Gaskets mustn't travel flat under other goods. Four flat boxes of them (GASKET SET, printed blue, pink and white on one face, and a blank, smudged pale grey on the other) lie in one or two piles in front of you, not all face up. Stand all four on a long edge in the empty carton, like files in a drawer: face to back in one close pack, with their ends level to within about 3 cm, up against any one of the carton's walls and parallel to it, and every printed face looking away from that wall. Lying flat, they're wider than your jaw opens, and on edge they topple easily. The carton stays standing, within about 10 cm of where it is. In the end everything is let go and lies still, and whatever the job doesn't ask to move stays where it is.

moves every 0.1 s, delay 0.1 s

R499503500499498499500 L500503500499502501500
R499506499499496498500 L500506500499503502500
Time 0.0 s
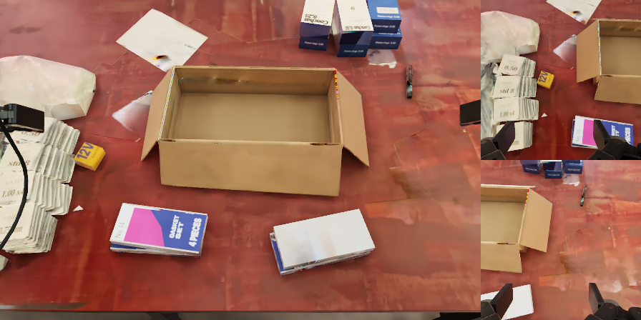C557 R590612343502587549600498499089e569571194 L405613344500588547600500500090e422571195

R497514499497491496500 L501514499497508504500
R496521498495487494500 L501521499496513506500
R494528498493482492495 L501529500495518508495
R493534499491478491495 L501534501494521510495
R491536499491476491493 L501536503493523510493
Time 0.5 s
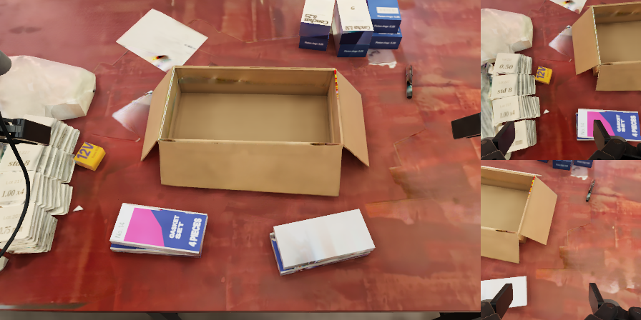C557 R589620342501590544599491514084e571570195 L406621343500591542599506485085e420570196

R491538500491475491500 L502537503493524510500
R491537500491474491495 L502537504493525510500
R492537501491474492500 L501538504493525509500
R493537501492473492495 L501538504493525509495
R493537502492473492500 L501538503493525509495
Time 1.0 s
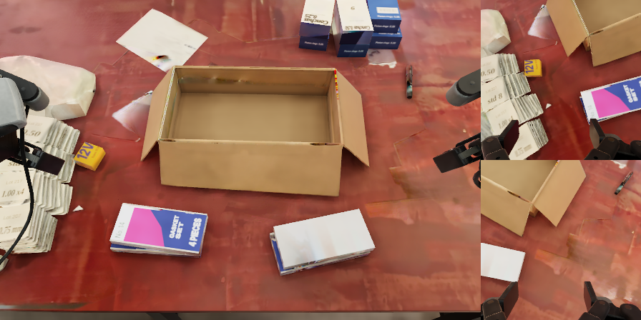C557 R586634340499595532588485546079e577565199 L406635342501595532589514456083e414565201

R493537502493473493500 L501538503493525509493
R492537502493474493500 L501538503493526508500
R492537502492473494495 L501538503493526507495
R492537502492473494495 L501538503493526507500
R493538502492473494493 L501538503493526507495
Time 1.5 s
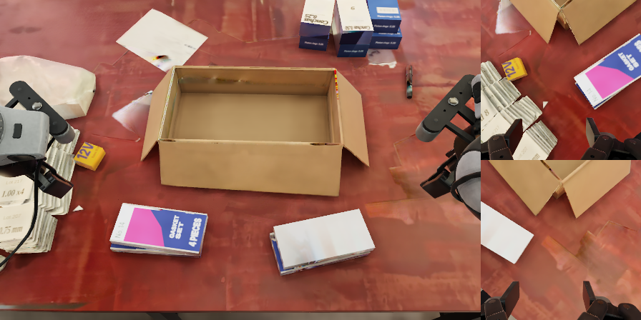C557 R583648339498598521566485574073e583559207 L407649341502597523569515429073e409559209

R493538502492473494500 L501538503493526507500
R493539502492473495495 L501539503493526506495
R493539502492473496500 L500539503493526506500
R493539502492473496495 L500540503493526505495
R493539502492472496500 L500540503493526505500e489482548
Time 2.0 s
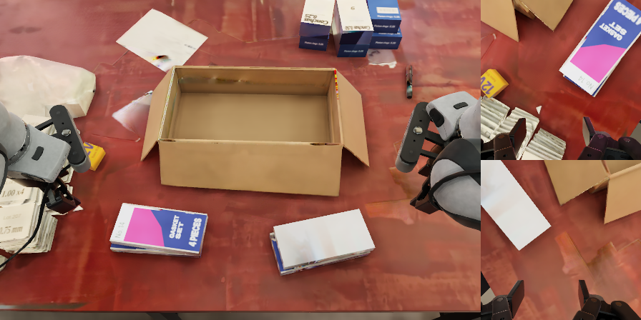C557 R580663337498599510537491592067e587552220 L408663341502599513542511410068e405553221

R493539502492472497495 L500540503493526505495e491483551
R493539502492472497500 L500540503492526504500
R496527503495480498500 L499528504494519503500
R497525504495482498500 L497525505495518504500
R498521505496483498500 L495521507496517504500
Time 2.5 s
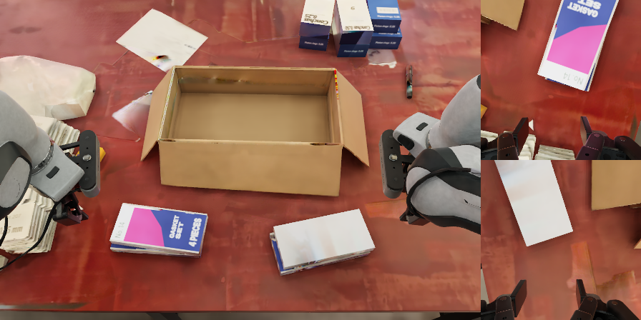C557 R577676336499600500508500600062e588547234 L409676339502600504515503401063e402548235

R499520505496483498500 L495520507496517503500
R500515506497487498500 L495515507497512503500
R500513506497489498500 L495514507497511503495
R500512506498490499500e503497524 L496512507498510503495
R500511506498490499500e503498522 L496511507498510502500
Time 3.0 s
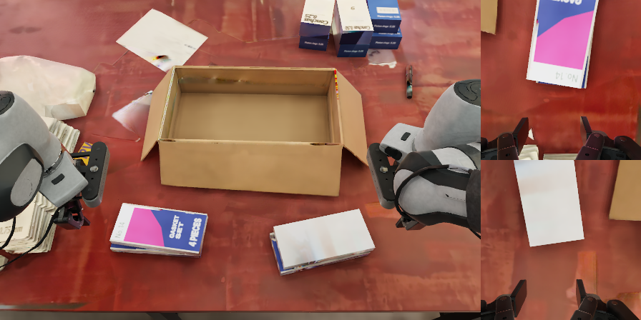C557 R576682335500600495493505600062e588545243 L409682339501600499500499400059e403546243

R500511506498490499500 L496511507498509502500
R500510506498491499500 L496510507498508502500
R501510506499491499495 L497510507498508502500
R501510506499491499495 L497510507498508502500
R501507506499493499500 L497508507499506501500
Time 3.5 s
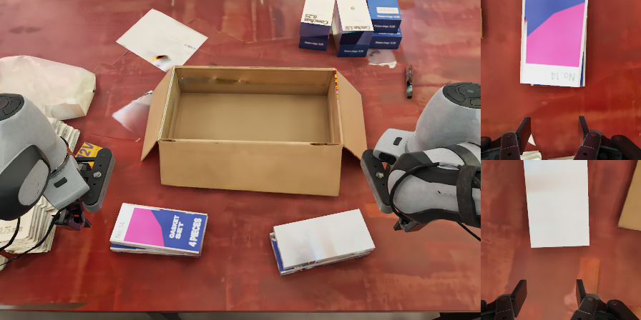C557 R575686335500600492484508598058e588544248 L409686339500600497491497400059e403545248

R501504506500496499500 L497505507499504501500
R501502506 L498503507
R500501506 L498501507
R500500506 L499500506
R500500505 L499500506
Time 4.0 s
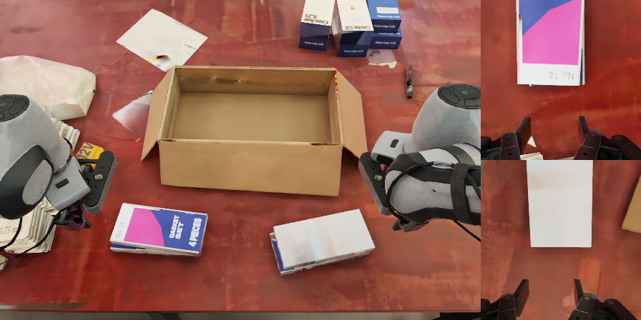C557 R575687335501600491482509598057e587544251 L409687339499600496489496401058e404545251

R501500505 L499501505
R501501503 L500501504
R501501502 L500501502
hold
hold
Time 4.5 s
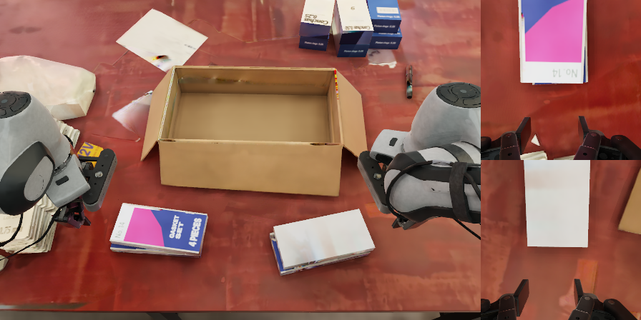C557 R575687337501600492480508598057e587544252 L408687341499600496488496401059e404545253

hold
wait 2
R500504499 L501504499
R500509499 L501509499
R499522498 L502522498
R498534496 L503534496
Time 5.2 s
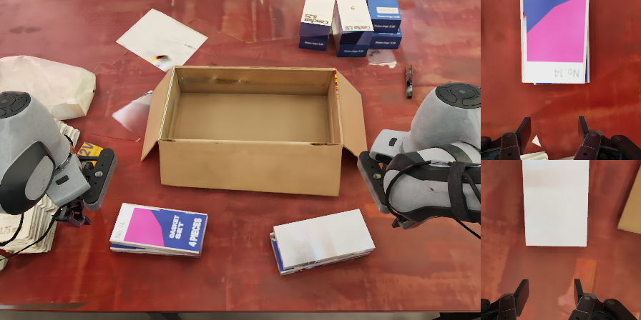C557 R576688337502600493480507598057e585544255 L408689342500600497488497401059e406545257

R496545494 L504546493
R494551492 L504552492
R494540493 L501542492498501502500
R493535493 L501536492498501504500
R490530494 L504531493499501503500
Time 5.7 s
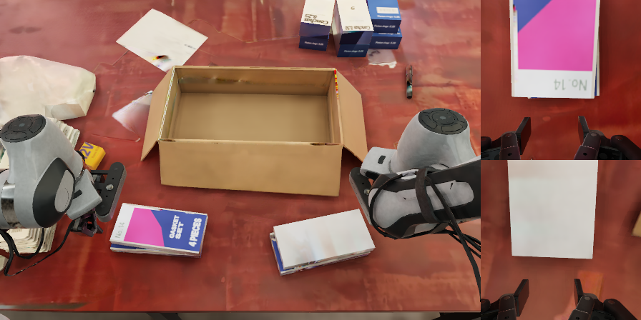C557 R575703336503600493478508597057e578545269 L410703341501600497488497401059e415545272

R485522495 L511523494
R482517495 L515518493
R478510493499504501500 L521511491499500501500
R474505493499505502500 L525506491499498500500
R473502491499509502500 L529503490500496500500
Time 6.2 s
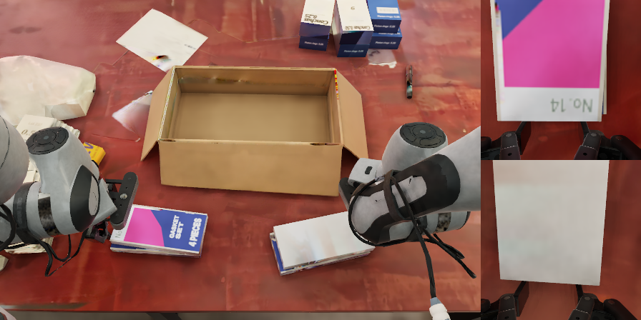C557 R570709335503600492478509597057e571546277 L415709340499600496487496401059e425547281

R472500490500513502500 L533501488500494500500
R471500488500515502500 L536501486500493500500
R470500486500516502500 L538501483500493499500
R470500485500515502500 L536500483500494499500
R471499485500515502500 L535500483500494499500
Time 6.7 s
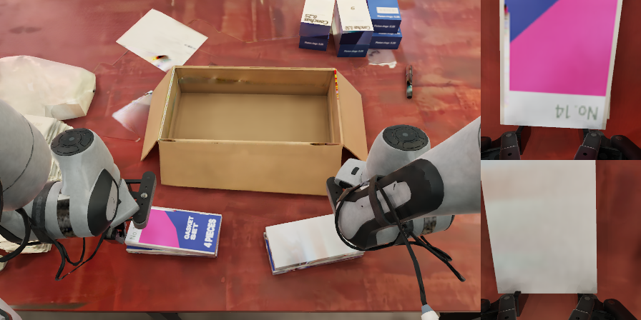C557 R562709334503600492490508599057e569546277 L426710339499600496495496400059e428547281

R477496487500513503500 L527496485500495499500
R483492488500511503500 L521492487500496499500
R491478490500511503500 L510478489500494499500
R496465490500513503500 L504465490500492498500
R499444491500517503500 L501444491500486496500
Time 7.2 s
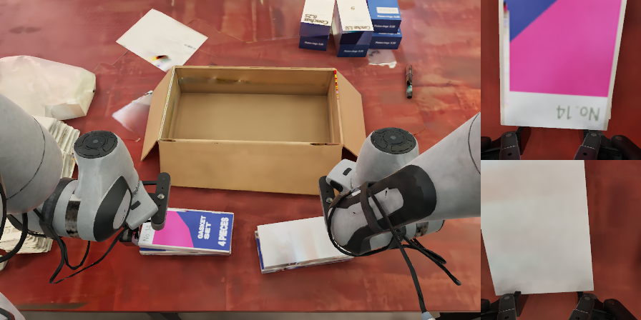C557 R559708332504600491500509600057e571546273 L430708338494600496500496400059e424547276

R503426493501520503500 L500427493501482494500
R504418494502521503500 L499420495502481494500
R503418494502521503500 L499419496503482495500
R502435492502517502500 L498435495503486498500
R503452492502513501500 L497452494503489500500
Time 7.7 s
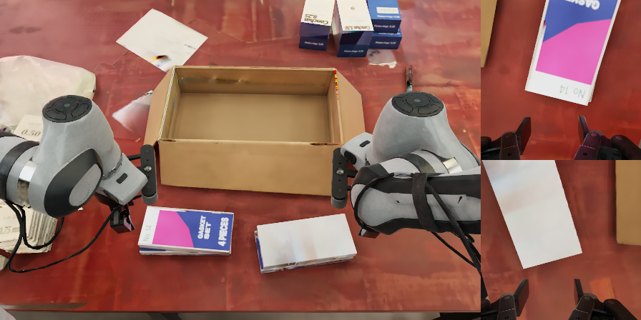C557 R560684333500600490521510597057e586544253 L430685338501600494521494402059e405545256

R503472491502508500500 L496472494503493502500
R503486492501506499500 L495485495502496503500
R503493492500504498500 L494492495502498504500
R503495491500503498500 L493495495501498504500
R503495491500503498500 L493495496501498504500
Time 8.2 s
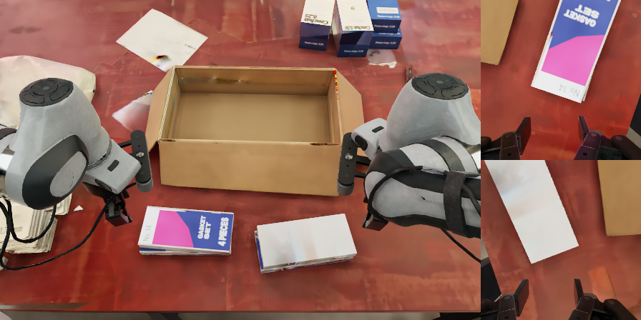C557 R560679333499600492526508596057e590546243 L431679338503600495525494403059e400547246

R503495491500503499500 L493495496501498503500
R503495493 L494494497502499502500
R502496494 L496495497
R500496495 L499496497
R499498497 L501498496
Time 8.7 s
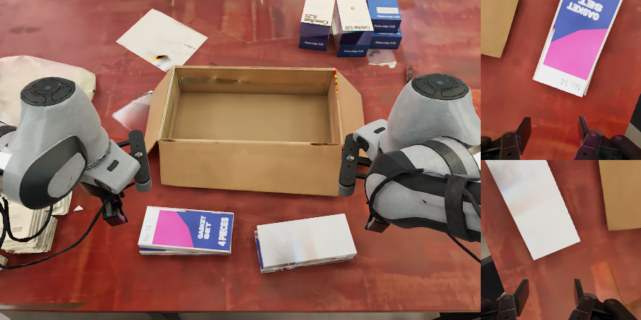C557 R561678331500600491528508596057e590546241 L429678338499600496527496404059e399547245

R498499498 L502501496
L502502497
L501502499
hold
R500501502 L500501502
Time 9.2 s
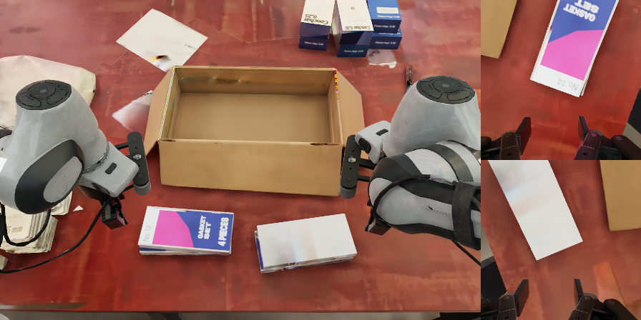C557 R561677330499600492528508596057e591546239 L429678336500600496527496404059e398548242

R500501502 L500501502
R500501502 L500501502
R500501502 L500501502
R500501502 L500501502
R500501502 L500501502
R500501502 L500501502
R500501502
R500501502
R500501502
R494500502
R489499502501499499500
R474498502502498499500 L501500502499498501500
R460496502504497500500 L502500504499496501500
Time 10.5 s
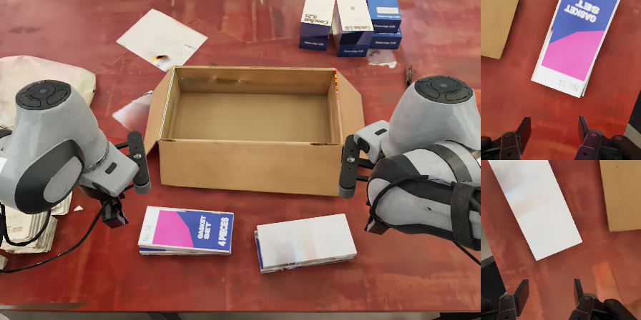C557 R559677331500600493527507596057e591546239 L429678337500600497527497404059e398548242

R462497502503498501500 L502500504499496501500
R458496501504498502500 L505498508500494501500
R454496500504499502500 L507497511500491501500
R448495500505498503500 L509495514499489501500
R457496499503499503500 L508496512499491501500
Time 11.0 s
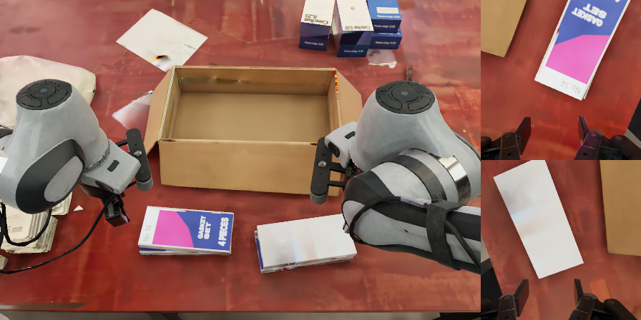C557 R546675331503600500523499597057e590546240 L430677338500600498535498406059e399547243

R456497499502499504500 L511495514498489501500
R454497500502499504500 L514495515498486500500
R448496500503499503500 L517494518498483500500
R457498500502500503500 L514496515498487500500
R455498499502499503500 L514496515498487500500
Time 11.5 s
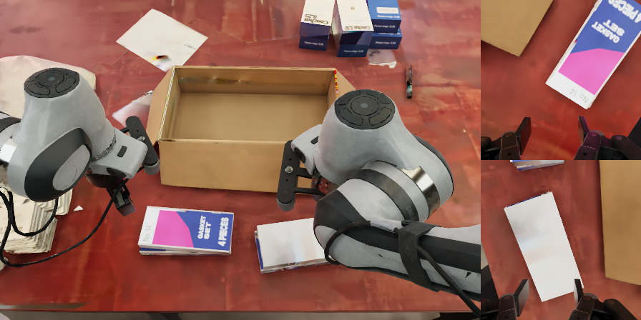C557 R531672330503600506519493598057e588545242 L432675343499600499550500413059e401546246

R453498500502499503500 L515495516498485500500
R448497500503499503500 L517494518498483499500
R457498499501500503500 L515495515498487499500
R455498498501499503500 L515495515498487500506
R453498499502499503500 L516495515498485500506
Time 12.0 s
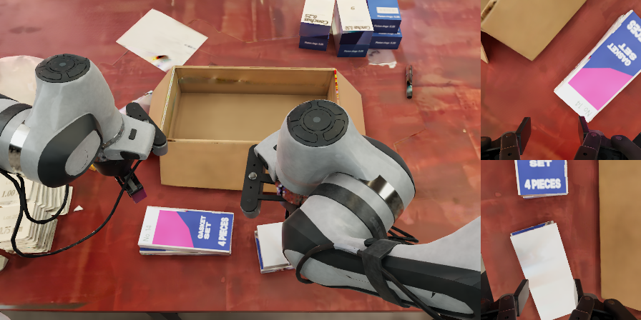C557 R517670330503599512515488598057e584544246 L435673348499600500563500423059e405545250

R448497499502499503500 L517494517498483499506
R458499498 L515495513498487499500
R457499499501499502500 L515495514497486499500
R455498500502499502500 L516494514497485499500
R449497501503498502500 L518493516497483499500
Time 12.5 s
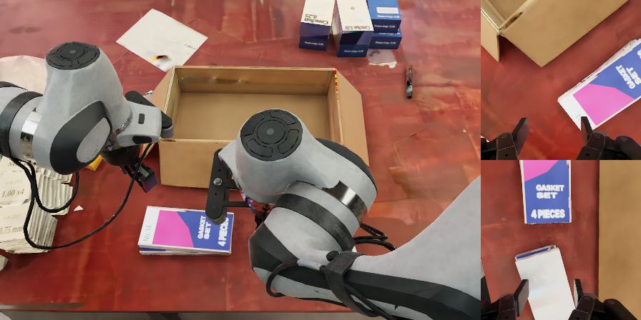C557 R502669329501599517512483598057e578543250 L438671353499600501577501436065e408544254

R459498501503499502500 L515495513497487500500
R459499502503498501505 L516495513497486500500
R458499503505498500505 L517494514497484499500
R454498503506497500505 L518493515497483499500
R451503500509497500500 L520491519497479499500
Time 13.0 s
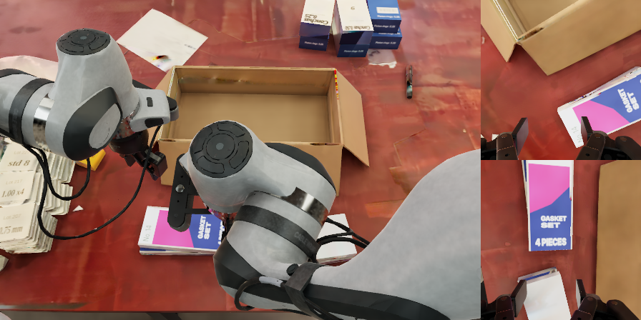C557 R487667328500597523509477597062e570543254 L442669358499600502587502451065e412544258

R451508497512496500500 L522490522497476499500
R461519493516496499500 L525492523497475499505
R471527488518496499500 L526495522497475499505
R482533485520496499500 L529508512495479499506
R489536483521496500500 L531519503494483499500
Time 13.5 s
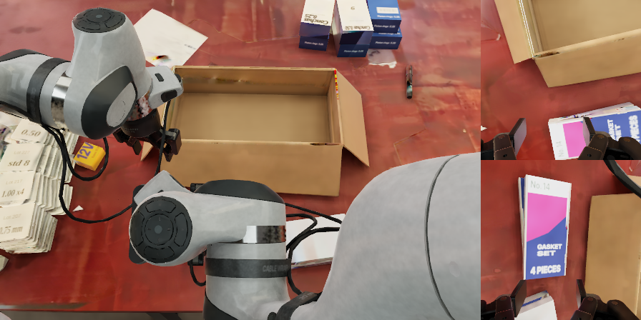C557 R473672325501589546502454589062e561544259 L448667365499600502598501479070e417544263

R494536484519497500500 L532530493493489500500
R498534485516498499500 L531536488493493500500
R500530488515499498500 L530539486494496499500
R500520493510500499500 L523529490495497499500
R499521494510500499500 L519531489496497499500
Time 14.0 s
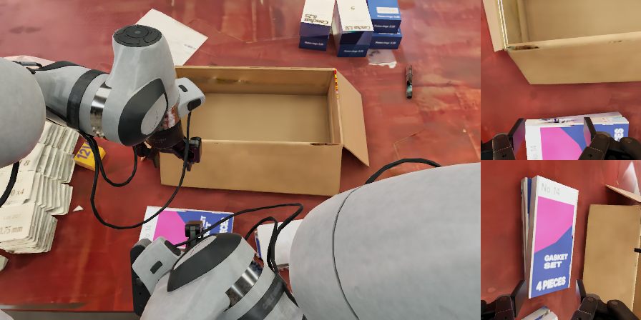C557 R472684319498576565499435576062e551547264 L457679362498600496599502487070e425545272

R498524495512500499500 L518534487496497498500
R498528494513500499500 L519537485496498498500
R498533493511500499500 L516540485497498498500
R498533495509500499500 L513539487497499498500
R499529499507501499500 L510535490498499498500
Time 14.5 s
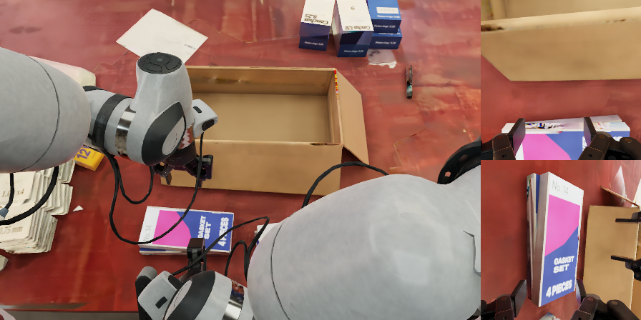C557 R472692317497565576498424565062e542551269 L461691357497600493599502489070e431547278

R500524501506501499500 L508529492498499498500
R500516502504501499500 L507518495
R501512503 L506514496498500497500
R502509504 L506512497499501497500
R503507505 L506512497499501497500
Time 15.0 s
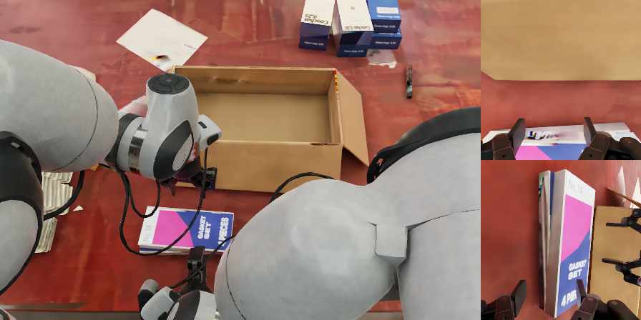C557 R471699317497562579499421562062e534556273 L461699356497600492599502490070e436549283

R504507505 L505513496
R504507505502500499500 L505513496
R504507505 L505512496
R505508505 L505511497
R505508505 L504510497
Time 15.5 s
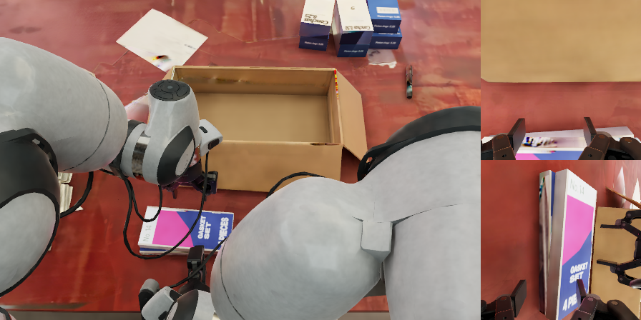C557 R470700318497561579499421561062e532557274 L462703356497600492599502489070e438550285

R505507504 L504508497
R504505503 L504506498
R504503502 L504504498
R504502502 L504502498
R504502502 L504502498
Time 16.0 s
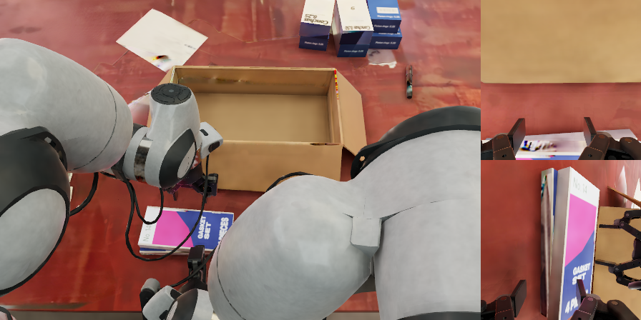C557 R470701318497561579499421561062e531558275 L462704355497600492599502489070e439551286

R505502502 L504502498
R504502502 L503502498
R503502501 L502502499
R502501500
hold
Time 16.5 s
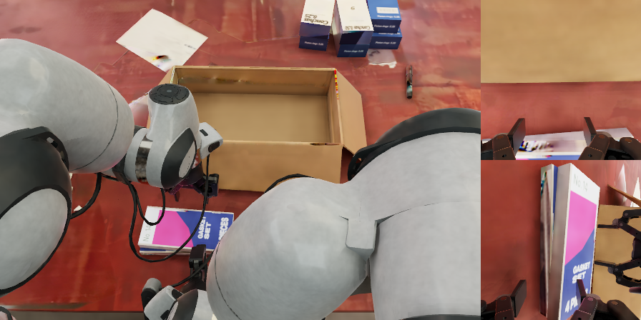C557 R471702319498560580498420560062e531558275 L463705355499600491599500489070e439551286

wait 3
R501500502 L500500499
R501500504 L499500497
R500502509 L497500492
R500503513 L496501488
R500505515 L493500480500496500500
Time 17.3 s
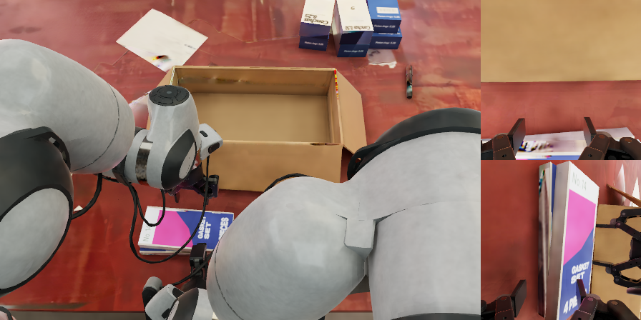C557 R472702321498559580498420559062e531558275 L462705354499600491599500489070e439551286

R499506515 L492499475500494500500
R498506510 L491496471500491500500
R497506507 L492492468501488499500
R497506503 L494489470501489499500
R498505502 L495488471500491499500
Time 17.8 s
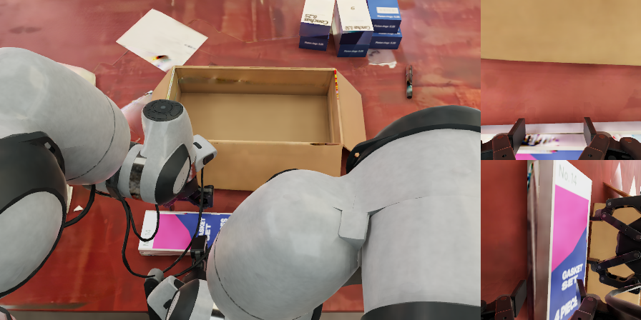C557 R471702325498558581498419558062e530559276 L459708347499600491600501498070e438550285

R499502501 L496489475500494499500
R499498501 L498490482500496499500
R499492501498500500494 L499491488
R499485502498500500494 L500491492
R499477503498500500483 L500491494
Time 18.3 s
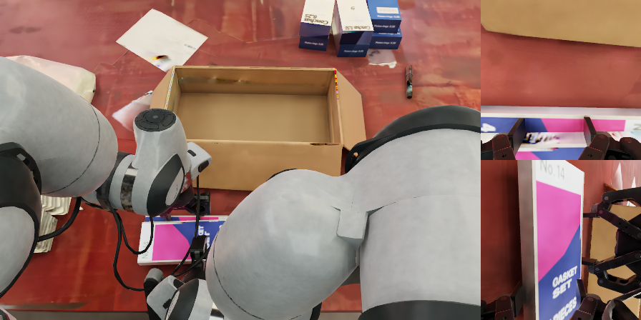C557 R471703324498559581498419559057e531559276 L458707343500600491600500501070e435549282

R499470504498500500488 L500491494
R501467504498500500473 L500489497
R504467504497501499483 L500487500
R508472502496502498467 L498480506
R511476500496502498478 L496474512
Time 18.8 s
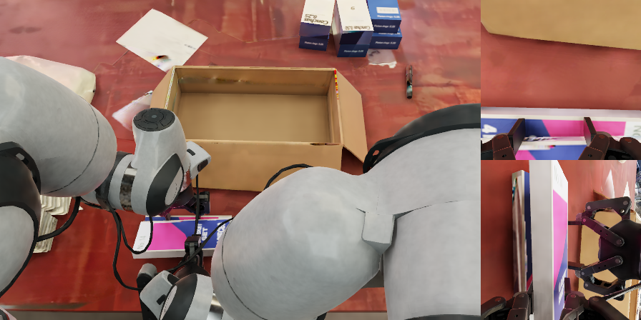C557 R468695326496558582499418558029e534556274 L458707344500600491600500502070e434548281

R512478498494501498472 L490464518
R512478497492501498481 L484457523
R511479497492501498481 L483460520
R511473499491501498480 L477459518
R510470499490501499490 L473459515
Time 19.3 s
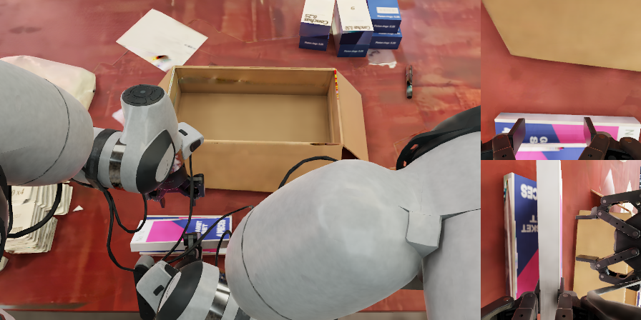C557 R469691327496562578498422562020e539553272 L454697351502600491600499504070e430546278

R510467500489501499490 L468457515
R511465502488501499490 L464455512
R512464505487501499490 L460455508
R511464506487500500490 L458455504500502501500
R510471504490500501490 L468466501
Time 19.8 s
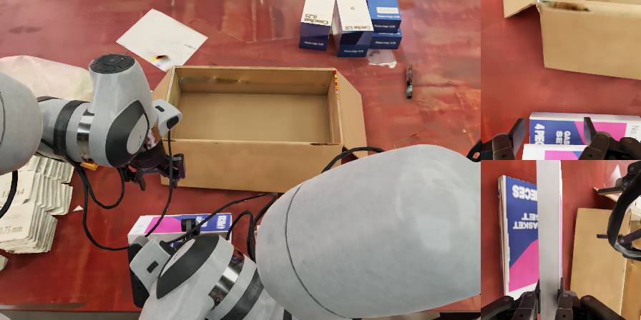C557 R469683328499572569498431572020e548549268 L443685356502600491600498504070e422545271

R510473505491500501490 L467468496
R510474506490500500490 L463469493500502502500
R510472508488499500490 L457467490500503503500
R508474508490499501490 L464471491
R506471510490499502490 L463469489
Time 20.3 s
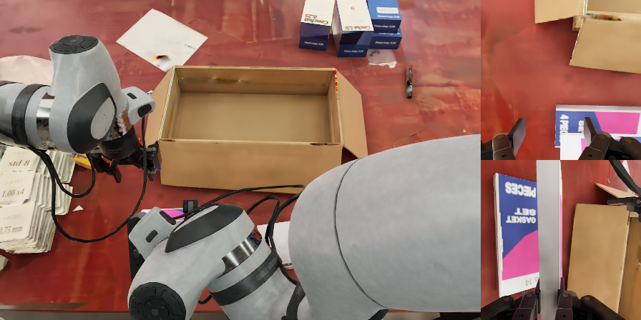C557 R471676332500579561497439579020e554546265 L432676355501600491600499502070e415544263

R506470510490499502490 L460469487
R505470510489499502490 L457469485
R503471510491499503490 L462473486
R502473510493499503490 L466475487501502501500
R500475509493499503490 L470478487
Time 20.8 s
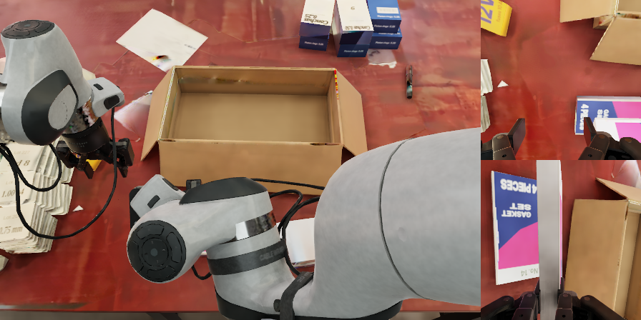C557 R473670335502586551497449586020e559545262 L420668353502600491600498501070e410544255

R500477507494498503490 L473480487
R499478507494498503490 L475483488
R499479507495499503490 L478484489
R499481506496499503490 L480486489
R499481505497499503490 L481487490
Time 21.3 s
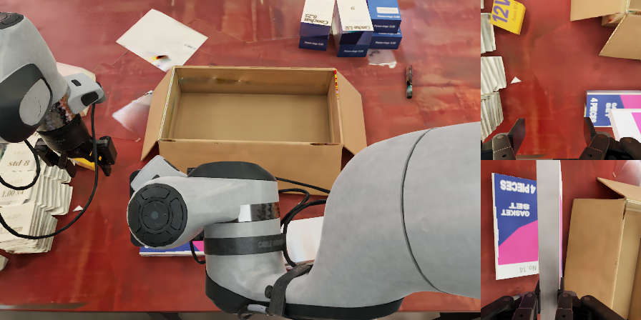C557 R474667337501589546497454589020e561544262 L414664351502600491600498500070e408544250

R500482505497499503490 L482487490
R500482504497499502490 L482487491
R500481505497499502490 L481487491
R500482504497499502490 L483488492
R501483503498499502490 L485489492
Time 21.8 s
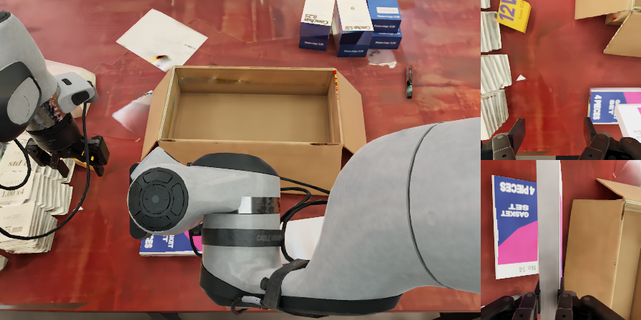C557 R473666338501590544497456590020e561544262 L412662350502600491600498500070e407545247

R501484502 L488491493
R501485502 L489491493
R501485501 L489492493
R501486501 L489492493
R501487502 L491492495
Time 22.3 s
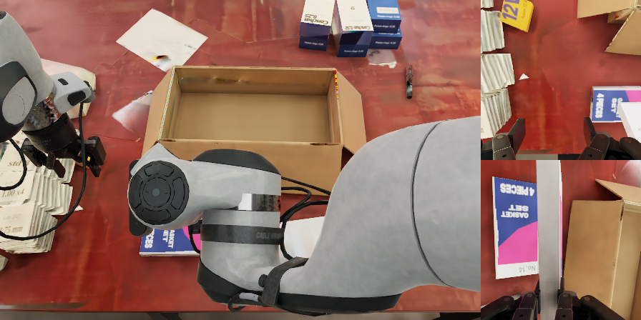C557 R473664339500590543498457590020e562544261 L410661349501600491600499499070e406545246

R502491501 L495494496
R502496500 L498497498
R501501498
R500503497 L501503499
R500504497 L502504499
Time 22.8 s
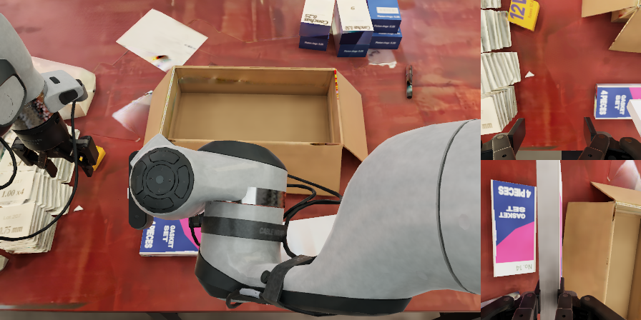C557 R474661339499590543497457590020e564544259 L408659348500600491600500499070e405546243

R500503498 L502503500
R500502500 L501502502
L501501503
L501500503
L501500503
L501500503
L500500503
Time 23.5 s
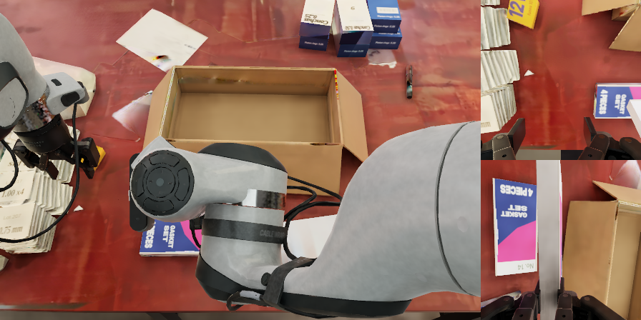C557 R474662339499590543497457590020e563544259 L409660348500600491600500499070e405546243

L500501502
hold
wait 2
R502499505498500500490 L499501500500502500500
R505498510497500500490 L499501500500504500500
R513493522494501500490 L498500499501509499500
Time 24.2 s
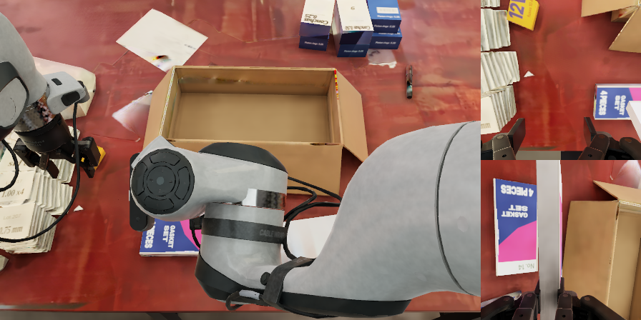C557 R474662339499591541497459591020e564544260 L409660348500600492600500499070e405546243

R519489533492501500490 L498500499501513499500
R519488533492501500490 L498500498502512498500
R521487536492502499490 L499500497502513498500
R521488536491502499490 L499499495502515497500
R522488538490502499490 L499498494503517497500
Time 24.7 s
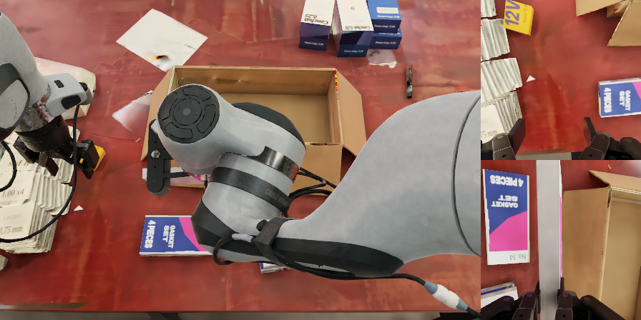C557 R482658350499595531499469595020e565544262 L408660349498600493599501485070e404546243

R516492532492501499490 L500497494503514497500
R516496534492501499490 L501496493503514496500
R517501536492501498490 L501495492503515496500
R520502541491501498490 L501495492504517496500
R516503535493501498490 L501496492504514496500
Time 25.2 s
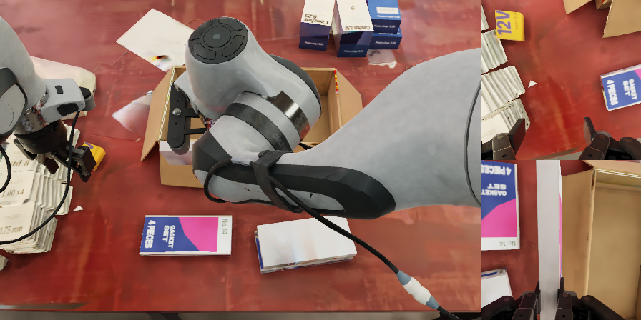C557 R490654362499598521501479598020e564544265 L406660349497600495595501469070e403547241

R516504538493502498490 L502496492504514496500
R517506538493502499490 L502496492504515496500
R520507542493502499490 L502496492504517497500
R517506536494501498490 L502496492503514497500
R519507538494501498490 L502496492503514497500
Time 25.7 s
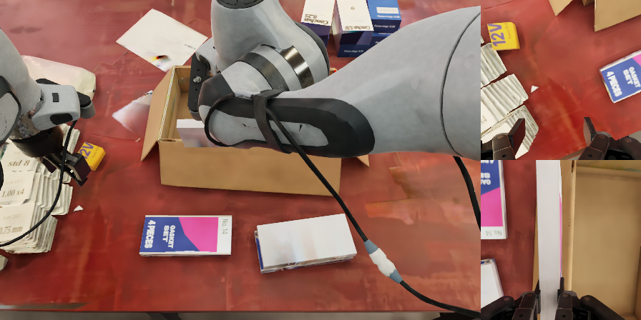C557 R498654375500599514503486599020e561546273 L406659348497600498589501454070e401548238

R519508539494501498490 L502496493503515497500
R522508543493502499490 L502496493504517497500
R518507537494502499490 L502496493503514496500
R519512538494502498490 L502496492504516496500
R519517538494502498490 L501495492504519497500
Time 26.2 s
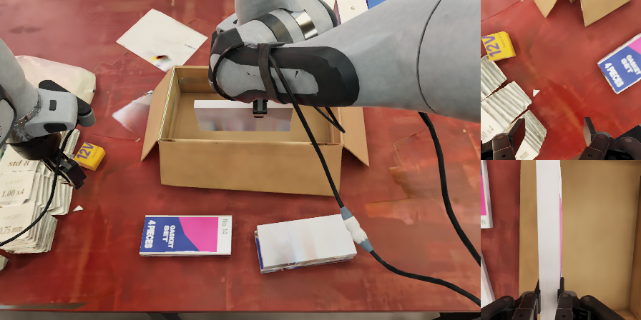C557 R505655387500600508505492600020e558549282 L405659347497600500580502440070e398549235

R516518533495501498490 L502496492504518497500
R514530528495501498490 L503495492504520497500
R511540521496501498490 L502495492505522497500
R507535514497501498490 L503496492504518497500
R503539509 L503496492504516497495
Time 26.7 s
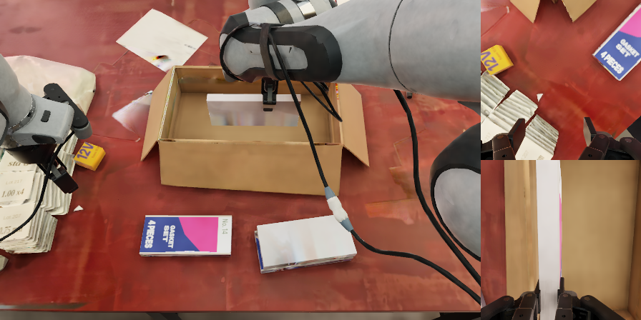C557 R510664395501600502506498600020e555554290 L404658346497600504564505423070e396551231

R501542505 L503496492504515497495
R500540503 L503496493504514498495
R501540499 L504497494503511498500
R501537496 L504497494503509497500
R500533495 L504497495502507497500
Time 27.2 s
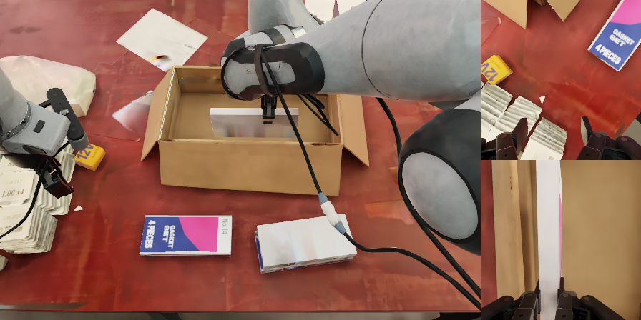C557 R510677395501600502506498600020e553557295 L404658345497600506554507416065e393554227

R500528495 L503497495502506497500
R499524496 L503497496502505497500
R499520496 L503497496502504498500
R498518497 L503497496502503498500
R498516497 L503498496
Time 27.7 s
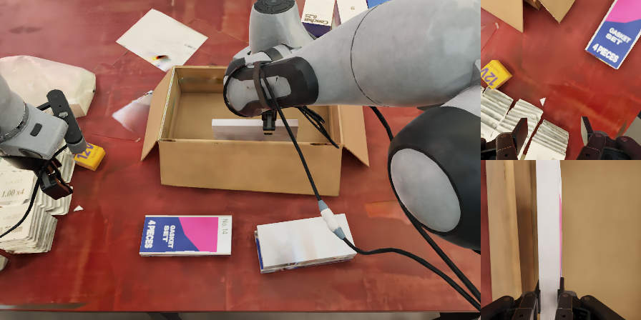C557 R511684394501600502506498600020e551559297 L404658345499600508550507414065e392555225

R498516497e499504506 L501499497
R498514498e499504506 Le494503499
R499514498 Le495501502
R502514499
R503512500
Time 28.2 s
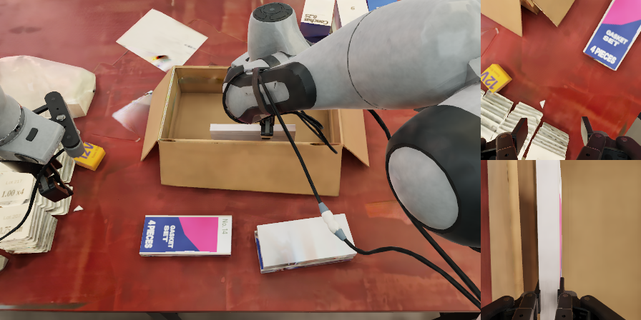C557 R509687392500600501505499600020e551559298 L405657344501600510548508413065e390557223

R504510501
R503509501
R503508502
R503508502 L499499501
R503508501 L499499502
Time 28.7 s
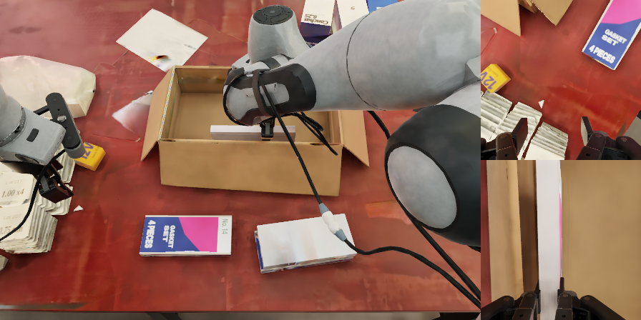C557 R510688392500600501505499600020e551559298 L405658343500600509548508413065e390557223

R503507501 L499499502
R503505501 L499499502
R502502501 L499499502
R502500501 L499499502
R502498501
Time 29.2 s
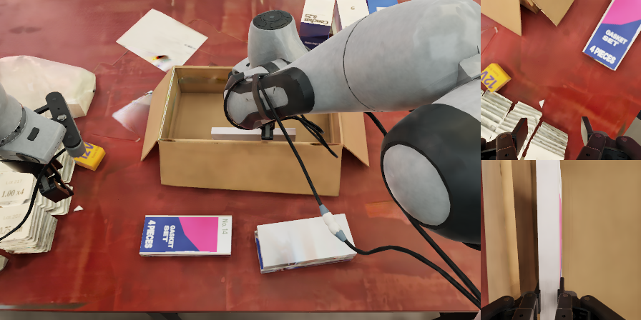C557 R510690392501600502506498600020e551560299 L405657344500600509549508413065e390557223

R501498501
R501498501
hold
hold
hold
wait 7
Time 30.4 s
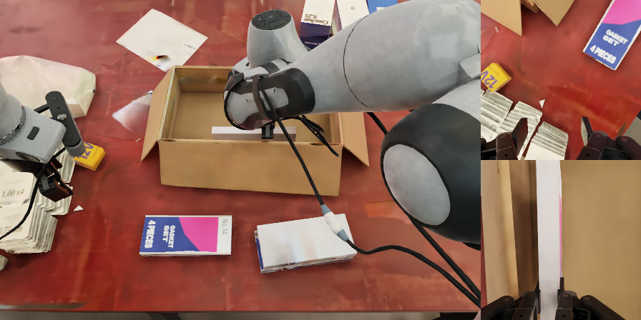C557 R510690393502600502506497600020e551560299 L405657344500600509549508413065e390557223

hold
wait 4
L506500499
L512501498
L527502495501502500500
L539503492502503500500
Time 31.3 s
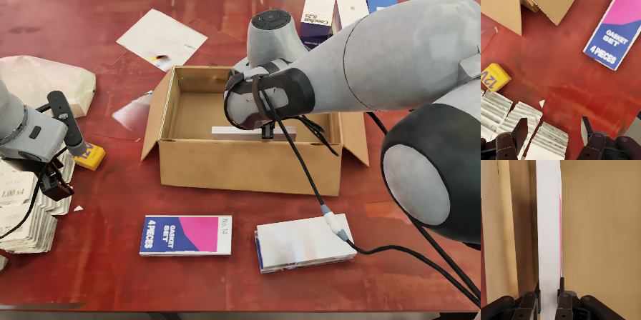C557 R510690393502600502506497600020e551560299 L406657344499600509549508413065e390556224

L538504491502503499500
R500501499 L543505489502503499500
R500502498 L546506487502503498500
R499502498 L551506486503504497500
R499502498 L542505487502503497500
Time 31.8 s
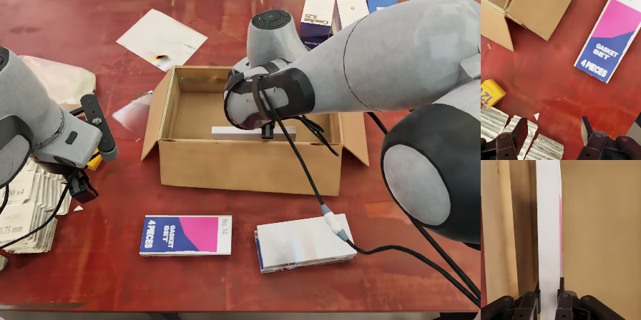C557 R510690393502600503506497600020e551560299 L421658343497599510544511411065e389556226

R498505498 L542505487502503497500
R497507498 L544504486502503497500
R497509498 L549505486502503497500
R497509499 L540505487502502497500
R497511499 L540506487502502497500
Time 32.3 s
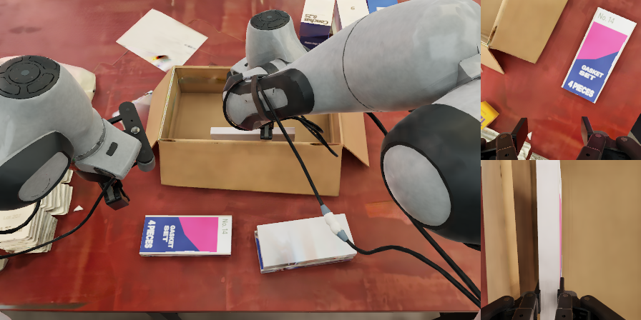C557 R509690392501600502506498600020e551560299 L436659341497599513540513409065e389555229

R497512499 L541507488501502498500
R496514500 L547508487501503498500
R497514500 L538507489
R497513502 L539508489501502499500
R497512503 L540508489501502499500
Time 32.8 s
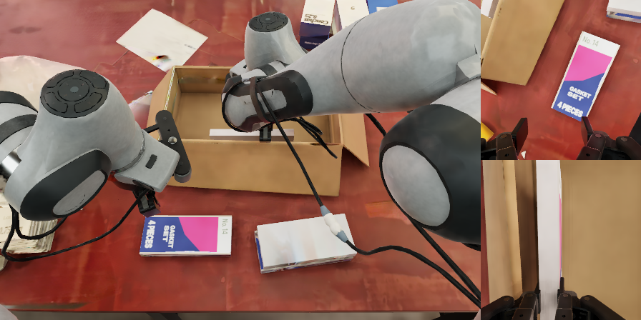C557 R509691391502600502506498600020e551560299 L451660338498599516536516408065e390553234

R497511503 L545507489501503499500e513490520
R497510504 L536507491
R497508504500500500514 L538506492500502499500
R497506504500500500508 L540505493500502499500
R497503505500500500508 L545504493501502499500
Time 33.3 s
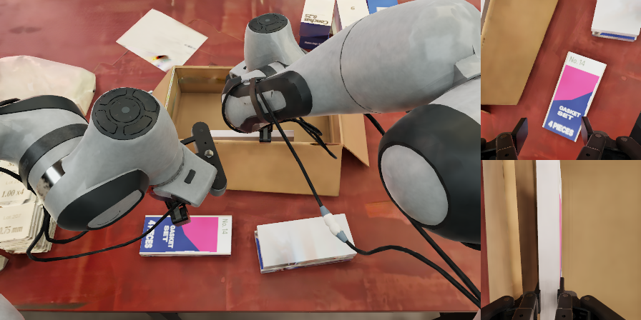C557 R509691391502600501506498600025e550560299 L465662335499598519531518407065e394550240

R497503505 L536504494
R497497504 L538504494500502500500
R498491503 L540505494500502500500
R499486501 L546504494501502500500
R499487500 L537504495
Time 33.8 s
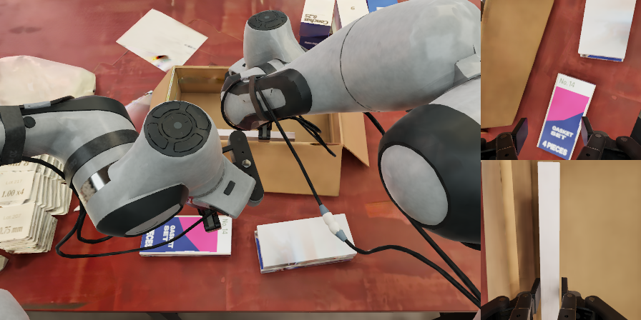C557 R508689393501600502506498600027e551560299 L480663333499598521527521406065e401546247

R501481495499503500500 L538505495500501500500
R503477491499505500500 L540505495500502500500
R504472488499507500500 L545505494500502500500
R504477489499505500500 L536504495
R506478484499508500508 L538505495500501500500
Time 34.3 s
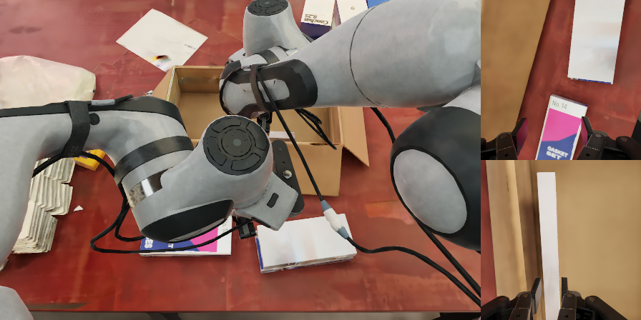C557 R508681392501600502511498599027e552557296 L495664331498597523522523405065e411544253

R508480479499511500508 L540506495501502500500
R510480474498514500508 L544506494
R509485477499510500500 L533505496501501500500
R511484472499514501505 L533509494504502500500
R513485466498518501505 L533512491507503500500
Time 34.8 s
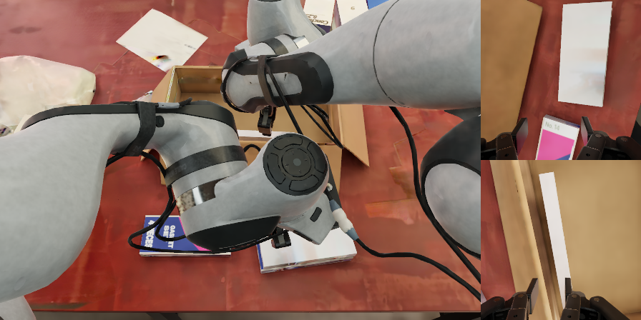C557 R511674387502600501525499597035e556553290 L510666328498597526519525405065e422543258

R511488469498516501505 L526510493507502500500
R511491464498518501506 L520517488512503501500
R512494460498522501506 L514522486517504502500
R514498455497525501510 L508528481521505502500
R515500451497527501505 L504534474522506502500
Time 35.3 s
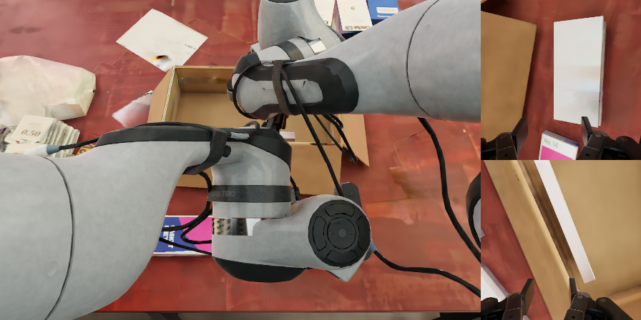C557 R516671377503600499550500587046e560549282 L519673322497590544512544411065e432544260

R515501451497527501509 L499538473522505503500
R515501451497527501506 L495539475523504504500
R510500463498519502505 L495527485516502503500
R508505466499518502506 L496529490515502503500
R507511467499520502505 L498531496516501502500
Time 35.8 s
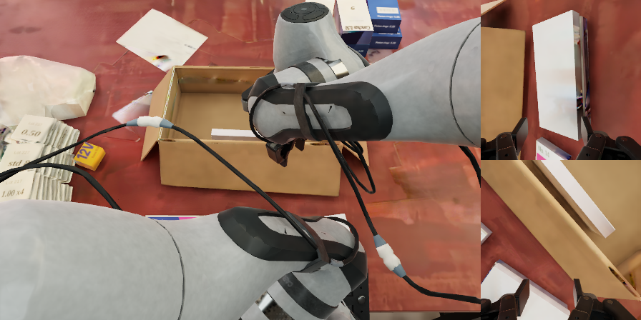C557 R523672364504600495573501568056e565546274 L520686311497576565505565424065e445547262

R505512473499517502505 L499525500514500502500
R504521473500518502505 L500531500513500501500
R504528473500520502505 L501533503512500501500
R502526477500518503505 L501527506509499501500
R501532478500519503500 L500523508506499501500
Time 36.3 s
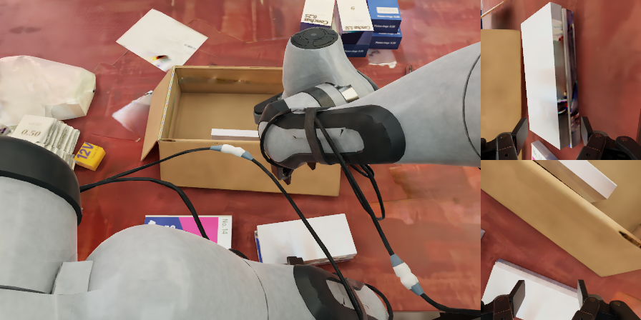C557 R527679355505600493587499549066e566545271 L519698309496564577503577436065e459553265

R500536480500520503500 L500517510505499500500
R498535483500519503500 L499510512504500500500
R497539486499518502500 L498505512503500500500
R495539490499516502500 L498502511
R493537493499515502500 L497500511
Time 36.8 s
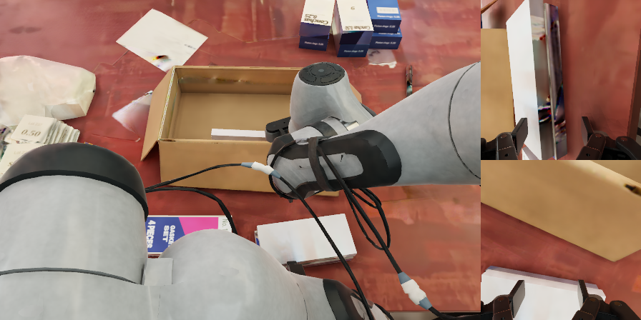C557 R529690349504600492596498530066e565546274 L520704310496562579503579438065e466558268

R492534495499513502500 L497499511
R492529496499511502500 L496498510
R492524497500509503500 L496498509
R492520497500507503500 L496498509
R493518497500506503500 L496498509
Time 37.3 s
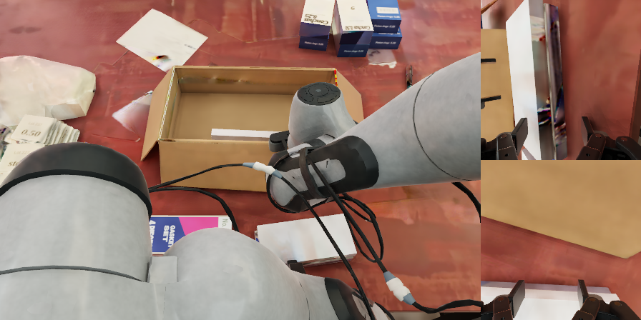C557 R529699347504600491598498519066e561548279 L521704310496561579503579439065e467558268

R493517497500506502500 L495498507
R493516498500505502500 L496499505
R493515498500505502500 L496499502
R493515498500504502500 L497500501
R493512498500504502500 L497500500
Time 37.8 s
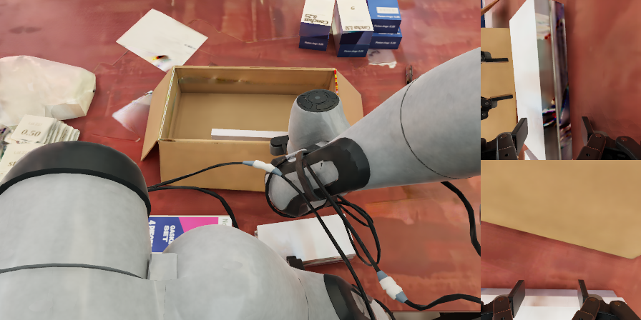C557 R529702347504600491599498516066e560549282 L520703312496560580503580440065e467558268

R493510499500503503500 L497500500
R493508499500503503500 L497500500
R493507499501502503500 L498499500
R494507499501502502500
R494507499500502502500
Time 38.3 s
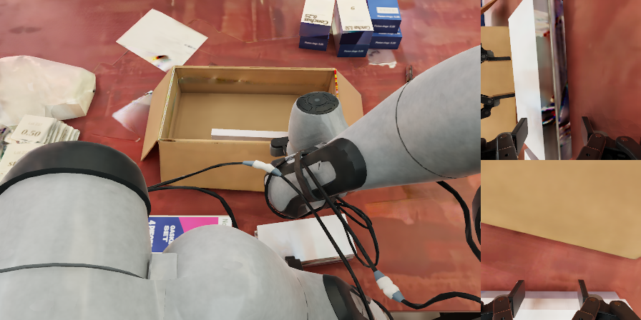C557 R529703347503600492599498515066e559549283 L519704312495560580503580440065e467558268

R496506498
R498505500
R501503501
R502501502
R501499502
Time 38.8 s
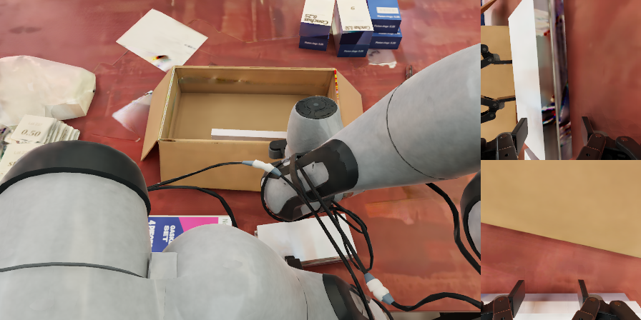C557 R527705346502600491599499513066e558550284 L519704313495560580503580440065e467558268

R500498501
R499498501
R499498501
R499498501
R499498501
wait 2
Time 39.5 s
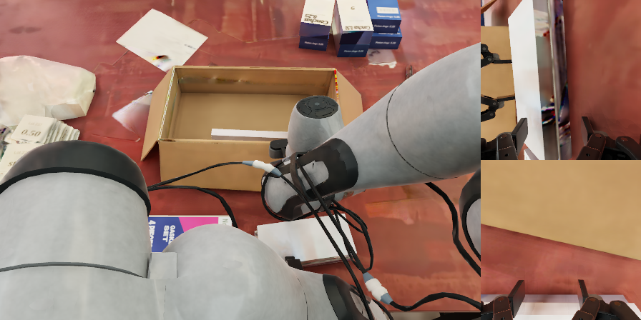C557 R527705347502600491599499513066e558550284 L519704312495561579503580440065e467558268

hold
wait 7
R501499497 L500501501
R501499496 L500501503
R502499492 L500501507
R503499488 L500501511
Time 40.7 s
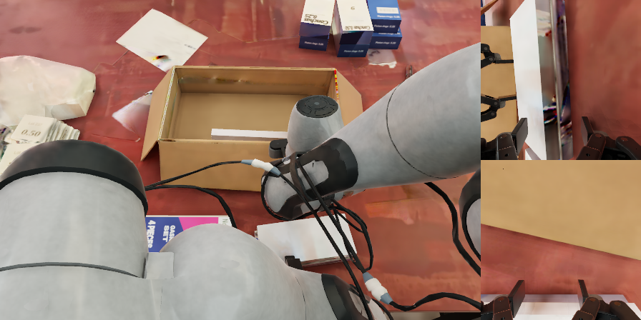C557 R527705346502600491599499513066e558550283 L519703313496560580503580440065e466558268

R504499480500502500500 L500501513
R506498474501504501500 L500501514
R507496470501506501500 L500501512
R507494469502507501500 L501501509
R506494473503507500500 L501501505
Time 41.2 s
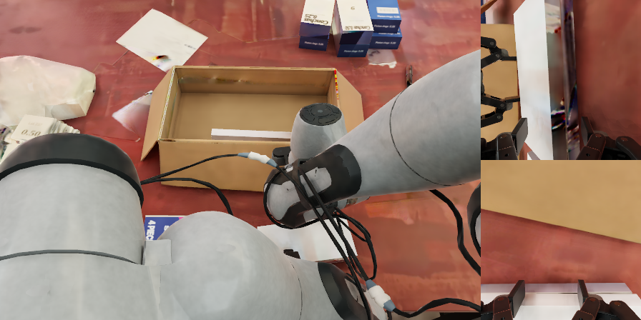C557 R529706340502599489599500511066e559549281 L519703317496560580503580440065e466558270

R505494476503506500500 L502500503
R504495482503504500500 L502497502
R503496487503503500500 L502494502
R502497492503503500500 L502487502500500501491
R501497495503502500500 L501482502500500501491
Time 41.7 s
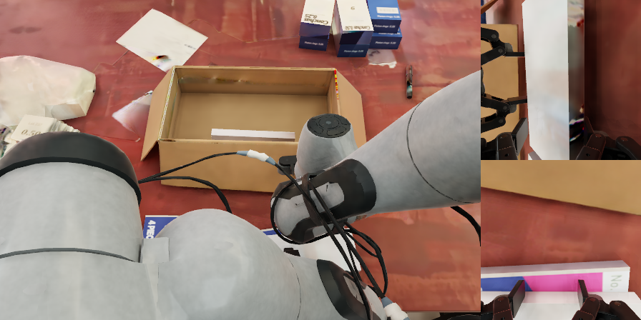C557 R531705334501599489600500507066e561547278 L519702317496561579503580439065e465557269

R501498497503502500500 L499477503500500501480
R501498497502502500500 L497473504500499501488
R501495500 L495474504500498501473
R502493504 L494476504500497501483
R504486510 L493481502499497502467
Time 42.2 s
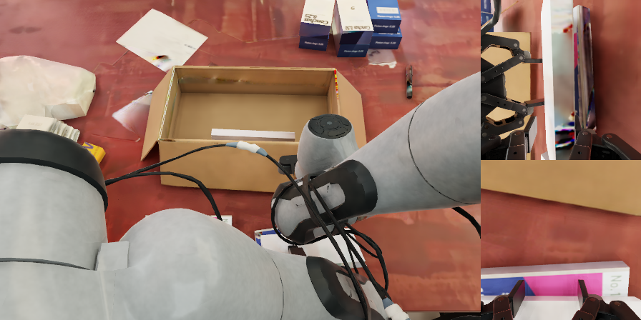C557 R531705335501599490600500507066e562547277 L521694318498560580503580440032e460554267

R506479516 L493486501498497502480
R513469520 L494487500496497502473
R520462523 L494486500494497502482
R522466520 L495486500494498501482
R529465518 L496482501492498501481
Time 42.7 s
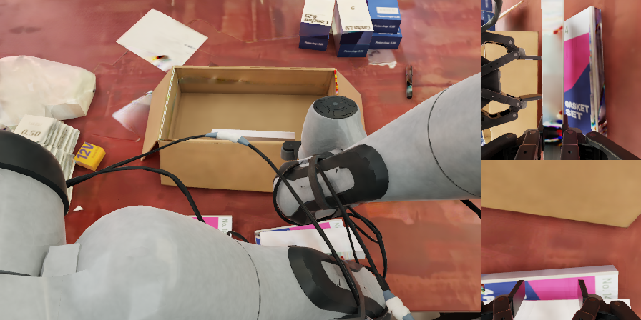C557 R532697342499599489600502504066e565546274 L520690318498563578502578437020e453550265

R534465517502499498500 L495478502491498501490
R538463517502499497500 L495475503490498501490
R542462514502499497500 L495473506489498500490
R545462511502499497500 L495472507489498500490
R548463508502499497500 L495473508489498500490
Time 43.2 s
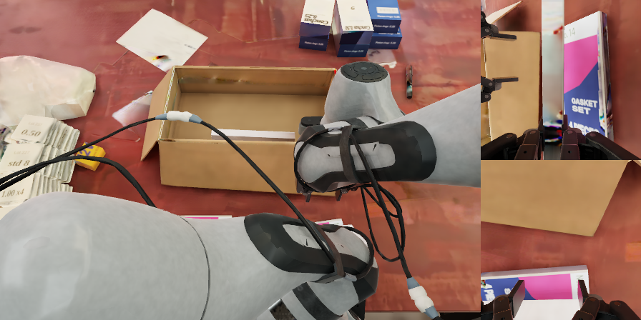C557 R542685347498599489600502504066e572544267 L520682320497572570502570429020e444547263

R538473505503499497500 L496480506492498500490
R540476502503500497500 L496482507491498500490
R543477499502500496500 L496483507490498500490
R550475497502500496500 L497481509488498500490
R543479497502500496500 L498483509491498500490
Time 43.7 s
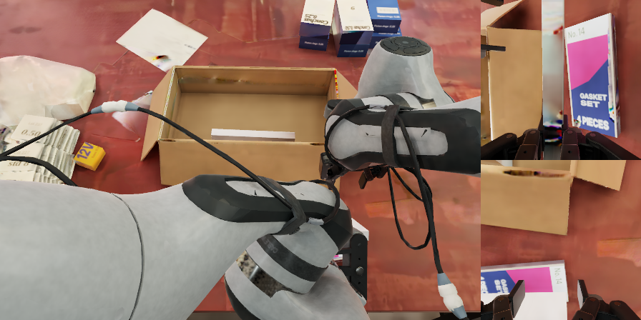C557 R553676348497599489600503503066e578543259 L519675323497579561502561421020e435544260

R545477497503501496500 L498481510491498500490
R546476496503501496500 L499481510490498500490
R549475495502501495500 L500481510489499500490
R544478495502500495500 L501482510491499499490
R541480496502500495500 L503483510492499499490
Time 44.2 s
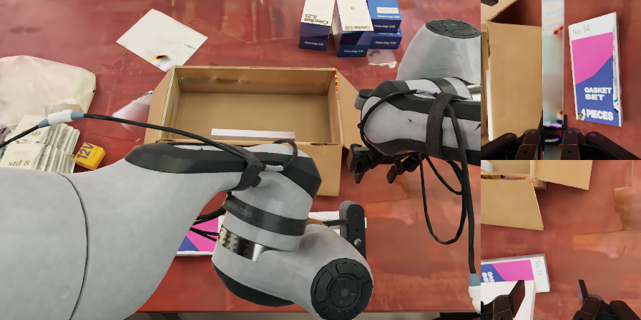C557 R566668348496599489600504500066e582544251 L517669327497585552503552415020e430544259

R537482498502500495500 L504485508493499499490
R535484499502500495500 L505487507493499500490
R533485499502500495500 L506488506494499500490
R531487499502500495500 L506490506495499500490
R528489499502500495500 L506491505495498500490
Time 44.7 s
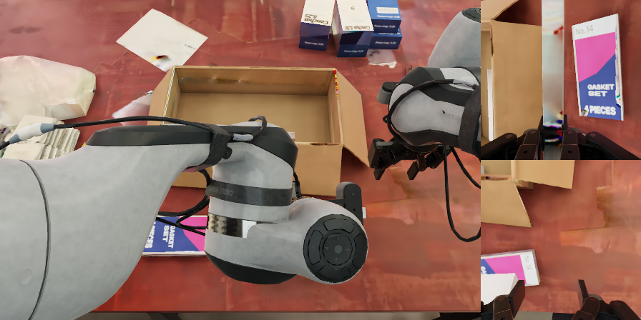C557 R573663347495599490600505500066e584544247 L516665329498588547503547412020e426543258

R526490499502500494500 L506492504495498500490
R526490500502500494500 L505492504495498500490
R526490500502500494500 L505491504496499500490
R526490500502500494500 L505491504496499500490
R524491499501500494500 L505492503497499500490
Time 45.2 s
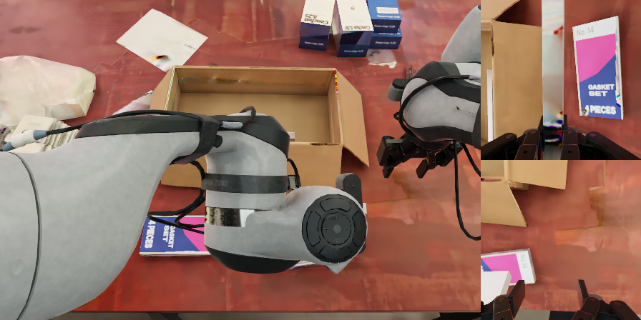C557 R576662347495599490600505499066e584544245 L516664330498590544503544410020e426543258

R521493499501500494500 L505494502497498500490
R519494500501500494500 L505495502497498500490
R518495500502500494500 L505496501497498501490
R518495500502500494500 L505496501
R518495500502500494500 L504496502
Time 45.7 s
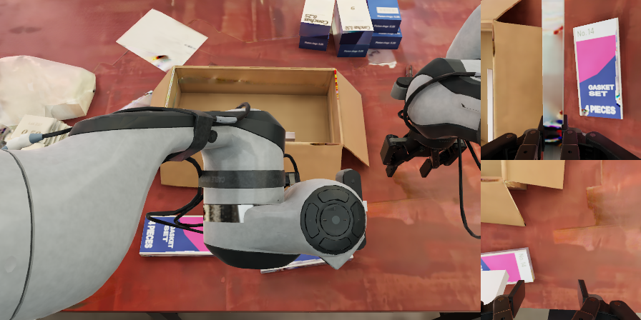C557 R577661347496599490600504499066e584544244 L516663331498590543504543410020e425543258

R515496500502500495500 L504498501
R509497500501501497500 L503501499
R504499499 L502503499
L502504499
R499501499 L502504500
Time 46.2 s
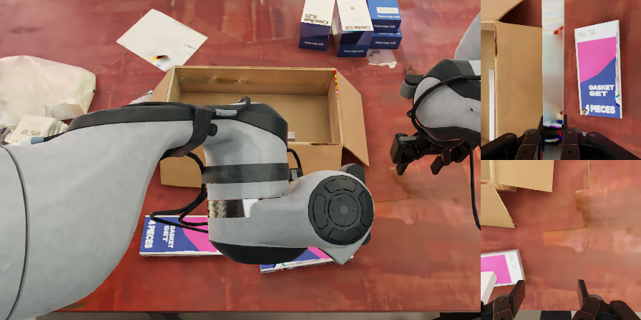C557 R582659347500600492600500499066e585545243 L517661331497591542505542409020e425543258

R498502499 L502504501
R499502499 L502503501
R500502499 L501502501
hold
hold
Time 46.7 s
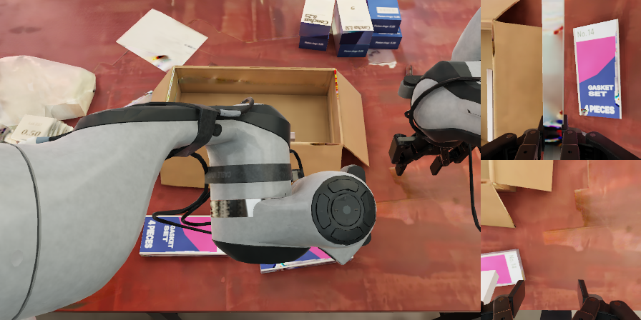C557 R581660347500600491600500499066e584545243 L517663331497591542504542409020e426543259

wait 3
R500500501501498500500 L500497508499499498490
R500500500501496500500 L499495516497498498490
R500500500502492501500 L499491529494496497490
R500499499502489501500 L499489539492495496490
R500498499503487502500 L499488546491494496490
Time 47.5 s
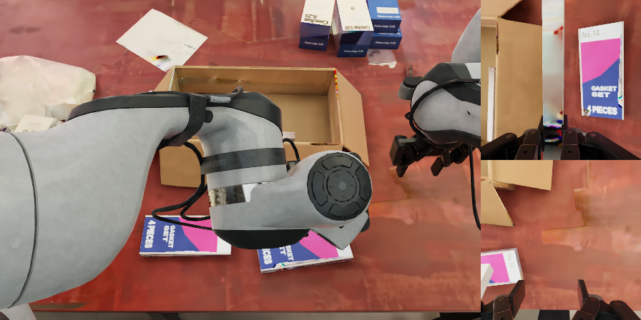C557 R582660346501600491600499503066e584545242 L516660337498593537509537407020e427543261

R500498499504485502500 L499489549491493497490
R500498499504484502500 L499490550491492498490
R500498499504483502500 L500491549490492499490
R500498500504486503500 L501494538493494499490
R499498500504486503500 L502496540493494499490
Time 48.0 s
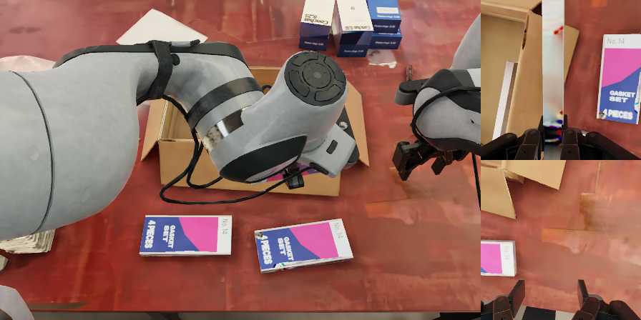C557 R583659345502600493598499520066e585545240 L514655354500597525521524405020e431544266

R499498500504485503500 L501498541493493499490
R499499500505483503500 L499498546493491499490
R497499500504486503500 L499498540495493500490
R496499500504485503500 L499501542495492500490
R496498500504484502500 L500503543495491500490
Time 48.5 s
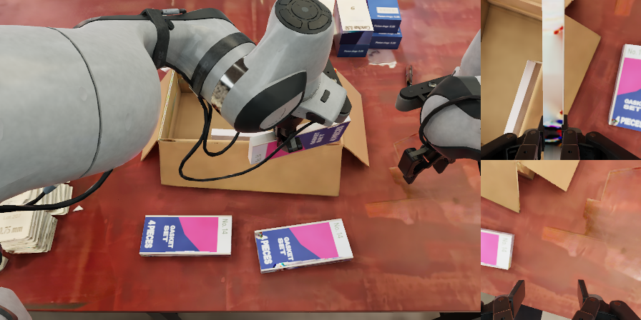C557 R584659345502600496594500535066e587546236 L514654368500599517531516406020e438547274

R496498500505482502500 L499504548494489499490
R495498501504485502500 L499503541496491500490
R495498500504485503500 L499504544496491500490
R495498500504484503500 L499504545495490500490
R496498500504483503500 L499503549494489499490
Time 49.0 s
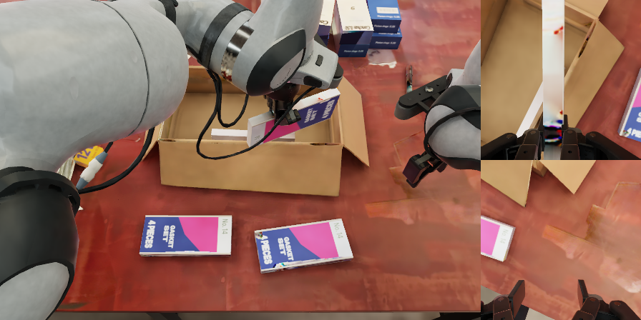C557 R585658344503600499586498550066e588547233 L513655382500599511543510410020e445551282

R495499501504486503500 L498503543495491500490
R495498501504485502500 L498504545496491500490
R495498501505483502500 L499504546495490500490
R495498500505481502500 L498503550495489500490
R496498499505478502500 L498503548495490500490
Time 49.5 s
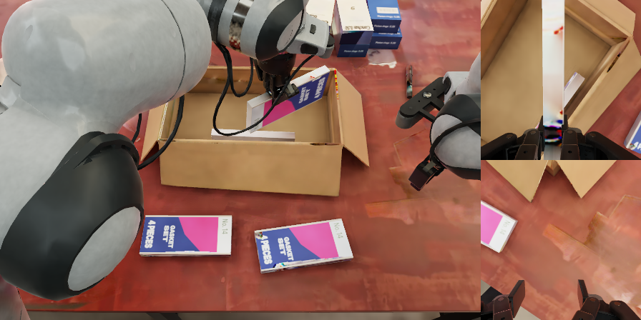C557 R585658343503600502576497565066e590549230 L511656397500600505555504416020e452559293

R496497498505476502500 L498503544496491501490
R495497499505476502500 L499503531498481500490
R495497499505477502500 L500502519499470500490
R494497500505482502500 L499500511499453499490
R493498501504486502500 L498498506499442499490
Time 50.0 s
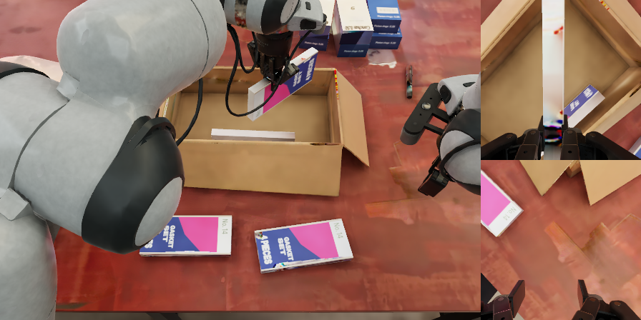C557 R587658342503600506557493582066e593551226 L511658407500600501576501435020e457566301

R493498502503491502500 L496497505500434500490
R493499502503494503500 L495498504500431500490
R493499503502495503500 L496499504500430500490e503502500
R494499503502496503500 L495500504500430499490e502502501
R494499503502496503500 L494500505500430499490
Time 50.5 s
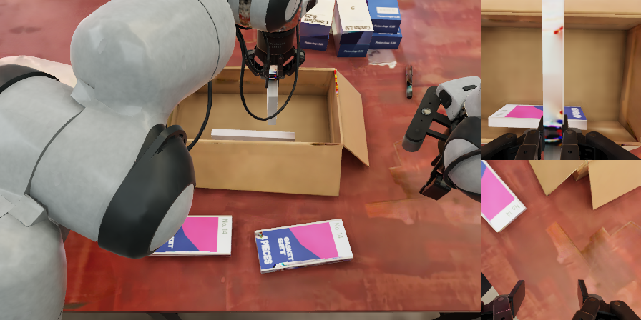C557 R586657342502600508553492585066e594552223 L512657407500600502599499516020e459567300

R495499503502497502500 L494500505500429499490
R497499502 L493500505500429499490
R498499500e508503498 L494501504500429500490
Re506502499 L494501504500438500490
L493501504500446500490
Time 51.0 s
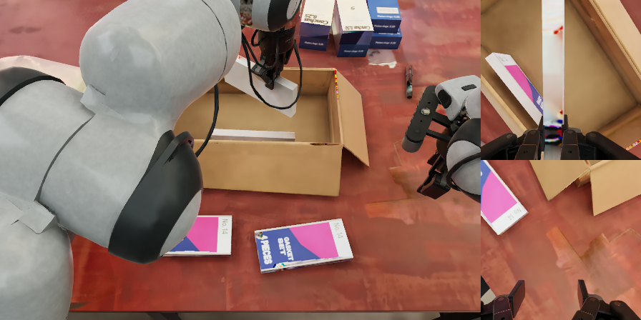C557 R585657343500600509550492586066e596553223 L512656407501600502549498587020e461567299

L493507504500464500490
L492512503500478500490
L491526502500485501490
L491538500500487501490
L491548498500487500490
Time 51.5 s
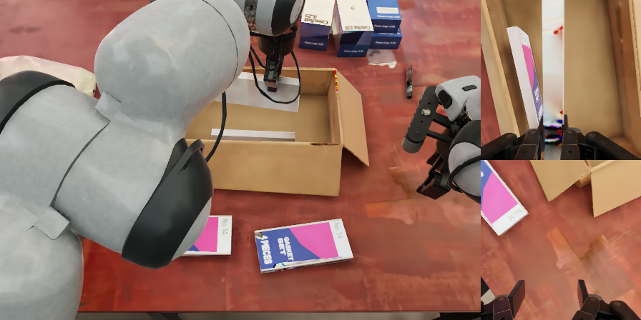C557 R585657342500600510550492586066e597553222 L513661407500600502520498598020e463569298

L490552496500488500490
L490545496501489500490
L489539495501491500490
L490532494501492500490
L490527494501494500490
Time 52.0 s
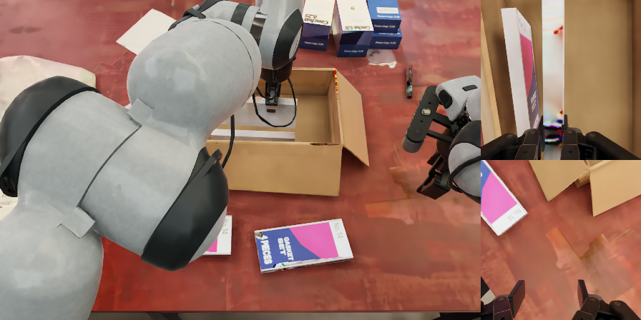C557 R585657342500600510550492586066e597553222 L512678405500600502511498599020e467572299

L491523495500494500490e497499502
L491520495500495500490e496498502
L492517496500496500490
L491515498501496500490
L490513499501496500490
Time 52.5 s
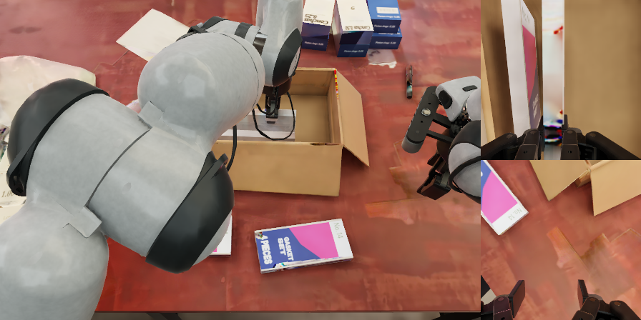C557 R585657342500600509551492586066e597553223 L513685403500600502509499600020e468573300

L490513499501497500490
Re505501502 L490510499500497500490
Re505501502 L490510499500497500490
L491510499500497500490
L491508500501497499490
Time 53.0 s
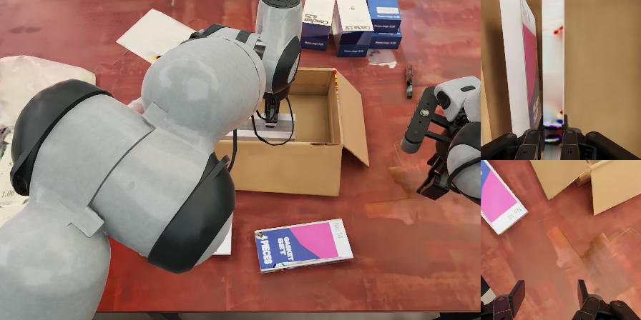C557 R584657342501600509550492586066e598554223 L512687402499600502509498600019e468574300

R502499501 L492507500501497499490
R502499501 L491505500500497499490
L492504499500497499490
L492503500500497499490
L492503500500497499490
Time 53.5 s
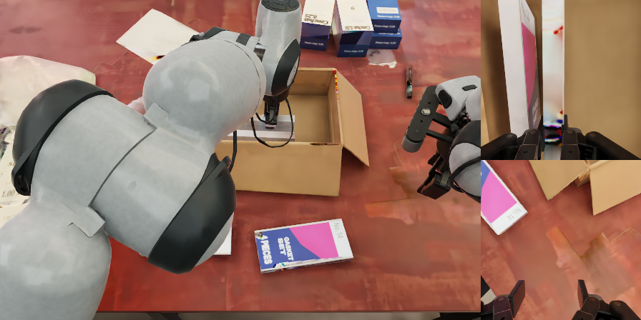C557 R585657342500600509551492586066e598554223 L512688402499600502509498600019e468574300

L493503499
L495501498
L497498497
L500496497
L500495497
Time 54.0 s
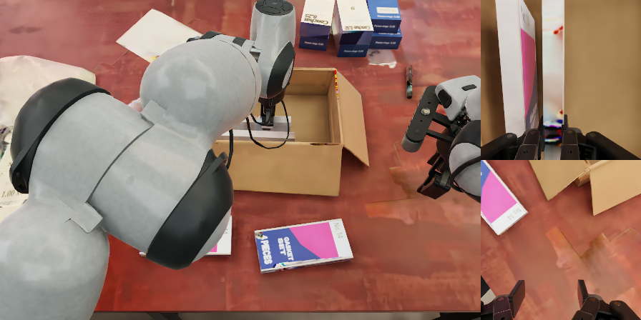C557 R585657342500600509551492586066e599554223 L510690403500600502506498600019e467574300

L500496497
L499498498
L498499499
hold
hold
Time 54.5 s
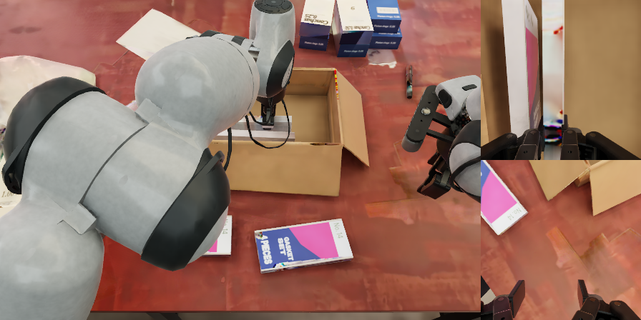C557 R585657342500600509551492586066e599554223 L510689402501600502506498600019e467573300

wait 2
R494500499 L500502501
R488501499500499500500 L500503501
R474502497501497500500 L501506500
R461504496502496500500 L502509500
R463504495 L503509500
R458505495502498500500 L503509501
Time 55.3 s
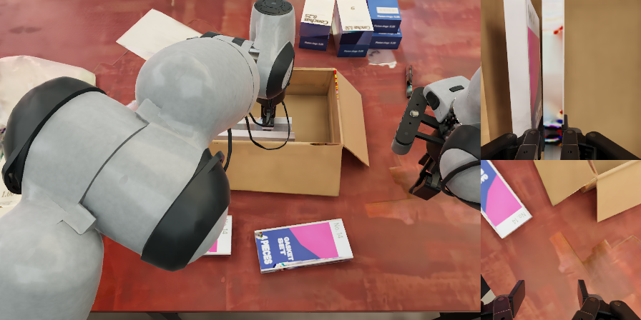C557 R578657342501600510546491588066e600554224 L511690401501600502506498600019e467573300

R455505495503498501500 L503510502
R449506496503498501500 L503511502
R458505496503499502500 L503511502
R455506495502499503500 L503510503
R453506495502498504500 L502510503
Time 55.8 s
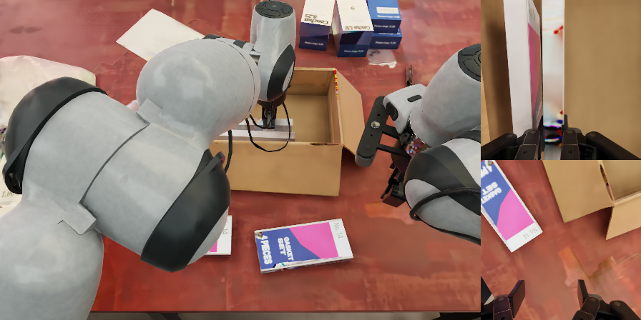C557 R565658340504599513541487590066e601554225 L511690400501600502506498600019e467573300

R447507494502498504500 L502509504
R456507495501499503500 L502509504
R455508495501499503500 L502507505500500501514
R453509495501498503500 L502504505500500501510
R448511495501498502500 L501500506500500501510
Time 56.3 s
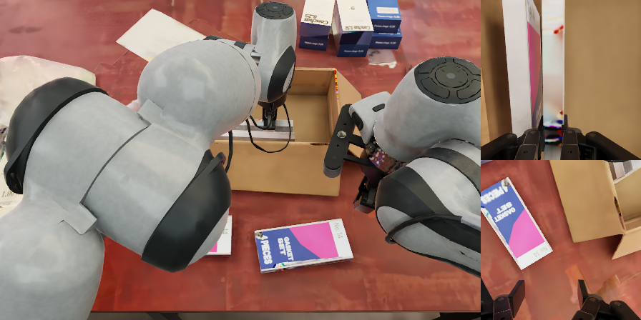C557 R550658338502599517537484592066e602553227 L511691400501600502507498600023e467573300

R458512496 L502499506501500501505
R456514497499499501500 L501492506
R454516498498499501500 L501485505
R447516498498498501500 L500478505
R456515499 L499479503
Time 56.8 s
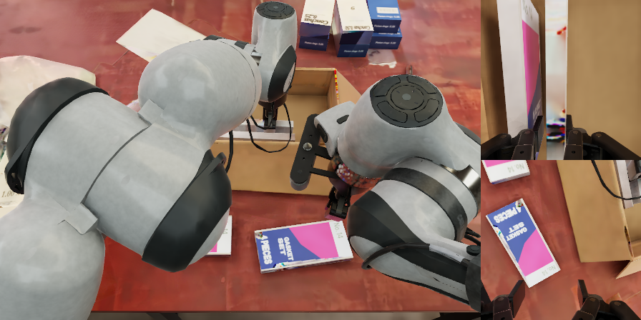C557 R536659335501598520532480593066e600551231 L512690401501600503507497600029e467573300

R455514500498499501500 L494474498499503502500
R452514500498499501500 L490471494499505502500
R446514500499498501500 L487467491498508502500
R455514500 L488472491499507502500
R453515499498499500500 L482475486498510502507
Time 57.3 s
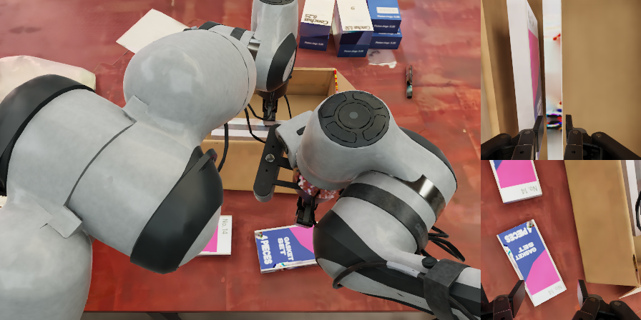C557 R521659333500597523527477594066e595548237 L511682401501600503510497599029e464569298

R451516499498499500500 L477477481498513502507
R445516498498499500500 L473477476497516502507
R454517498497499500500 L477480479498513501500
R452518497497499500500 L476481476498514501500
R449519497497499501500 L473482474498516501500
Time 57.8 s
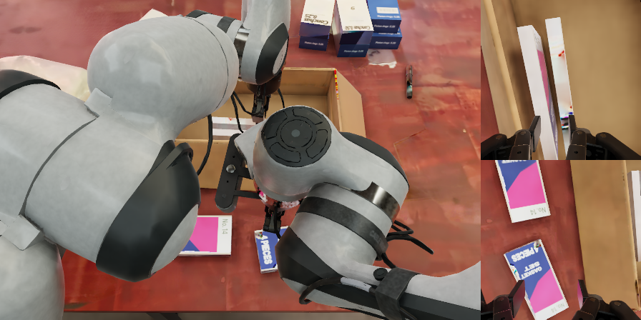C557 R508660332501597526522474594066e587545244 L505676397500600501524499597036e459563294

R444519496497498501500 L471483472498519501500
R454519497497499501500 L476485477498515500500
R453521495497499500500 L474487476498515500509
R451523493498498500500 L471490474498517500509
R448523491499498500500 L470492473498519500509
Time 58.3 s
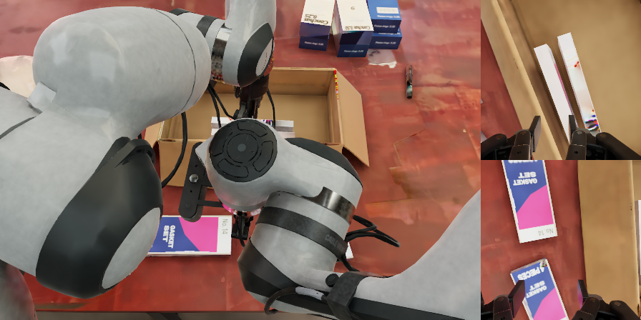C557 R493661330500596528518473595066e579543249 L497672389499600499542501591044e452557289

R451529483503497499500 L467493471498521499505
R456534478506496498500 L464494469499522499500
R465535477506497498500 L468494472499519499500
R474538471507497498500 L469494472499519498506
R481540467508497499500 L470494473499519498505
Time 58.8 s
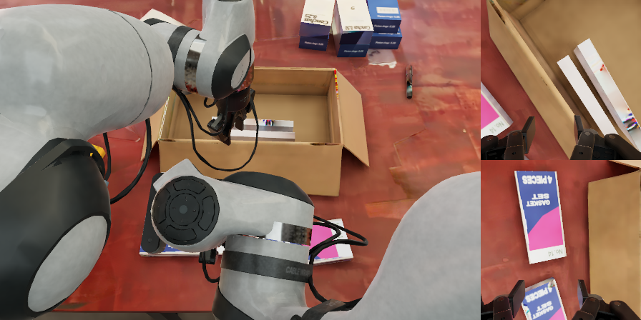C557 R481666323501593538512462592066e571543252 L487672379499600496562504578049e444552284

R485543461509496499500 L468495474499520498505
R490538467505497499500 L476495480499514498500
R493538464504497499500 L476495481499514498500
R493538462506497498500 L475496480499516498500
R494542457508497498500 L472498478499518498500
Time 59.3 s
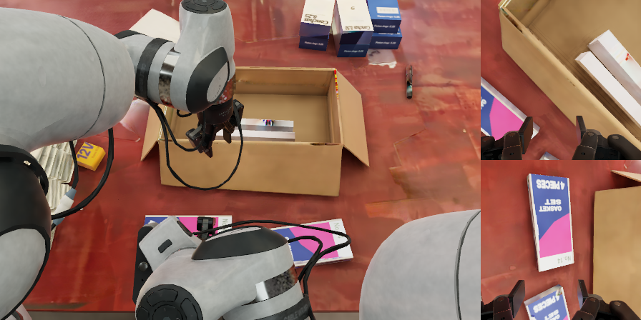C557 R477673313500585552508448585066e566544253 L479673372499600494576505565054e437548279

R496539462505498497500 L477497483500514498500
R497542460505498496500 L476503482500514498509
R497543461506498496500 L476508481500516497509
R496546458508498496500 L474513480499518497509
R495552459508498496500 L473521479499519497505
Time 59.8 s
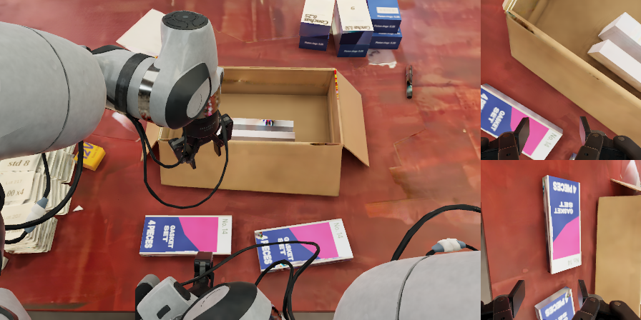C557 R477681301498575566504434575066e557545254 L472676365499600493587504549063e432546277

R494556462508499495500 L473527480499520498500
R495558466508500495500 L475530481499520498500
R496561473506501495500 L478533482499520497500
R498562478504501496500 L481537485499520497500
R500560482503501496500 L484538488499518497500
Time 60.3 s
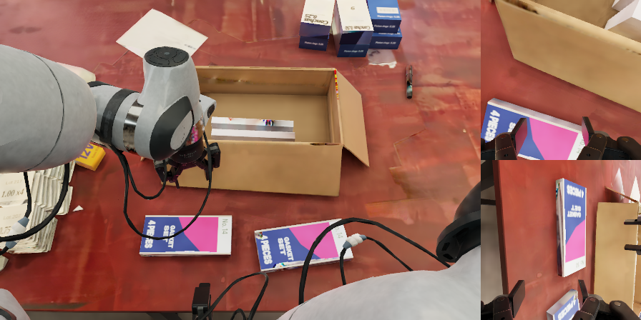C557 R475691294497562579502421562066e541550260 L464688357499600492597503525067e432547277

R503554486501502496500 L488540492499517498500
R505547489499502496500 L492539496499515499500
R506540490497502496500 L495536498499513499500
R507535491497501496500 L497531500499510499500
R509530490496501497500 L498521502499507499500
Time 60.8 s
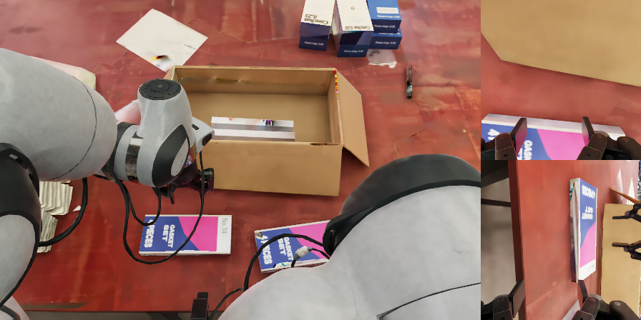C557 R473701293498557582502418557066e528558264 L461701352499600491600501507067e437549281

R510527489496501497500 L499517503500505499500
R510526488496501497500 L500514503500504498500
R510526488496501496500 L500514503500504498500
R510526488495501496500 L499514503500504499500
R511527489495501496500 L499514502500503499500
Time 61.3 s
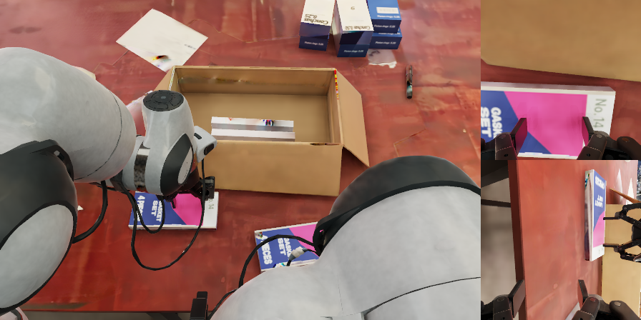C557 R473701294498557582502418557066e527559265 L460706352499600491600501501067e441551284

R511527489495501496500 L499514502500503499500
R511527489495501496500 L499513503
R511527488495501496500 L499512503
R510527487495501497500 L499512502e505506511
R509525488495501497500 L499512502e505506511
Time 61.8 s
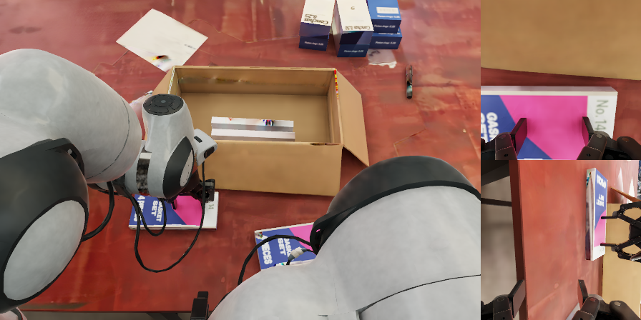C557 R474703293499557582501418557066e525560265 L461707352500600491600500499067e442551285

R506519490496501498500 L499512502
R503511494497500499500 L499512502
R501504497 L498512502
L498512502
R500496501 L498512502
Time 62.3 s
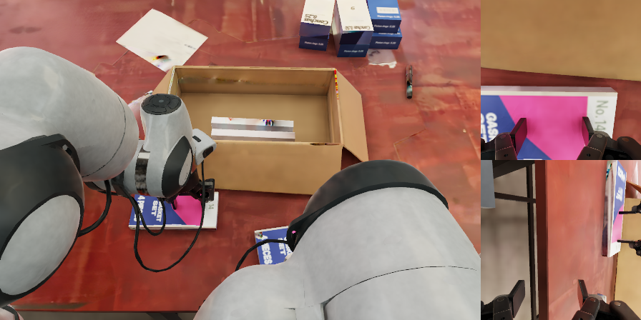C557 R476709291501560580500420560066e522562267 L461707352501600491600499499067e441551286

R500496501 L498512502
R500495502 L498512502
R500495502 L498512502
R500495502 L498512502
R500495502 L498512502
R501496502 L498512502
R502497501 L498512502
R503498501 L498512502
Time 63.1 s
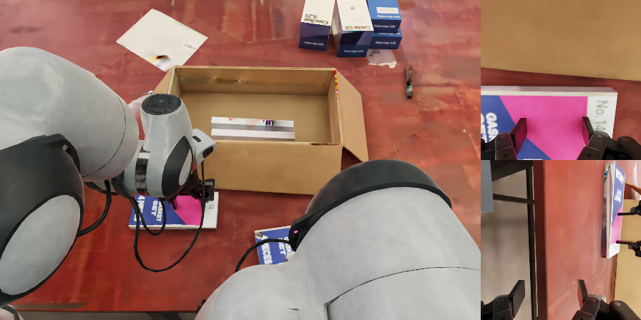C557 R475708291500560580501420560066e523562266 L461707352501600491600499499067e441551286

R503499501 L498512502
R503500500 L498512502
R502500500 L498512502
L498512502
L498512502
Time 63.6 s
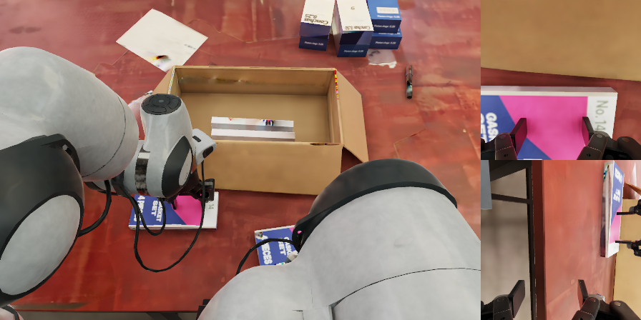C557 R476708291500560580500420560066e523562266 L461707352501600491600499499067e441551286

L498512502
L498512502
L498509502
L498506502
L498499502
L498492502
L493486504
L489481506
L476481511503500500500
L465483515504499499500
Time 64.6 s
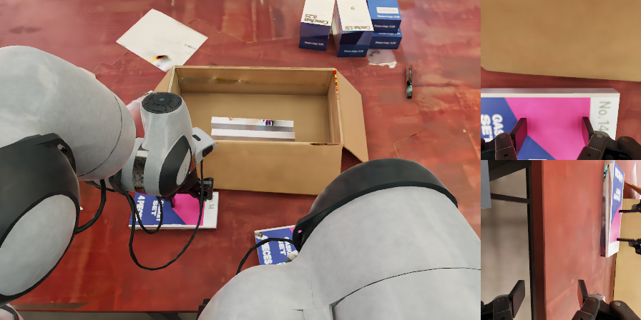C557 R476708291500560580500420560066e523562266 L458706354499600493600501497067e439551285

L467487512504499499500
L463491512504500498500
L461493513505501498500
L462494513505501498500
L460496515505501499500
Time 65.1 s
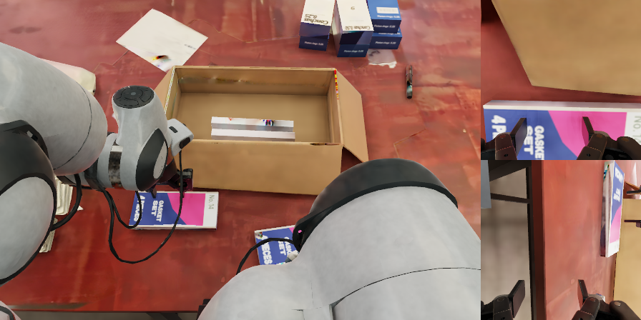C557 R476708291500560580500420560066e523562266 L445704360499600499600501500067e435550285

L459497517505501499500
L466497515505501499500
L469502518504501499500
L473507520503501498500
L480514518
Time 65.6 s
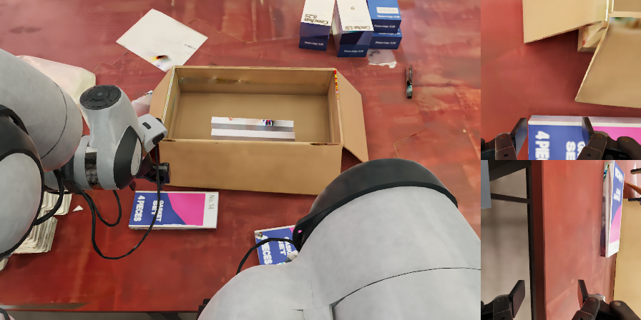C557 R476708291500560580500420560066e523562266 L432703365500600504600500499067e433550287

L486520516
L493521513
L497520510
L499514503499500501500
L499509497
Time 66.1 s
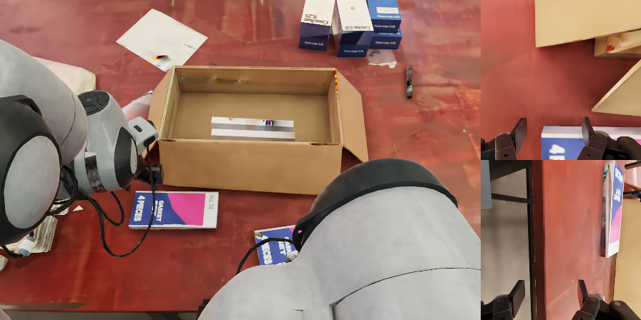C557 R476708291500560580500420560066e523562266 L429709366500600505600500499067e434552292

L501505490497499500500
L504503485497498500500
L504503484497498500500
L506501482496498500500
L506500483496497500500
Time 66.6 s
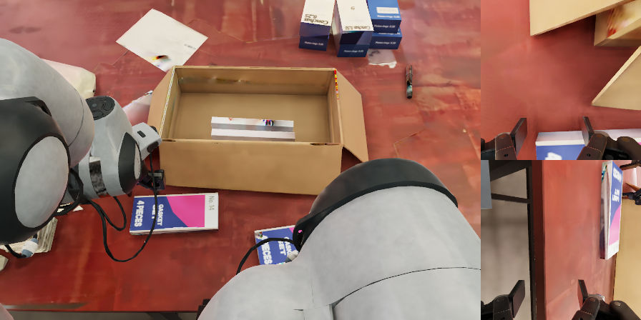C557 R476708291500560580500420560066e523562266 L430711362500600502600500500067e435553292

L505498485496497500500
L504497486496497500500
L503496487496498499500
L502495489497499499500
L502495489497499499500
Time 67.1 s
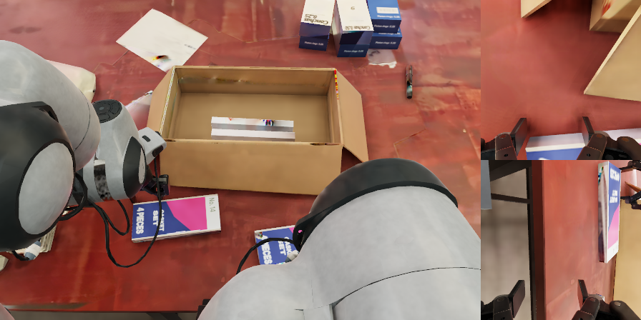C557 R475708291500560580500420560066e523562266 L432712359500600499600500502067e436553292

L503494488497498499500
L504494488497498499500
L503493490
L502493492
L500492494
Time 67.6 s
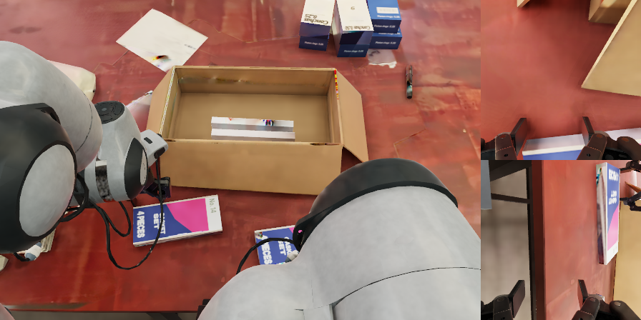C557 R475708291500560580500420560066e523562266 L434712357500600497600501504067e436552291

L500492494
L500492494
L500492494
L500493495
L501495497
L501497498
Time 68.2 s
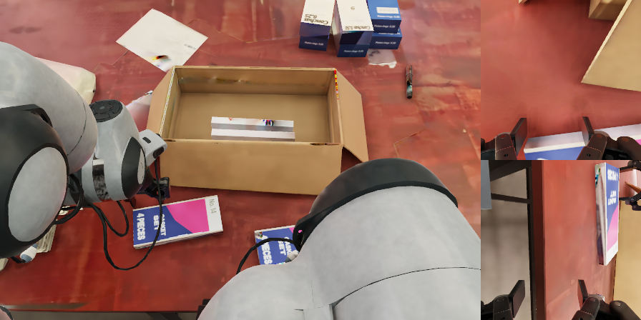C557 R475708291500560580500420560066e523562266 L433710356501600496600500504067e435552290

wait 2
L500502501
L499502502
L499502502
L499502502
L499502502
L499502502
L499502502
R501501501 L503502502
L506502503500498501500
L516502504499496501500
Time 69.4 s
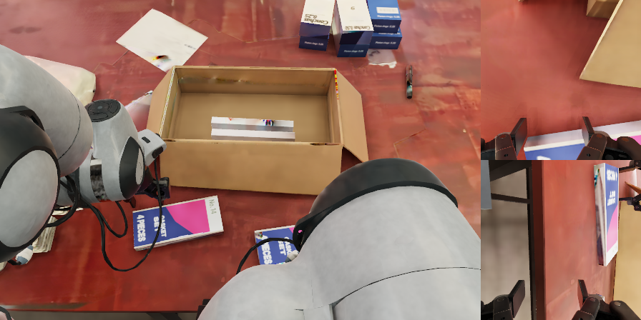C557 R475708291500560580500420560066e523562266 L434710355501600496600499505067e435551289

R501501502 L524502506498494501500
R501502503 L533502508497492500500
R501502504 L539503510496491500500
R500502504 L536505508496492500500
R500502505 L533507506497493501500
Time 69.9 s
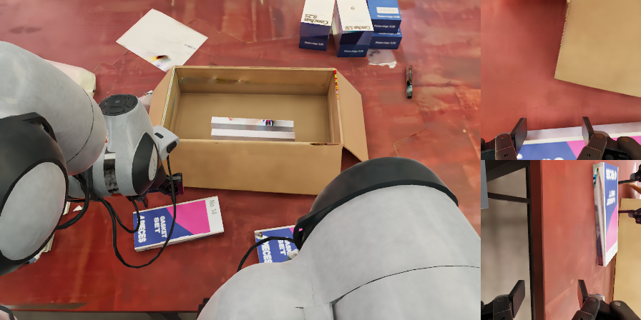C557 R476708292501560580500420560066e523562267 L445708356502600493599499514067e437551288

R500502505 L524508498498495500500
R500503505 L518508491498496500500
R499502505 L514507483498498500500
R499502505 L512506476499500499500
R499502504 L512505468499502499500
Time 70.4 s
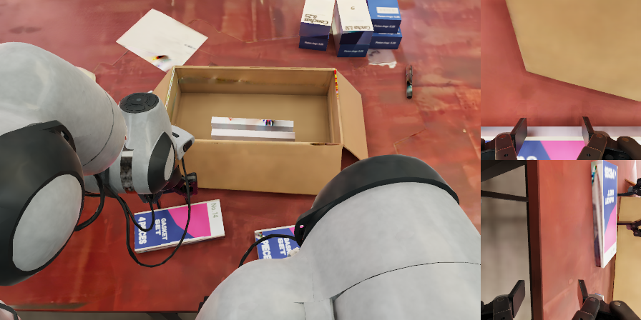C557 R476708293501560580501420560066e523562267 L451709353501600491599501516067e440552288

R498502503 L512503463499503499500
R498502503 L513499461500503498500
R498502503 L514495461501504497500
R498502502 L513493461501504497500
R498502501 L513492460501504497500
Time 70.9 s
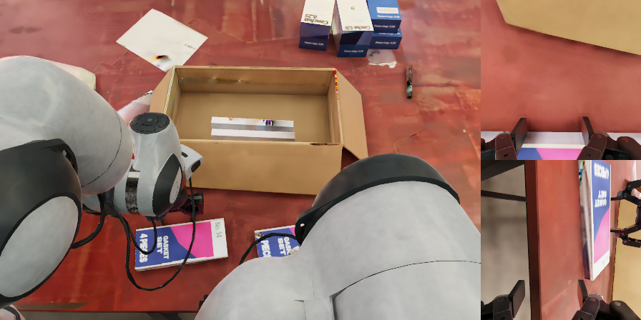C557 R476708293501560580500420560066e524562267 L455712340499599488599502511067e440550284

R499502500 L512493460501504498500
R500502499 L512493460501505498500
R501501499 L512493461501505498500
R501501498 L512494461501505497500
R501501498 L512494461501505497500
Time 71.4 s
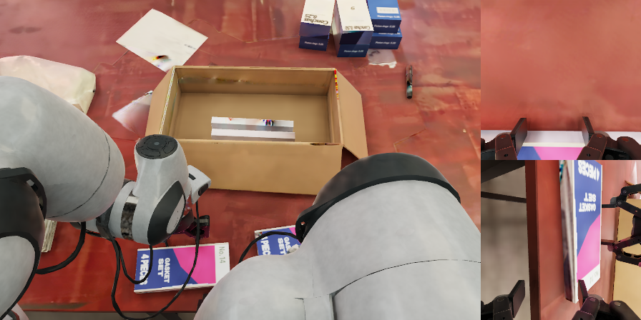C557 R475708294500560580500420560066e523562267 L459711327499599487600502505067e437548278

L512494461501505497500
L512494463501504498500
L511493465501503498500
L510493471501503497500
L509494477502502497500
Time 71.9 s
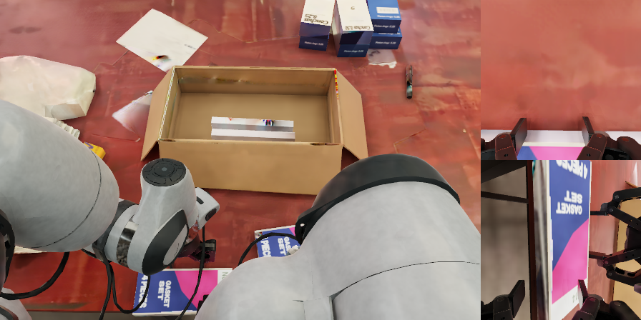C557 R476708293500560580500420560066e523562267 L462711314498599486600502500067e434546274

R500498501 L507494484502501497500
R500496501 L506495488502500497500
R500490501 L505495493
R500484501 L504495495
R500476502 L504495496
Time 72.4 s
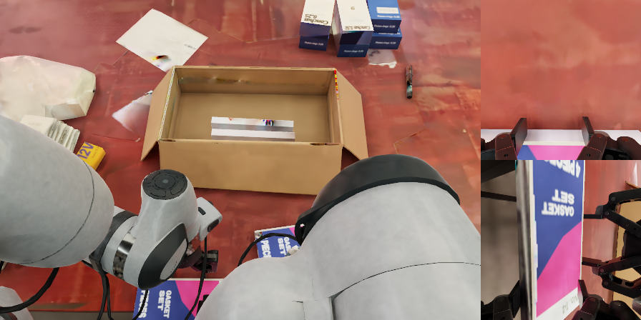C557 R476708293500560580500420560066e524561267 L463711310498599486600501498067e433545272

R500468503 L504495497
R502464504500501500491 L504495497
R505463504500502499491 L504495498
R507468503500502499474 L503495500
R508474501500502499482 L502495502
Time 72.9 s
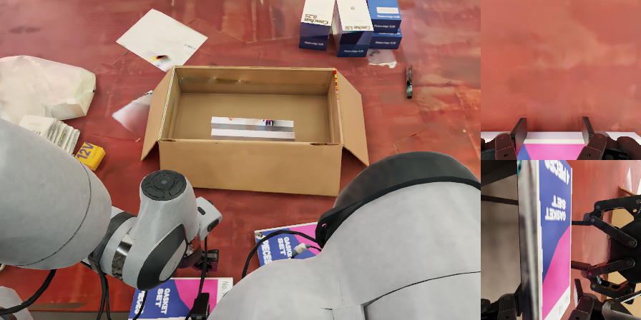C557 R474702294498560580500420560056e528558265 L464710311500599487600500499067e431545271

R508480499499502499462 L500491508
R509485498499503499477 L499488513502500500500
R508484498497503499466 L493478520
R508481498496503498480 L488469526502499500500
R507475500493503499479 L483462529
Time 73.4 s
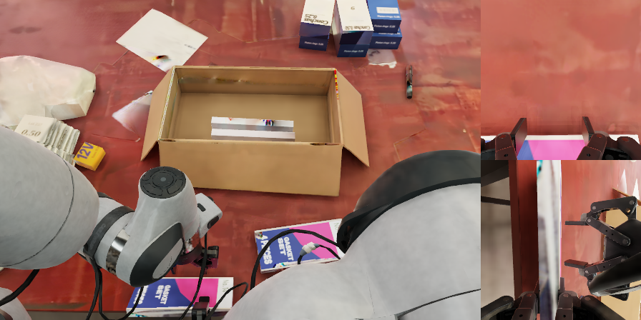C557 R474699294498560580500420560020e532555263 L463706314499599490600501498067e426544268

R507469501492502499479 L478458530
R507466503492502500479 L477459528
R509463505492502500490 L474460527
R510462506491502500490 L472461527
R510463506491502500490 L471464527e477503468
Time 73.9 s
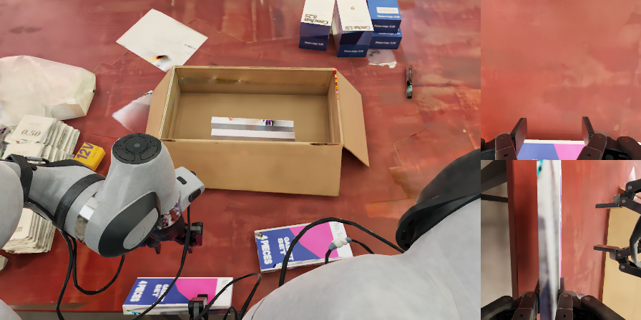C557 R474693294500569573499427569020e541550261 L454693322500600491600500500067e413544257

R509468506493502501490 L475471523e485503475
R509471507494502501490 L476475521
R509475507494502500490 L478479519
R509478507495502500490 L480481518
R507479507495501500490 L482483517
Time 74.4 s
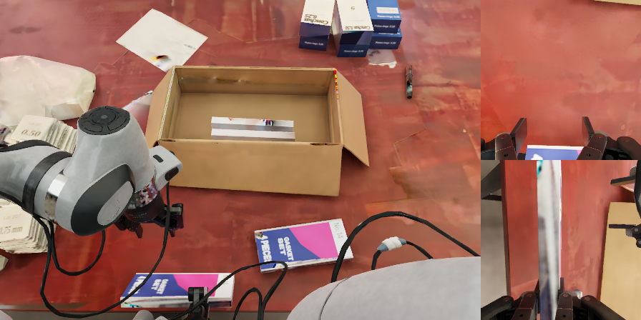C557 R475685296500574567499433574020e551546257 L447685327501600491600499501067e407545249

R507481506496501501490 L483485516
R507483505496502501490 L485486515
R507484505497502501490 L486487514
R506484505497502500490 L486488513
R505485505497502500490 L486488512
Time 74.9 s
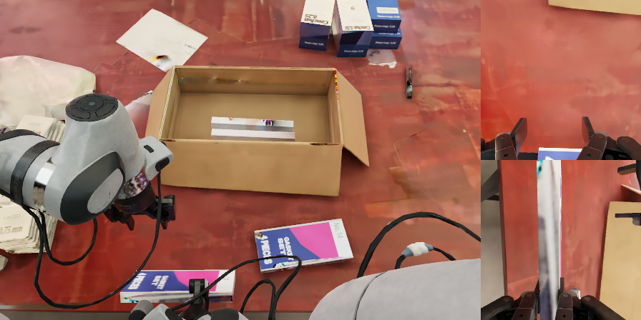C557 R475683297500577564499436577020e556545255 L444682330500600491600500501067e406545247

R505485505497502500490 L486488512
R505486504 L488490511
R505487504 L490491510
R505488503 L491493509
R505489503 L492493508
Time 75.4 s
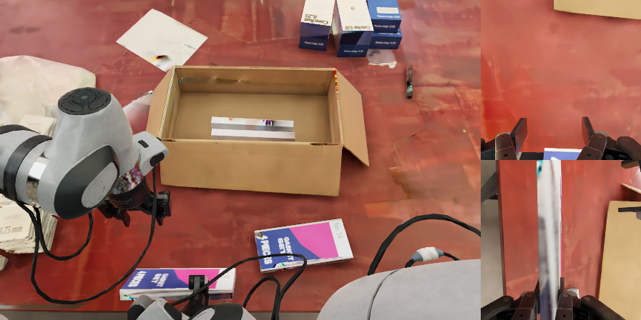C557 R475682297500578563499437578020e557545254 L442681331500600491600500501067e405545246

R505489503 L492494508
R505490503 L492494508
R504490503 L493494507
R503492501 L496497505
R502496499 L498499502
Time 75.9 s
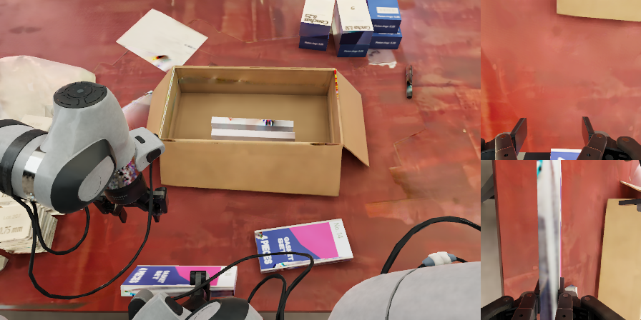C557 R476679299501578562500438578020e560544253 L440679333500600491600500499067e405545246

R501499498
R500502498
R499503499
R498502500
R498502500
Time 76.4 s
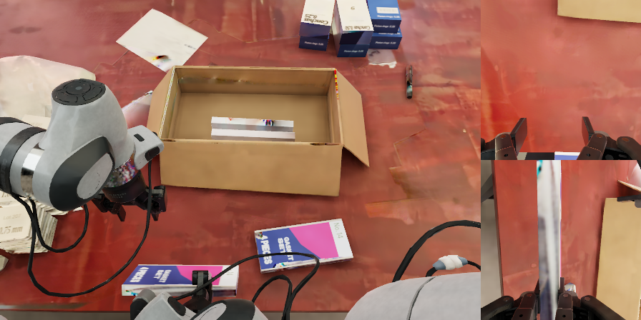C557 R477678298501578562500438578020e562544252 L440679333500600491600500499067e405545246

R498502500
R498502499
R498502499
R498502499
R498502499
R499495503497500500490 L490493507
R500488507494500500490 L480485514
R500480512492500501490 L470477521
R501478514494500501490 L474478520
R503473515495499502490 L474476520
R504472514495499502490 L473474520
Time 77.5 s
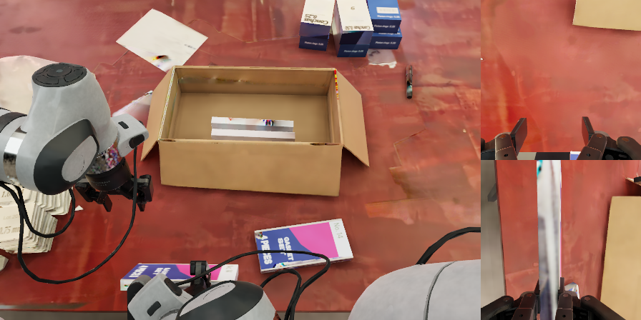C557 R476675301502584554500446584020e565544251 L431674338499599490600501499067e405545245

R505471513494499502490 L472472521
R506475511495499501490 L476475518
R506478509496499501490 L479477515
R505481506496499501490 L483480513
R505484504497499501490 L485482511
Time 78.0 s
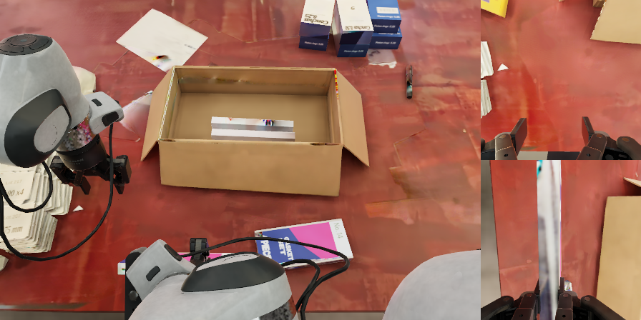C557 R477668305501588548501452588020e571543249 L421666344499599490600501499067e404546245

R504485503497499501490 L487484510
R503486502 L489486509
R503488500498499501490 L491488508
R502490499 L494491505
R503491499 L494491505
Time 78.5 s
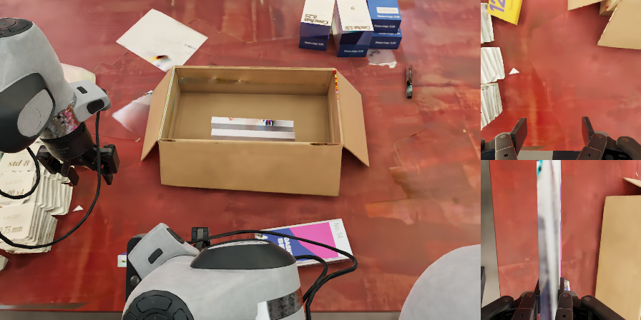C557 R477665307500590545501455590020e573543248 L417663347500600490600500499067e404546245

R503491499498499500490 L494492505
R503490499 L493491506
R503489500 L493491506
R503490500 L494492505
R503491498 L496494504
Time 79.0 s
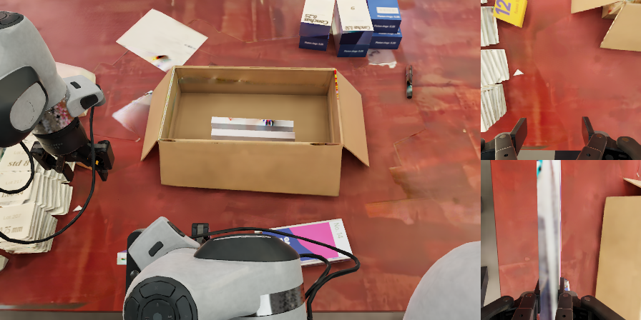C557 R477664308500590543501457590020e574543248 L415661348500600490600500499067e404546245

R503493497 L498495503
R503493497 L499496503
R503493497 L499496502
R504493498 L499497502
R504494498 L500498501
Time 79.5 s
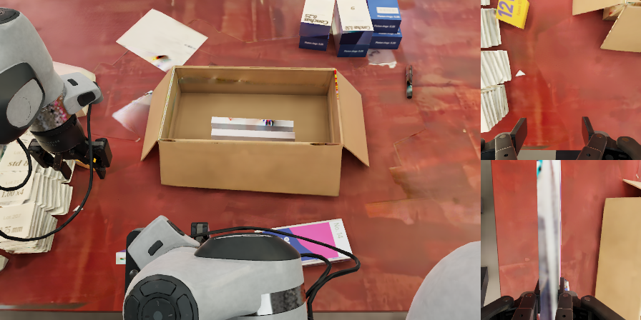C557 R477663307500590543500457590020e575543248 L414660348500600490600500499067e404546245

R504495499
R502498499
hold
R501502500
R501502500
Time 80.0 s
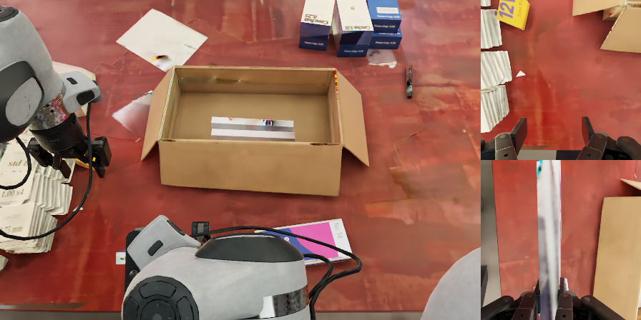C557 R478662307500590543500457590020e577543247 L414660348500600490600500499067e404546245

R501502500
R501502500
R501502500
R501502500
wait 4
R501499506498500500490 L500500500501502499500
R503498512 L500500500501504499500
R507495525496501501490 L499499499502508499500
R510492536495501501490 L499499498503511498500
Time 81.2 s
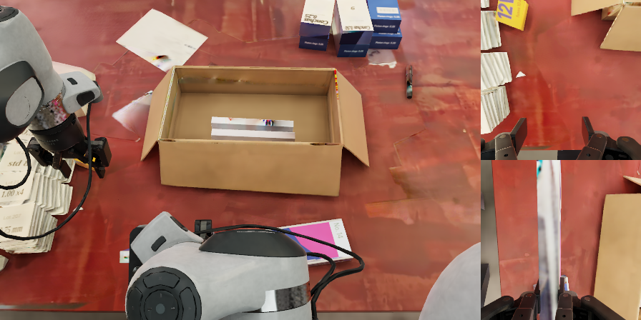C557 R480662309501591541500459591020e577543248 L414660348500600490600500495067e403546244

R508491535495501501490 L499499498503510498500
R508488539495500502490 L499499497504511498500
R508488541495500502490 L500499496504513498500
R509488545495500502490 L501500495504515498500
R506490537497501501490 L503500495504512498500
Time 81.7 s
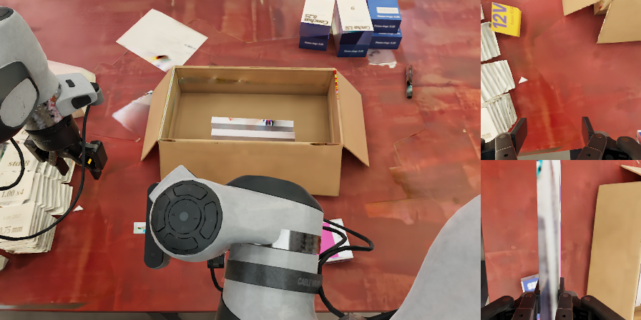C557 R485659323501594533501467594020e578543251 L412659348499600492598500480067e402546243

R506491538496501501490 L504501495504512498500
R506492539495501500490 L504501496505513497500
R509493545494501500490 L504501496505515497500
R507496540495501499490 L504501497505512497500
R507498542495501498490 L505501496505512498500
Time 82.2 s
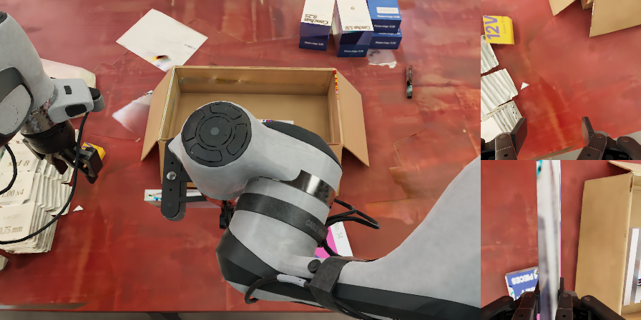C557 R490654336498596527502473596020e578543253 L411659347499600494593499464067e400548240

R507500544495501498490 L505500496505514498500
R509499549494501498490 L505500496505516498500
R507501542495501498490 L506501497505512497500
R508502544496501497490 L505501497505512497500
R508504546496501497490 L505501497505514497500
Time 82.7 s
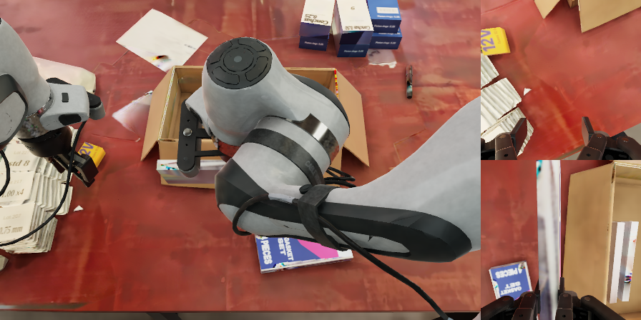C557 R494652349498598521502479598020e575543258 L411658347498600497586500450067e397549236

R510504550495502497490 L505501496505515498500
R508505543496502497490 L506501497505512498500
R509506546497502497490 L506500497505512498500
R509508547497501497490 L506500497505514498500
R511508551496501497490 L506500497505516498500
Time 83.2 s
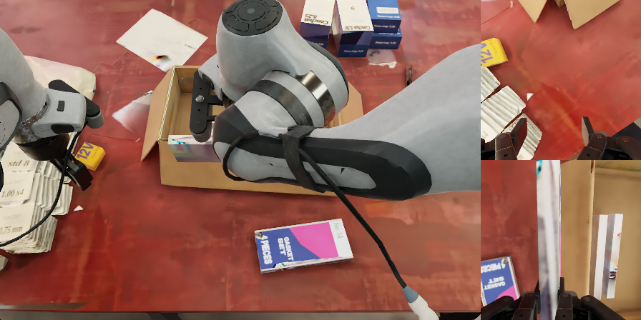C557 R498652363498599517503483599020e569544265 L410658346498600500577502436067e395551233

R509508543497501497490 L506500497505512498500
R510508546497501497490 L507500497505512498500
R510509547496501498490 L506500497505514498500
R512509552496501498490 L506500497505516498500
R510509545497502497490 L507501497505512498500
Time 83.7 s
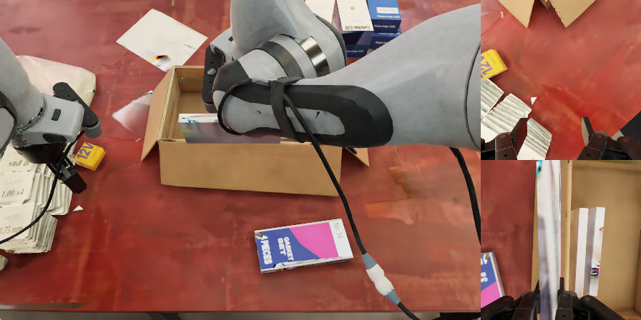C557 R502652377498599513503487599020e563546272 L409657345497600503565504424067e393553230

R511510547497502497490 L507501497505511497500
R510510547496501497490 L508501497505511498500
R512510552495501497490 L507500498504512498500
R511510545496501497490 L508500498504509498500
R512511547496501497490 L508500499504507498500
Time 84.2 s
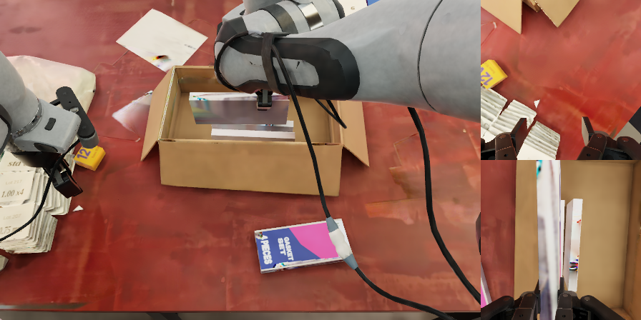C557 R507652391498600509504491599020e557549281 L409657344498600505554505416067e390555228

R512512549496501498490 L507501499504506498500
R513512552496502498490 L507501499503505498500
R511512545497502498490 L508501499503504498500
R512519545496501497490 L508501499503503498500
R512525545496501497490 L508501499503502498500
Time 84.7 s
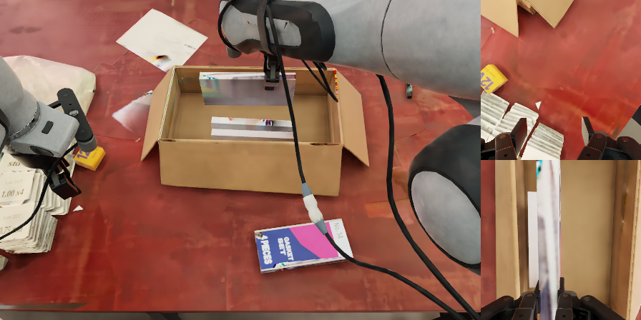C557 R511653405498600506505494600020e552555291 L409657344498600506550506414067e389556226

R510524539496501498490 L508501499503502498500
R508536533497501498490e491530539 L507501499502501498500
R506546525497501498490 L505500499
R503542517497501498490 L502500500
R501546512
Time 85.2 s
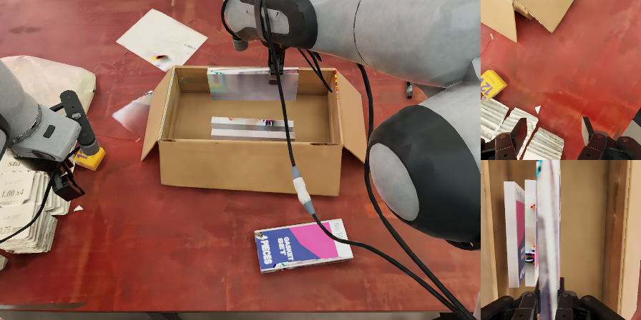C557 R514662413499600503505497600020e549562300 L411657344500600508548507413067e388557225

R499549508 Le496502500
R498546505 Le496502501
R499547501
R501544499
R501540498
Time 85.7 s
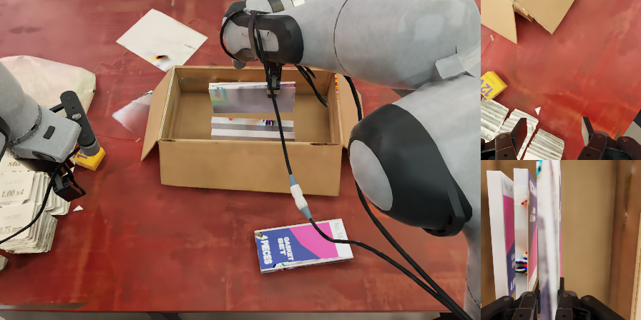C557 R513674413501600502505498600020e546565304 L411658344500600508549507413067e386558225

R501535498 L498498500
R501531498 L498498500
R501527499 L498498500
R501525499 L498499500
R500524500 L498499500
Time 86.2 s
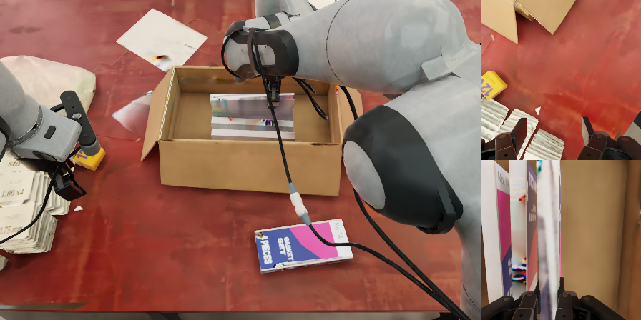C557 R514681412501600502505498600020e546567305 L411657344500600508549507413067e386558225

R500524500
R500522501
R500522501
R500521501
R500520501
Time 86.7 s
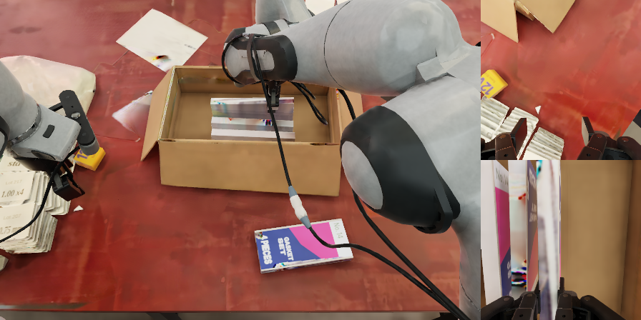C557 R514684411501600502505498600020e545567305 L410657344500600508549507413067e386558225

R501518501
R501517502
R501516502
R500515502
R500515502
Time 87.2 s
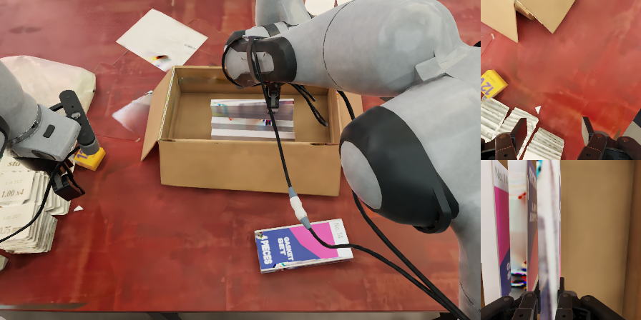C557 R514685411501600503505497600020e545568306 L410657344500600508549507413067e386558225

R501514502
R501510502
R501505502
hold
R499496501
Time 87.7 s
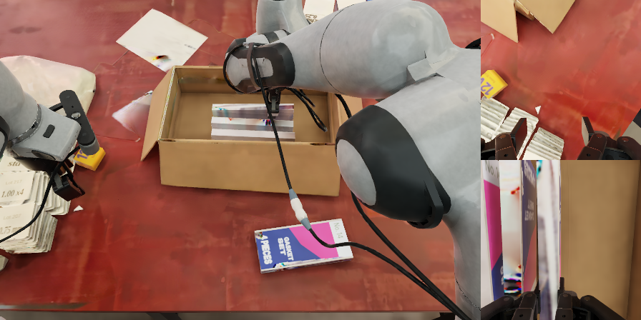C557 R514689411501600502506498600020e545569307 L410657344500600508549507413067e386558225

R498496501
R498496501
R499497500
R500498499
R501499498
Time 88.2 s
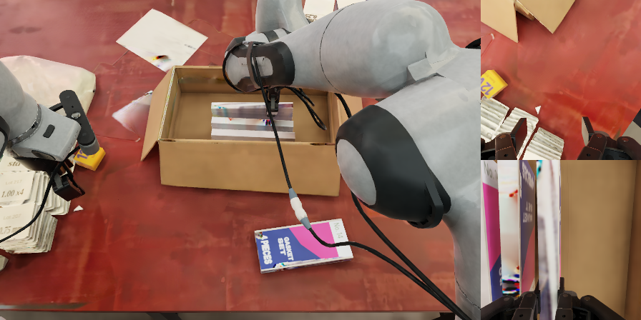C557 R514689412500600503505497600020e545569307 L410657344500600508549507413067e386558225

R501499498
R501499498
R501499498
R501501498 L506501499501501500500
R501502498 L512501498
R501505498 L526502495502503500500
R500509497 L539504492503504500500
R500510497 L538504491503503500500
R500512497 L543506488503503499500
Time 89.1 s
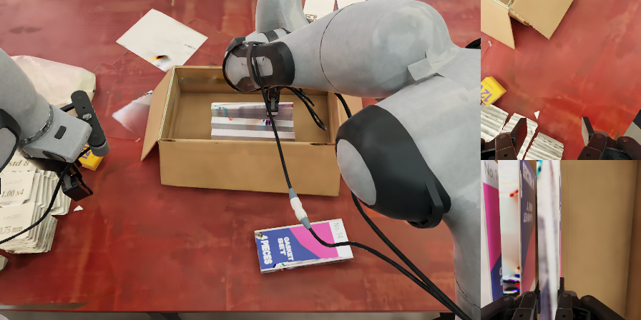C557 R514689411500600502505498600020e545569307 L418657344499600509545509411067e385557227

R500513498 L546506487503503499500
R500513499 L551506486503504498500
R500511500 L542505487503503498500
R500510501 L543506486502503497500
R500508502 L545506486502503497500
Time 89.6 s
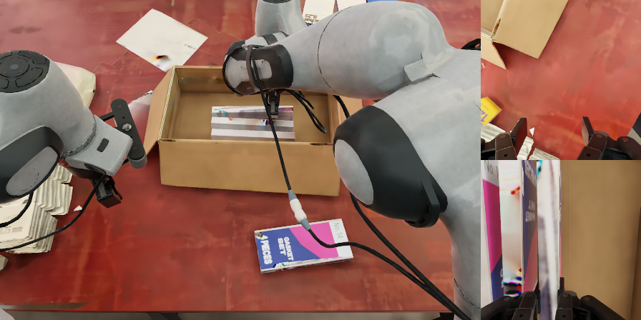C557 R514691410501600501505499600020e544570308 L432658342497599513539513409067e385557230

R500507503 L551507485502503497500
R500507503 L542507486501502497500
R500505503502500501514 L542509486501502498500
R500503503501500500507 L543510487501502498500
R500500502501500500507 L549512487501503499500
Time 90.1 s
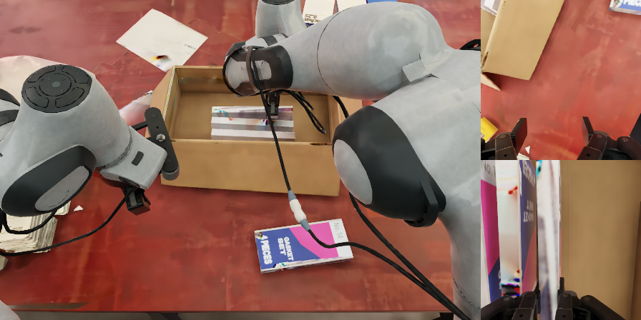C557 R514692411500600502506498600025e544570308 L447658339499599517534516407067e385556233

L540512489
R500493501 L541514489499502500500
R500487500 L542514490499502500500
R500481500 L547513490500502500500
R501481499 L538512492
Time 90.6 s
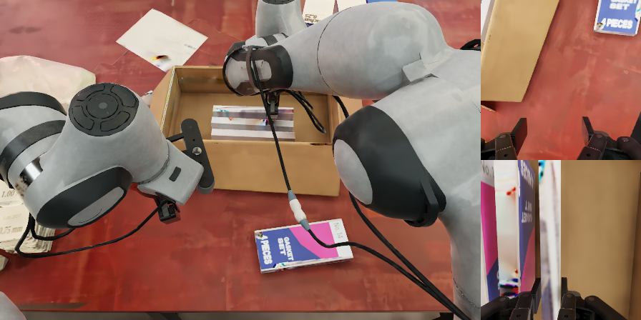C557 R513690412500600503506497600027e545570307 L462660336501598520529519406067e387553239

R502476493499503500500 L540511493499501501500
R504472487498505499500 L543511494499502501500
R505468483498506499500 L549511493500503501500
R506473483498505499500 L540511495
R508474476498507498508 L541513494499501501500
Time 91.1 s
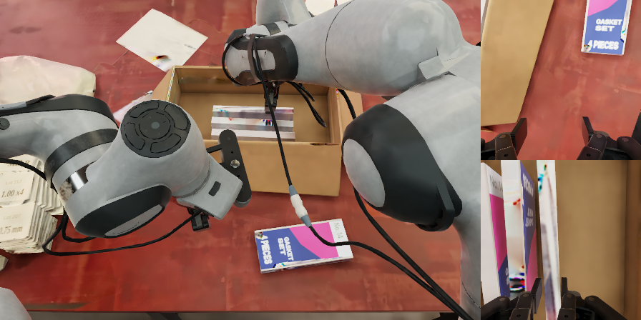C557 R512682411498600503511497599027e546566305 L476661333501597523523522405067e394549245

R510476469498510498508 L543513494499501501500
R511475463498513498508 L548513492500502501500
R510479467498510497500 L540512494
R511481462498511497506 L541514492500502501500
R513483459497513497506 L543516491500502501500
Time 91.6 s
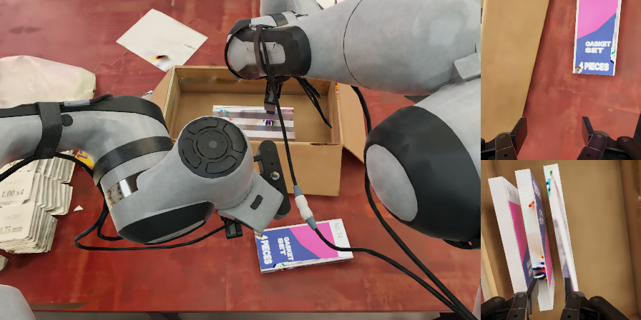C557 R513675404497600501526499597035e549560298 L490662331500597525518525405067e404545251

R514484455497515497505 L547517488500502501500
R516486450497518496505 L545522481503503502500
R517489446498519496505 L541527475506503502500
R516491450498516496505 L532527476506503502500
R516494451498515496506 L521530472508503502500
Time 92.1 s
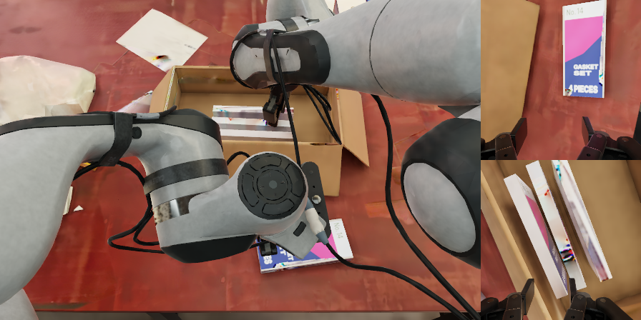C557 R516672390497600497548504588045e553554290 L505666324500595532512532406067e414543255

R516495454499515496505 L512532470510503501500
R517497455500516496505 L507534465512503501500
R514497466501511496500 L501530471508502500500
R514497467501510496505 L498531470507502501500
R513497466501512496505 L496532469508502501500
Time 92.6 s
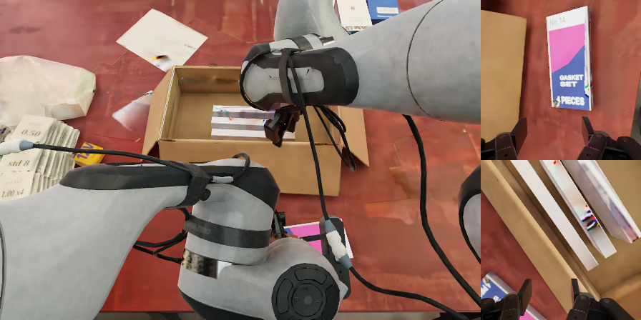C557 R519672377498600494565506576051e559549282 L511673313500589546507546412067e421543254

R514498463501514496505 L495536464510502501500
R512497469501510496500 L494533469507502502500
R512502468501511497505 L493535468508502503500
R512507467501512497505 L493537468510501503500
R513512464501514496505 L493540464512501503500
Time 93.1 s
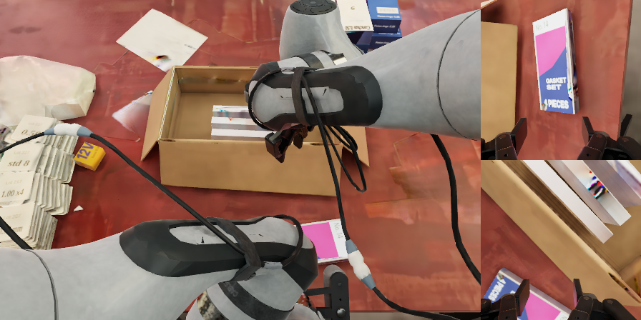C557 R521673366498600492578506563060e563547276 L511680303502580560503560420067e429544253

R513521463501515496505 L494545463512501504500
R512528464501515496505 L497548467512501504500
R511532465501515496505 L499550472511501504500
R509536468501515496500 L499552480509500503500
R507539472501516496500 L497553486507499503500
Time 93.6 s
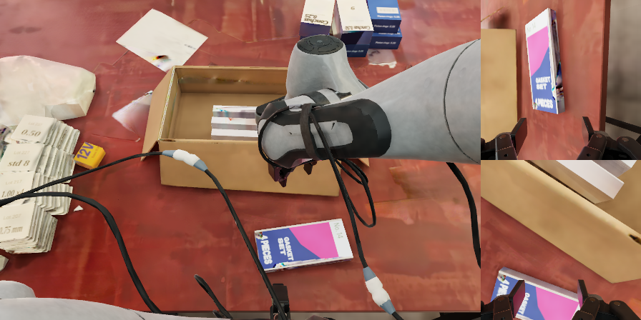C557 R525684355500600491590504543066e564546275 L511691292504566575500575433067e445547256

R505541475501516497500 L495553491507498503500
R502543480500515497500 L494547495504498504500
R500542485500514497500 L494540496502498504500
R498538490500512498500 L493533498500498503500
R497533493500510498500 L492526499500498503500
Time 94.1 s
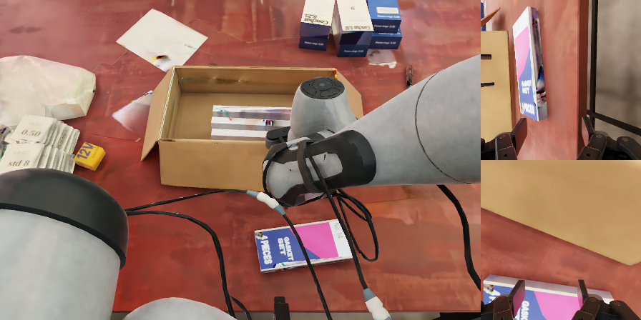C557 R527698348501600491597501524066e560548278 L513702291503560580500580440067e462554260

R497522495500506498500 L491520499499498502500
R497518496500505499500 L491517498
R496515497500504499500 L490516498
R496514497501503500500 L490516498499499503500
R497514497501503499500 L489516498499499503500
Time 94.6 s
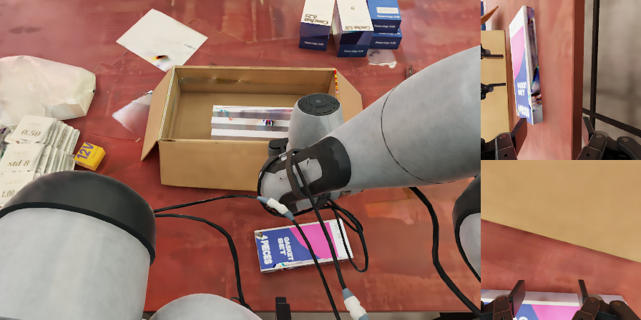C557 R527705346501600491599501516065e555550282 L513704291503559581501581441067e466556261

R497514497 L489517498498499503500
R498514496500502499500 L489517498498499503500
R497513497 L488517498498499503500
R497512497 L488516498498499503500
R497509499 L488516497498499503500
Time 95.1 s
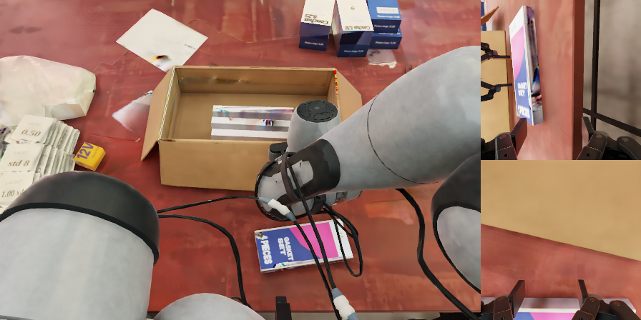C557 R527708346501600491599500513066e553551284 L513704292503559581500581441067e467557262

R498507499 L489516497498499503500
R498505500 L489516497498499502500
R498504500 L490514497498499502500
R497503500 L492511498
R497503500 L496506499
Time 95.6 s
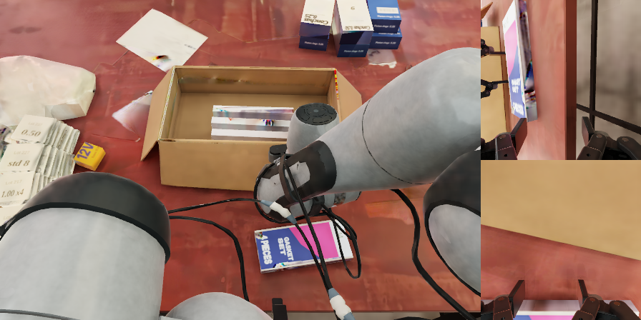C557 R527709346501600491599500513066e552552285 L510708291501560580499580440067e468558262

R498503500
R498503500 L502499499
R499502500 L502498499
L501498500
L500498500
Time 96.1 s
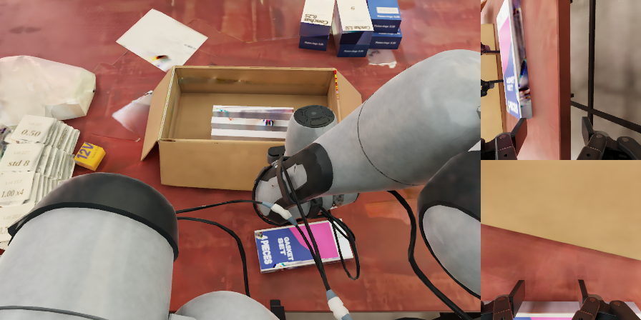C557 R526710345502600491599500514066e552552285 L510709291500560580499580440067e469559262

L500497501
L500497501
L500497501
L500497501
L500497501
L500497501
L500497501
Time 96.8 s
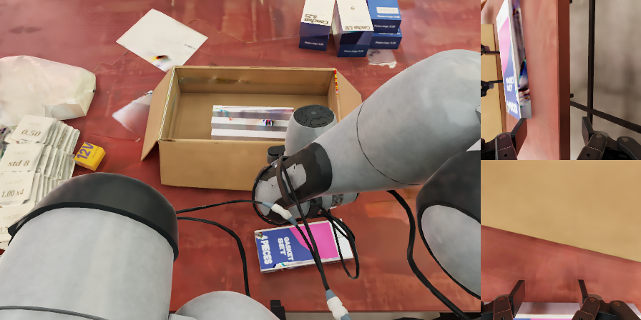C557 R527710346501600491599500514066e551552285 L510709291501560580499580440067e469559262

L500497501
L499498501
L498499500
L498500500
L497500500
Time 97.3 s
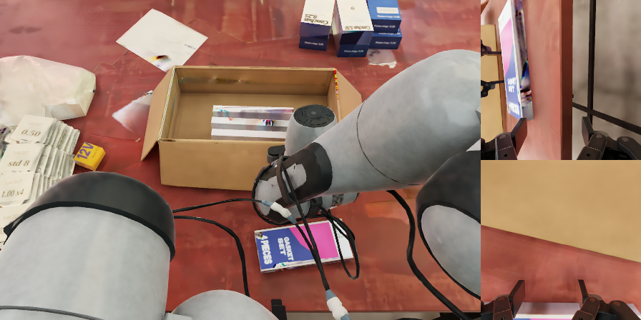C557 R527710346502600491599500514066e551552285 L511708291501560580500580440067e469559262

L497500500
R500500498 L497500501
R499500496 L498500502
R499500492 L499500504
R498500487 L500499506
R498500480500502500500 L501499508
R498499473 L501499508
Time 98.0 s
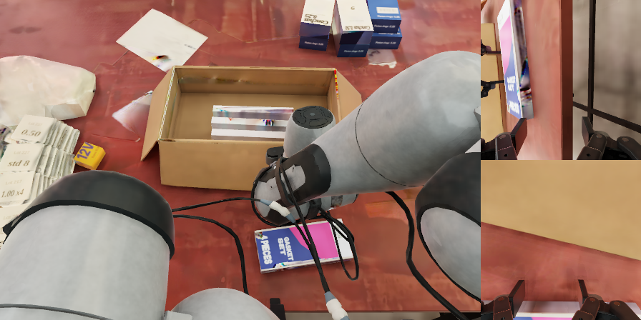C557 R526711344502600491599500515066e551552284 L510709292500560580499580440067e469559263

R497497468500505500500 L501499506
R496494464501506500500 L501499504
R494491460501507501500 L501499502
R494491455500507501500 L501500502
R495491454501507502500 L500500501
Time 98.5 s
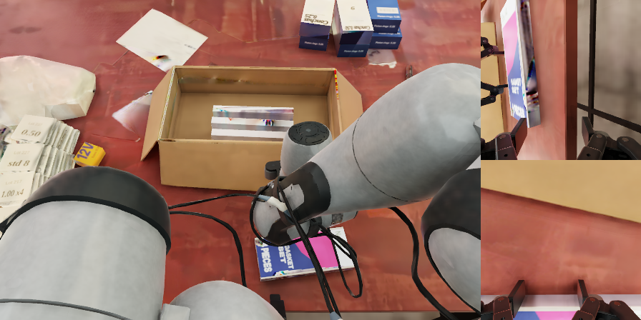C557 R525712334503599489599498511066e551551281 L510708293500560580499580440067e468558263

R494491454501507502500
R494491455501507502500
R494490455500507502500
R493490458501507502500
R494490460501506502500
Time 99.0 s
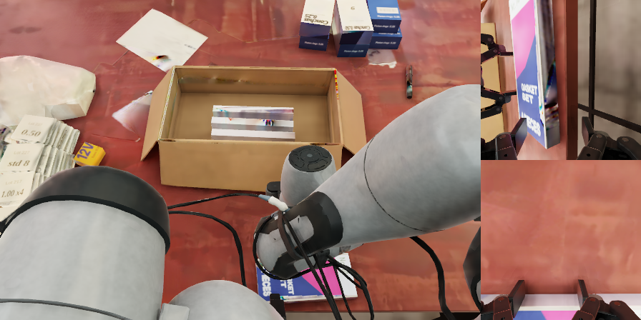C557 R524712319503599487600498505066e554548276 L510708294501560580499580440067e468558263

R494491466502505502500
R495491472502505502500
R496491480502504502500 L500497500
R497491485502503502500 L500495500
R497491490502503502500 L500489500
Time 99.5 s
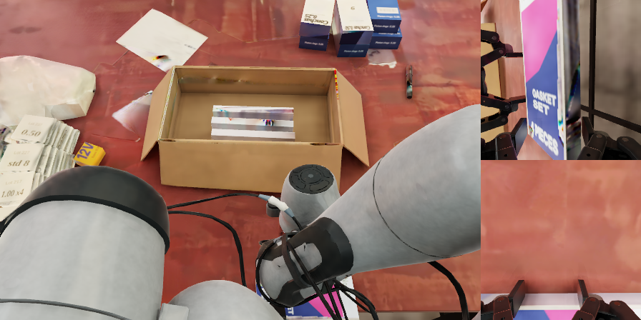C557 R523712311502599486600498502066e556547273 L510708294501560580499580440067e467558263

R497492492502503502500 L500483500
R497492493502502502500 L499477501
R497492493502502502500 L498473503
R498492493502502502500 L497472503500498501491
R498493494 L496474504500497501491
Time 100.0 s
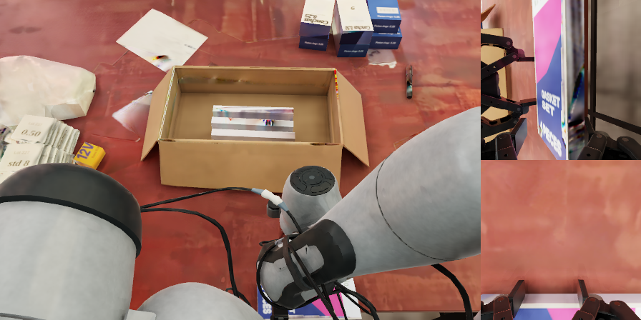C557 R523711311502599487600499501066e557547272 L512702294503561579498580439067e462554262

R500493498 L495480502500497501473
R501494503 L494485500500497501481
R503491511502500500500 L494491497500497502461
R505489517 L494495496500497502476
R512480524502500499500 L495494495498497502466
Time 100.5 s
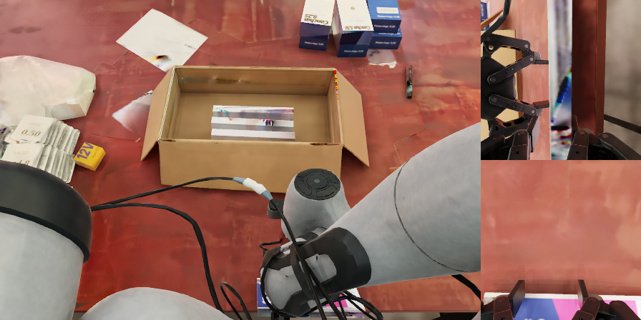C557 R521708310499599489600501499066e562545268 L512697295503560580499580440025e456551260

R519472529502499499500 L495490495496497502480
R527465530 L496482498495497502479
R531461530 L497476499493498501479
R532461528 L497474500493498501479
R534462528 L496472502492498500490
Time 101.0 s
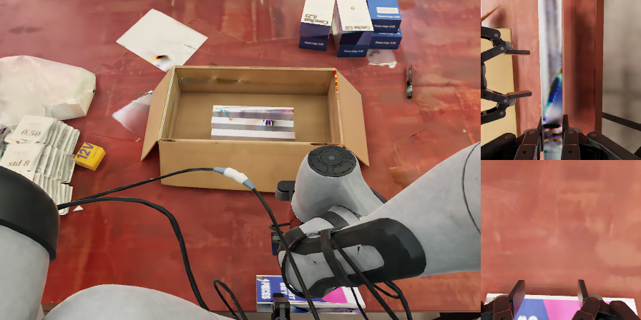C557 R527697318498600490600502499066e573544262 L512694295502566575498575434021e450548258

R537463528 L495471504491498501490
R540464529501499497500 L495471505491498501490
R534473525501498497500 L495477505493498500490
R537474526501498497500 L495477506493498500490
R540474527500497497500 L495478506492497501490
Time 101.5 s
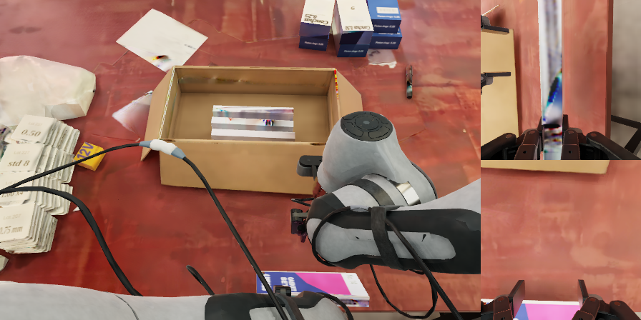C557 R536686323497600491600503497066e584544252 L511685296502573568498568427021e435544254

R546472530500497496500 L496476508491497501490
R541476528500497496500 L497479507493498500490
R543475528500497496500 L497478509493498500490
R545474528500497496500 L496478508492498500490
R550472530500497496500 L496476509490498501490
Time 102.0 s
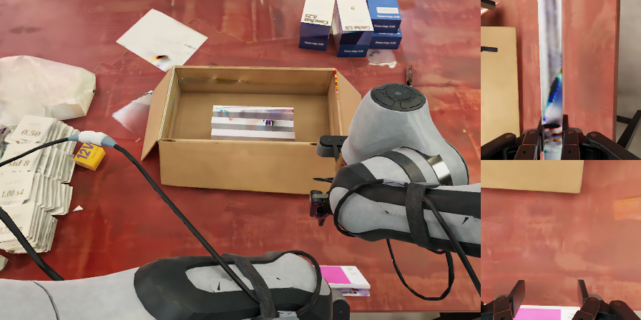C557 R545678330497600491600503497066e589545246 L510678299501579561498561421021e425543252

R544476527500497496500 L497480508492498500490
R546476527500498496500 L498479509492498500490
R549475527500498496500 L497479508492498500490
R552473528500497495500 L498478508491499501490
R548476525500497495500 L498481506492499501490
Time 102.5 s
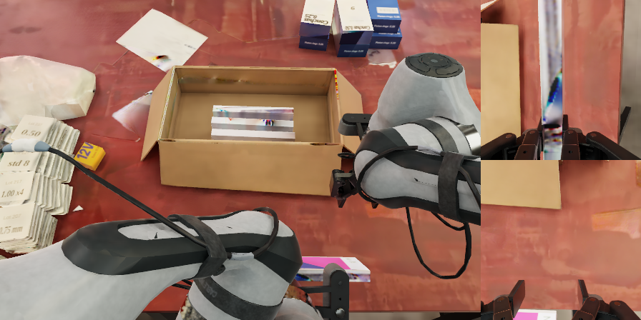C557 R555670337496600492600504497066e591546243 L509671304501585553498553415021e416543250

R545478523500498495500 L499482504493499500490
R542481521499498495500 L500485501493498500490
R541484519499498495500 L500487499494498501490
R539485518499498494500 L500488499494499501490
R537487516499498494500 L501489499495499502490
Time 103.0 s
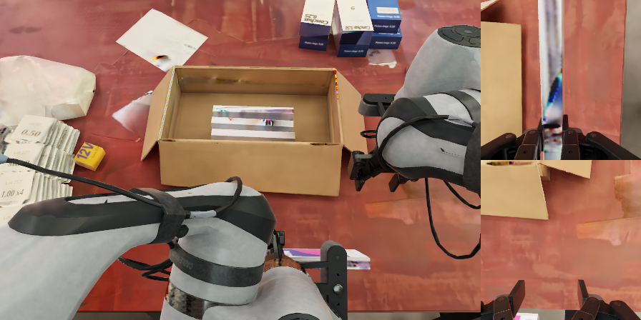C557 R562664342495600492600505497066e591546242 L508666307502588547498547412021e410544249

R535489515499498494500 L501490499496498502490
R534491514499498494500 L501490499496498502490
R534491513499498494500 L501490499496498502490
R534492513499498494500 L502490500496498502490
R534492513499498494500 L502489500496498502490
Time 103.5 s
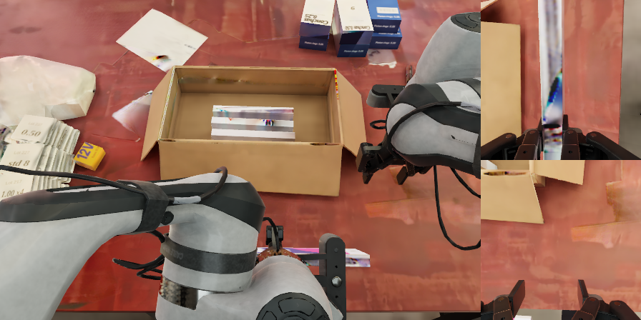C557 R565661344495600493600505497066e592546241 L508665307502590544498545410021e408544249

R532493512498498494500 L502490500497498502490
R530494510498498494500 L503492499497498502490
R528496510498498494500 L503493498498498502490
R527497509499498494500 L503494497498498502490
R527497509499498494500 L503494497498498502490
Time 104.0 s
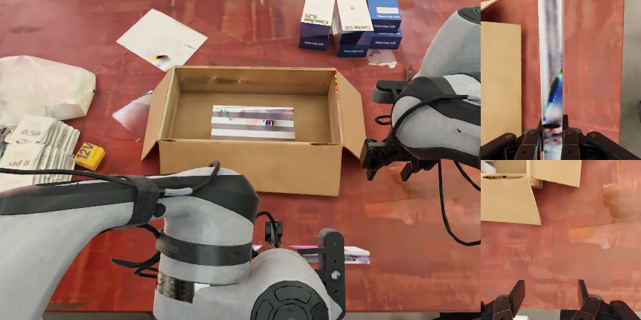C557 R566660344495600492600505497066e592546241 L507664308503590544498544410021e407545249

R527498509499498494500 L503494497498498502490
R523498508498498495500 L503495498498498502490
R516500507498499497500 L503496499
R508502506
R503504504
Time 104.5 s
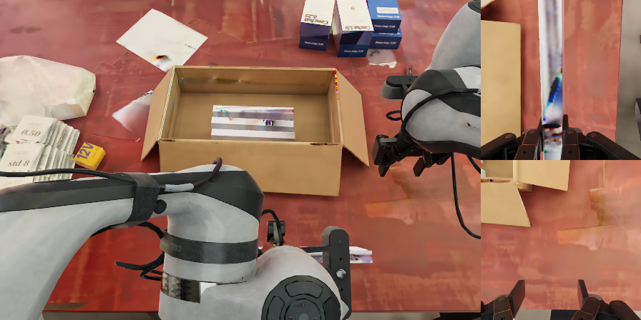C557 R573659346499600492600501499066e591546242 L508661307501591542499542409021e407545250

R500504502 L500503500
R499503501 L500504500
R498500500 L500504500
R497499500 L500503500
R497498500 L500503500
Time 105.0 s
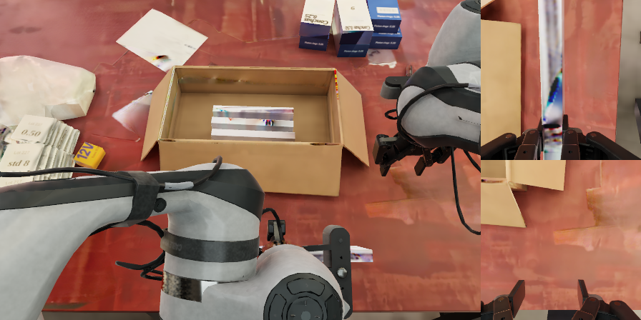C557 R574660347501600490600499499066e590545245 L508661307500591542499542409021e407544250

R497498500 L501503500
R497498500 L501503500
R497498499 L501502500
R497499499
R498499499
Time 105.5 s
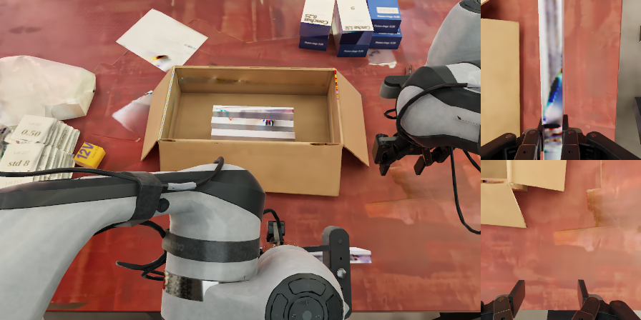C557 R573660347501600490600499499066e590545245 L508662307500591542499542409021e408544250

R498499499 L502499501
R498499499 L502499501
R498499499 L502499500
R498499499
R498499499
R498499499
R498500498
R498501498
R499502498
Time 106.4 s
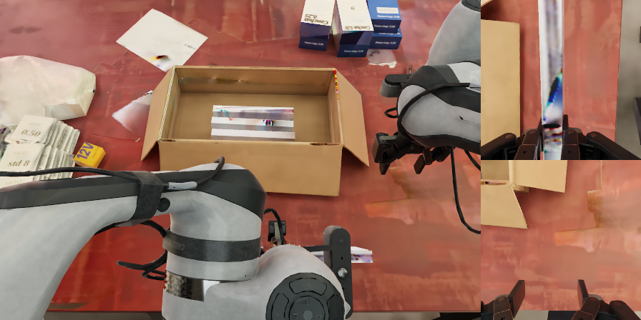C557 R573659347500600491600500500066e590545244 L508662307500591542499542409021e408544250

R499502498
hold
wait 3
R502498501 L499499506
R504497500 L498498512499500500490
R507495500 L496496526497500500490
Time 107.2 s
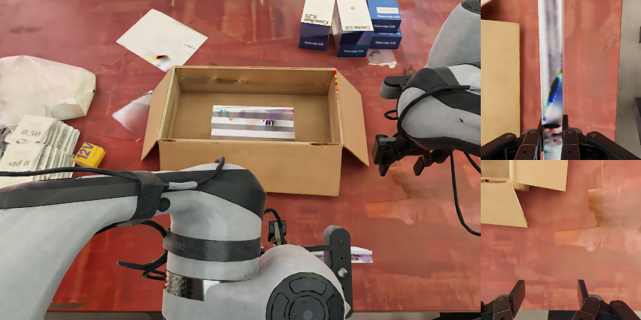C557 R573660347500600491600500500066e590546244 L508662308500591541499541409020e408544251

R510493500 L494493539495501501490
R511494499 L495494536496501501490
R511494499 L495493539495501501490
R512494498 L496494539495501501490
R513495498 L495493543494502501490
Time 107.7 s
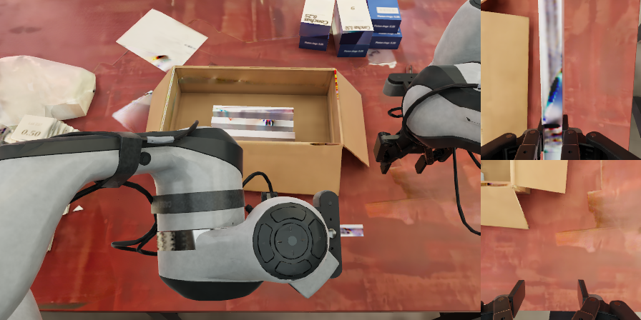C557 R573658347499600493600501499066e591546243 L505660321500593536499536407020e409544253

R513495498 L497494534495502501490
R512496498 L497494536495501501490
R511496498 L497494538495501501490
R511496498498498498500 L496493543494502501490
R511496498498498498500 L496494535496502502490
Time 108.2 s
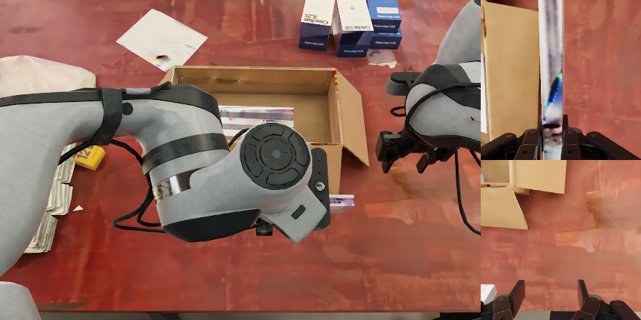C557 R574658347498600493600501498066e591546242 L503657335501596529499529404020e412544257

R511496498498498498500 L495494537496501502490
R510497499 L495494538495501502490
R508498500 L494493543494501502490
R504499500 L494494535496501503490
L494495537496501503490
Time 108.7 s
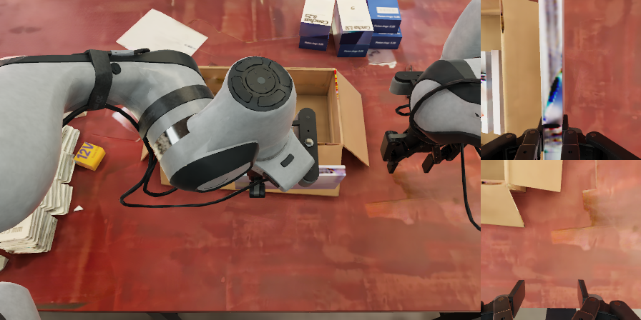C557 R577657347500600491600500499066e591546242 L500655349501597523499523403020e417543262

L495497538496502503490
L494497543495502503490
L494498535497501503490
L494499537497501503490
L494500538497501502490
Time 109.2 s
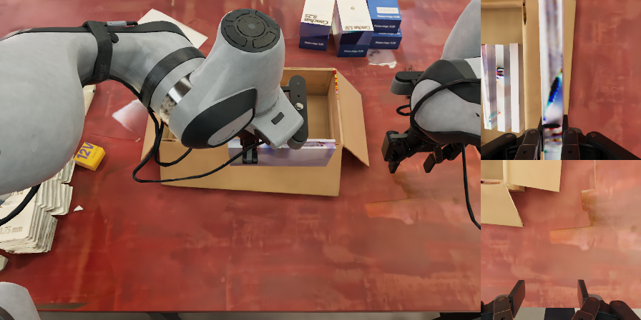C557 R577657347500600491600500500066e591546242 L498655363500598519498519402020e424544268

L493499543496502502490
L493499535497502502490
L493500537497501503490
L494500539497501502490
L494500544496502502490
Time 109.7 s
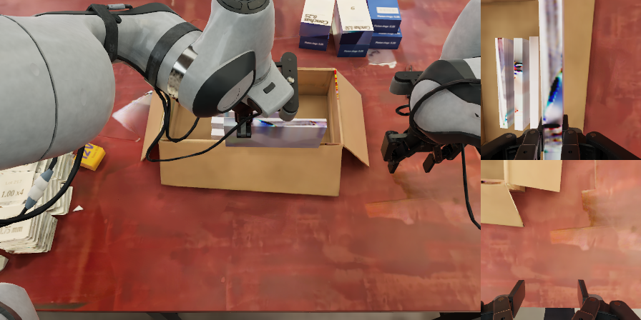C557 R577657347500600491600500500066e591546242 L495655377500599516497516401020e433546274

L494500536497502502490
L493501538497501503490
L494501539497501502490
L493500544496501502490
L493499536497501502490
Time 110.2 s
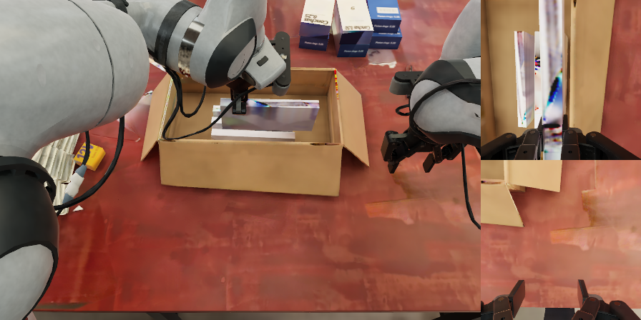C557 R577657347500600491600500500066e591546242 L493656391500599513496513401020e442550281

L493500539497501502490
L494500540497502502490
L493499545496502502490
L494499537497501502490
L494500539497501501490e512522532
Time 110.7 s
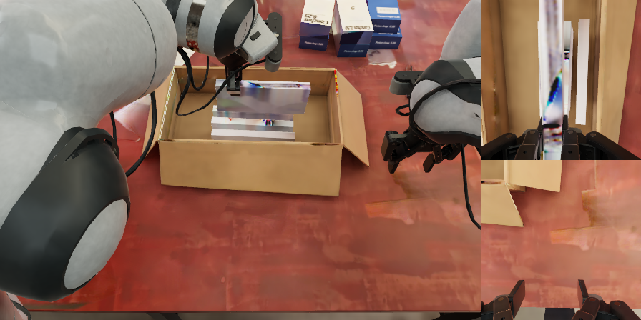C557 R577657347500600491600500500066e591546242 L489656406498599511495511401020e449556290

L495501540496501501490e511525535
L495500545495501500490
L495499535496501500490
L495506536497502501490
L497513536497502501490
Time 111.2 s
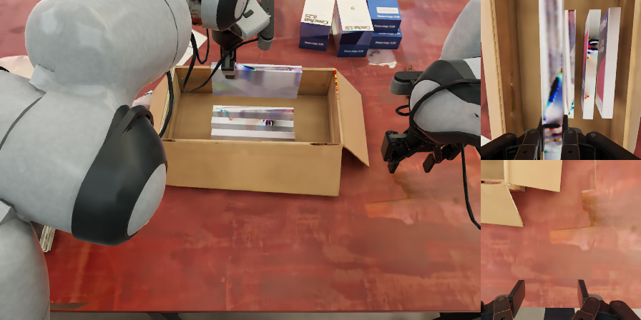C557 R576657347500600491600500500066e591546242 L487658419497600508495508400020e453565301

L498511528497501500490
L498521521
L497530514
L498524507
L498528503
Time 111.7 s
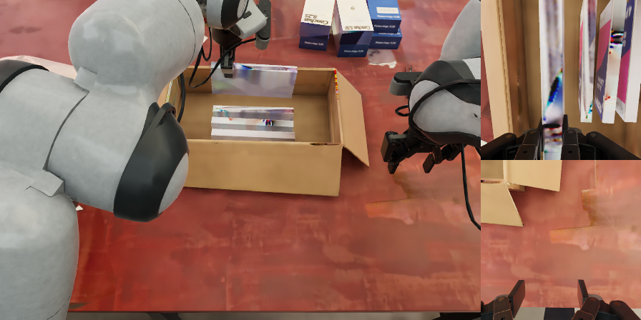C557 R577657347500600491600500500066e591546242 L486668426496600506495505400020e456573309

L499530499
L498527497
L497527494
L495524492
L495520492
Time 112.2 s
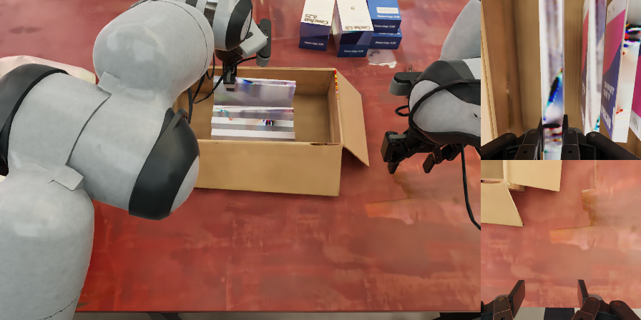C557 R577657347500600491600500500066e591546242 L486680426496600506494506400020e458577311

L495516492
L496512492
L496509493
L497507493e493495500
L497506493
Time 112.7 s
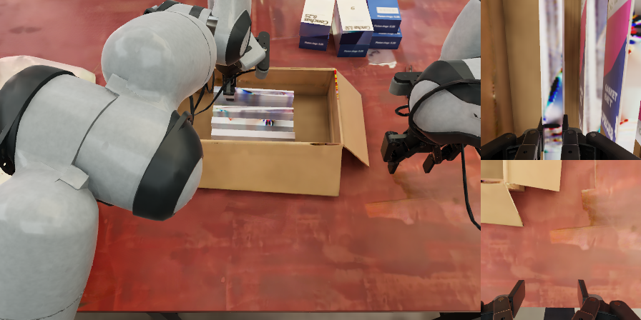C557 R577657347500600491600500500066e591546242 L486687424496600506494505400020e458578312

L496506494
L494504494
L494503495
L494501496
L495499497
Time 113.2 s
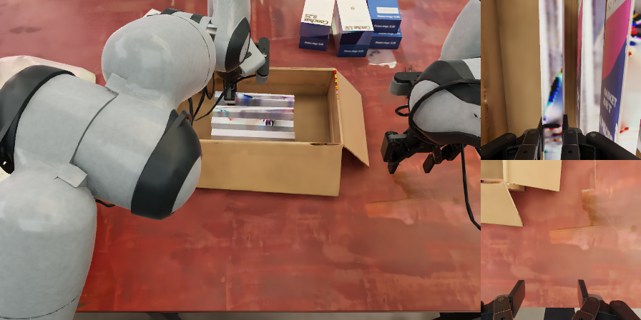C557 R577657347500600491600500500066e591546242 L486690423497600505495505400020e458578312

L495498497
L495497497
L494497497
L494497497
L495497497
L496496497
L497495496
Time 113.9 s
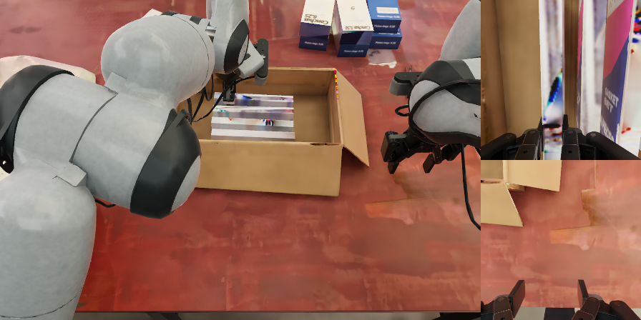C557 R577657347500600491600500500066e591546242 L486691423498600505495505400020e457578312

L497495496
L498495497
L499496498
L500498499
hold
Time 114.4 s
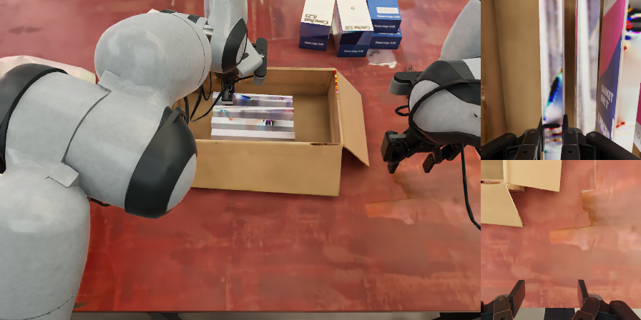C557 R577657347500600491600500500066e591546242 L485689422498600505494505400020e457576312

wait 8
L500503501
L500504501
L500508500500500499490
L501512500500500497490
L501514500500501497490
L502513500500501496490
L502510501500500497490
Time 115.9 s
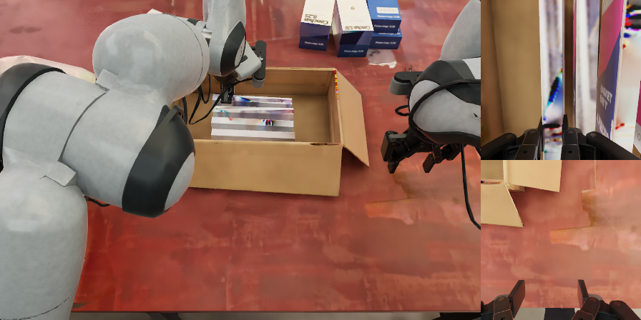C557 R577657347500600491600500500066e591546242 L485691422499600506493506400020e456576312

L503507501500500497490
L504504501500500497514
L504501501500500497509
L504491501500499497509
L504481500500499497505
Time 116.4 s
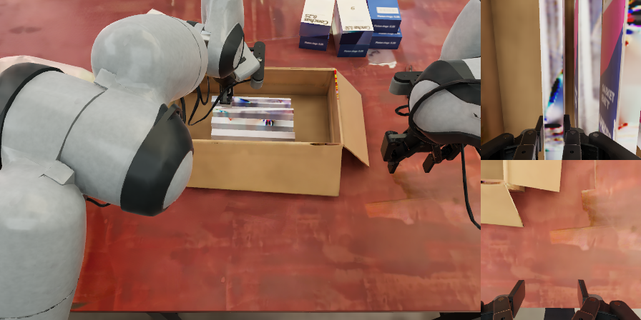C557 R577657347500600491600500500066e591546242 L484691422499600506493506400031e455576312

L504468500
L503459499
L501463497
L500470497
L499484497498479499540
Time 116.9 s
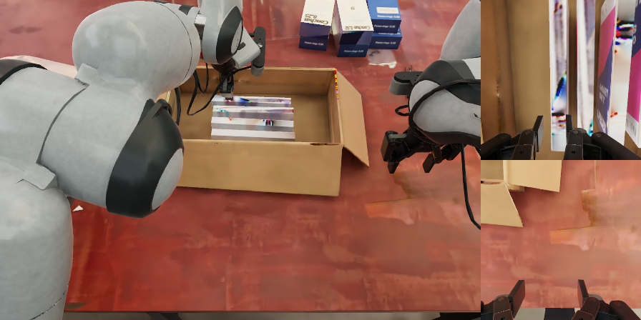C557 R577657347500600491600500500066e591546242 L486679423502600508494508400029e454572309

L499494498497457498540
L501500498497438497540
L504501499497429495529
L506503500497427495515e514508499
L506505501498428495500e513509500
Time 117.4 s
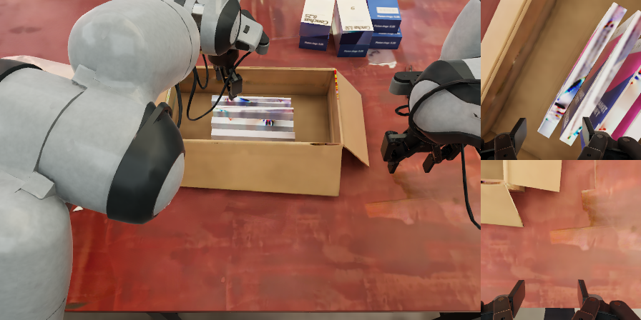C557 R577657347500600491600500500066e591546242 L484676422501600507561505421070e455571307

L509506505498447496500
L513507510497466497500
L523508519496476498500
L532509528495477499500
L539514535495477500500
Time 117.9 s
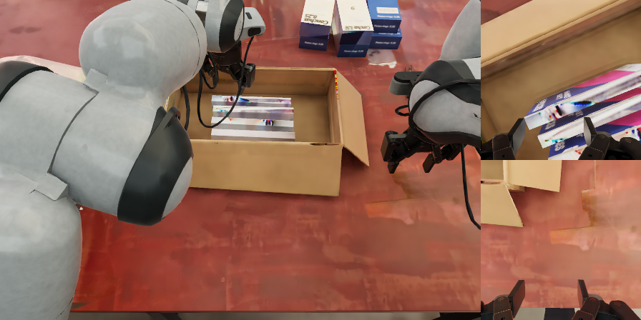C557 R577657347500600491600500500066e591546242 L487676423501600504592500461070e457576310

L541520539495476501500
L535535534496480501500
L529548527497483501500
L522544518498489500500
L517546509498492499500
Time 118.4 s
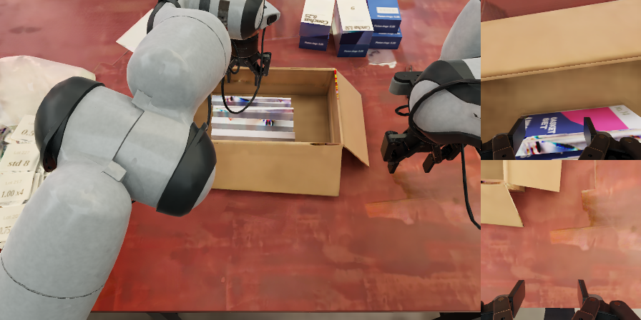C557 R577657347500600491600500500066e591546242 L495686433498600500599502485070e461592319

L514545504497493498500
L512541502498493498500
L511543500498494498500
L511545498497495498500
L512541493495496498500
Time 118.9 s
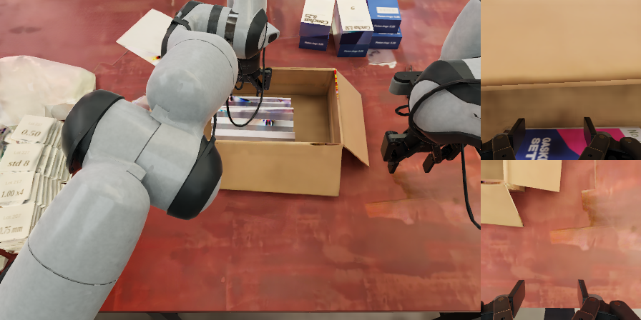C557 R577657347500600491600500500066e591546242 L496700432497600497600502491070e462602323

L511536490494497498500
L510526483493498498500
L509517476491498498500
L509510470491498498500
L507506466492498498500
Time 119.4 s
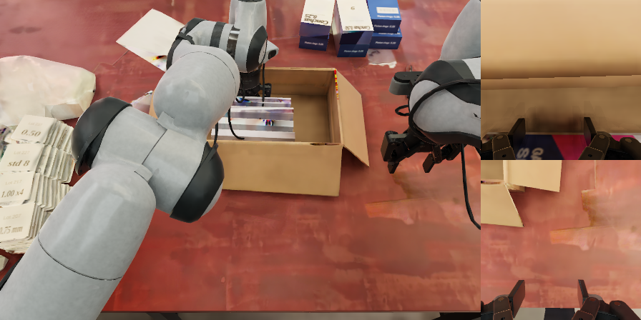C557 R577657347500600491600500500066e591546242 L496709426497599489600502492070e463606324

L506504461493498498500
L505502456493498498500
L505499463494499498500e504471487
L504498464495499498500e503471487
L502499467495499498500
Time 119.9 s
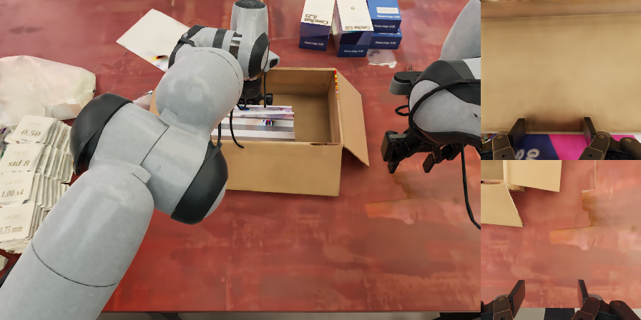C557 R577657347500600491600500500066e591546242 L497711417498599483600501493070e464601322

L500500469496500499500
L499500474497500500500
L500500476
L500501477
L499501478498501500500
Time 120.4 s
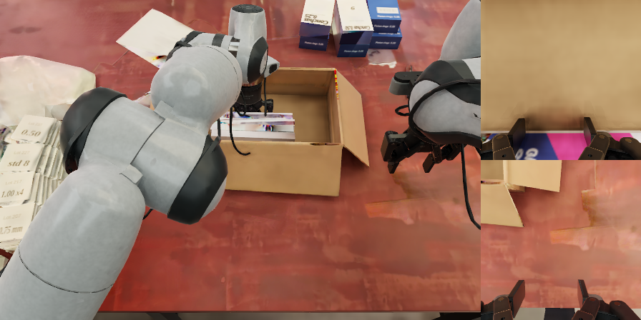C557 R577657347500600491600500500066e591546242 L497710412499598481600500495070e464596319

L499501478
L499501479
L499501480
L499501481
L500500483
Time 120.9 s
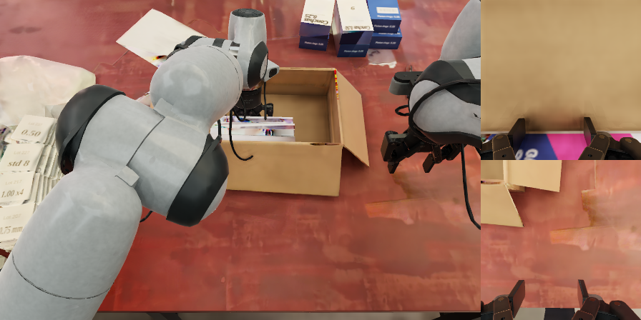C557 R577657347500600491600500500066e591546242 L497711408499598481600500495070e465593318

L500500485
L500500487
L500500489
L500500490
L500500490
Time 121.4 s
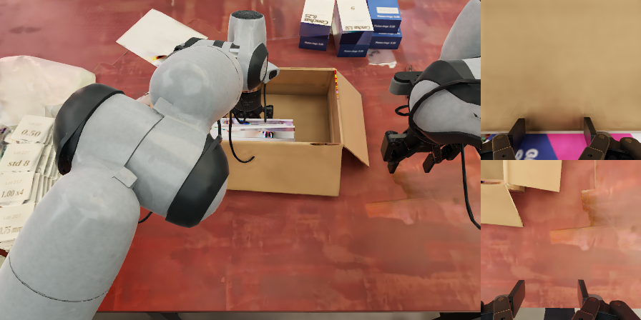C557 R577657347500600491600500500066e591546242 L497711407499598480600500495070e465592317

L500500491
L500500493
L500500495
L500500498
hold
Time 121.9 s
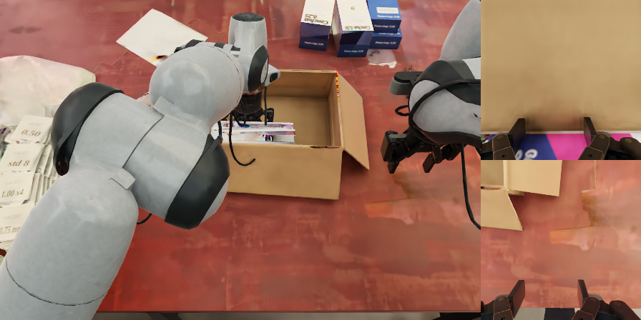C557 R577657347500600491600500500066e591546242 L497711404499598479600500494070e465590316

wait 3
L500499504
L500498506
L501492511
L502486517500501500500
L503471522502501500500
L504458526504501499500
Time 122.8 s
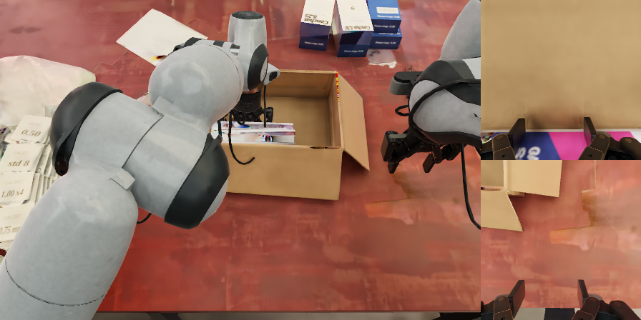C557 R577657347500600491600500500066e591546242 L497708406499598479600500493070e465589315

L503443524506501499500
L502432520507501500500
L496425513508500500500
L491424507509499501500
L481427496509497501500
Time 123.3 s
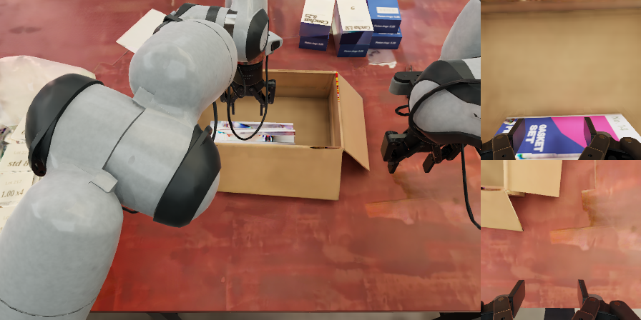C557 R577657347500600491600500500066e591546242 L497684413501599488600498491070e461580311

L472431487508495501500
L468440483508493501500
L468447482508493500500
L475461485507494500500e471463471
L483472489505495500500
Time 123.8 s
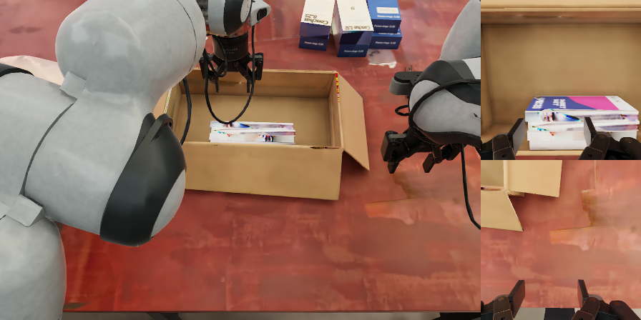C557 R577657347500600491600500500066e591546242 L487662407501600496600499495070e455564299

L491484496504496501500
L498492502504497501500
L502496506504497502500
L504497508504497502500
L504496509503497502500
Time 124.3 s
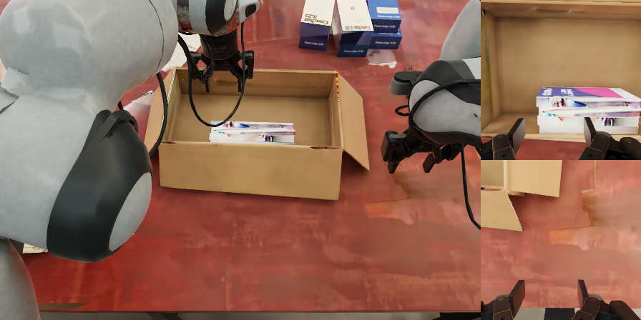C557 R577657347500600491600500500066e591546242 L484659403502600497600498497070e450559295

L503495510503498502500
L502495509503498501500
L501495508
L500495506
L500496504
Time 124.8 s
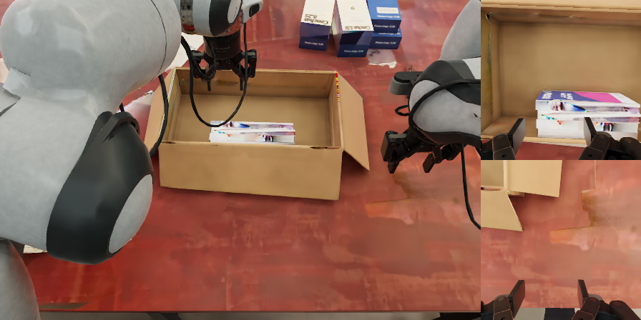C557 R577657347500600491600500500066e591546242 L485658405500600500600500499070e451559295

L500498502
hold
hold
hold
hold
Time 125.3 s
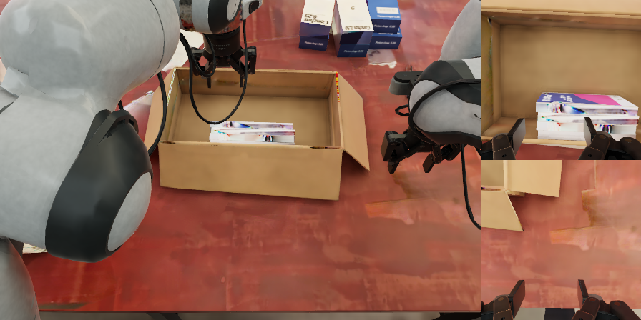C557 R576657347500600491600500500066e591546242 L485657406500600500600500499070e450559295

hold
hold
hold
hold
hold
hold
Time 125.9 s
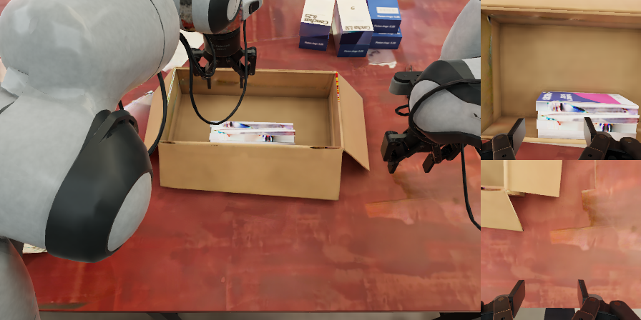C557 R576657347500600491600500500066e591546242 L485657406500600500600500499070e450559295

hold
hold
hold
hold
hold
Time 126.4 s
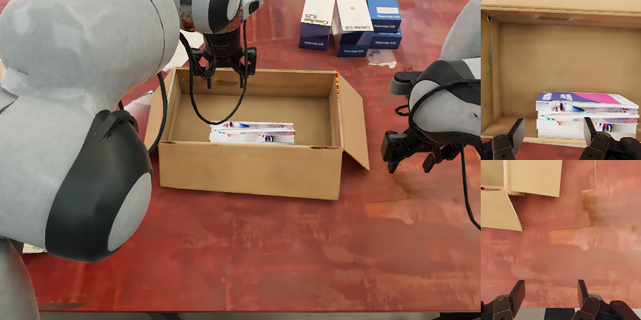C557 R576657347500600491600500500066e591546242 L485657406500600500600500499070e450559295

hold
hold
hold
hold
hold
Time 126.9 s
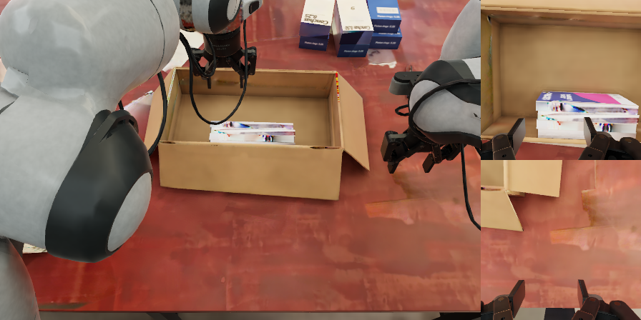C557 R576657347500600491600500500066e591546242 L485657406500600500600500499070e450559295

done
